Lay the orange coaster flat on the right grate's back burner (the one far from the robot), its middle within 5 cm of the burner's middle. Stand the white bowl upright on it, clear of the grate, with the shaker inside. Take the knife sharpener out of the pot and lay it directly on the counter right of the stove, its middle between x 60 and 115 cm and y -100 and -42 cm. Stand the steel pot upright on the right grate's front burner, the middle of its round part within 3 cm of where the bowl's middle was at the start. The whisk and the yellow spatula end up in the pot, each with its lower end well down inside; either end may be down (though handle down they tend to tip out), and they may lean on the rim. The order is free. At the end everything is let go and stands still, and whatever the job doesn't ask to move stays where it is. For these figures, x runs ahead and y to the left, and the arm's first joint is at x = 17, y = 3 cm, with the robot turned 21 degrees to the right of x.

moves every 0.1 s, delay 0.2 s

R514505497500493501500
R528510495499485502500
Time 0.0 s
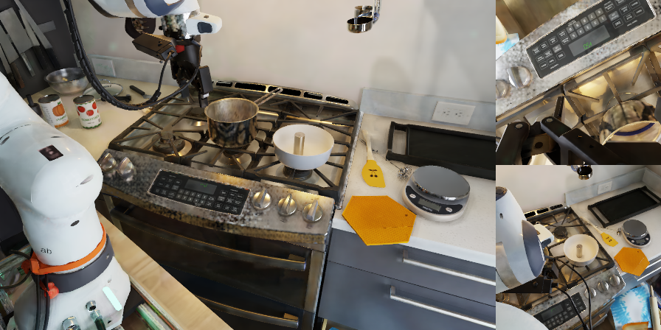C536 R465602446505600497439505579089e408494348

R531511494499485502500
R539514494499482502500
R544514495499479501500
R537510497499482500500
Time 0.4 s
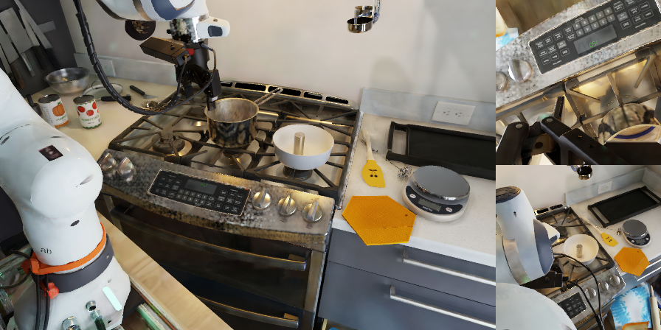C536 R471605444502600497429504570089e411494350

R541511497499480501500
R543512496499477501500
R536509498499481500500
R540511496499480501500
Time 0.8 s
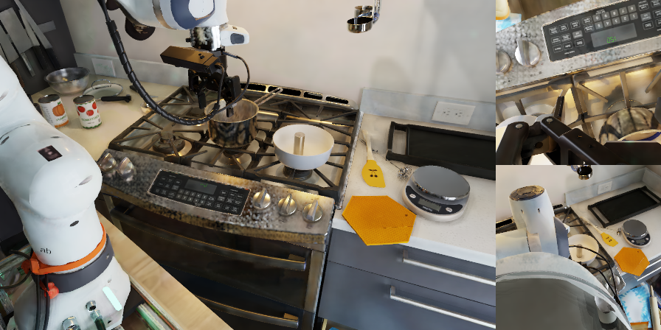C536 R480608442501600497416502555089e416494354

R543512496498477501500
R536509497499482500500
R540510497499480500500
R543512496498477501500
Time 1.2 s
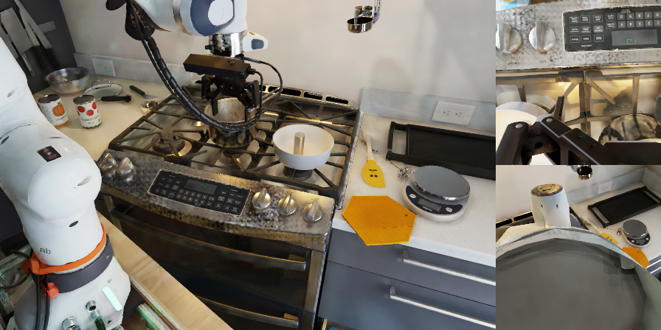C536 R490612440499600497408501538089e422494358

R549514495498474501500
R554516494498472501500
R556517493498472502500
R556517494498471502500
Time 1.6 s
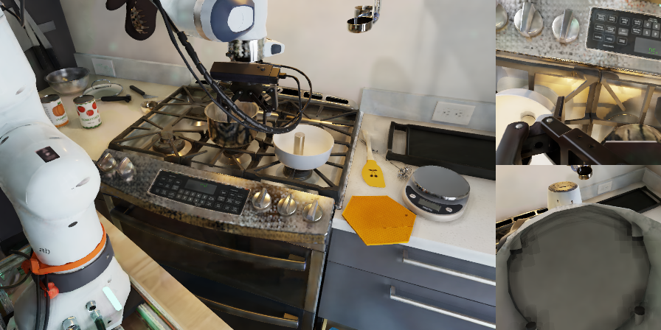C536 R501615438498600496401499516089e428495363

R556517494498471502500
R555517494498471502500
R541512496498479501500
R541512496498479501500
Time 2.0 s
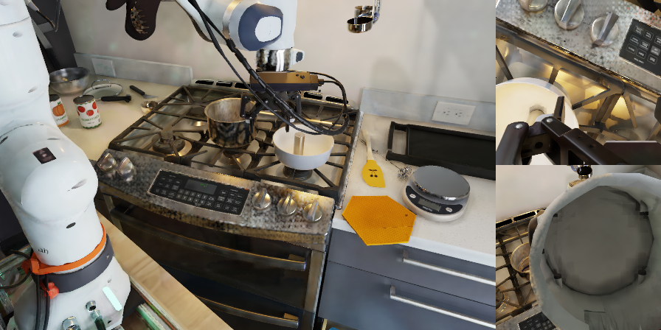C536 R515620436497600494401496488089e437498369

R543512495498477501500
R536509496498481501500
R540511494498480501500
R543513493497478502500
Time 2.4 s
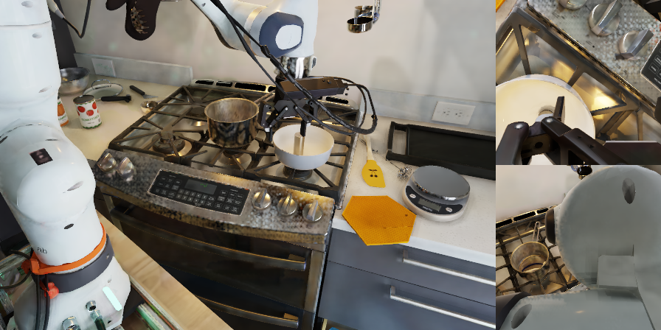C536 R525624435497600493405495468089e444502374

R536510494497482502500
R540512493497481502495
R543514493497478502495
R536511494497482502495
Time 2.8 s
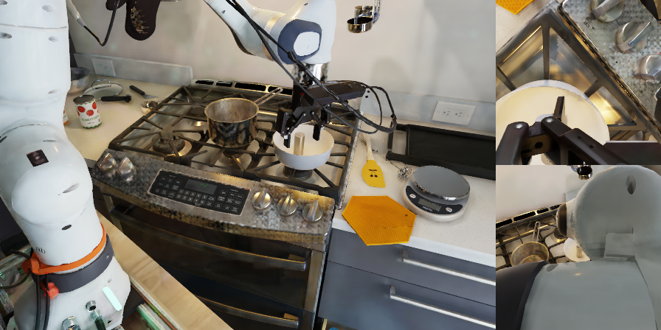C536 R534628433496600492413493452089e451505377

R540514494497480502495
R543516494497478503495
R536512496498481502500
R539515496498480503494
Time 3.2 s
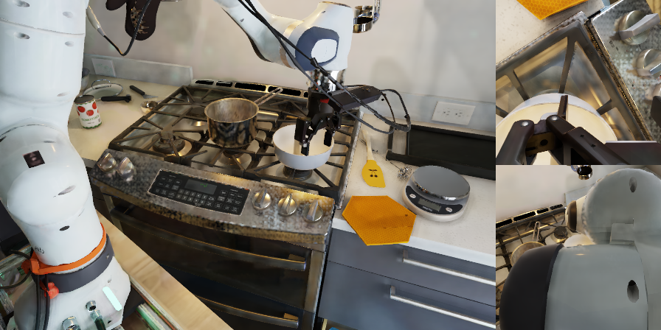C536 R544632431497599490424491436078e458510380

R541516496498478503494
R534513497498482503500
R538515497498480503494
R541517497497477503494
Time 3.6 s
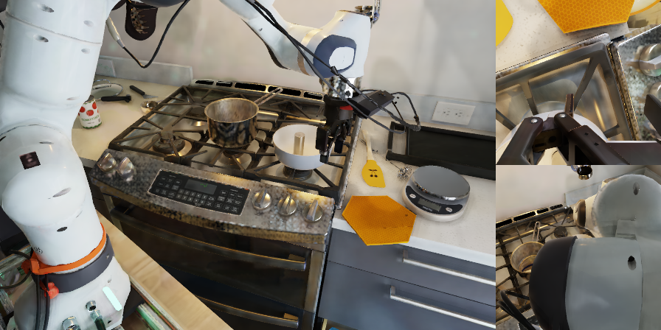C536 R554636430497599488437489423072e465516382

R534513498498482502495
R538516498498480503493
R541518498498478503493
R534514498498482503495
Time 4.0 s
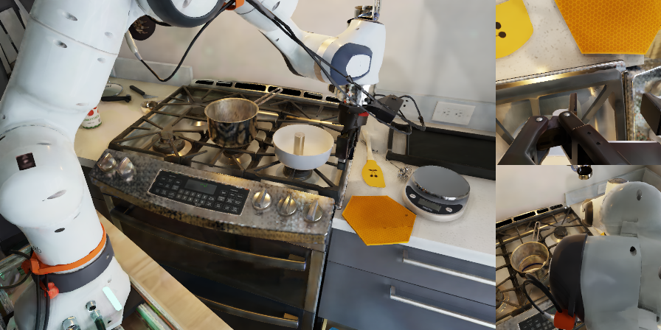C536 R563641429497599486453487413064e472523384

R535515498498482503493
R534515498499482503493
R534514499499482502495
R526510499499487502500
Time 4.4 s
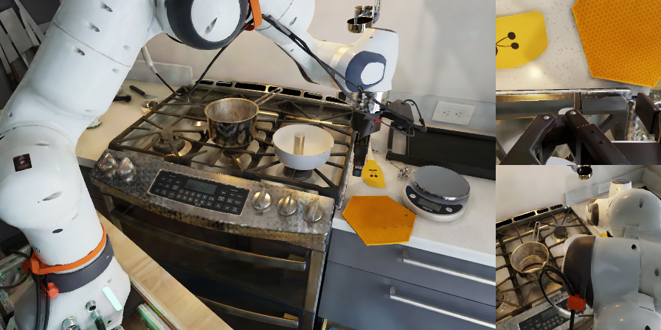C536 R572645428498599484470485406052e477531384

R523509499499489502492
R520507499499490502492
R519506499499490502494
R518506499499491501500
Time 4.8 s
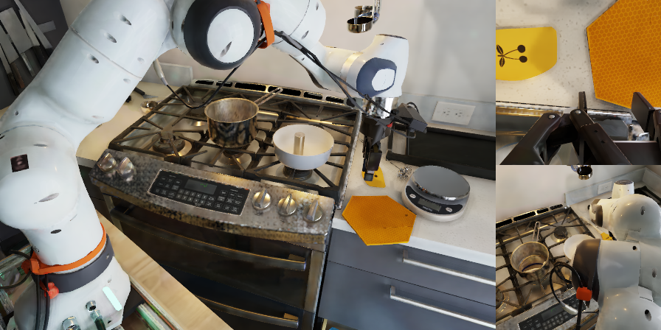C536 R578648427498599484482484403044e482537385

R516506499499492501500
R515505499499492501500
R514505498499493502500
R513504498499493502500
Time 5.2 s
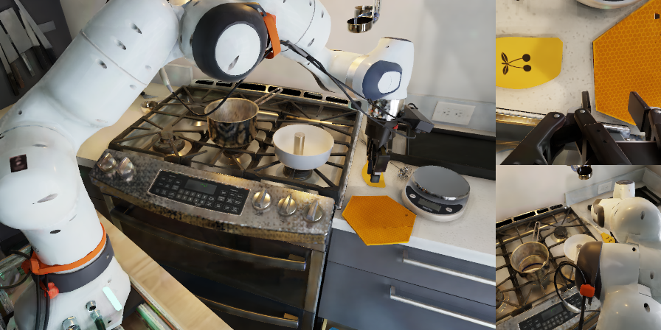C536 R582650427499599483489483402044e484541385

R512504498499494501500
R509503498500496501500
R506502499500497501500
R504500499
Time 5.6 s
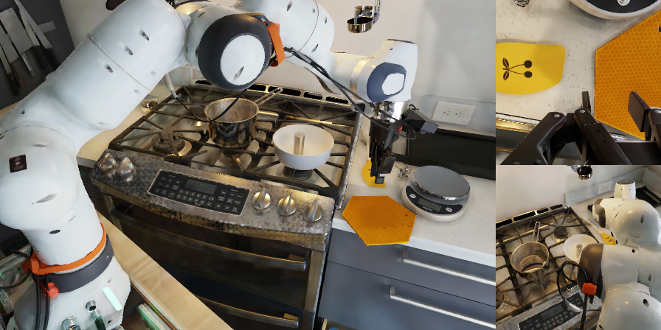C536 R584651427499599483494483402044e485544385

R503499499
R503499498
R502500498
R502500498
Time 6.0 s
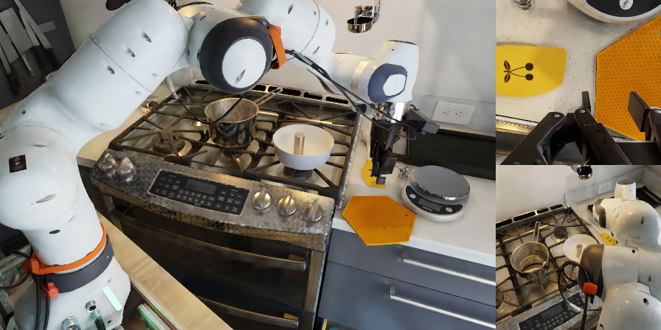C536 R585651427499599483495483402044e486545385

R502501499
hold
hold
hold
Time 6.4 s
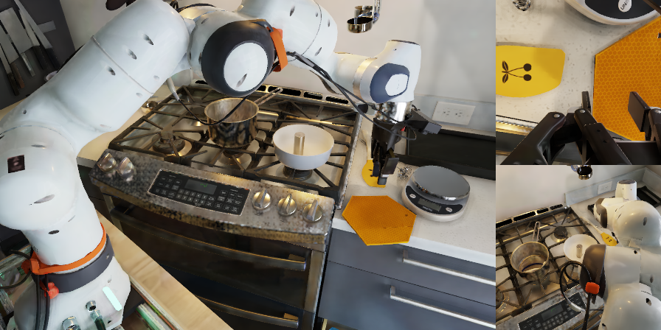C536 R586651427499599483496483402044e486546385

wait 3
R498502499
R497505498
R496506498
R495508497
R495510497
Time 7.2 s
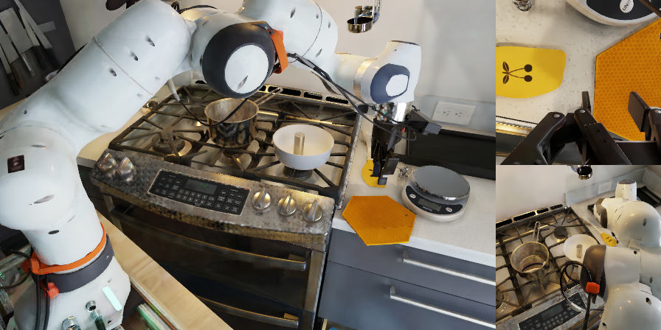C536 R586652427498598483496483402044e487547385

R495509497
R495510497
R495510497
R496510497
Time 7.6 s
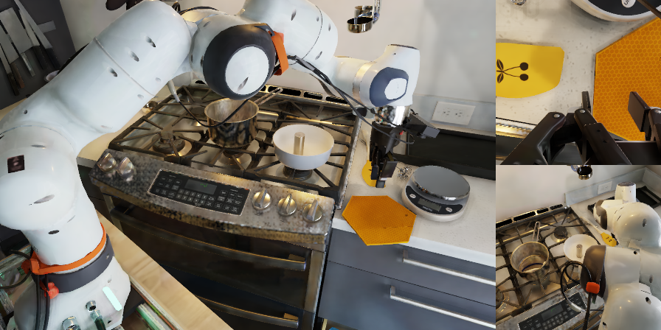C536 R584654426497598482496482402044e487547385

R496510496
R496510496
R496509496
R496509496
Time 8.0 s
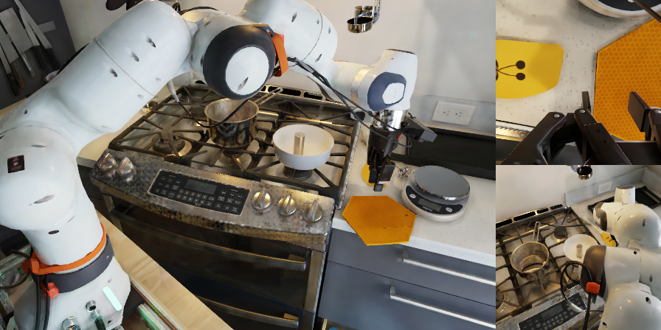C536 R583657425497598482497482402044e487547385

R496509496
R497509497
R497510497
R498510497500501498500
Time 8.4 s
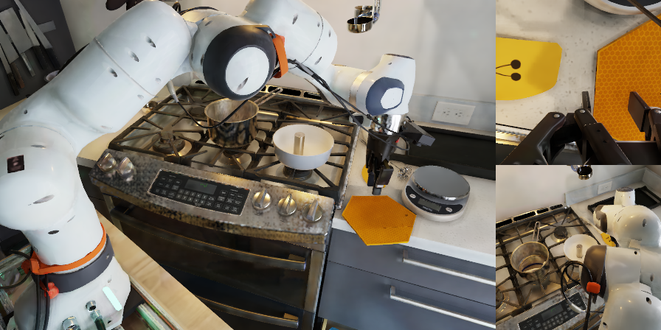C536 R583659425497598482497482402044e487547385

R498510497
R499511497
R500511497500502497500
R500511497500502497500
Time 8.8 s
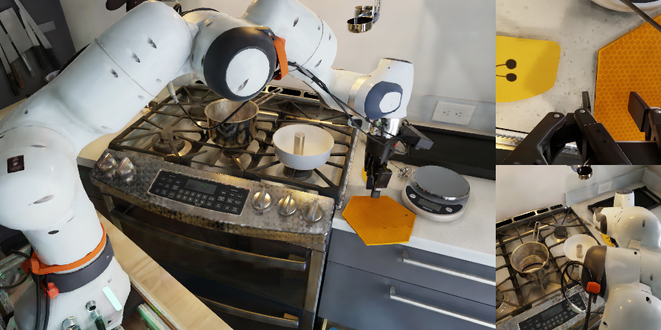C536 R582662424497598482498482402044e487548385

R500511497500502497500e502499495
R500511496501502498500e502499494
R499510497501502498500
R499511497501502498500
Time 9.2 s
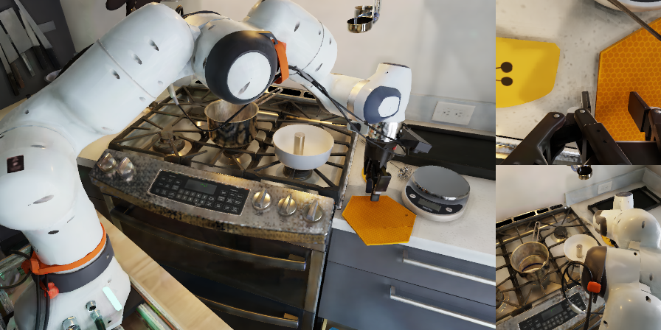C536 R582664424498598481498481402044e488549384

R499513497501502498500
R499515498501502498500
R500500500500500500500
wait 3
R500501499500500500460
R500501499500500500460
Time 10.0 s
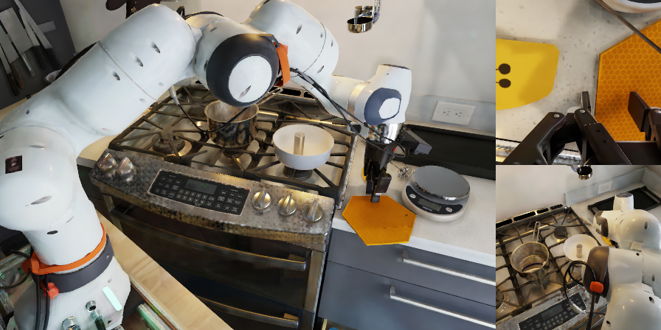C536 R582664424498598481498481402044e488549384

R500500500500500500460
R500501500500500500470
R499501499500500500479
R499503496499501500489
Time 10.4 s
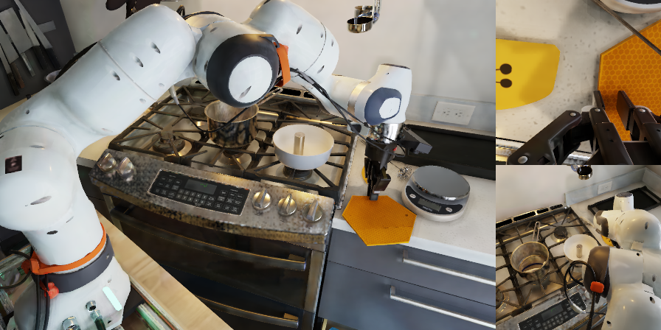C536 R583664425498598482499482402011e488549384

R499503496500501500491
R499502496500501500491
R499502497500501500491
R499502497
R499502498
R499502498
R499502498
R499502498
R499502499
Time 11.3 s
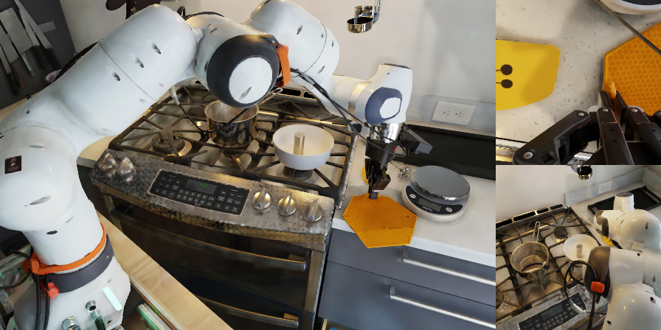C536 R583664424498598482498481402009e488549383

R499502499
R499502499
R499502499
R499502499
R499502499
R499501499
R499501499
R499501499
R499501499
R499501499
R497482498498508500491
R495463497497516500491
R493445497496522500491
R493429502496525500491
R489422508497527500491
R485423512497527501491
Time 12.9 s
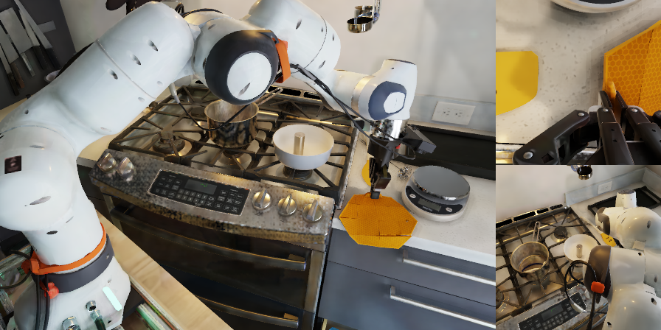C536 R582656419494597477481477405009e487546383

R481428514498527502491
R478434514498527502491
R476438514498527502491
R473441514499527503491
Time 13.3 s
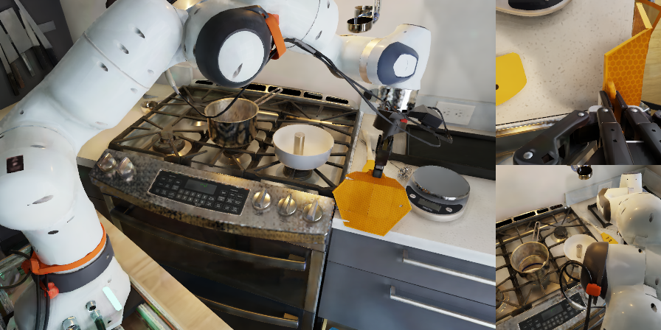C536 R578637419487596475457472414009e484541383

R471443514499527503491
R469444515499527503491
R468445516499527504491
R467446517499527504491
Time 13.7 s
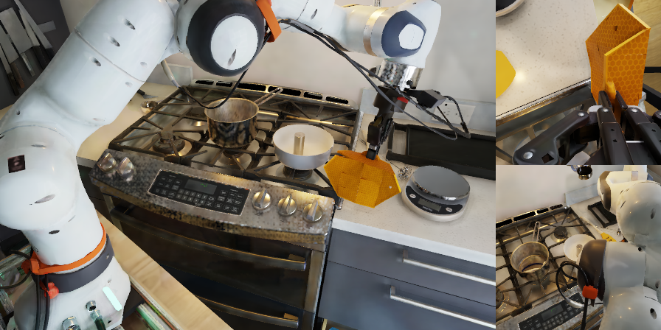C536 R571624419477594476436467431009e482537383

R467448520500527504491
R468451523500527504491
R470454528501527504491
R471457532502527504491
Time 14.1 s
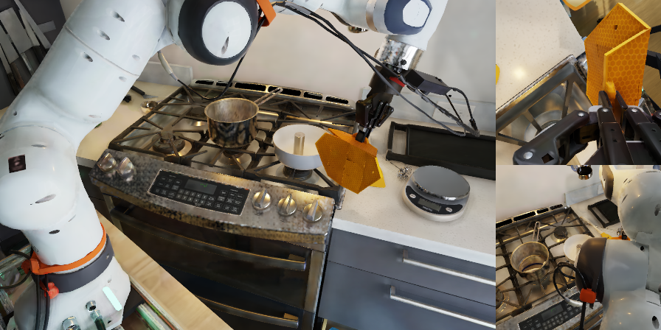C536 R563612421467593481421462452009e480533382

R474462537502527504491
R475465540503527505491
R478470545503526505491
R480473549504526505491
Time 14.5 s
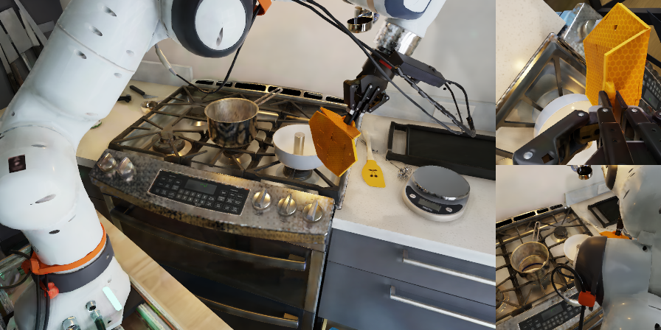C536 R556605428459591492412459475009e479531381

R483477551504524504491
R486480549505522504491
R489482545505519502491
R493485535504513501491
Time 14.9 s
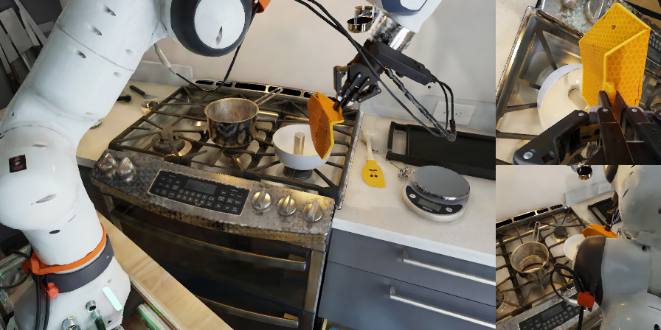C536 R552601439454589504411454497009e479530382

R494486531504510501491
R493488529504509501491
R494488530505509500491
R494489529505508500491
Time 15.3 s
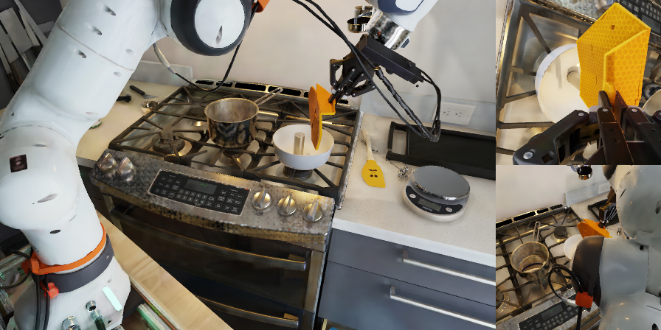C536 R551600445454588510412453508009e478530382

R493489527504507500491
R492488525504507501491
R492487525504506501491
R493486525504506500491
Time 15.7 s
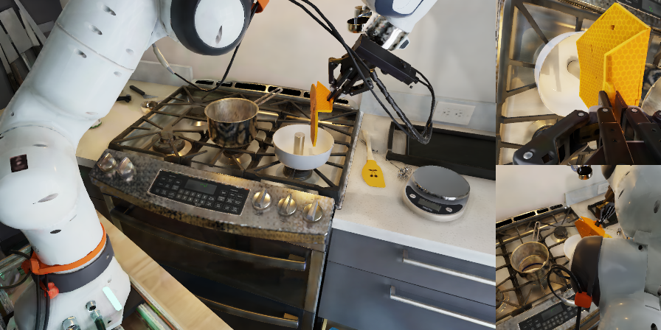C536 R551601449454588515413452513009e478530383

R493486522504505500491
R493487519504503500491
R493486516504502500491
R494486515504502499491
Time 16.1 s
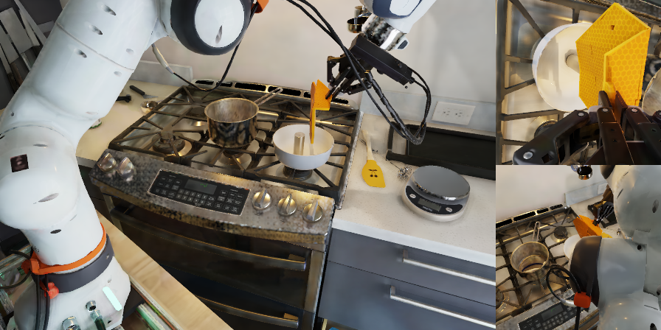C536 R550601451454587517414451517009e478530383

R494486515504501499491
R493485515504501499491
R493486512
R495490507
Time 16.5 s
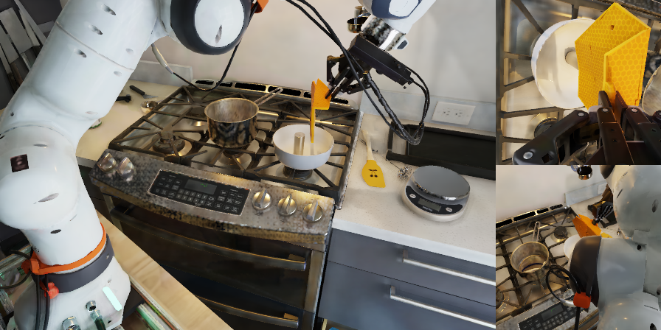C536 R550600453454587519414451516009e478530383

R497495503
hold
R500502499
R501503499
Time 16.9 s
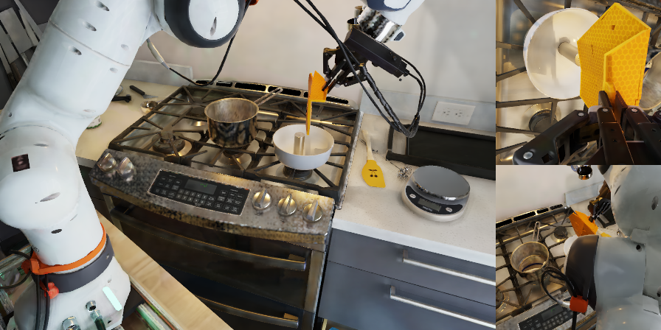C536 R548597456455587521414452516009e476528383

R501502499
hold
R502499500
R502499500
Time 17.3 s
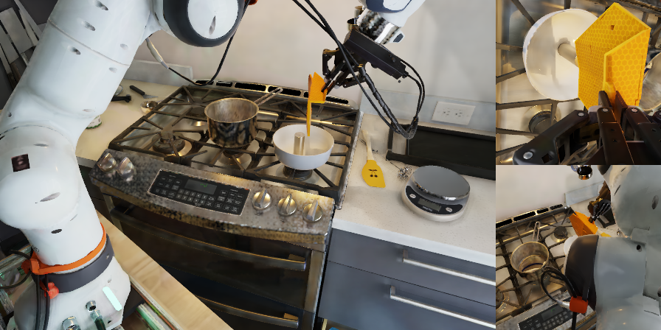C536 R548598455455587521414452516009e476528383

R502499500
R502499500
R502499500
R502499500
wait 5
R498502514501507502491
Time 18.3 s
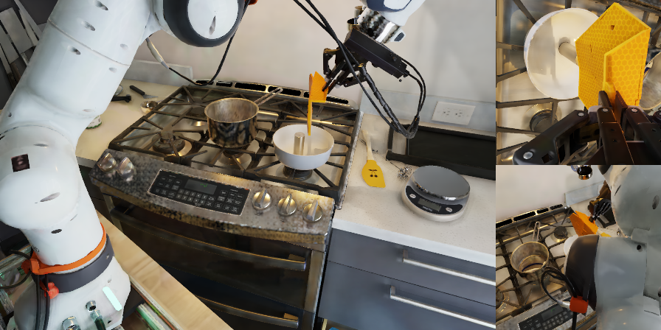C536 R549597455455587521414452516009e476528383

R496502529502515504491
R494504542503522504491
R492506548503525505491
R489507550503527505491
R487505548502527505491
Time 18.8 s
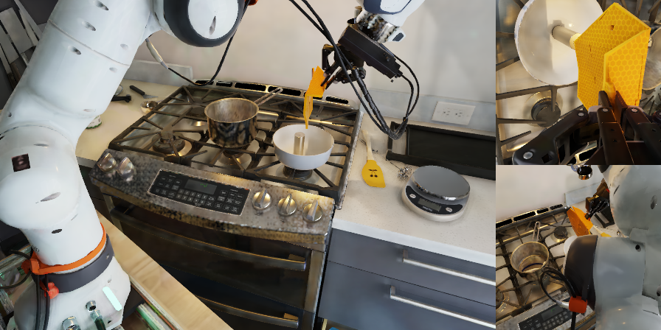C536 R549597465457584532419448528009e475527384

R485503546502528505491
R484500544502528505491
R483500543502528506491
R482500542502527506491
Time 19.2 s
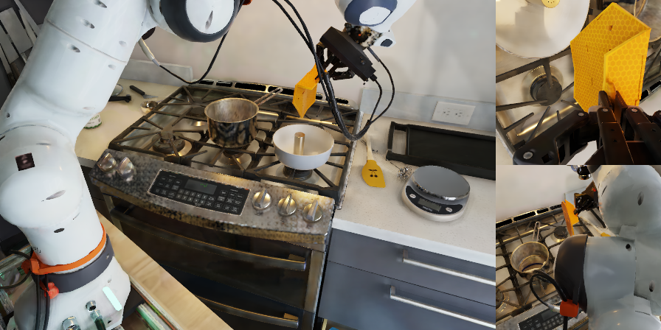C536 R548599482464580547432443545009e472526386

R482501542502527506491
R482502542502527506491
R484502528501520504491
R486503528501520504491
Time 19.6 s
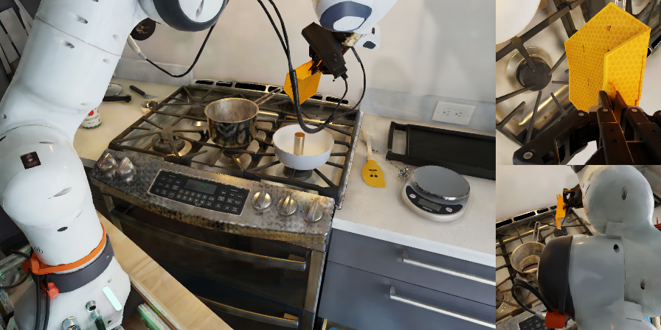C536 R546599497474576559449437559009e468523389

R489504530501522504491
R493506535502525505491
R495509539503526505491
R500512539504526505491
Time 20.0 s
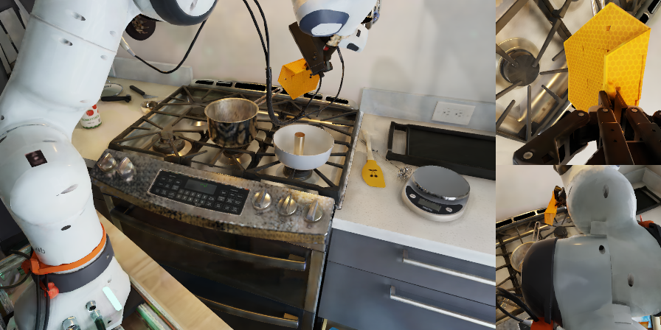C536 R546599507484574566465434566009e465523392

R506517538504527505491
R514522535504527505491
R520525534504527505491
R526526534505526504491
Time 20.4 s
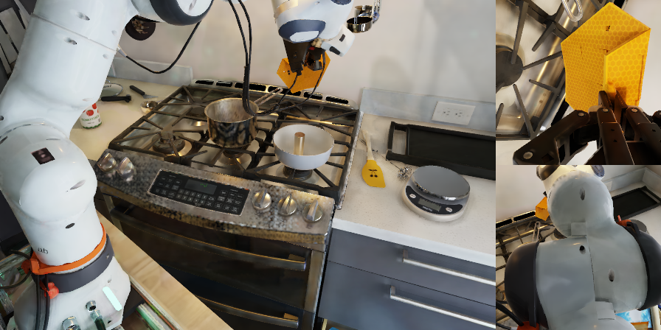C536 R547602519500570571486429569009e463525397

R532526535506526504491
R533525533506525503491
R531523531506522502491
R527519528505519502491
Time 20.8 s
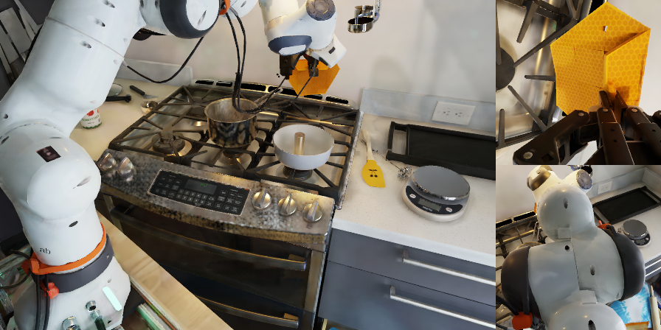C536 R555609526516567572508426567009e463533404

R518512522504513501491
R516509520503511500491
R514507517503509500491
R513506516502509500491
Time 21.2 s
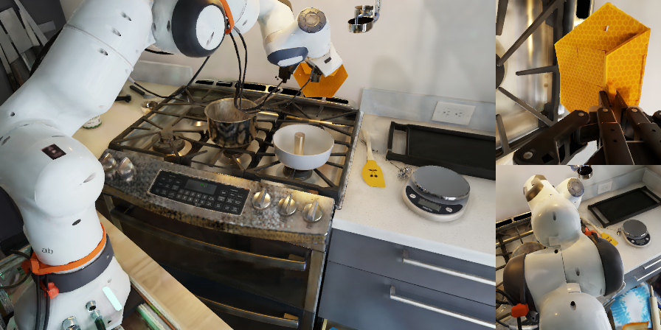C536 R561614531526565571520424562009e464542410

R511507515502508499491
R509508514501507499491
R507508513501506499491
R507508512501506499491
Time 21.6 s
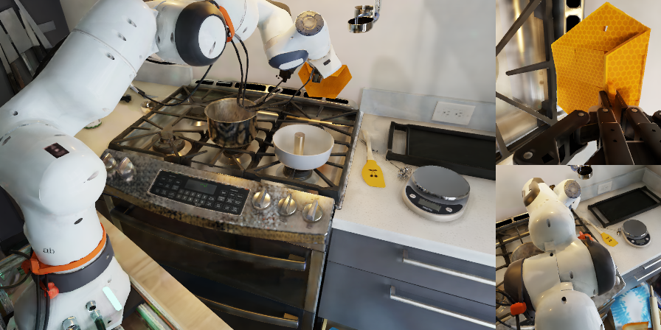C536 R565616534531564571526423558009e464548413

R508507511500506499491
R506506510500504498491
R504505508499503498491
R502504507
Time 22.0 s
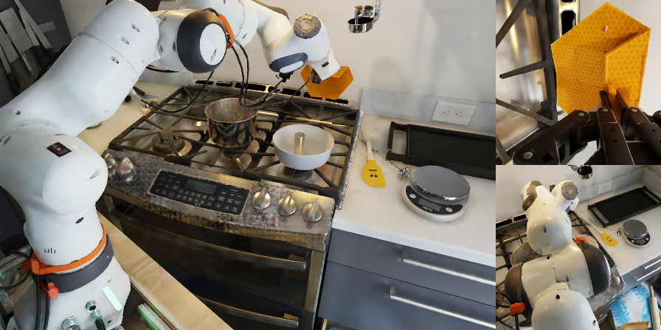C536 R567617536534563570529422556009e463552415

R501503505
R500502505
R499503504
R499503504
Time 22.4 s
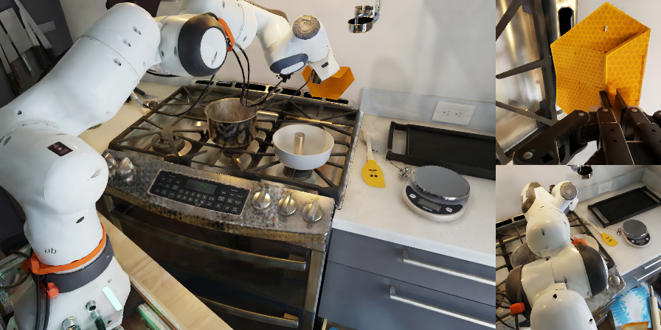C536 R567617536535563570530422555009e463555415

R499503502
hold
hold
hold
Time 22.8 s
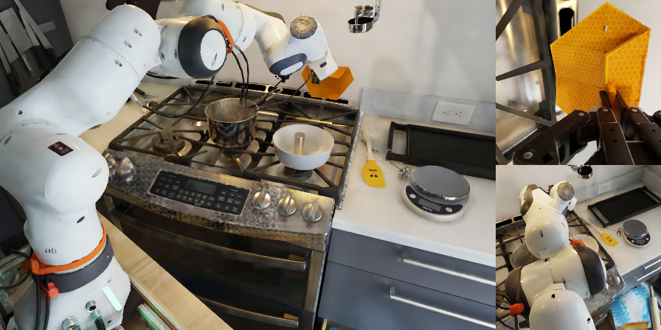C536 R567618538536563569529422556009e463556416

hold
hold
hold
hold
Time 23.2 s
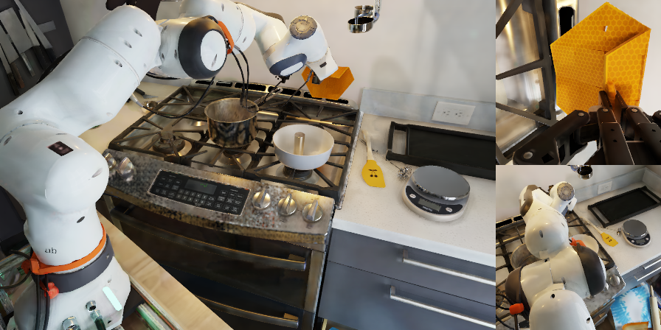C536 R567618537536563569529422556009e463556416

R499511498
R498523497
R495529490498500501491
R492532485497499502491
R488526477493499503491
R484518472491498505491
R481513468489498506491
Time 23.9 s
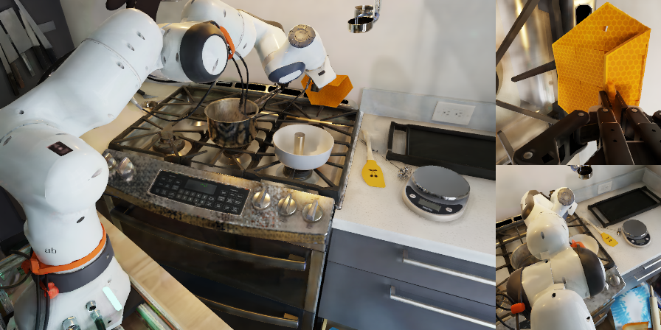C536 R566627535536566566531425558009e463557416

R476513465486498508491
R474516465484499509491
R474519465483499510491
R473519463482500511491
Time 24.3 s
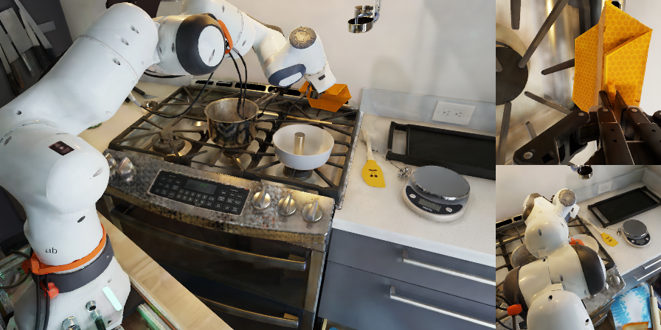C536 R564632528533573560533432566009e462553416

R473518460482500512491
R472514457481500512491
R472511456481500512491
R472511457481500512491
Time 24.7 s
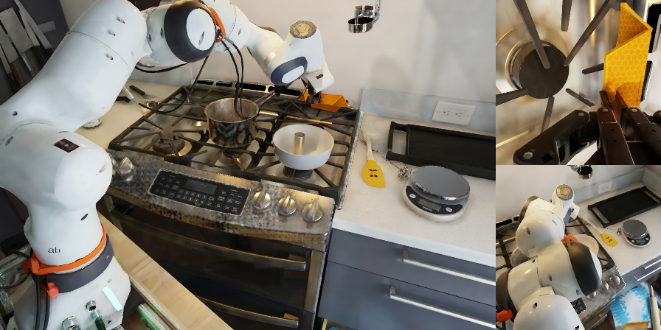C536 R559638520526585546537447576009e458549417

R472512459482501512491
R477508469487501510491
R479510473488500508491
R481511477490500508491
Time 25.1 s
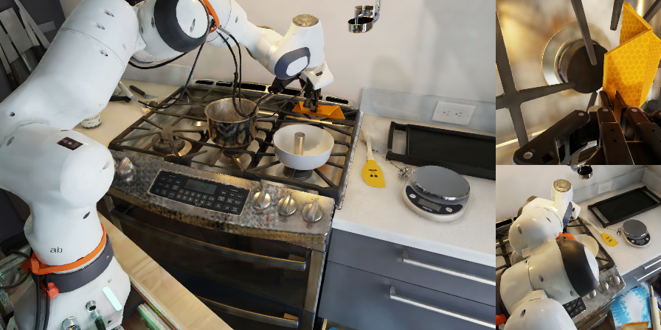C536 R555642511519593530542464583009e456547417

R482512479490500508491
R485509484493500506491
R488509486494499505491
R489509488494499504491
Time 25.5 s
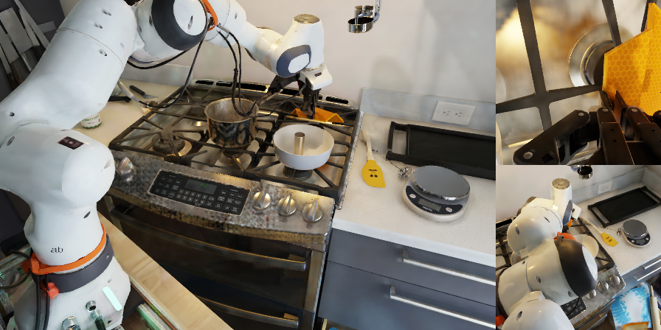C536 R552645506514596522544474586009e456546417

R489510489494499505491
R490510490494500505491
R491510491494500504491
R492509492494499504491
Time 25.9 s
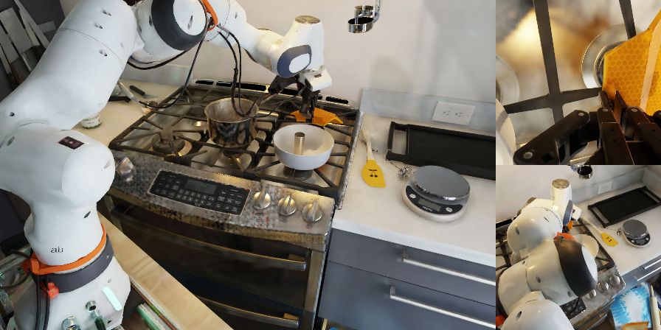C536 R550647503512598518545479587009e456547417

R493507494495499503491
R494505496497499503491
R494503497498499503491
R494502498498499503491
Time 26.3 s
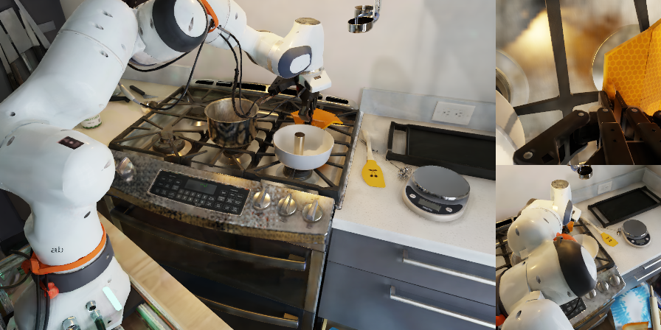C536 R550649502511598515545482587009e456548418

R494502498498499503491
R495502498498499502491
R496501499
R497501499
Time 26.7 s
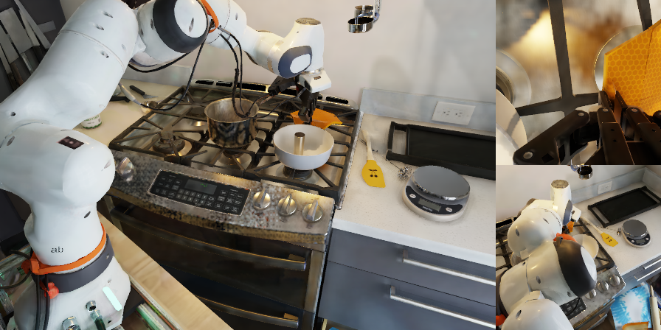C536 R549649501509599513545484588009e456548418

R498501500
hold
hold
hold
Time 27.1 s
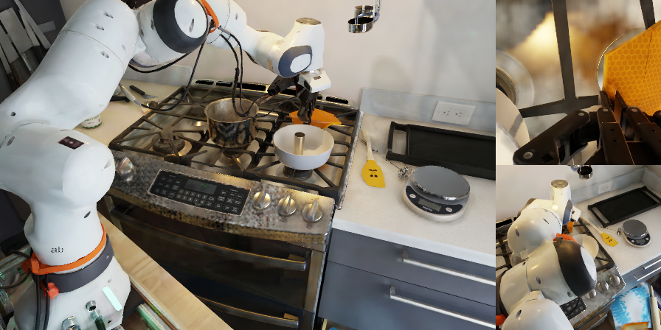C536 R548650501509599513545485588009e456548418

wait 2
R500499500500500500518
R500499500500500500518
R500499500500500500517
R500500499500500500507
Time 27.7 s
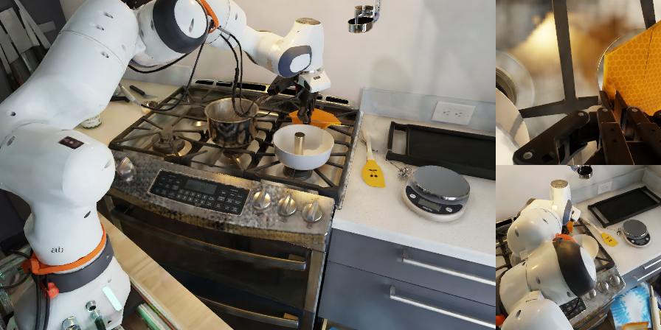C536 R548650501509599513545485588019e456549418

hold
hold
hold
hold
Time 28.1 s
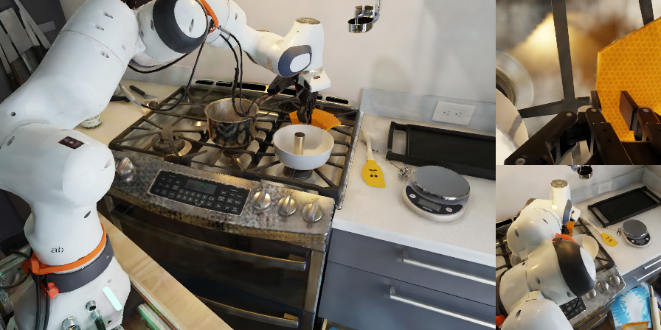C536 R548650501509599513545485588027e456549418

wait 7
R498482496
R495465492
R489448481
R481438470
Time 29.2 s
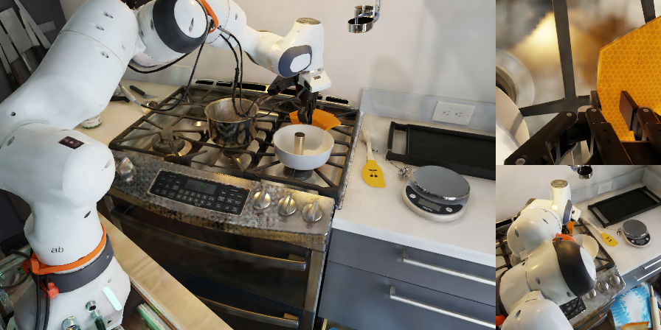C536 R549648501510599512545485588027e455546417

R472439455
R465445443501500504500
R462463439501499504505
R462477440501498503505
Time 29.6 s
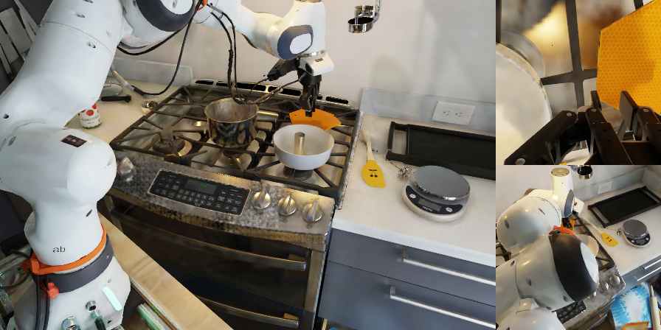C536 R548631492511599511546485587027e450534413

R465488443501498502500
R472494460
R474496462502498500500
R477496461503498500500
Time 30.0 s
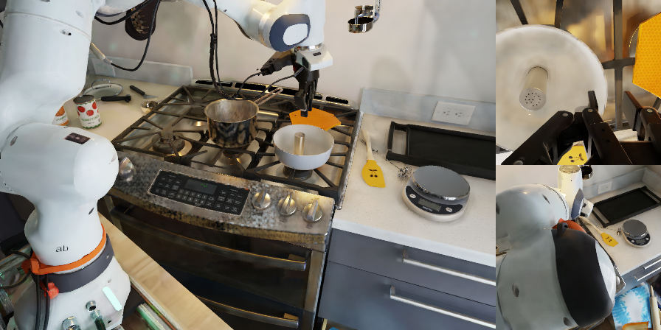C536 R541626476508599510547488587032e444520404

R478495456503498499500
R481493465503498499500
R480492465503498499513
R479491464503498499513
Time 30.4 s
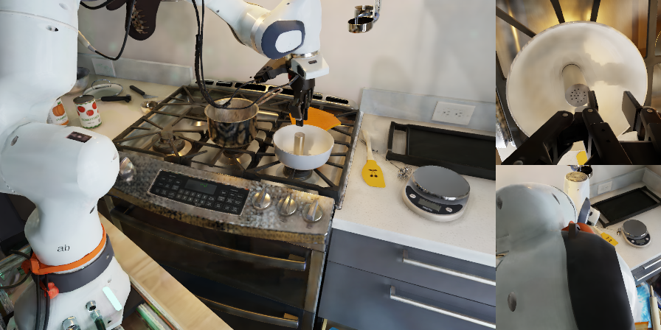C536 R537628464507599509547488587032e441513398

R480492461503498499510
R482492468503498499500
R483492471503498499500
R485491476504497499500
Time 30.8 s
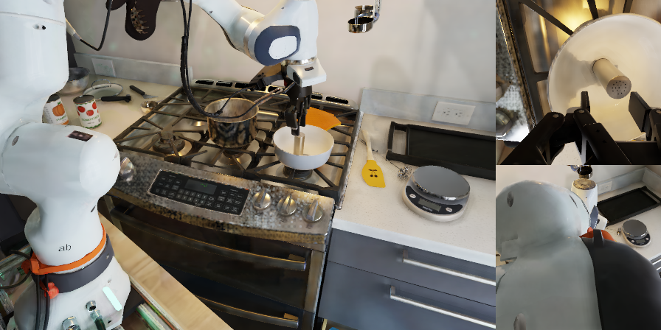C536 R533628453507599508547489587045e439508391

R487491479504498499500
R489491483504498499500
R491491486503498499500
R493491490503498498500
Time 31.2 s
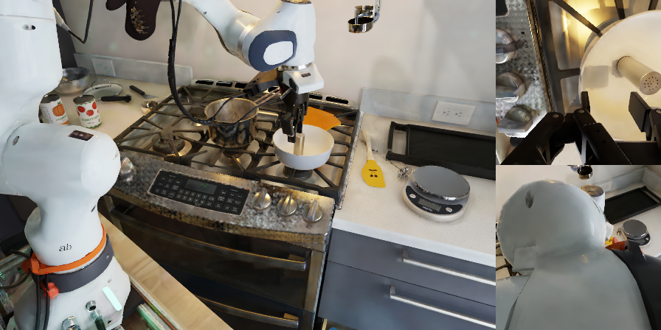C536 R529628445506599509547489588045e438504385

R495492492503498498500
R495492493503498498500
R496492493503499498500
R496492493504499498500
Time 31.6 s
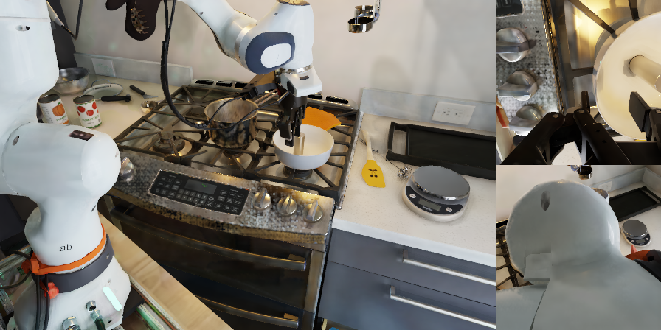C536 R528628441506599508547490588045e437502381

R498491496504499498500
R498491499504499498500
R499491501503499498500
R500491502503499498500
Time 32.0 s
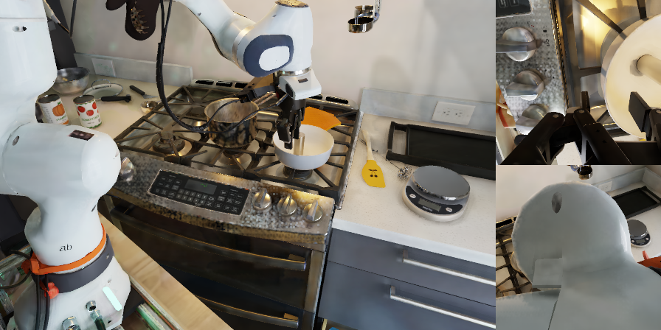C536 R527628439506599509547489588045e437501380

R501491502503499498500
R501492503503499498500
R501493502503499498500
R500495501
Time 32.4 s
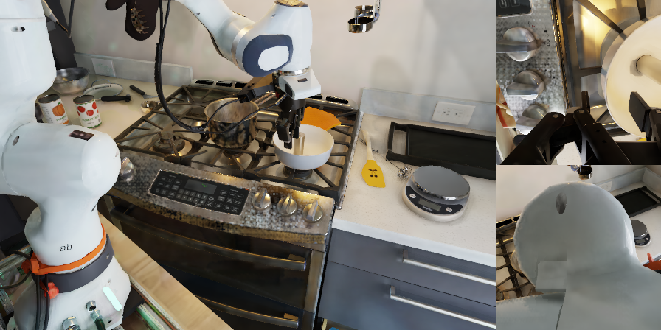C536 R527627439507599510546488588045e437501378

R500497500
hold
hold
hold
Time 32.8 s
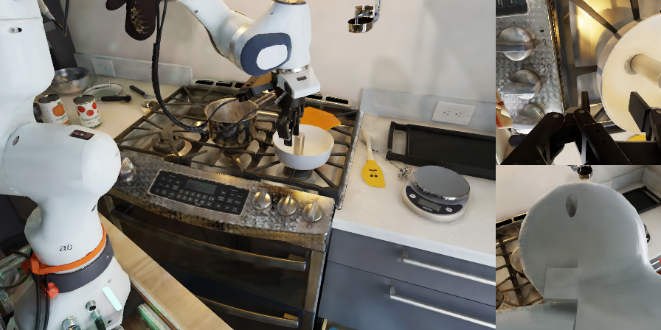C536 R527625440508599512546486588045e436500377

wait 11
R502513502
R504525504499500501500
R504533505
R504536507
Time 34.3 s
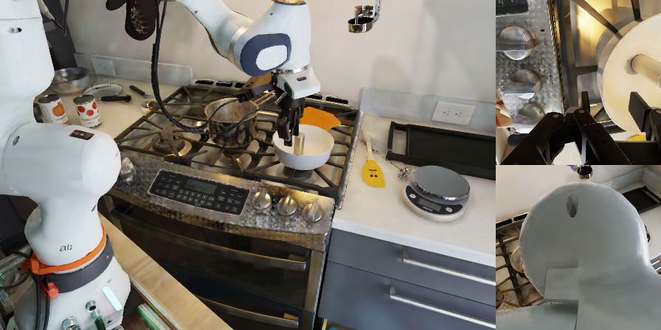C536 R527627439508599512545486588045e437501378

R506530507
R506525507
R506519508
R505516508
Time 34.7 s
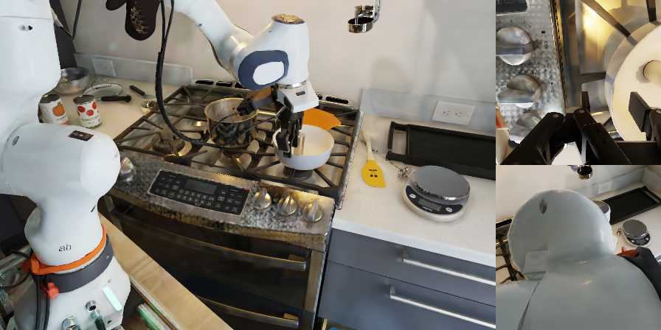C536 R527637440508599510544488589045e438504385

R504513507
R504510507
R503509507
R503509507
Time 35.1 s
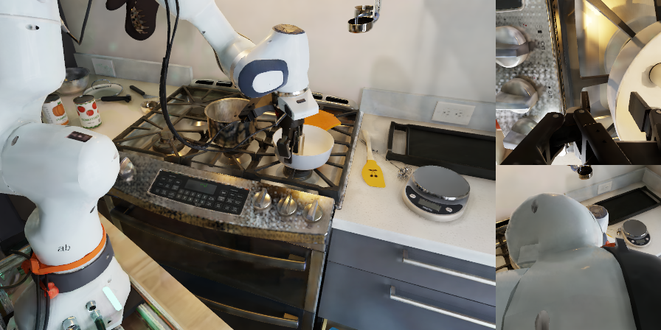C536 R528641440508599509544488589045e439506389

R503510507
R503509507
R503507506
R502505506
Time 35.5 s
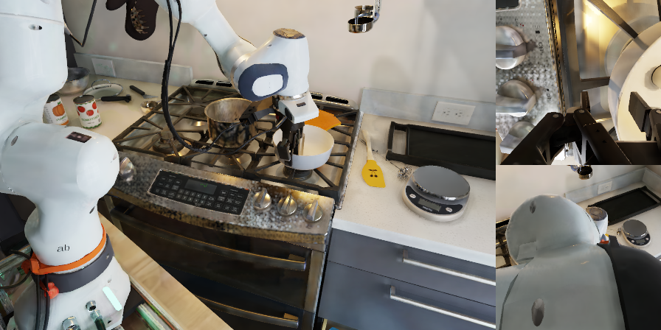C536 R528643440508599509544488589045e440507390

R502503506
R502502506502501501500
R502501506503501501460
R501501506503501501460
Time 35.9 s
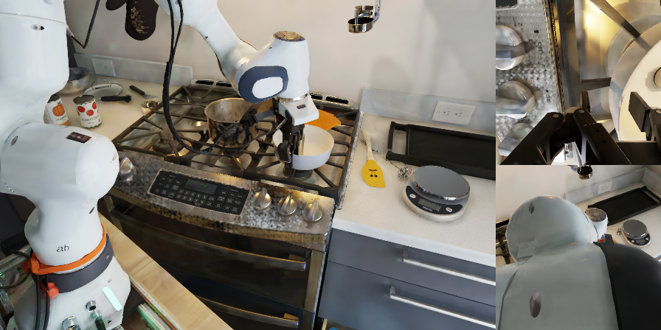C536 R528644440508599509544488589045e440508391

R501501504502501501460
R501501502501501501469
R501501501500501501479
R500501501500500500489
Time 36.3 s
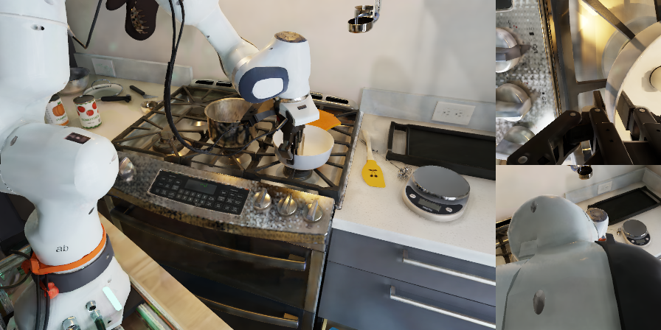C536 R528644442507599511545487588011e441508391

R499501500500500501495
R498501500500500501495
R498501500500500501495
hold
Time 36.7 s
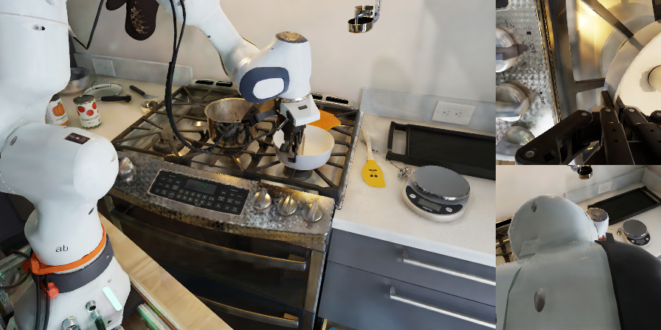C536 R529644442507599511545486588005e441508392

hold
hold
hold
hold
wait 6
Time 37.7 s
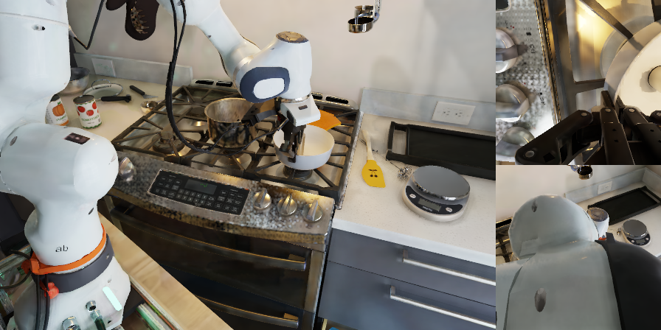C536 R529644442507599511545487588005e441508392

R499493501
R500484502
R505480514
R511477526
R518478537
R523482544499501496495
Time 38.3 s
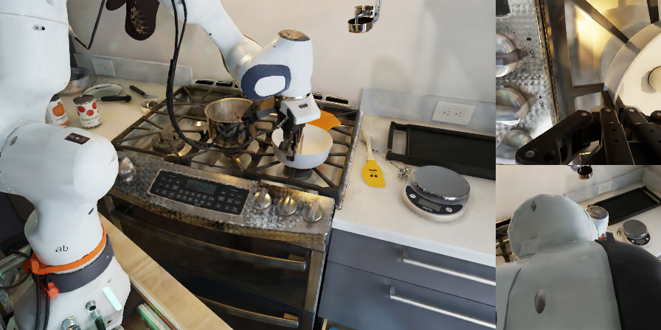C536 R527642445504599512545488589005e441509392

R524488541498502496495
R526492542498502496495
R527493544498502496495
R527492540499502496495
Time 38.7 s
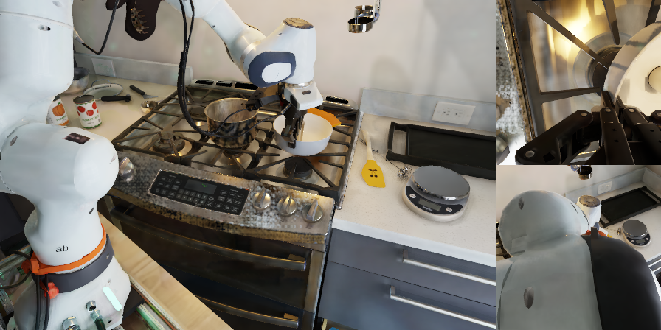C536 R530640457503599512544488589005e442512397

R528491543499503496495
R530490545500503496495
R529489542500503496495
R530489544500503496495
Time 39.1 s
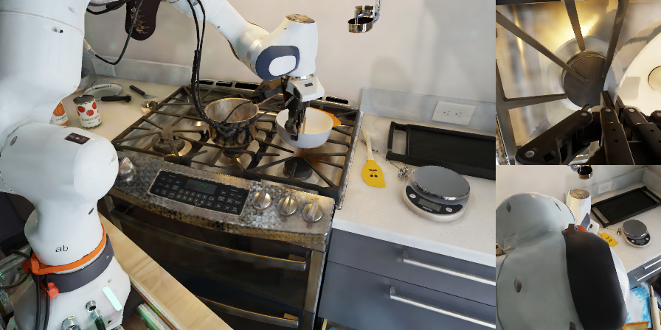C536 R534640468503599511543489589005e444519403

R530489546500503496495
R528489543500503496495
R529489545501503496495
R529490545501503496495
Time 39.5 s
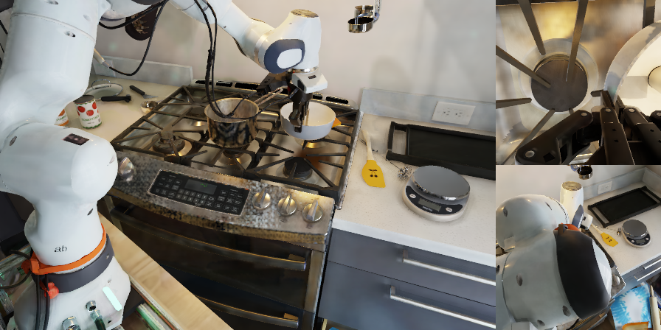C536 R538640480504599511543489589005e447526409

R526489536501503497495
R525489534500503496495
R523489531500503496495
R521488527501503496495
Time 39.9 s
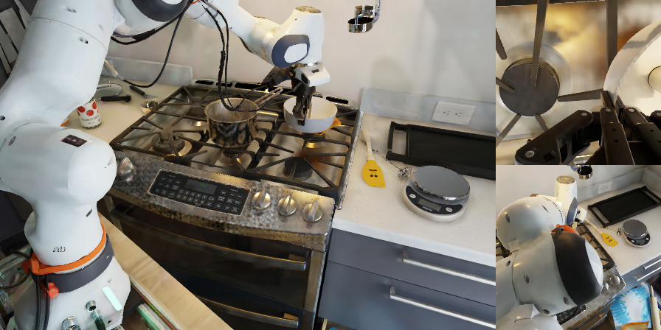C536 R542641490503599511543489589005e451534413

R519491524501503496495
R518494520501503496495
R517494518501503496495
R515496514501503496495
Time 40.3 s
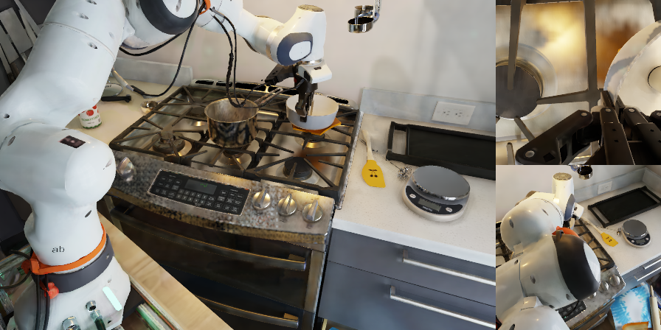C536 R544642495503599511543489589005e454539415

R513499511501503496495
R511501509501503496495
R510503508501503496495
R510506508501503496495
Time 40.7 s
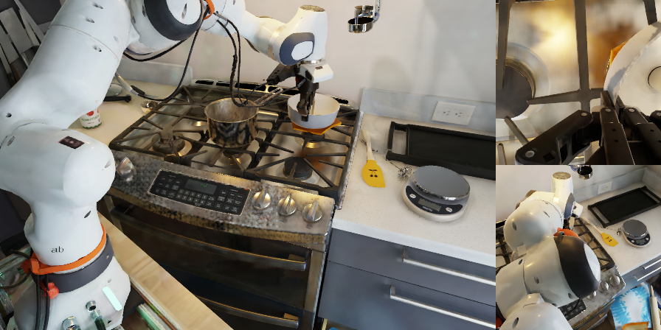C536 R546642497504599511543489589005e455542416

R510506508501503496495
R510505508501503496495
R510505508501503496495
R510505508501503496495
R510505508501503496495
R510505508501503496495
R510505508501503496495
R510505508501503496495
R510505508501503496531
R510505508501503496531
R510505508501503496528
R511499507501503496518
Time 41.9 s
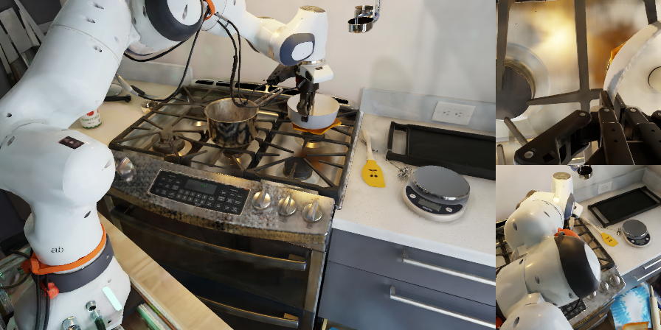C536 R545643497503599510543489590017e455543416

R510494506501503496509
R507492504501502497500
R504493501
R502496498
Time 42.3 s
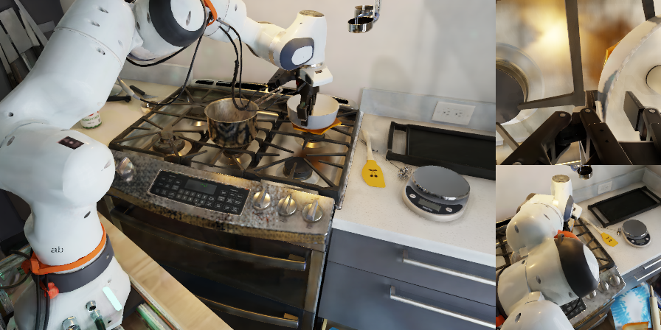C536 R548644499506599512545487588035e456545416

R500498496
R500499496
R499499496
R499499496
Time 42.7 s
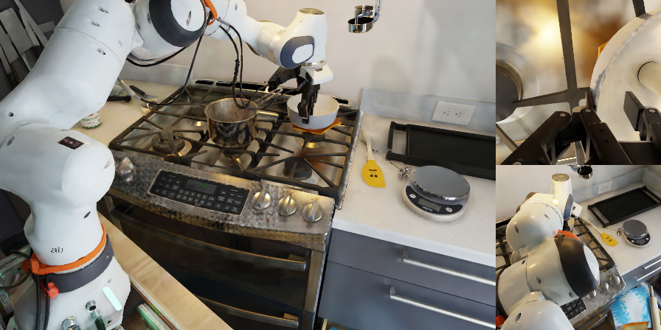C536 R548643500507599512546486588035e456545416

R494482494498497500500
R490465492498495500500
R479458491498487499500
R468458488497480500500
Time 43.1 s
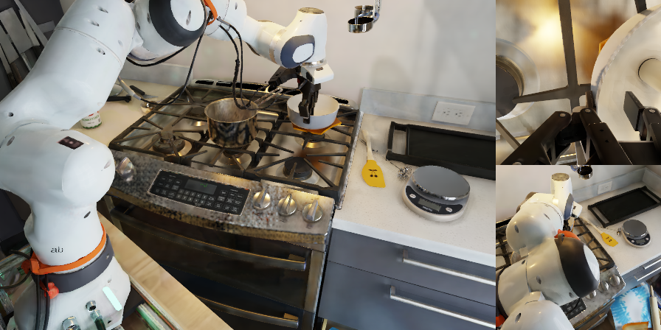C536 R549641499509599511544486589035e455543416

R459469486496474500500
R456479485496472500500
R456487484496471500500
R458491484496470499500
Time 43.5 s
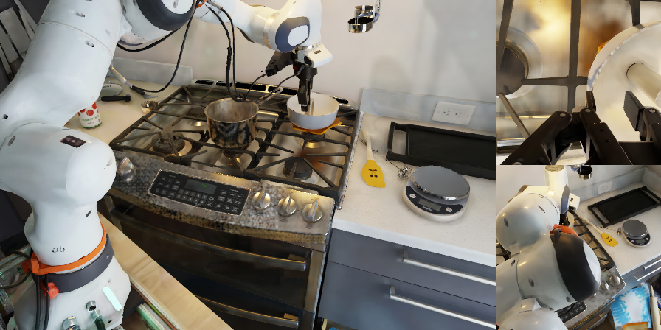C536 R543630498510599510525488596035e451535413

R460492485497470499500
R461491486497470499500
R461490487497470499500
R461490487498470498500
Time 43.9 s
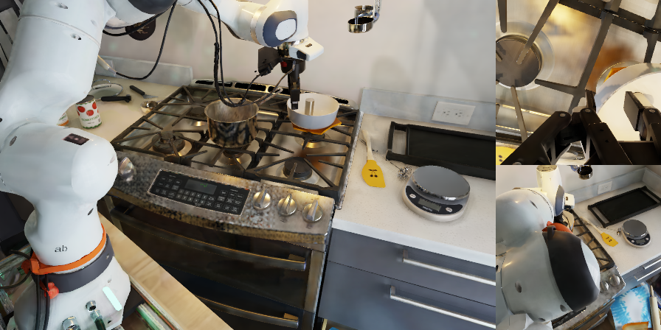C536 R534628496509599508498492600035e445527410

R461490488498469498500
R460490487498469498500
R460490487497470498500
R461489486497470498500
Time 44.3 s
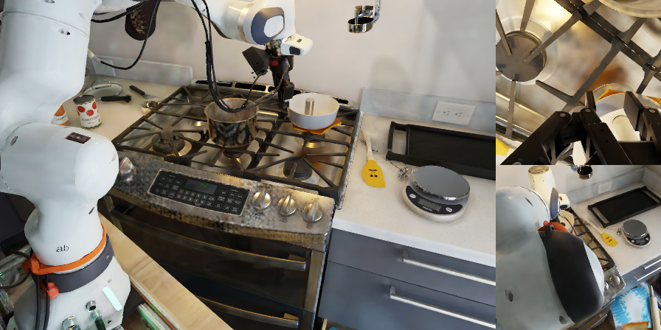C536 R525626494510599507469496595035e441520406

R461490486498470498500
R462490486498470498500
R462490486498470498500
R463490486498470498500
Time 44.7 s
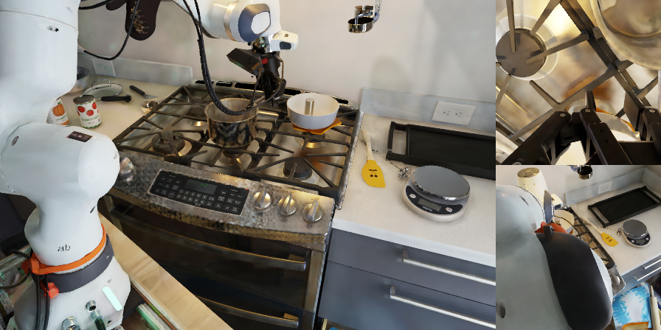C536 R515624493511599506444501583035e437515402

R463491486498470498509
R464491486498470498509
R464491486497470498506
R465491486497470498500
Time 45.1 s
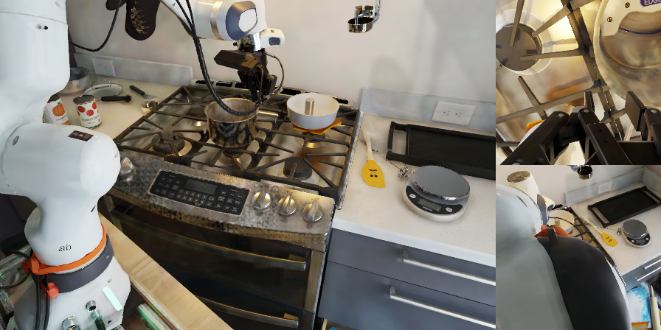C536 R506622491512599506423505564044e434510396

R465492487498470498500
R466492487498470498500
R467492486498470498500
R467492486498470497500
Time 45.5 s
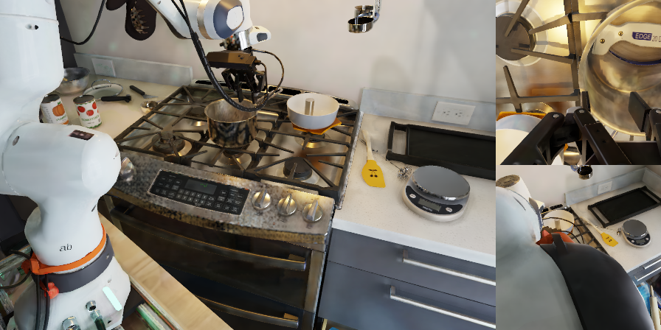C536 R496620489513599506409509539044e432506391

R468492487498470497500
R468492487498470497500
R468492487498470498500
R468492487498470498500
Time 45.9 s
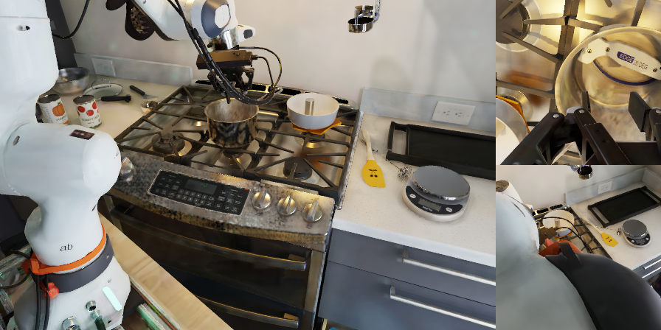C536 R487619486514599506402513512044e430503386

R468492487498470497500
R468492487498470497500
R469492488498471497500
R472492488498474498500
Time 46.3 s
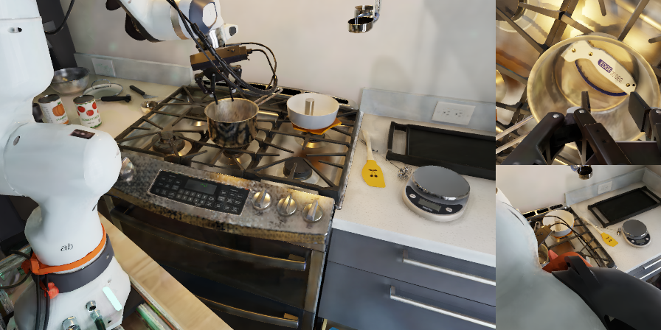C536 R478617484515599507403516483044e428500381

R477493489499478498500
R486494491500485499500
R488495492500487499500
R490495493500489499500
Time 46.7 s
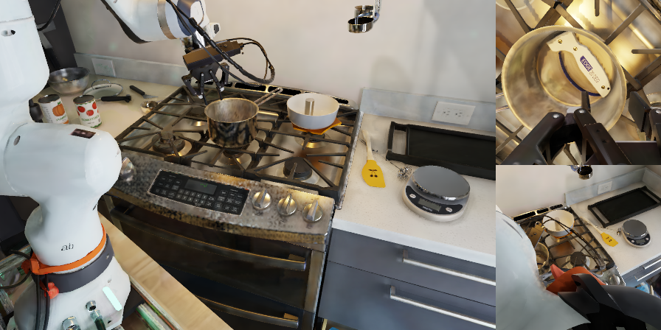C536 R471616483516598508409517462044e426498377

R489495494500489499500
R488495495500489499500
R488495495500489500500
R489495494500489500500
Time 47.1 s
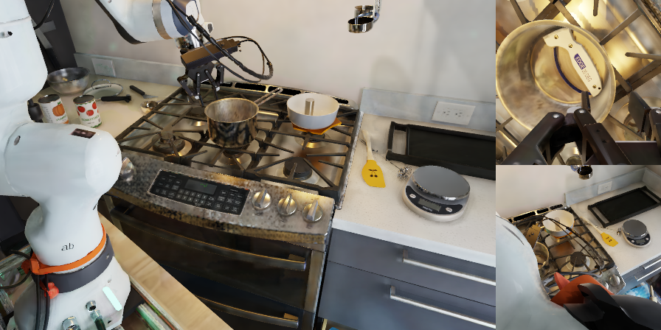C536 R468616482516598508413518454044e426498375

R492496495500491500500
R494496495501493500500
R496497496501495500500
R498497496501497500500
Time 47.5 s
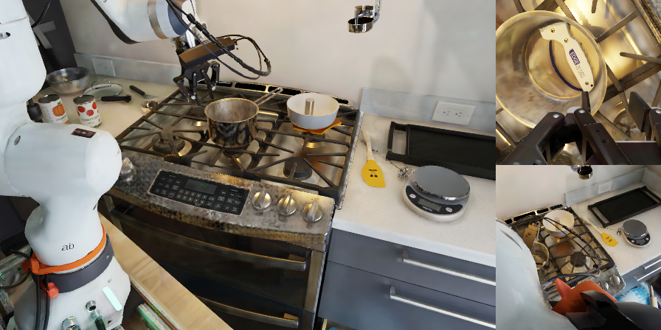C536 R466615481515598509417518448044e425497374

R498497497
R498497497
R499497497
R499498498
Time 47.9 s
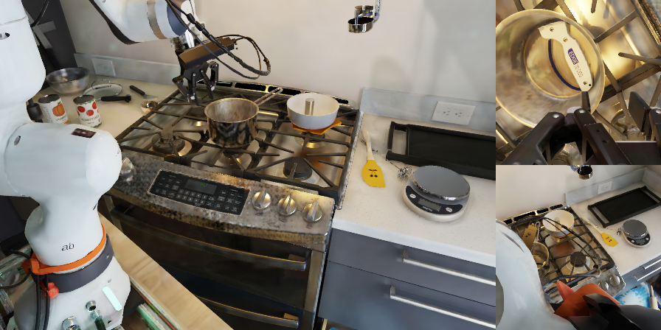C536 R466615481515598509417518447044e425497373

R500498499
hold
hold
hold
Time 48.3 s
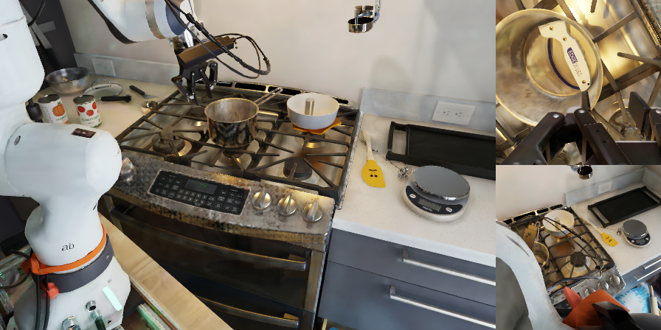C536 R465614480515598510418518446044e425497372

hold
R504514501
R506528501
R508538502500500499500
R510542504
R510536505
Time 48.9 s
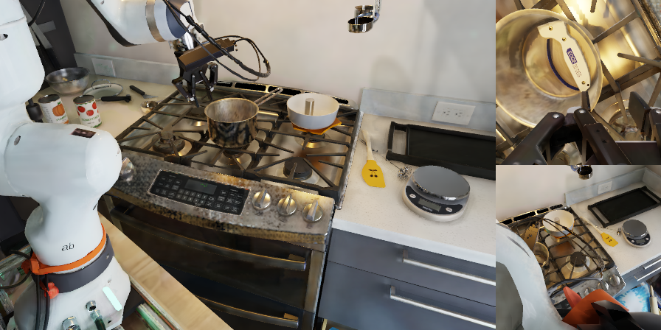C536 R465618480515598511418519446044e425497373

R510530506
R509525506
R509521506
R508518505
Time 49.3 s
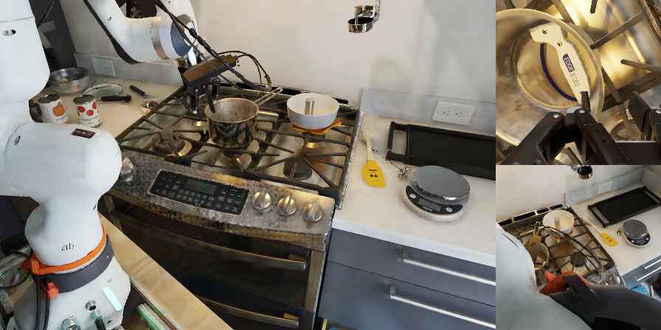C536 R467628480516598511418519445044e426499379

R508515505
R507514505
R507514505
R507514505
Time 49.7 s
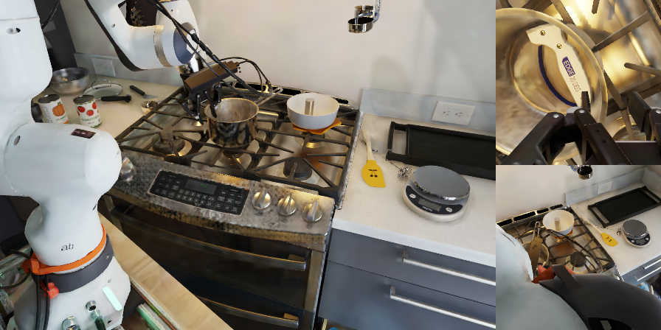C536 R467631480516598511419519445044e427500382

R507514505
R506512505
R506509505
R505506505
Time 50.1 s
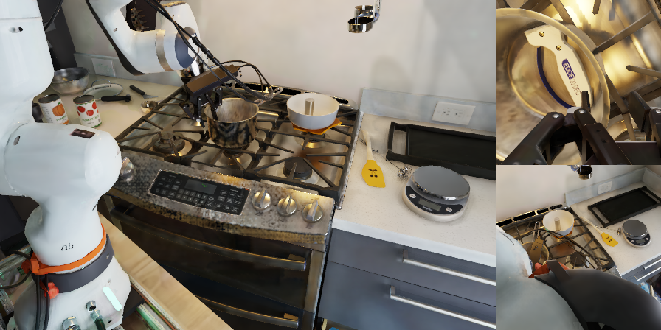C536 R468634480516598511419519445044e427501383

R505505505
R505505505500500501460
R505505505500500501460
R504504505500501501460
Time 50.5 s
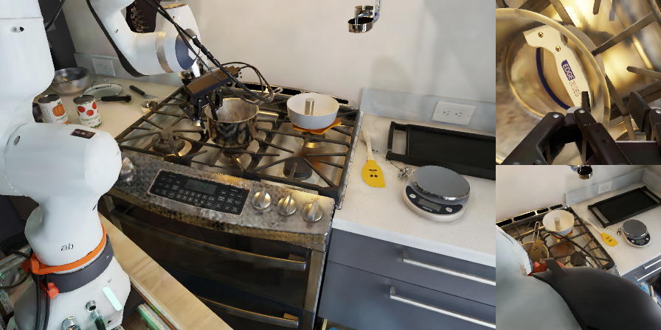C536 R468634480516598511419519445041e427501384

R501503506500501501470
R499502505500501501480
R497502503500501501489
R498502500500500501490
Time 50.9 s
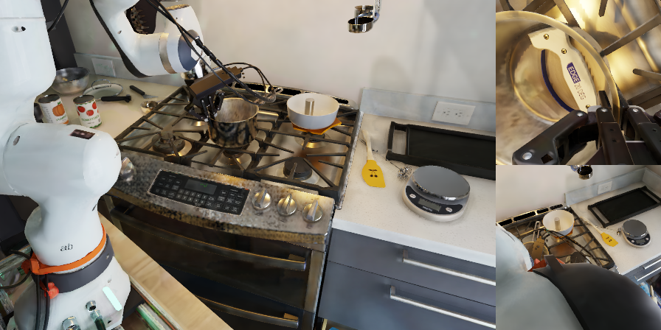C536 R470635482516598511419520445010e428502385

R498502500500500501490
R498502500
R498502500
R498502500
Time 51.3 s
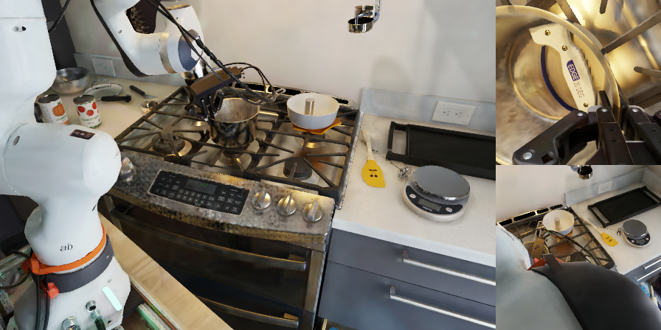C536 R470635482516598511419519445010e428502386

R498502500
R498502500
R498502500
R498502500
R498502500
R498502500
R497502500
R497502500
R497502500
R498490500499501500490
R499479500
R508472499499509500490
R517465499500516500490
R526466500501523499490
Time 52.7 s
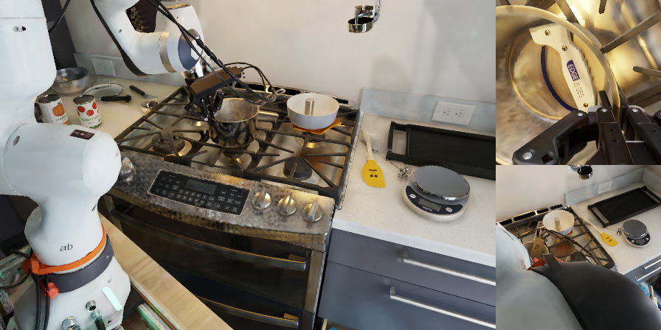C536 R470635481515598509418518446010e428502386

R532468500502527498490
R534473500502529498490
R534479500502530498490
R534483501501530498490
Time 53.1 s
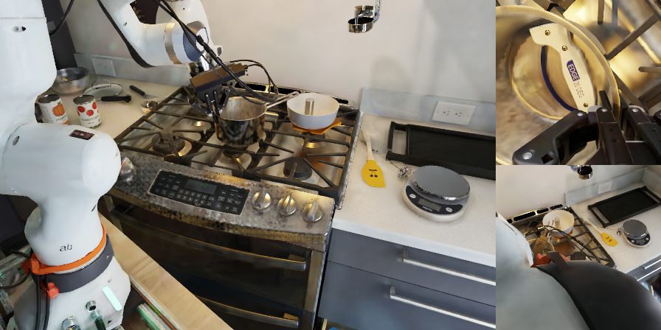C536 R476631481516599505407517466010e429502386

R533485503501530497490
R533485504501530497490
R533485504501530497490
R533484503501530498490
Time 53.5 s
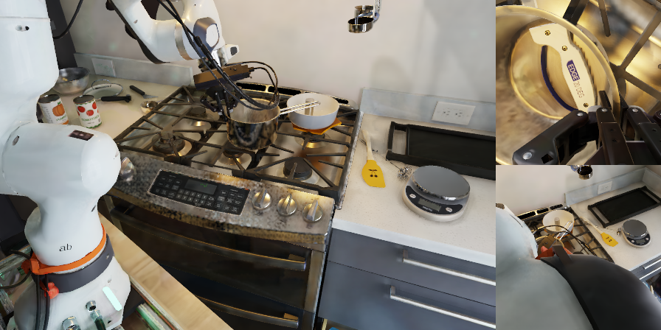C536 R484631480517598500402517493010e430504388

R533484503500531498490
R533484502500531498490
R533484503500531498490
R532484503500530497490
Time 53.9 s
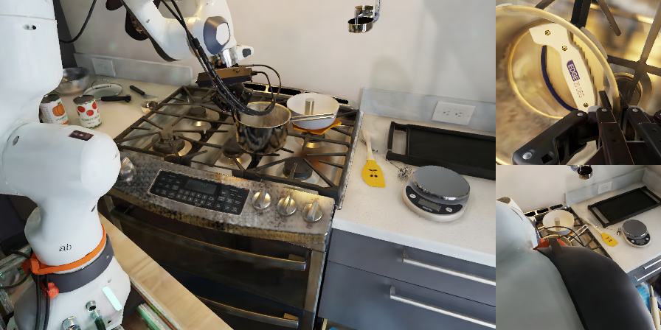C536 R492632480517599495404517522010e432507393

R532484502500530497490
R532484501500530497490
R533484501499531498490
R533483500499531498490
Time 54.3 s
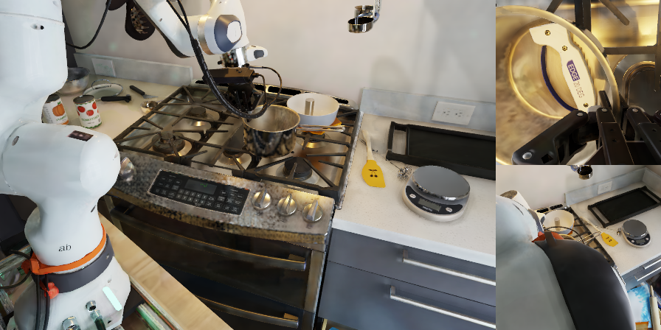C536 R499632480515599491414517548010e434510397

R534483500499531498490
R534483500499530497490
R534484500498530497490
R534484500498530497490
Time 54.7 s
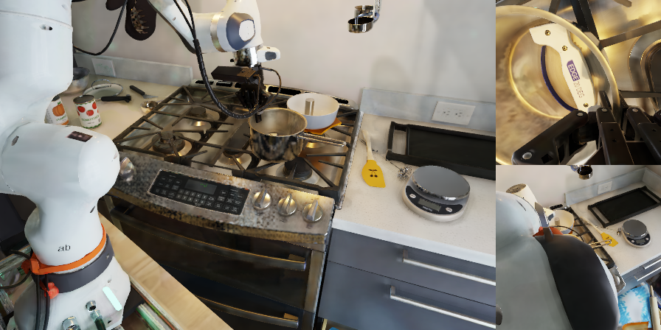C536 R507633480511599487431517571010e437514401

R535484500498531498490
R537483500498531498490
R538483499498531498490
R542483499497526497490
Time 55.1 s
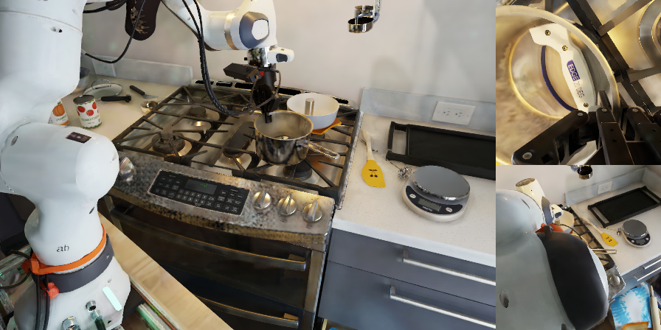C536 R515634480506599485454517587010e441519406

R543482499497522497490
R533482499497515497490
R531483499497509498490
R528484498497506498490
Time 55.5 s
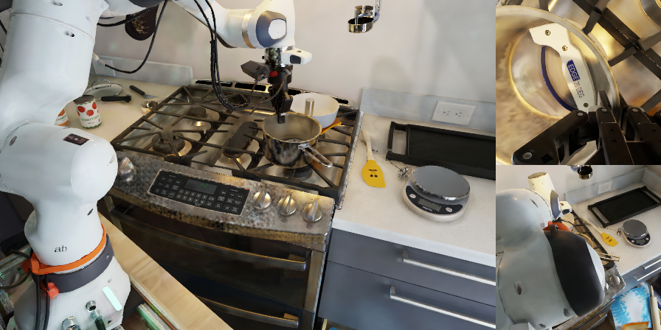C536 R526634480503599483473517595010e445525409

R522484498498504498490
R517489497498504498490
R511493497498503498490
R507496497498502499490
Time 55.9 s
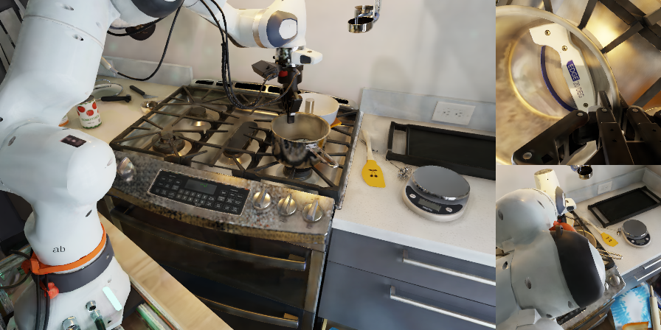C536 R532634481503599483476517596010e449529411

R505498496498502499490
R505500496498502499490
R504503495498503499490
R504503495498503499490
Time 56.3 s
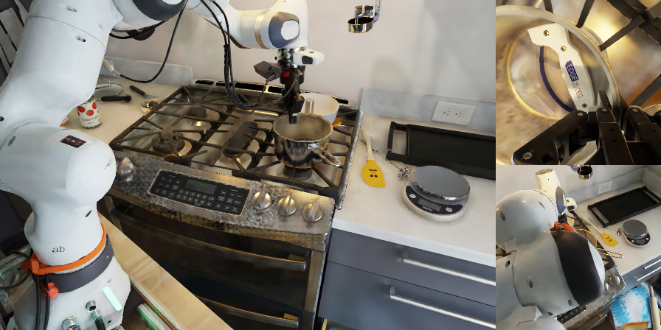C536 R533635481504598483476517596010e449530411

R504506495498503499490
R504509495498503499490
R504509495498503499490
R504509495498503499490
R504509495498503499490
R504509495498503499490
R504509495498503499490
R504509495498503499490
R504509495498503499490
R504509495498503499490
R504509495498503499490
R504509495498503499530
R504509495498503499530
R505508495498503499528
R505503497498502498518
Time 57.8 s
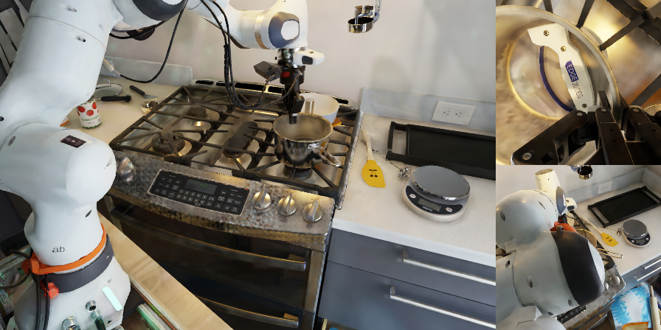C536 R532637481503598482476518596021e450531412

R505495499499502498509
R504491500
R502491499
R499494498
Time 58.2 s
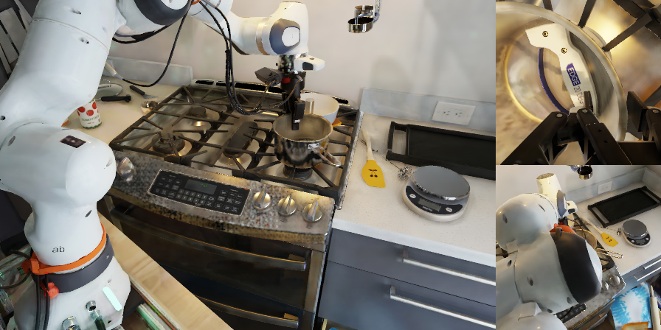C536 R534639480504598482478519596040e450533413

R497497496
R496498496
R496498496
R497498496
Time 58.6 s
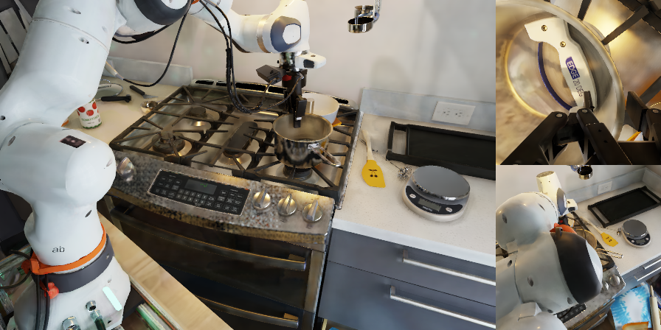C536 R535638481505598482479519596040e450533413

R497481499500499500500
R497464502
R500456496507494503500
R502454490512490506500
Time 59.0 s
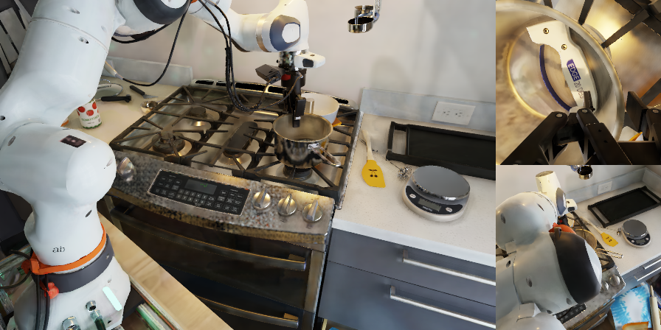C536 R534635481504598481479519596040e450531411

R504466479517486509500
R503479473520484511500
R502493472523483512500
R500502472524482511500
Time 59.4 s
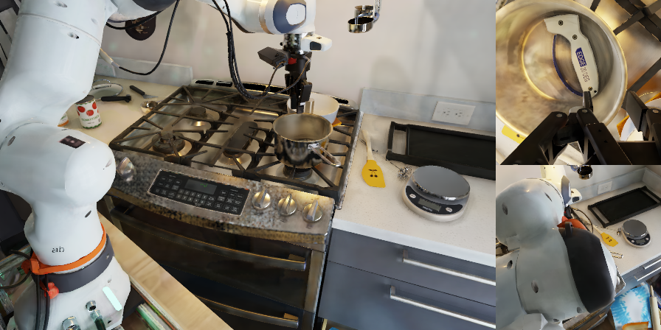C536 R537623477500600492468508595040e450524405

R498506475523483510511
R497507478521485508511
R497505484518487506508
R497502492514491503500
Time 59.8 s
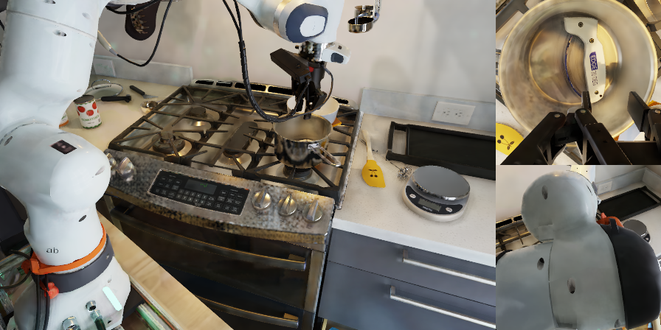C536 R538624468488599510455486588052e453517396

R498501495512492502500
R499500497511493502500
R501501497511494502500
R502501495511495502500
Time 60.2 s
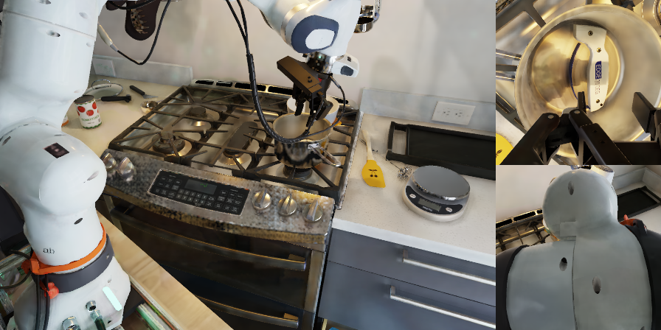C536 R538625464482597518448476582052e456515392

R502501493511495502500
R502500493511495502500
R501499495509495502500
R500498498507497501500
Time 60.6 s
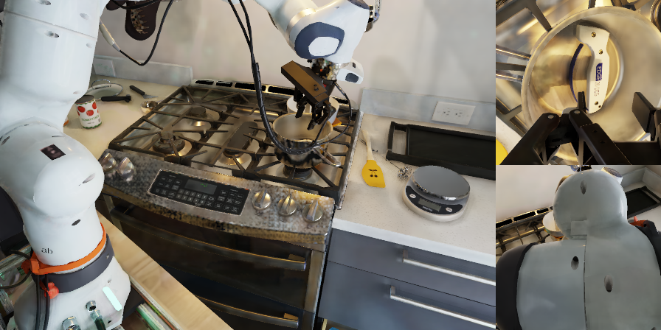C536 R538626462479595523445469578052e457515390

R499497501506498501500
R498497503505499501500
R498497503505499501500
R499497502504499500500
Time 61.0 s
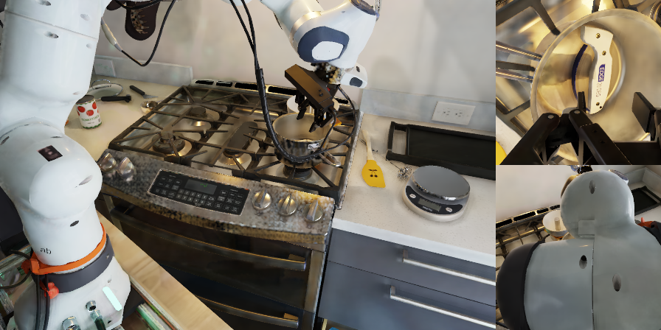C536 R539626461477594525444466576052e458515389

R500498500504499500500
hold
hold
hold
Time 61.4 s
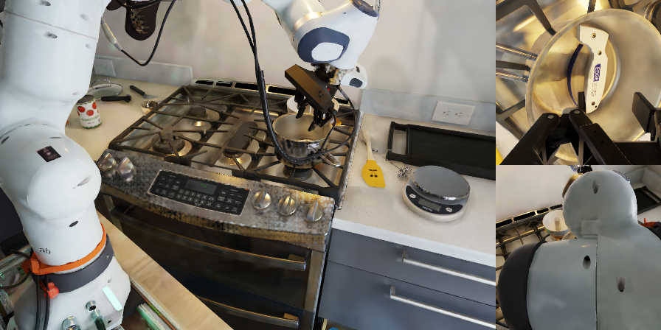C536 R538625461476593528444463574052e458515388

hold
R501501502
R502501501
hold
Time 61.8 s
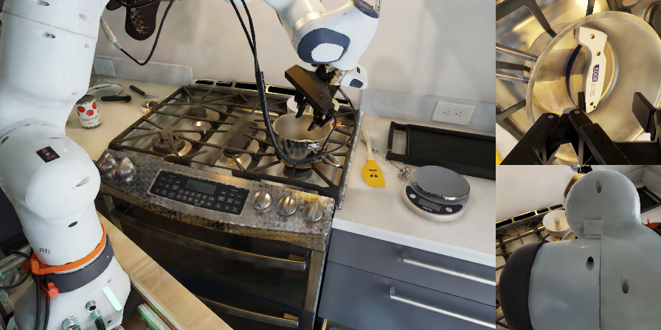C536 R538625461476593529443462573052e458515388

hold
hold
hold
hold
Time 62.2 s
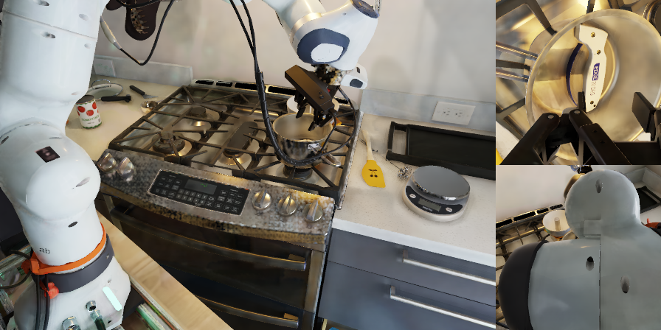C536 R538625461477593529443463573052e458515388

R498510507492502499500
R496520514485503498500
R494531516483503498500
R497540518484503497500
R501544513488502497500
R505544507491501497500
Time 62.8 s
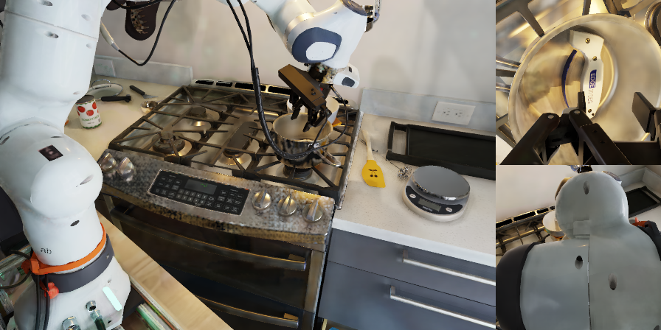C536 R534630466477595521445470578052e457517392

R509533501493501498500
R509528501495501498500
R508523502496501498500
R506520504497501498500
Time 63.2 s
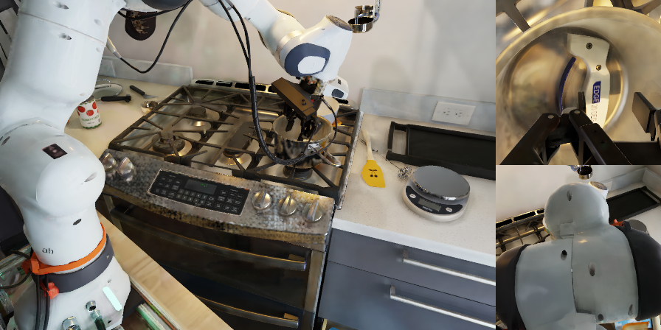C536 R532641467478596517445474579052e458521396

R504519505497500499500
R503518505
R503514505
R504513505
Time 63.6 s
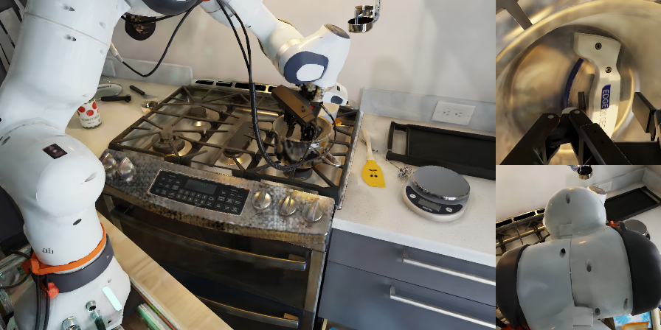C536 R532645467479597516445475580052e459523398

R504512506
R504512506
R504513506
R503514506
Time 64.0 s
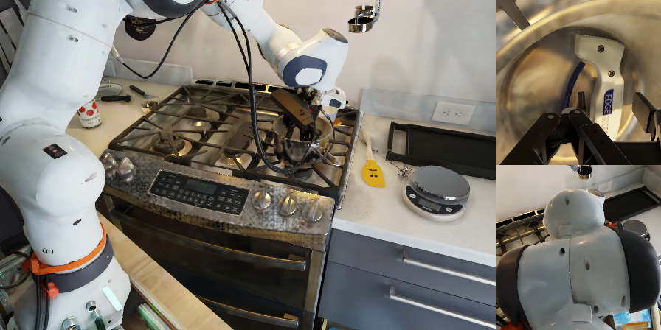C536 R532648467479597515445476580052e460524398

R504513506
R504511506
R504508505
R505506505
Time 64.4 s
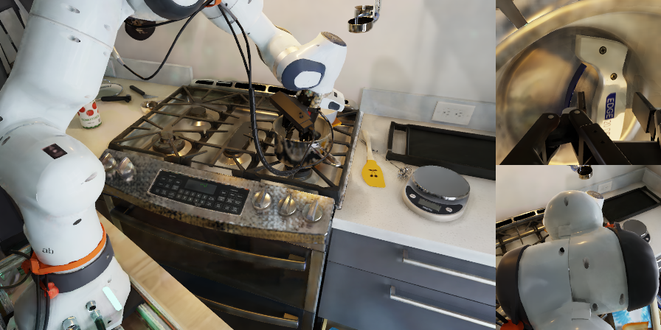C536 R532650467479597515445476580052e460525399

R505505506
R504505505499501500460
R503504504499501500460
R502503502499501500460
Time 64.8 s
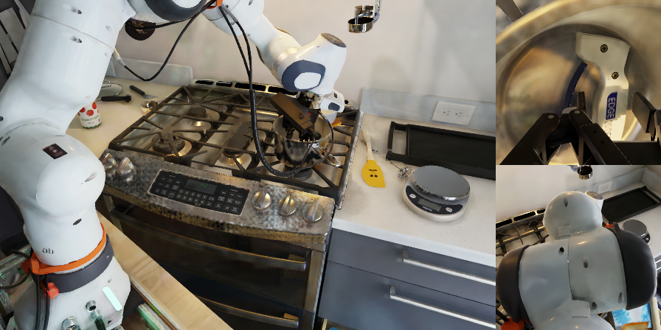C536 R532651468480597515445476580048e461526400

R500503500499500500462
R499503498499500501469
R498503498499500501469
R498503498499500501469
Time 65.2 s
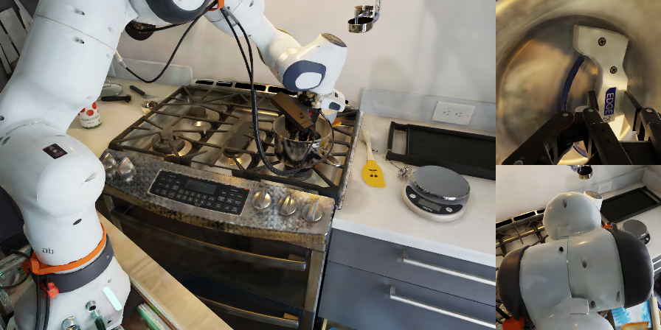C536 R533651469480597515445476580031e461526400

R498503498
R498503498
R498503498
R499503498
R498503498
R498503498
R499503497
R499503498
R498503498
R499503498
R499503497
R499503498
R500491496
R502480495
R503465495
R504452493
R502437492
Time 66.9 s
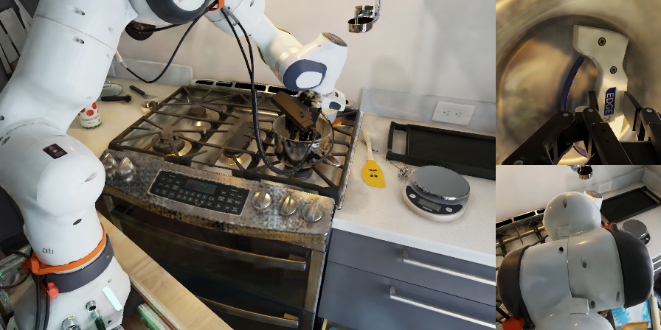C536 R534649470480597515446476580031e461526400

R500428490
R505426485
R510429480
R521449472
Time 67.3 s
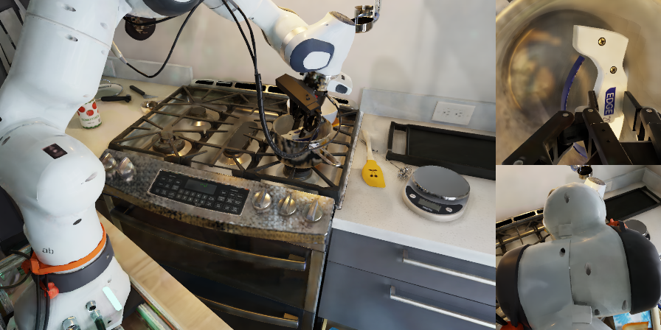C536 R536633470479597516446475580031e459522397

R530469467
R536486464
R528494471
R531498473498497500490
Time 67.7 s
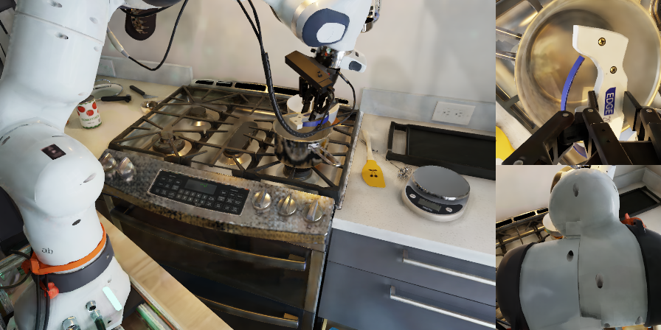C536 R544621464480597516447476581031e460520393

R533499474498496499490
R538499471499496499490
R531498475499496500490
R531500472499496500490
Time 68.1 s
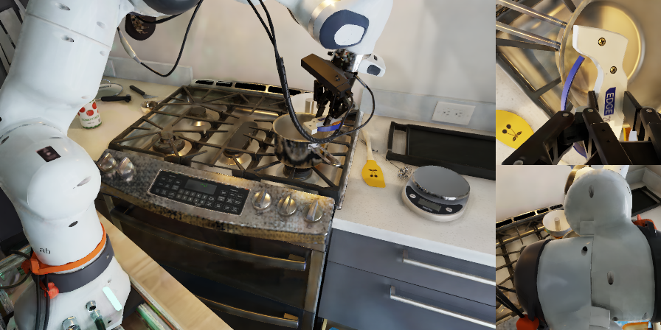C536 R553623458480597515448476582031e465523392

R532503471499496500490
R535506468499496500490
R526503475499496500490
R525508473500496500490
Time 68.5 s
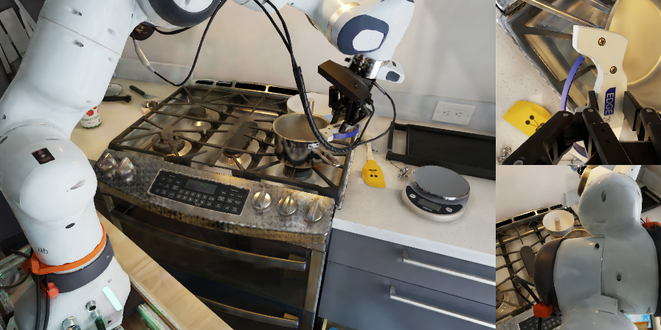C536 R562625450480597515447477582031e470527391

R523511472500496500490
R524514469500497500490
R524519465500497500490
R522523464501497500490
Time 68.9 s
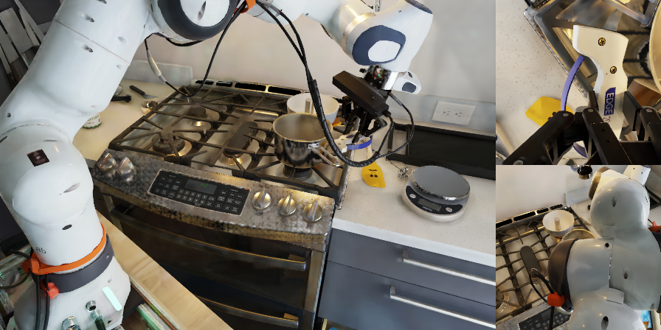C536 R569630443480597514447478581031e475532390

R520524466501497500490
R519526468502497500490
R519527470502497499490
R518526472503498499490
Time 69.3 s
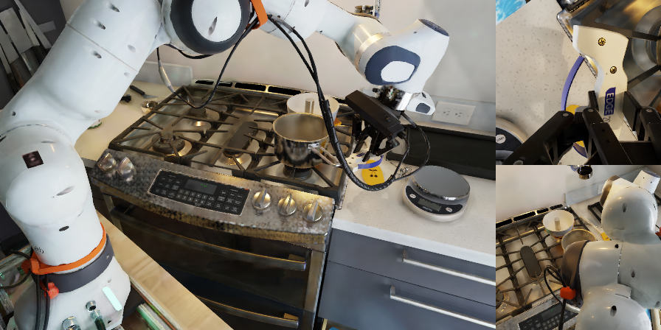C536 R574639432479597512446478581031e479537388

R518527473503498498490
R517527474503498498490
R516524477503498498490
R513523485503498499490
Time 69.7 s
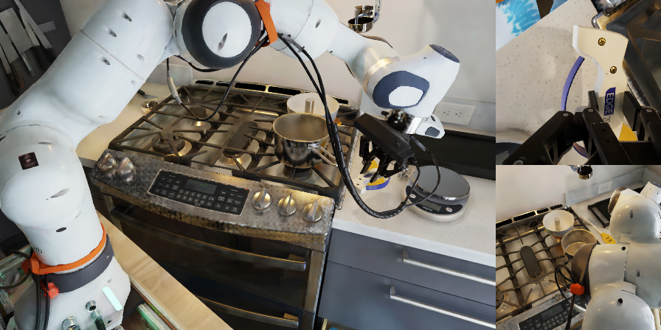C536 R578650423479597511446479581031e483542386

R510519492504498499490
R508516497504498499490e509509491
R507509500504498498490
R507506500504498498490
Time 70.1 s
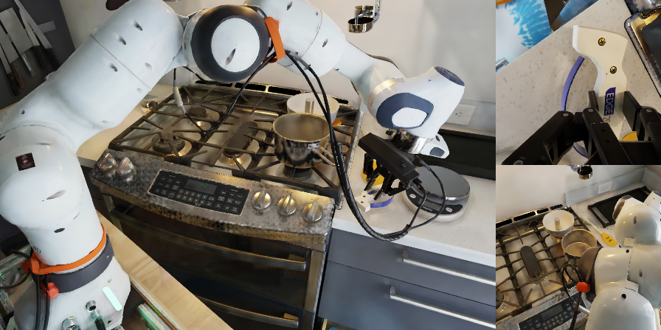C536 R580658419478597511446479581031e486546385

R507503498503498498490
R506503498502498498490
R506503498502498499490
R505501498502498499490
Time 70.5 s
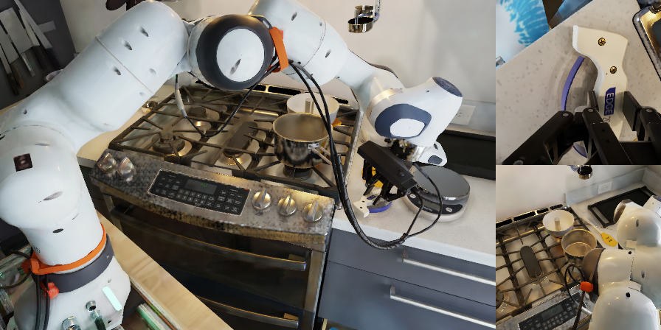C536 R580662419479597513446478581031e487548385

R505502498502498499490
R506502497502498498490
R505501497502498498490
R505501497502498499490
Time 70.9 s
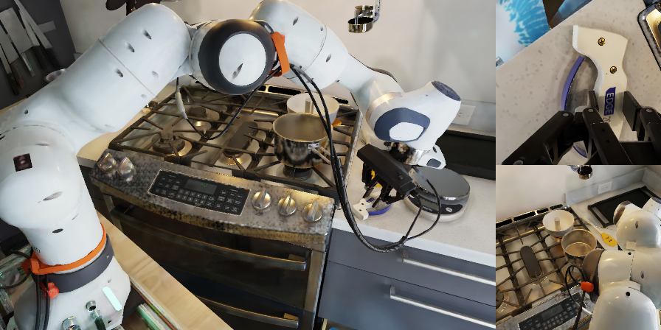C536 R580664419479597512446478581031e488550385

R504501497
R504501497
R503500496
R503500496
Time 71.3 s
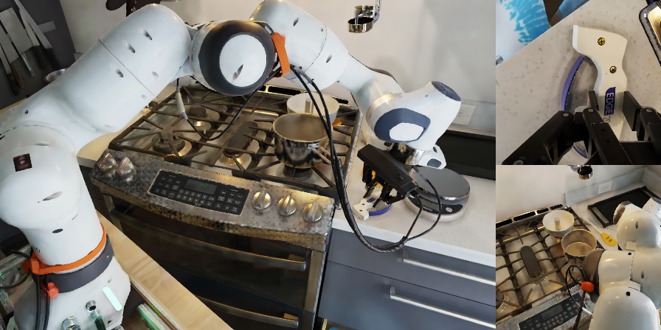C536 R581664420479597513446478581031e488550384

R503500496
R502500497
R501500498
R501500499
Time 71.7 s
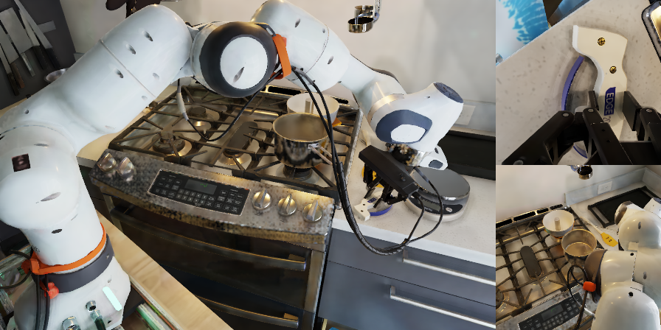C536 R581664419479597514445476580031e488550384

hold
hold
R500501500499500499514
R500501500499500499513
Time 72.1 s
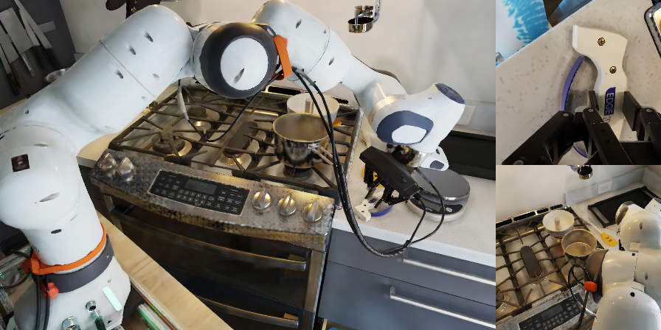C536 R581664419479597514444476580031e489550383

R500501499499500499513
R499500499499500500507
R498500498
R498500498
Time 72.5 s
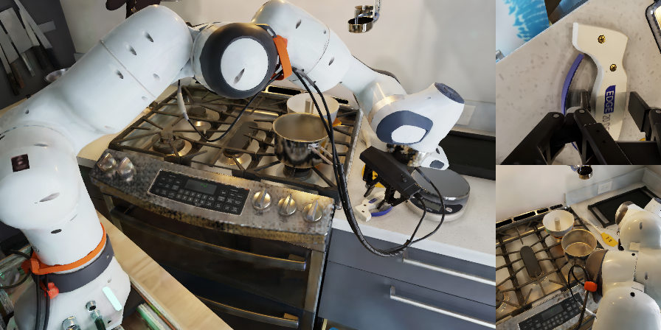C536 R582664419480597514444476579044e489550383

R498500498
R498500498
R498500498
R498500498
R498500498
R502483500500498499500
R507466503500496497500
R510460517501490494493
R511457530502485490493
R505466529502486492495
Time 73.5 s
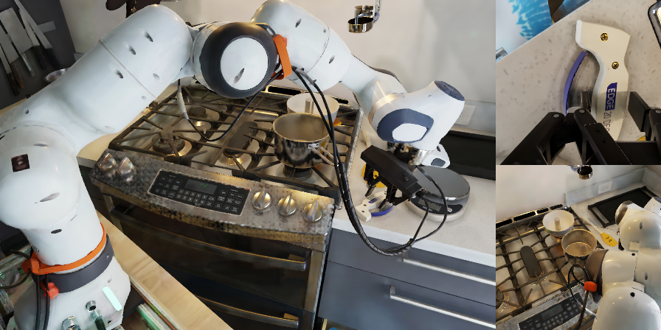C536 R584661420482597513440479577042e488549384

R503474535503484491500
R503480538503482490500
R505482542503479488500
R505481545503477487500
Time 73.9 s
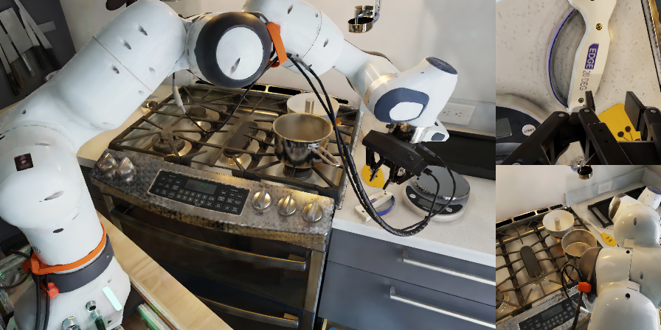C536 R587654430490599513426484566037e486547387

R505479547504477487500
R506478547504477487500
R506478543504478487500
R506479537503480489500
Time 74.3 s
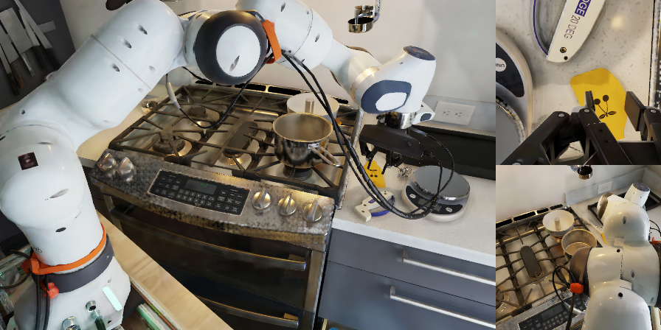C536 R589652444501599515412494546037e484547390

R505482531502483491500
R503485520502489494500
R504487516502491495500
R504488514501492495500
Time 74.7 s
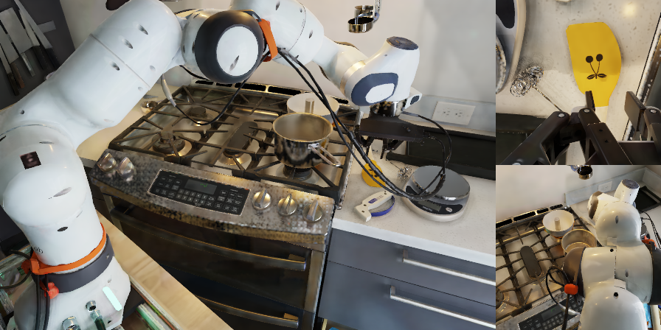C536 R591648455509598519405503530037e482547392

R504489514501493496500
R503489515501493496500
R503490514501494497500
R503492513501495497500
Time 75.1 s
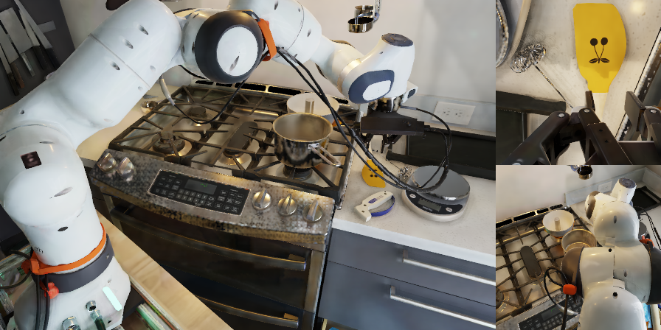C536 R591647458512597520403507523037e482547393

R504492513501495497500
R504493513502495497500
R504494511501496498500
R503495508501497499500
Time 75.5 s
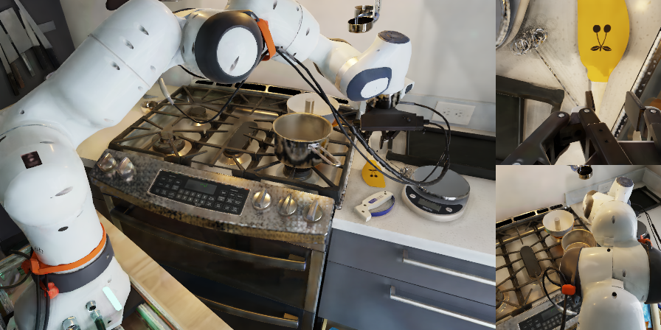C536 R592646461514597521402510518037e482547394

R503495505
R502495504
R502495503
R502495503
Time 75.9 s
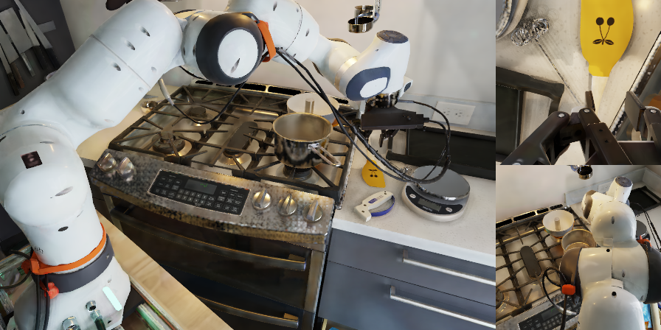C536 R592646462514597522402511516037e482548394

R501495503
R500497502
hold
hold
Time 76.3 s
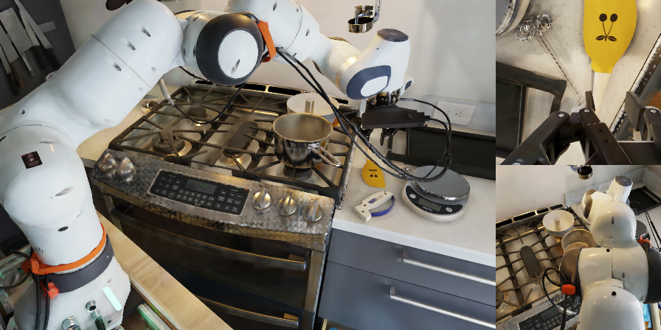C536 R593644463515596523402512515037e482548394

R498501500
hold
hold
hold
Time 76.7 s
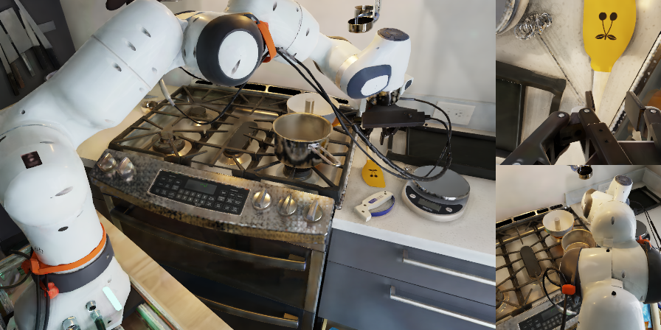C536 R592644463514596522402511515037e482548394

hold
R501512503
R502525506501502500500
R503535508
R505538510
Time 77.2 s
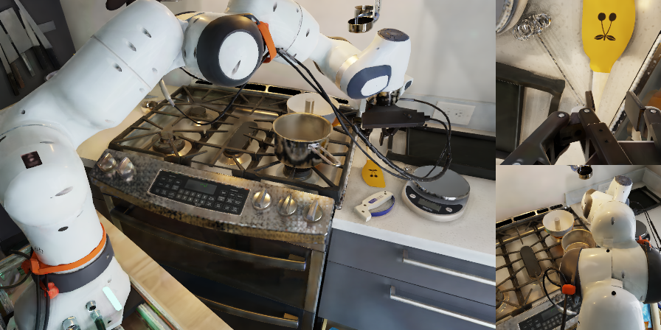C536 R592646463513597522402510515037e482550394

R507532511502503500500
R509525511503503499500
R509519511503503499500
R509515510503503499500
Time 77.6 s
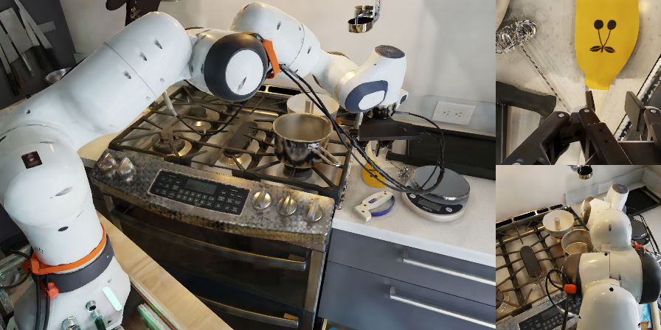C536 R592657464512597521401509514037e484557395

R508512509503503499500
R506509508502503499500
R505508508502504499500
R505508507502504499500
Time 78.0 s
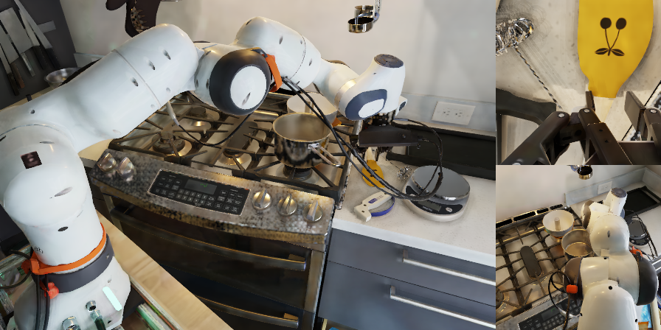C536 R593662466512597522401509514037e485563396

R504508507502503500500
R504508507502503500500
R503506506502503500500
R502504505502503500500
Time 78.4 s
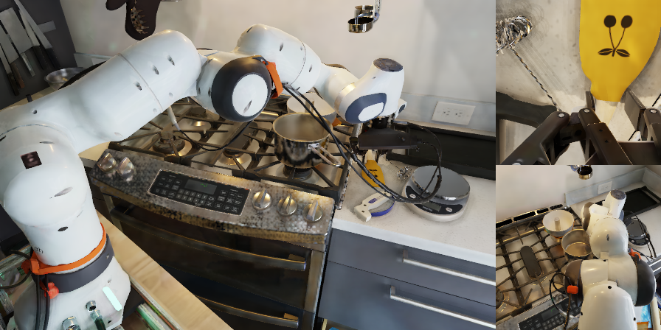C536 R594664467513597522402510515037e485566396

R501502504501503500500
R500502503501503500500
R500502503501503501463
R500502502501503501463
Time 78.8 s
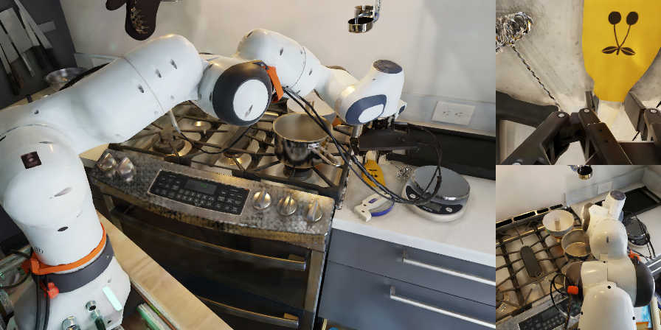C536 R595664467513597522402510515037e486568396

R500502502501502500466
R500502501501501500477
R499502501501501500478
R499502501501501500478
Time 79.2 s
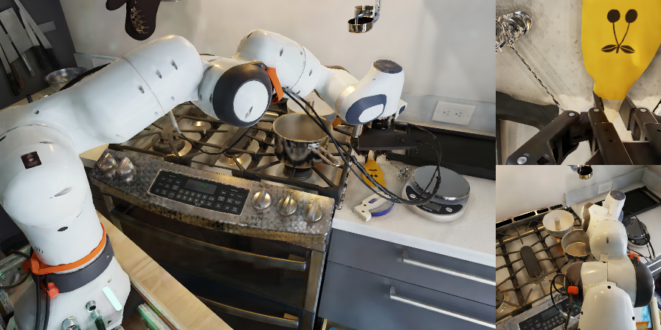C536 R595664468513596523402510516022e486568396

R499502501501501500478
R499502501
R499502501
R499502501
R499502501
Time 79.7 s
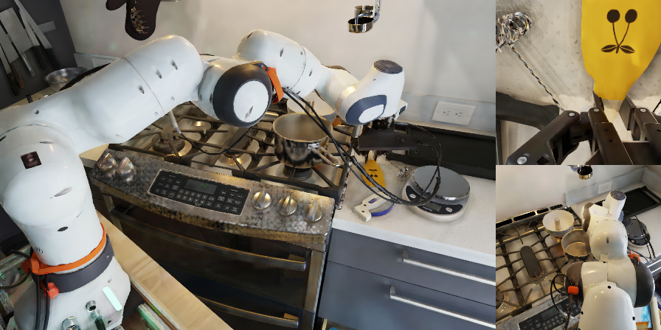C536 R595664468513596523402509517022e486568396

R499502501
R499502501
R499502501
R499502501
R499502501
R499502501
R499502501
R499502501
R499487501
R499473501
R495457502501499500490
R490442501501497500490
R474432502503494500490
R459429502505491501490
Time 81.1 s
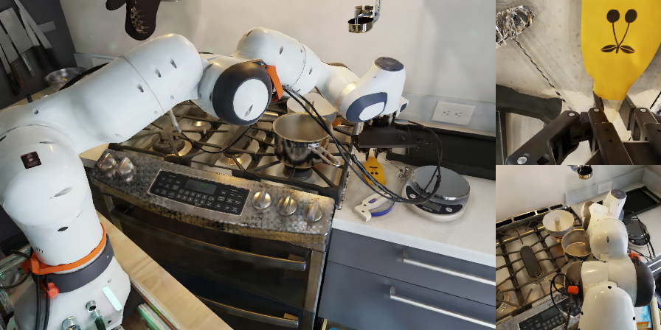C536 R596659469514596525402510518022e485564396

R443430502507487501490
R450448496505489501490
R443450493505487500490
R439451492507486499490
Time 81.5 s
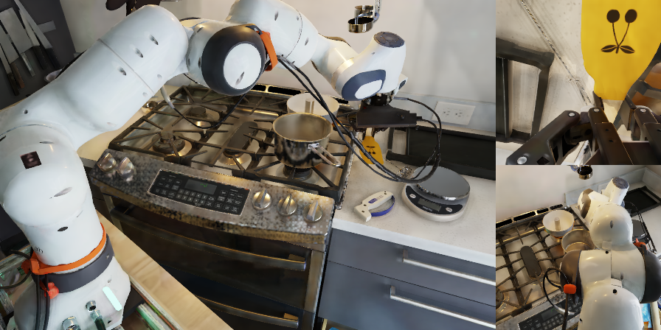C536 R588642475512593534401508513022e481548394

R432446494509484499490
R445456491506488499490
R442456491505487499490
R438456493506487498490
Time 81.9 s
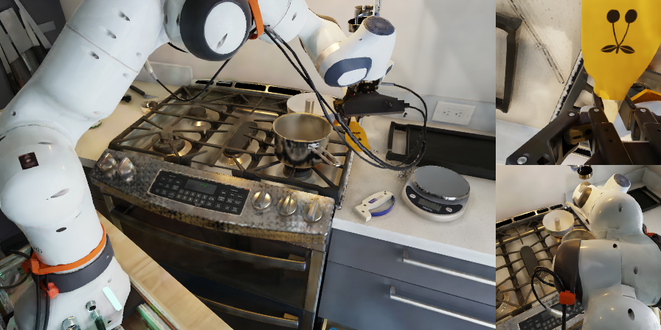C536 R574630477508590543400507504022e475532390

R437460496507486497490
R438462496507487497490
R440466495506488497490
R442469495506488497490
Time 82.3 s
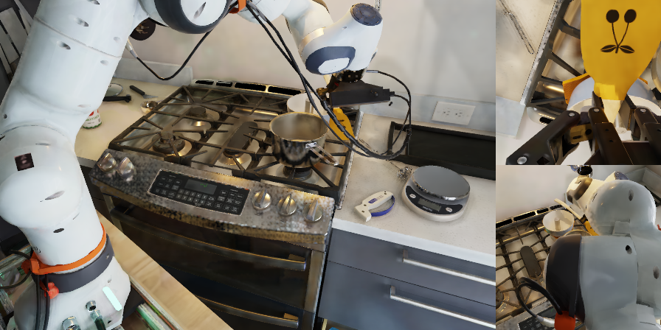C536 R560621480503586551400507494022e468521385

R443472495506488497490
R446475495506489497490
R450488492509490497490
R452501489512490497490
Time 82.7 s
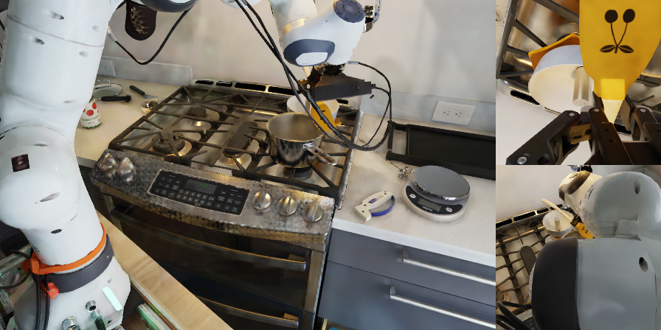C536 R545615483497581558401506486022e462514380

R466517484513492497490
R479527479511494497490
R491521481507496497490e508500486
R497519485506496497490e512503488
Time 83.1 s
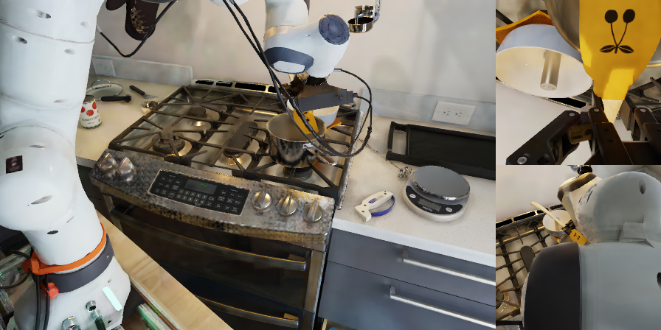C536 R534619483492572569402507482022e461511377

R500516491505497497490
R500515493505497497490
R499510495504497496490
R499507495503497496490
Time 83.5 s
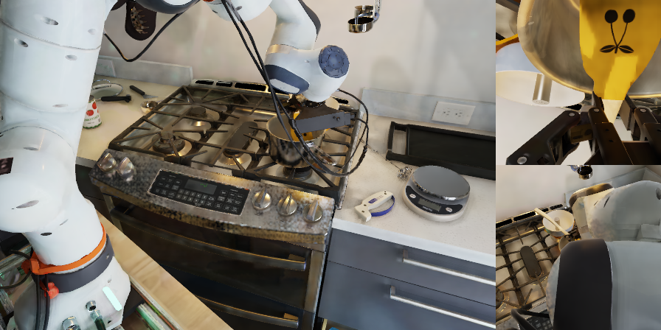C536 R534626479491568573402506482022e465513375

R500505496502497496490
R500503495501497496490
R500501496501497496490
R501501496501497496490
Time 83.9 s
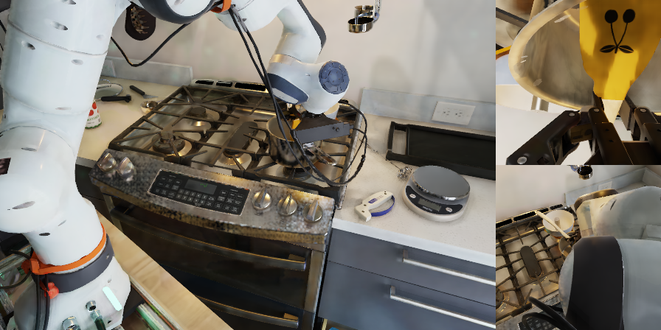C536 R533631479490567574402506482022e467515375

R501501496500497495490
R501502496500497495490
R501503496500497495490
R501503496500498496490
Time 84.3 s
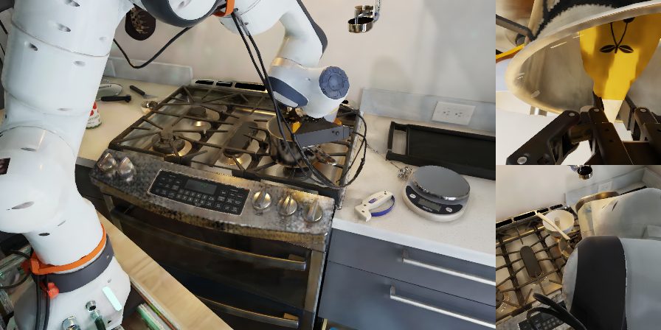C536 R533632478490566574402507481022e468516375

R501503496500498496490
R501503496500498496490
R501503496499497496490
R501503496499497496490
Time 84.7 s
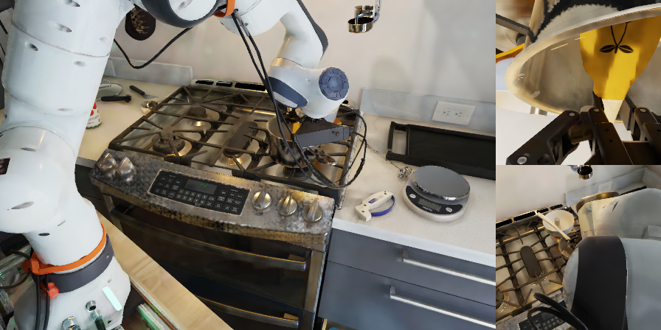C536 R533632478491566575402507482022e468516375

R501503496499497496490
R501503496499498496490
R500503496499498497490
R500503496
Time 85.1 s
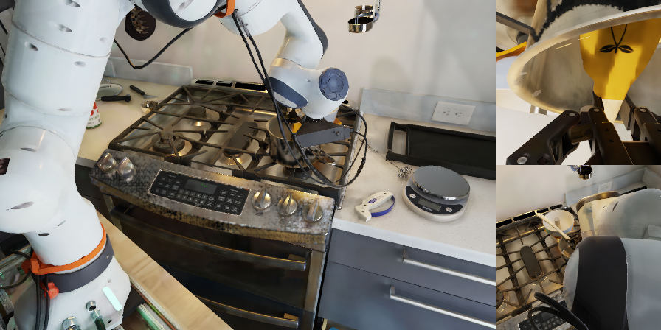C536 R534632478491566575402509480022e469516375

R500502496
R499502496
R498500498
R498499498
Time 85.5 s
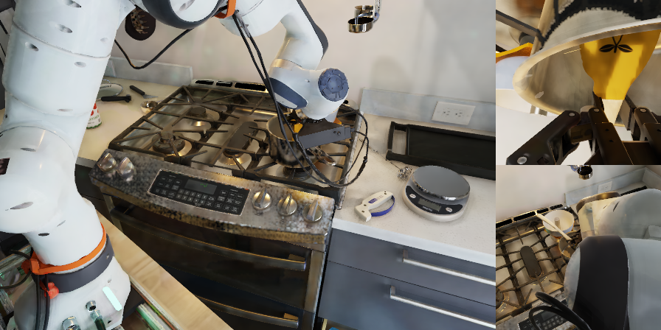C536 R534633478492566575403511480022e469516374

R498499498
R498499498499500500515
R498499498499500501515
R498499498499500501515
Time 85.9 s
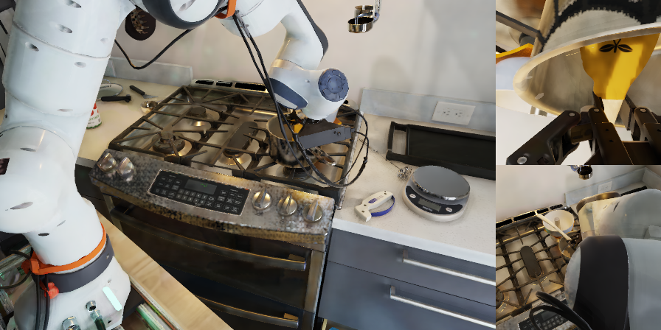C536 R534633478492566574403511480022e469516374

R499497500500500501508
R501494503
R501493504
R501493504
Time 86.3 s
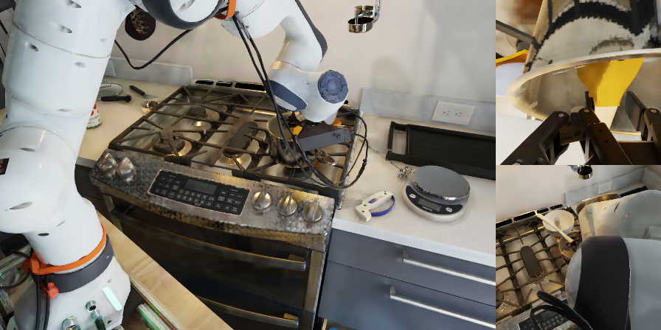C536 R533634476491567573403510479037e469516374

R501493504
R501494504
R500496503
R499498502
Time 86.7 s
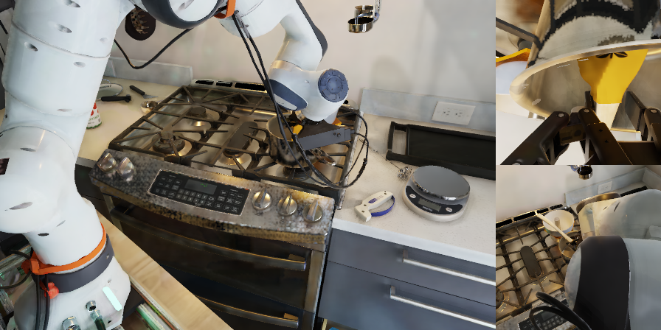C536 R534633477492567574403510480037e469516374

R500486492
R501472482
R514462475498500498500
R525458469496501496500
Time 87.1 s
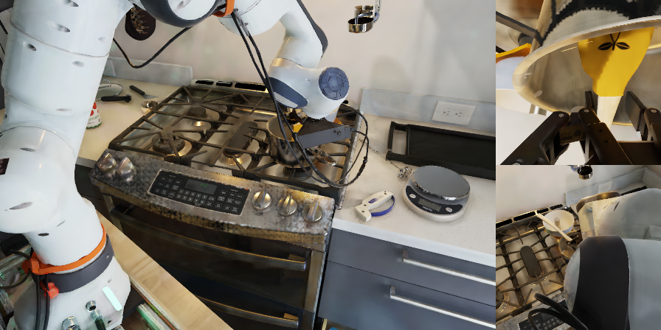C536 R534630477491566574403510479037e467514373

R535468474493501494500
R540480483492501493500
R544490493492501492500
R533499500494501495500
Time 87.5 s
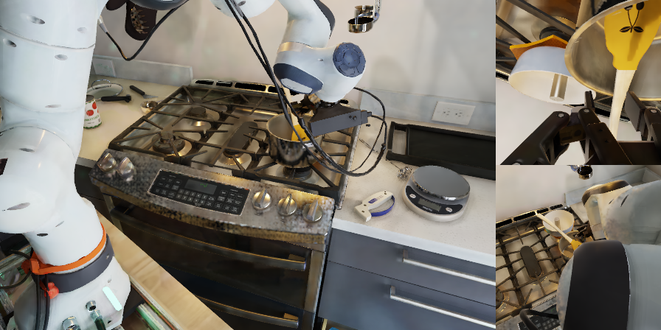C536 R544619469496571571403515480037e463511371

R537504503494501494500
R544509505493502493500
R553511505492502491500
R544511506494502493500
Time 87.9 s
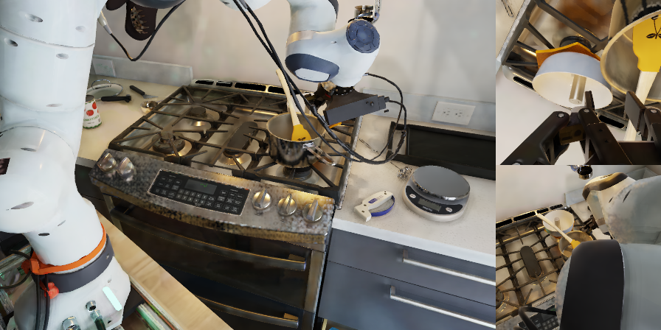C536 R553615468500576565404519478037e464511372

R545516507494502493500
R548522506493502492500
R553526506491502490500
R543523506493502492500
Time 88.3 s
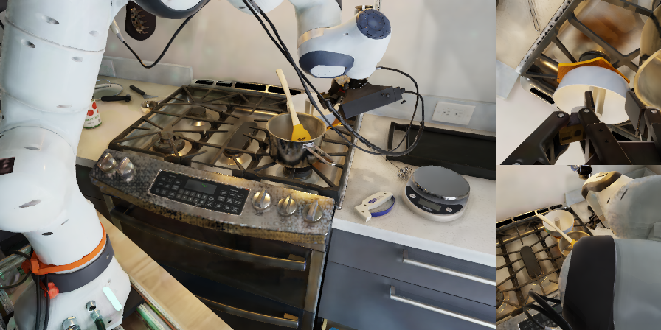C536 R564616468506580559405524478037e468516376

R542529507493502492492
R542535507493502491492
R545540506492502490494
R536535506494501492500
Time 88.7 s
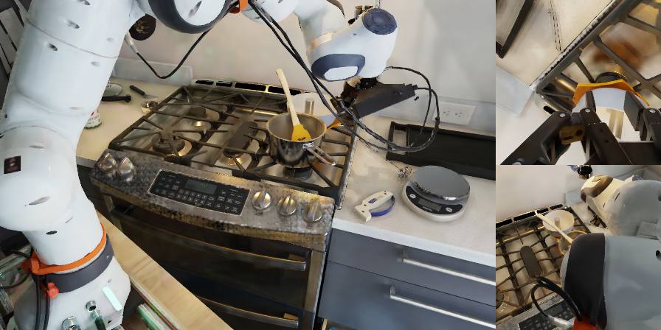C536 R575621469513584552407529477029e472522380

R535538506494501492491
R536541506493501491491
R537544505493502491493
R531539505494502492500
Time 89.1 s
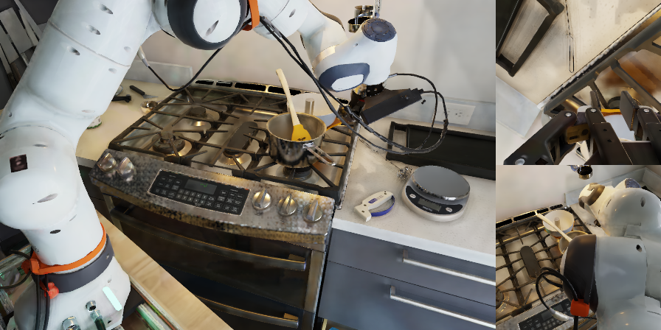C536 R583630469520586546409534476020e476530385

R528537506495501493500
R526533505495501493500
R525529504496501494500
R523527503496501494500
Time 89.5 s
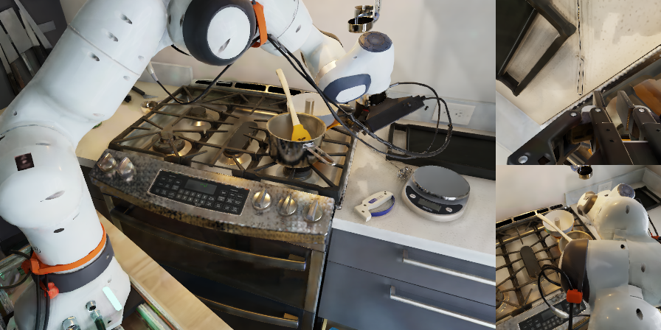C536 R589639470525588541411537474020e479537390

R520524503497501495500
R517522503497500495500
R515520503498500495500
R514519503498500496500
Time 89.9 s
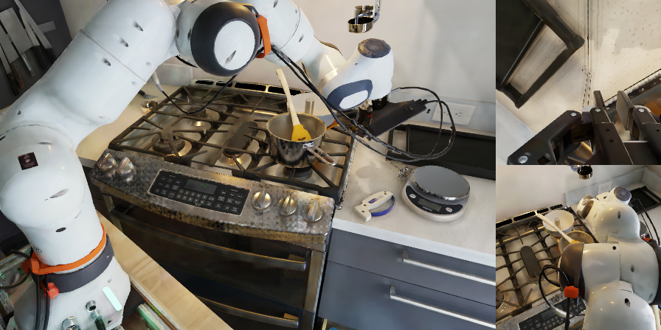C536 R593643470528588537412539474020e480543392

R514519502498501496500
R514520501498501496500
R511518501498500496500
R509516502499500497500
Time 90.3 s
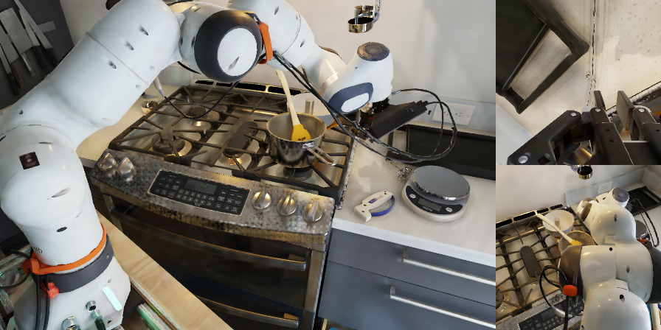C536 R595645470530588536413541473020e481546394

R507513502
R507512501
R506511501
R506511500
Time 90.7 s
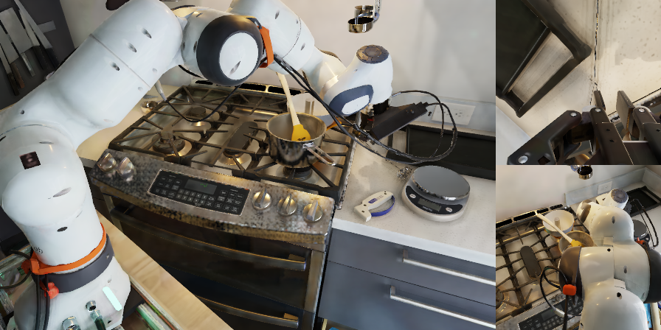C536 R596646470531588536413542473020e481548394

R505511500
R503508501
R502504501
hold
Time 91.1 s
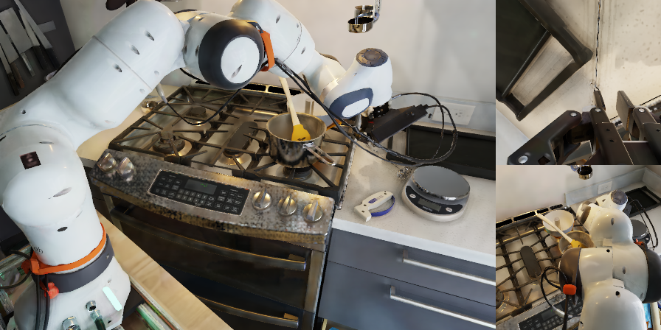C536 R597649470532588535414543473020e482549395

R500498500
R500497499
R499498499
R498499499
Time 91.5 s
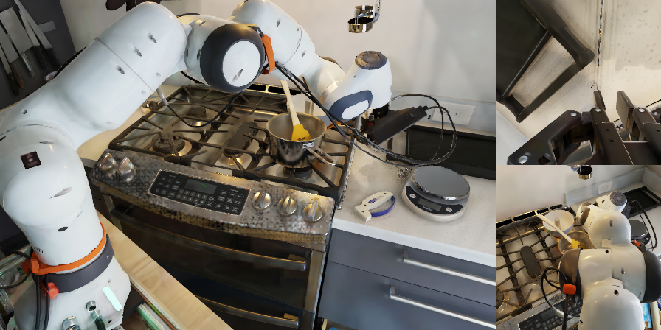C536 R598649471533588535414543473020e482551395

R498500499
R498500499
R498500499
R498500499
R498500499
R498500499
R498500499
R498500499
R498500499
R498500499
R498500499
R498500499
R498499499
R498499499
R499499499
R499499499
R507505489494503499500
R515512479487506498500
R521518474484508497500
R524520479484509495500
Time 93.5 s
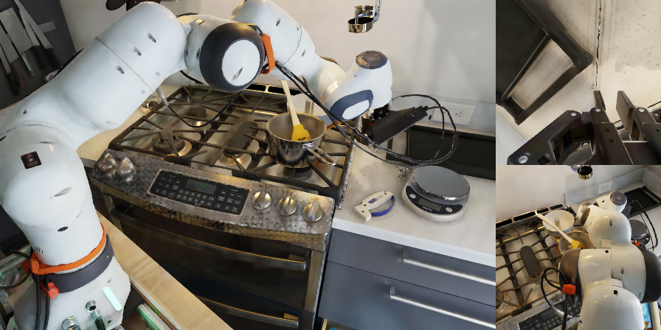C536 R599651467533589530413541472020e482551396

R523520490488507495500
R521523500492504495500
R519523508496502496500
R518522511498501497500
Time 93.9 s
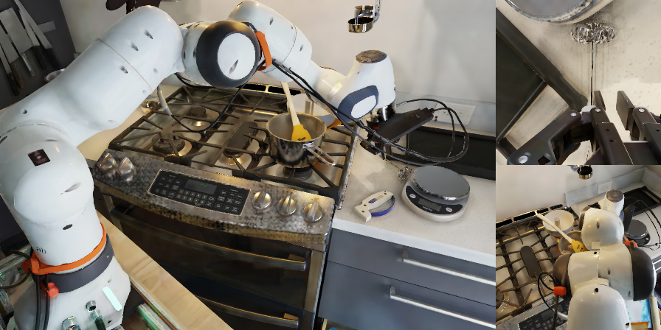C536 R603655458536592514412539473020e481555399

R516520512499501497500
R515516512
R514515512
R513514511
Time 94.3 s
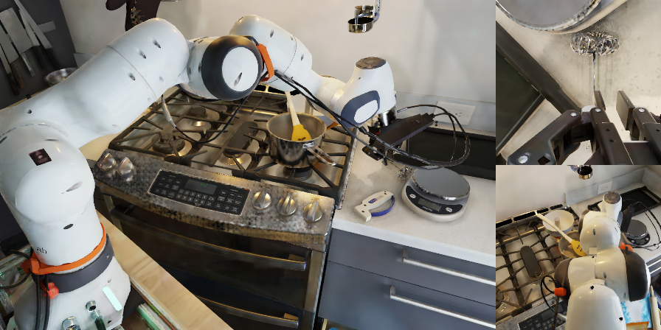C536 R605659458537592512412539473020e482561400

R512514511
R512514511
R510511510
R508510510
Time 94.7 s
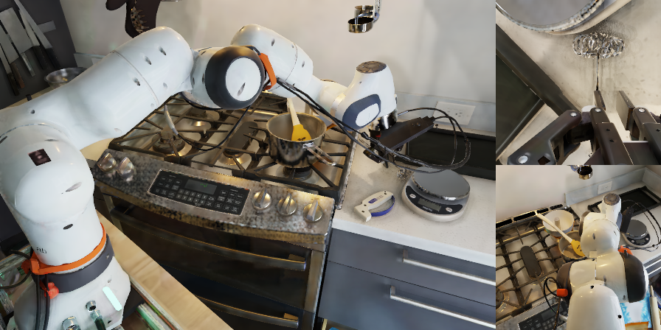C536 R607661459538592511412539473020e483565400

R506510509
R505511508
R505510508500500498480
R504510508500500498480
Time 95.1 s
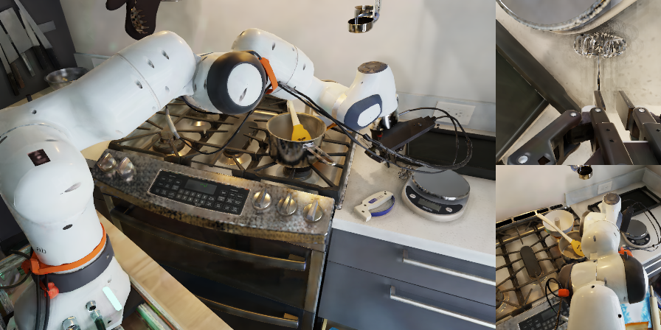C536 R608661459538592512412540473020e483567399

R504511508500500499483
R500513506500499500493
R498514505
R497514504
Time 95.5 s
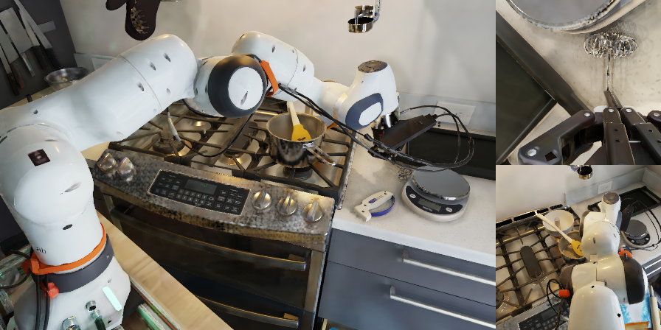C536 R610661460540591511413541473001e484569399

R497514504
R497514504
R497514504
R497514504
R497514504
R497514504
R497513504
R497514504
R497513504
R497513504
R497513504
R497514504
R497514504
R496502501
R494491498
R494491498501499500520
R494492498501499500520
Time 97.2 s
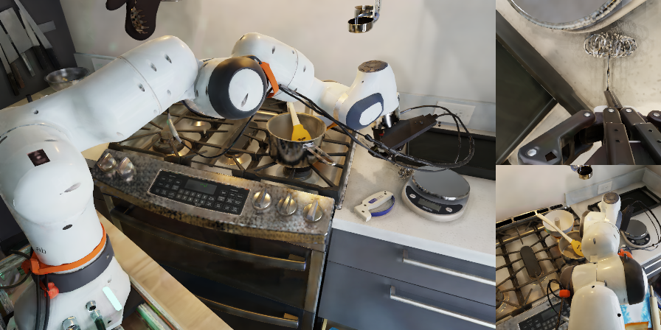C536 R610661460539591511413541473001e484569399

R495492500501499500517
R496490503501499499507
R497488505
R498487506
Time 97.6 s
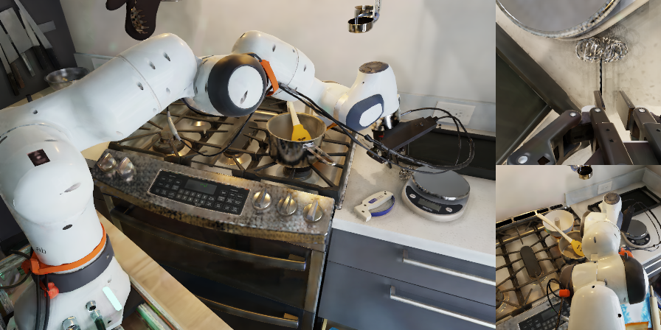C536 R609662458538592510412539474021e483568399

R497489506
R496493504
R497497502
hold
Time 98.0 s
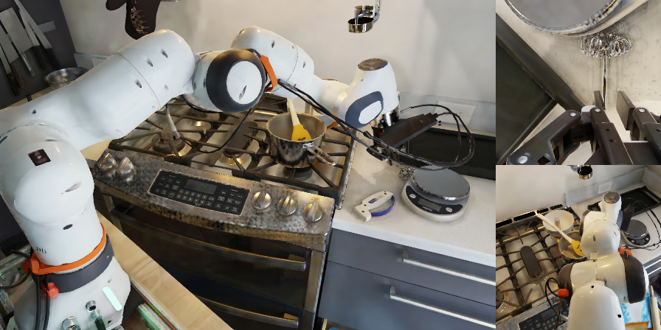C536 R609658460540591511413541474021e483566399

R500502500
R501502500
R501502501
R502501502
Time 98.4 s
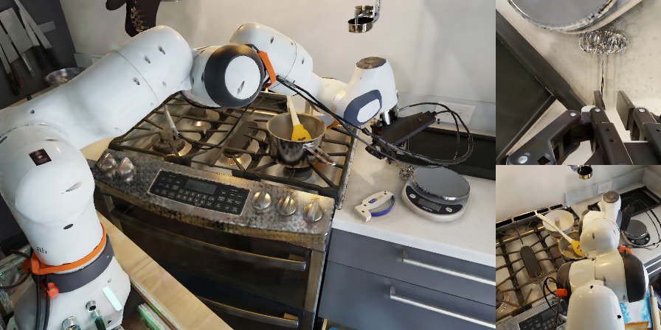C536 R608658459539591511413541473021e482564400

R502500502
R502500502
R502500502
R502500502
R502500502
R502500502
R502501501
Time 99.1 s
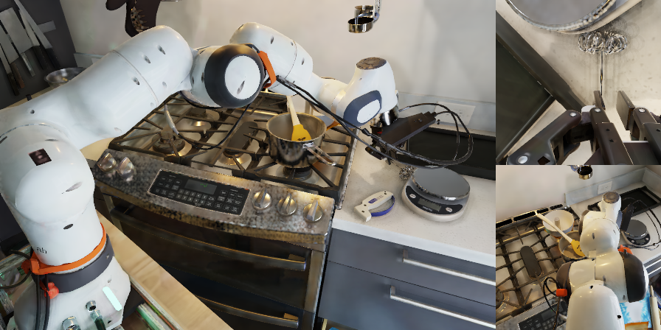C536 R608658459539591511413541473021e482564400

R501501501
R501502500
R501502500
R501502500
R501502500
hold
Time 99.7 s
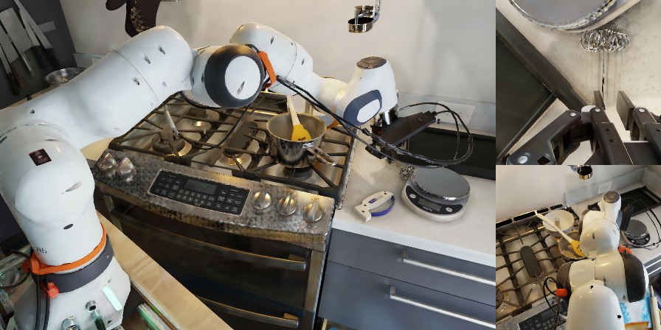C536 R608658460539591512413541473021e483564400

hold
hold
hold
hold
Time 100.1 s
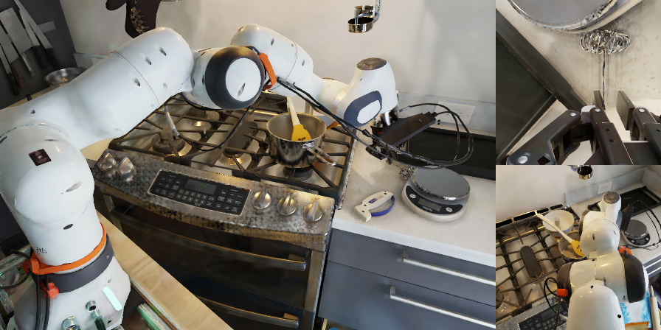C536 R608659460540591512413541473021e483565399

hold
R501503501501499500500
R503505502503497500500
R504508502503497499500
R506509502502498499500
R506507502
R505507504
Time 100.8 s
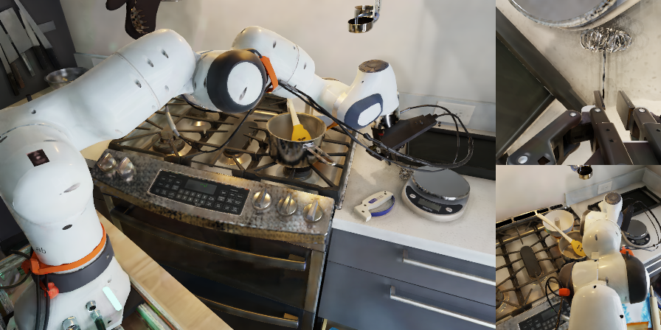C536 R609660460538591514413541472021e484567399

R505507504
R504505504
R504506503
R504507503
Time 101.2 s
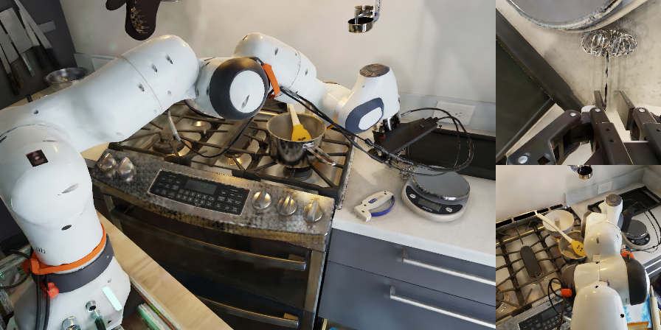C536 R610662461539591515414542472021e484570398

R503506502
R502505502
R501503501
R500502501
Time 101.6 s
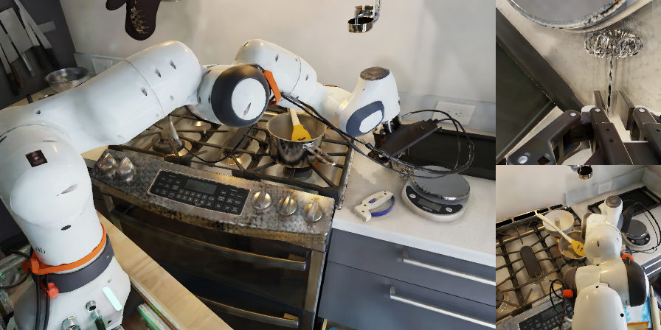C536 R611663461540590516414543472021e485573398

R499502500
R498502500500501501480
R498502500500501500480
R498502500500501500483
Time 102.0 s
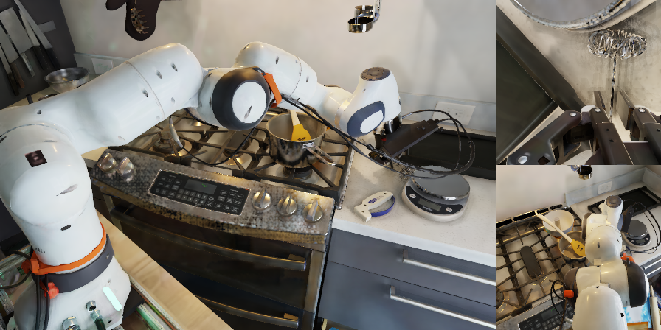C536 R611664461540590516414543471017e485574397

R499500500500501500493
hold
hold
hold
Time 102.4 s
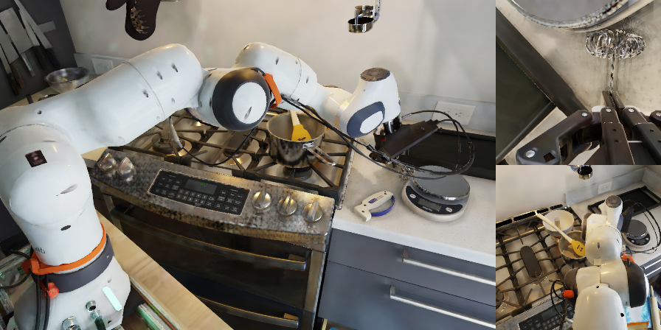C536 R611664461540590516414543472004e485574397

hold
hold
hold
hold
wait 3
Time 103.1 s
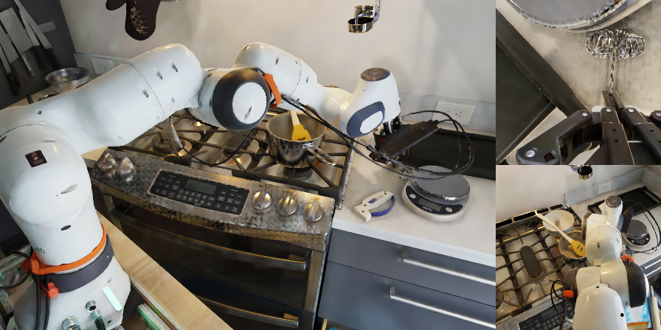C536 R611664461540590516414543472004e485573398

hold
R498488500
R497477500
R495464500500501500496
R493453499501502499496
R487445497503508499496
R479445494505513498496
R472452492507518498496
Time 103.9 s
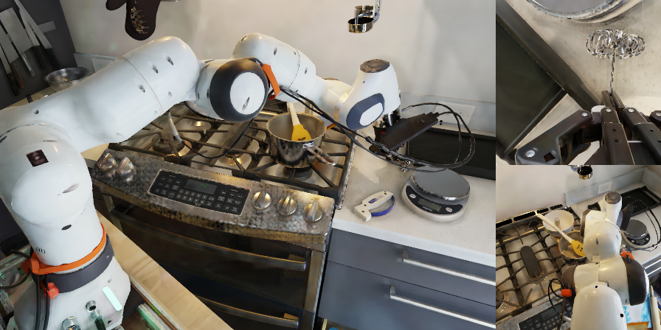C536 R611655463541590516414544476004e483566399

R467459490508521498496
R464465488509523498496
R464468486510524498496
R465468485510525498496
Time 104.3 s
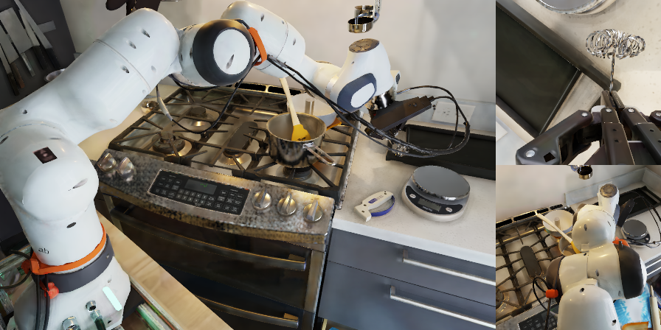C536 R606642465547587515412548497004e476552403

R466468485511525498496
R467467487511525497496
R467467488511524497496
R467468489511524497496e459466508
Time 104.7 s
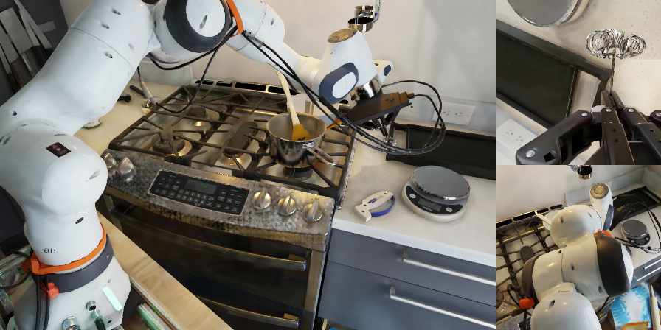C536 R598634463553584511417549526004e465542408

R468468490511524497496
R469468489511524497496
R470468489510524496496
R470468490510524496496
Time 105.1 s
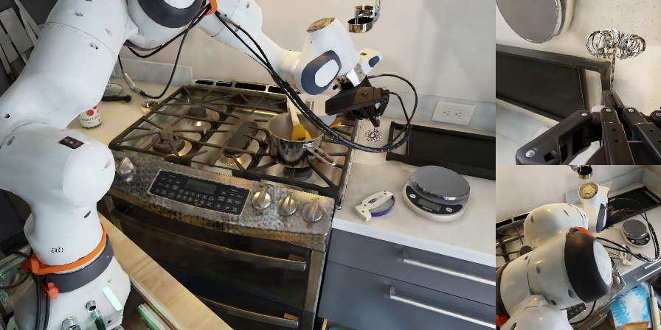C536 R590626463558581506429547552004e454536413

R470469491511523496496
R469471492511523497496
R468472492511524498496
R467474492511524498496
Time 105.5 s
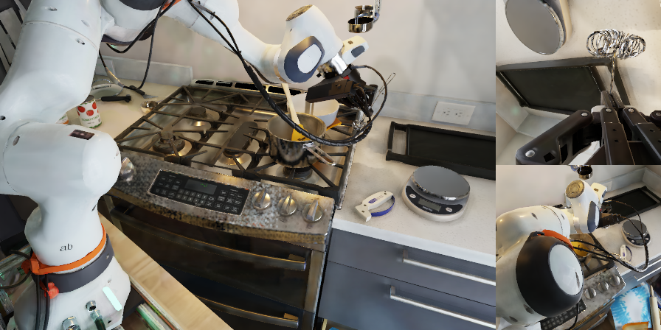C536 R583617462564577500448544573004e441533416

R468476493510524498496
R468479494510524497496
R469482494509524497496
R468485495509524496496e460506507
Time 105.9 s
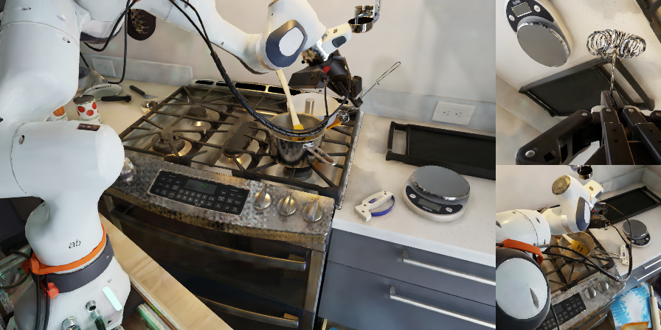C536 R573609460564577493469534589004e428531419

R467487495509524495496e460508506
R463495495508522495496
R460501493507520494496
R462512493505514494496
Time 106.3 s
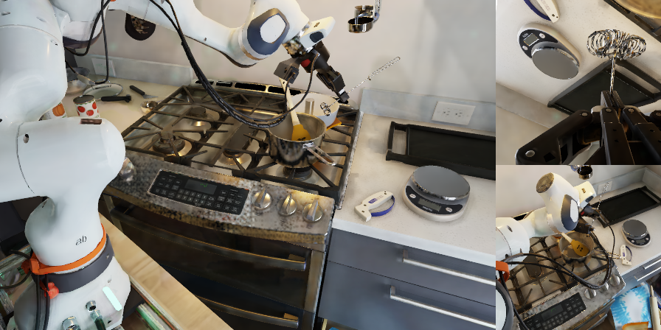C536 R563606460564576485494523597004e416533420

R466521493502509494496
R471526492500504495496
R476527493499501494496
R478527494500499494496
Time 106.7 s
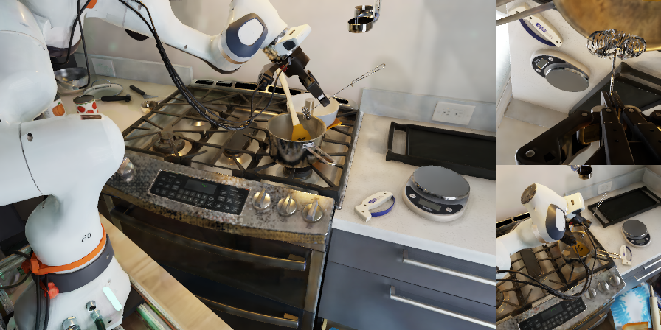C536 R550612459564574480508519598004e405537421

R478528496500498494496
R477530497500498495496
R478529498500498495496
R484520499500498496496
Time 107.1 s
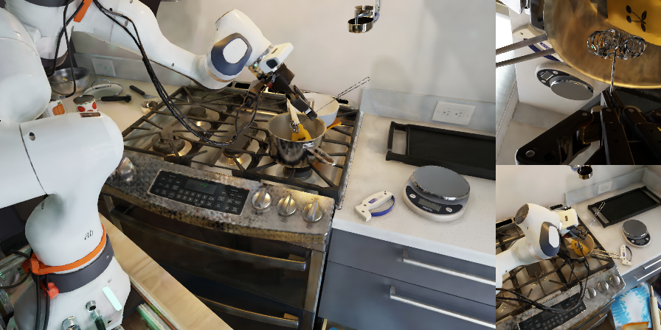C536 R543621457568571480511518598004e397542422

R490518499499498497496
R494516500499498498496
R497513501500497498496
R501513501500497499496
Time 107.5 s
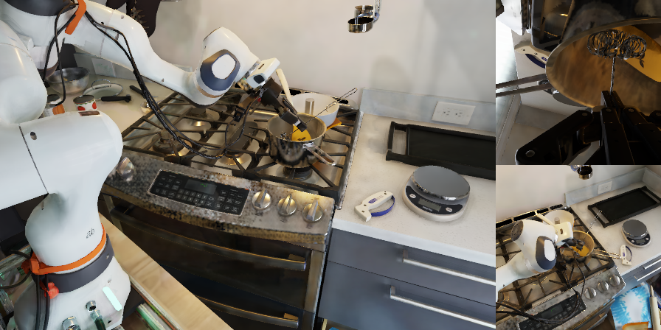C536 R538628456570569479512518598004e392546423

R503512501
R504512501
R505509502
R506508502
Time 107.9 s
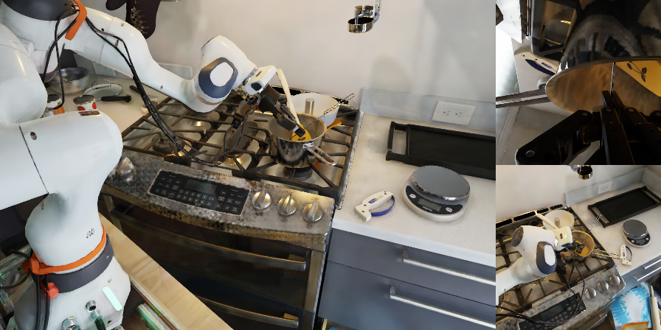C536 R537631455570568479511518598004e392548423

R506508502
R506510503
R506511503
R506508504
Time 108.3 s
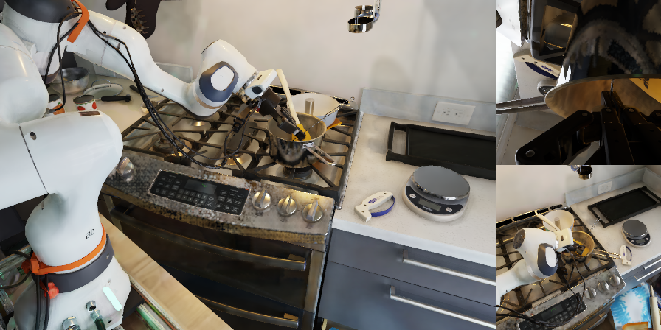C536 R538633455571568479511518598004e392549424

R506505504
R505503505
R504502506
R504502506
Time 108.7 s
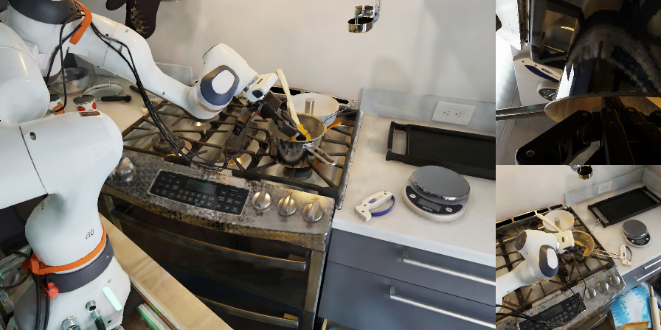C536 R538635454571568479511518598004e393550424

R504502506
R504502505
R503502504
R502501503
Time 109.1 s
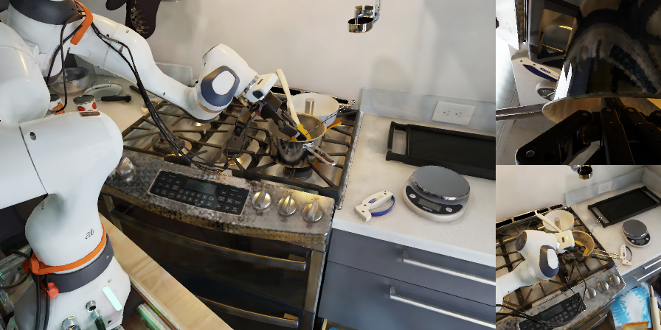C536 R539635455571567480511518598004e394550425

R500500502
hold
hold
hold
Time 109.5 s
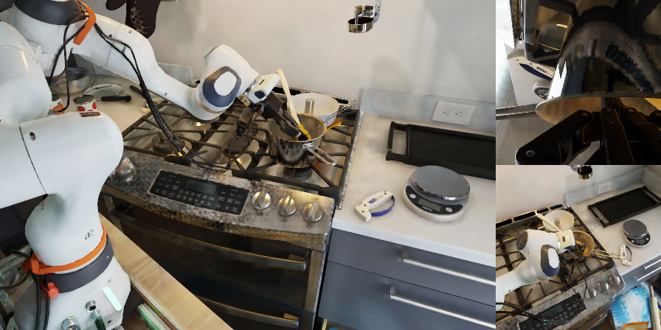C536 R540636456571568481510518598004e395550425

hold
hold
hold
hold
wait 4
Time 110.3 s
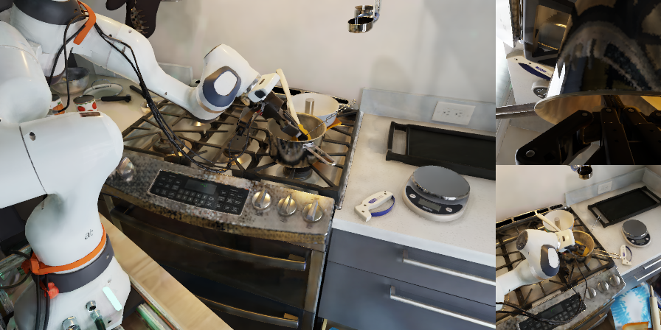C536 R539636456571568481509518598004e395550425

hold
R499501498
R499500498
hold
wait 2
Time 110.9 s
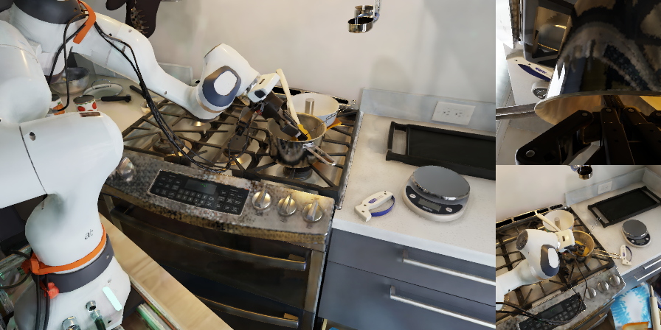C536 R539636456571568481509518598004e395550425

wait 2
R500500500500500500514
R500500500500500500514
R500500500500500500513
hold
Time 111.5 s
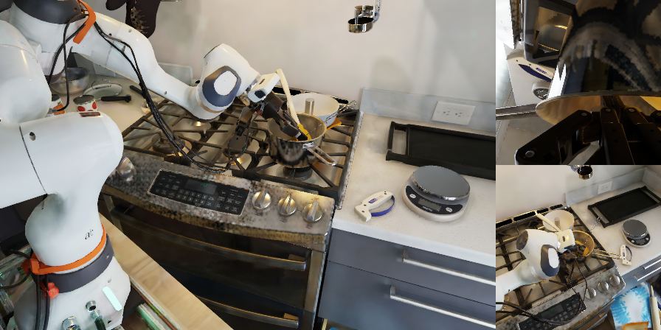C536 R539636456571568481509518598015e395550425

hold
hold
hold
hold
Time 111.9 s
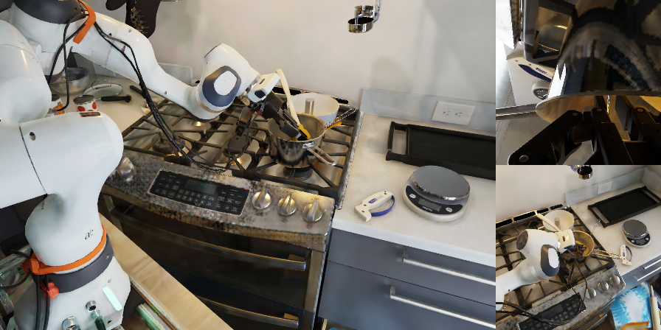C536 R539635456571568481509518598018e394549424

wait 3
R492489502
R484478504500500501500
R479463505502500506507
R477452505503501512507
R480446503505501519515
R485444502506500524510
R488444502507500526517
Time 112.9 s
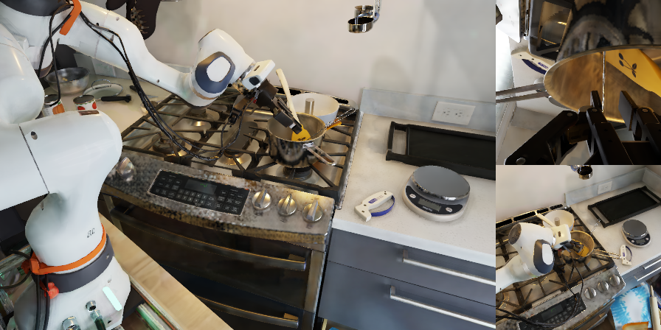C536 R533624458566573482509517598027e392541419

R490444505508499527509
R492459508507499520507e535446466
R496474509504499512500e525465477
R498487508502499505500
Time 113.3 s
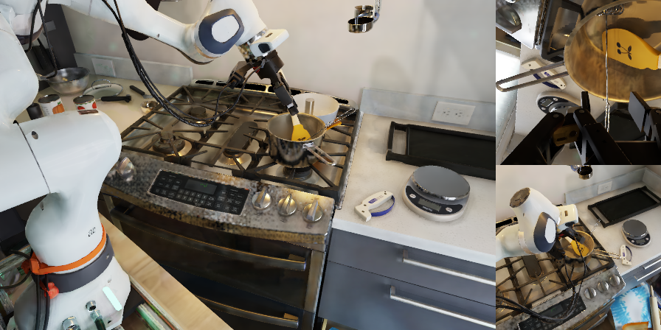C536 R530609456546588487505512599045e397525411

R500493506
R502495506
R503496505497500498500
R503495505498501498500
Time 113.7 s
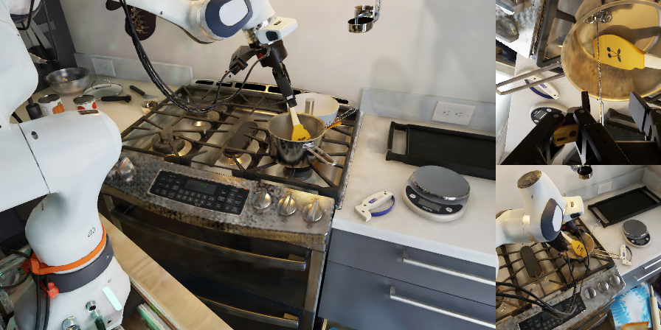C536 R529607457541591490503509600045e402517406

R504495503499502498500
R504496501500502498500
R504498499
R502500498
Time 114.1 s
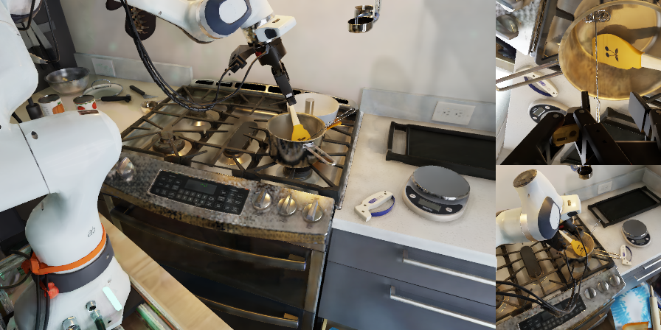C536 R529606459542590490503510599045e402517406

hold
hold
hold
hold
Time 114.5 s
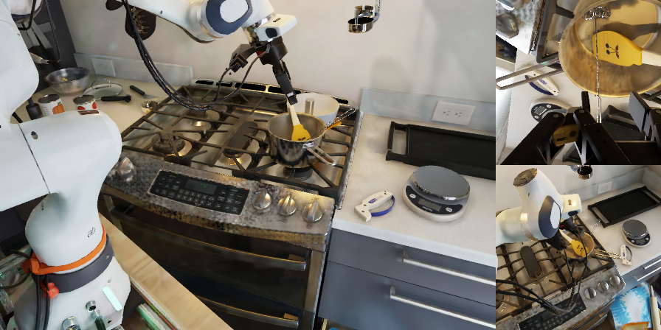C536 R529606458542590489504510599045e402518406

hold
hold
hold
hold
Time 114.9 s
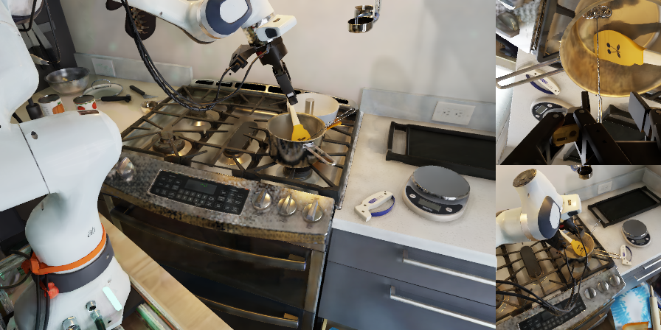C536 R530606458542590489504511599045e402518407

hold
hold
hold
hold
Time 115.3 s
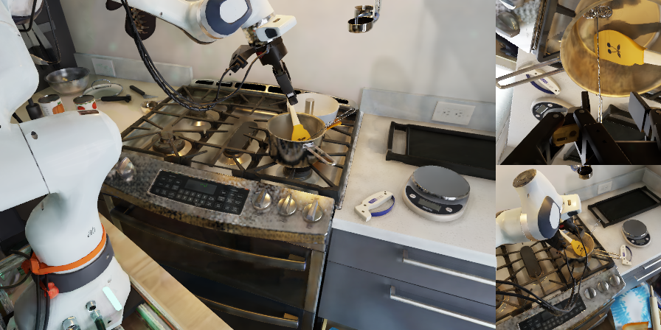C536 R530606458542590488504511599045e402518407

hold
hold
hold
hold
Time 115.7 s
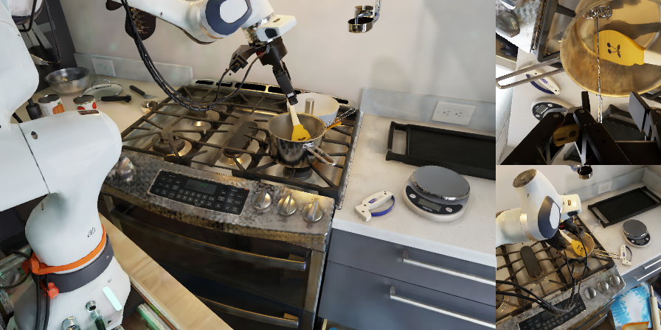C536 R530606458542590488504511599045e402518407

hold
hold
hold
hold
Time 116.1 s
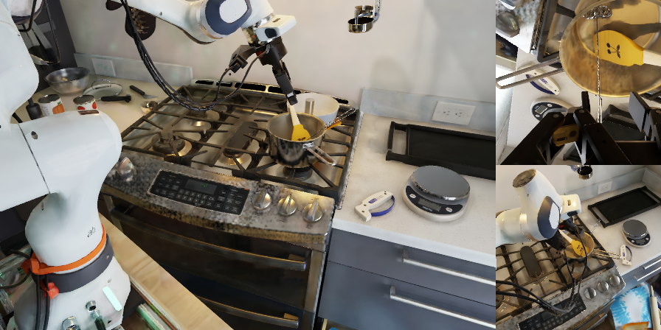C536 R530606458543590489504511599045e402518407

done
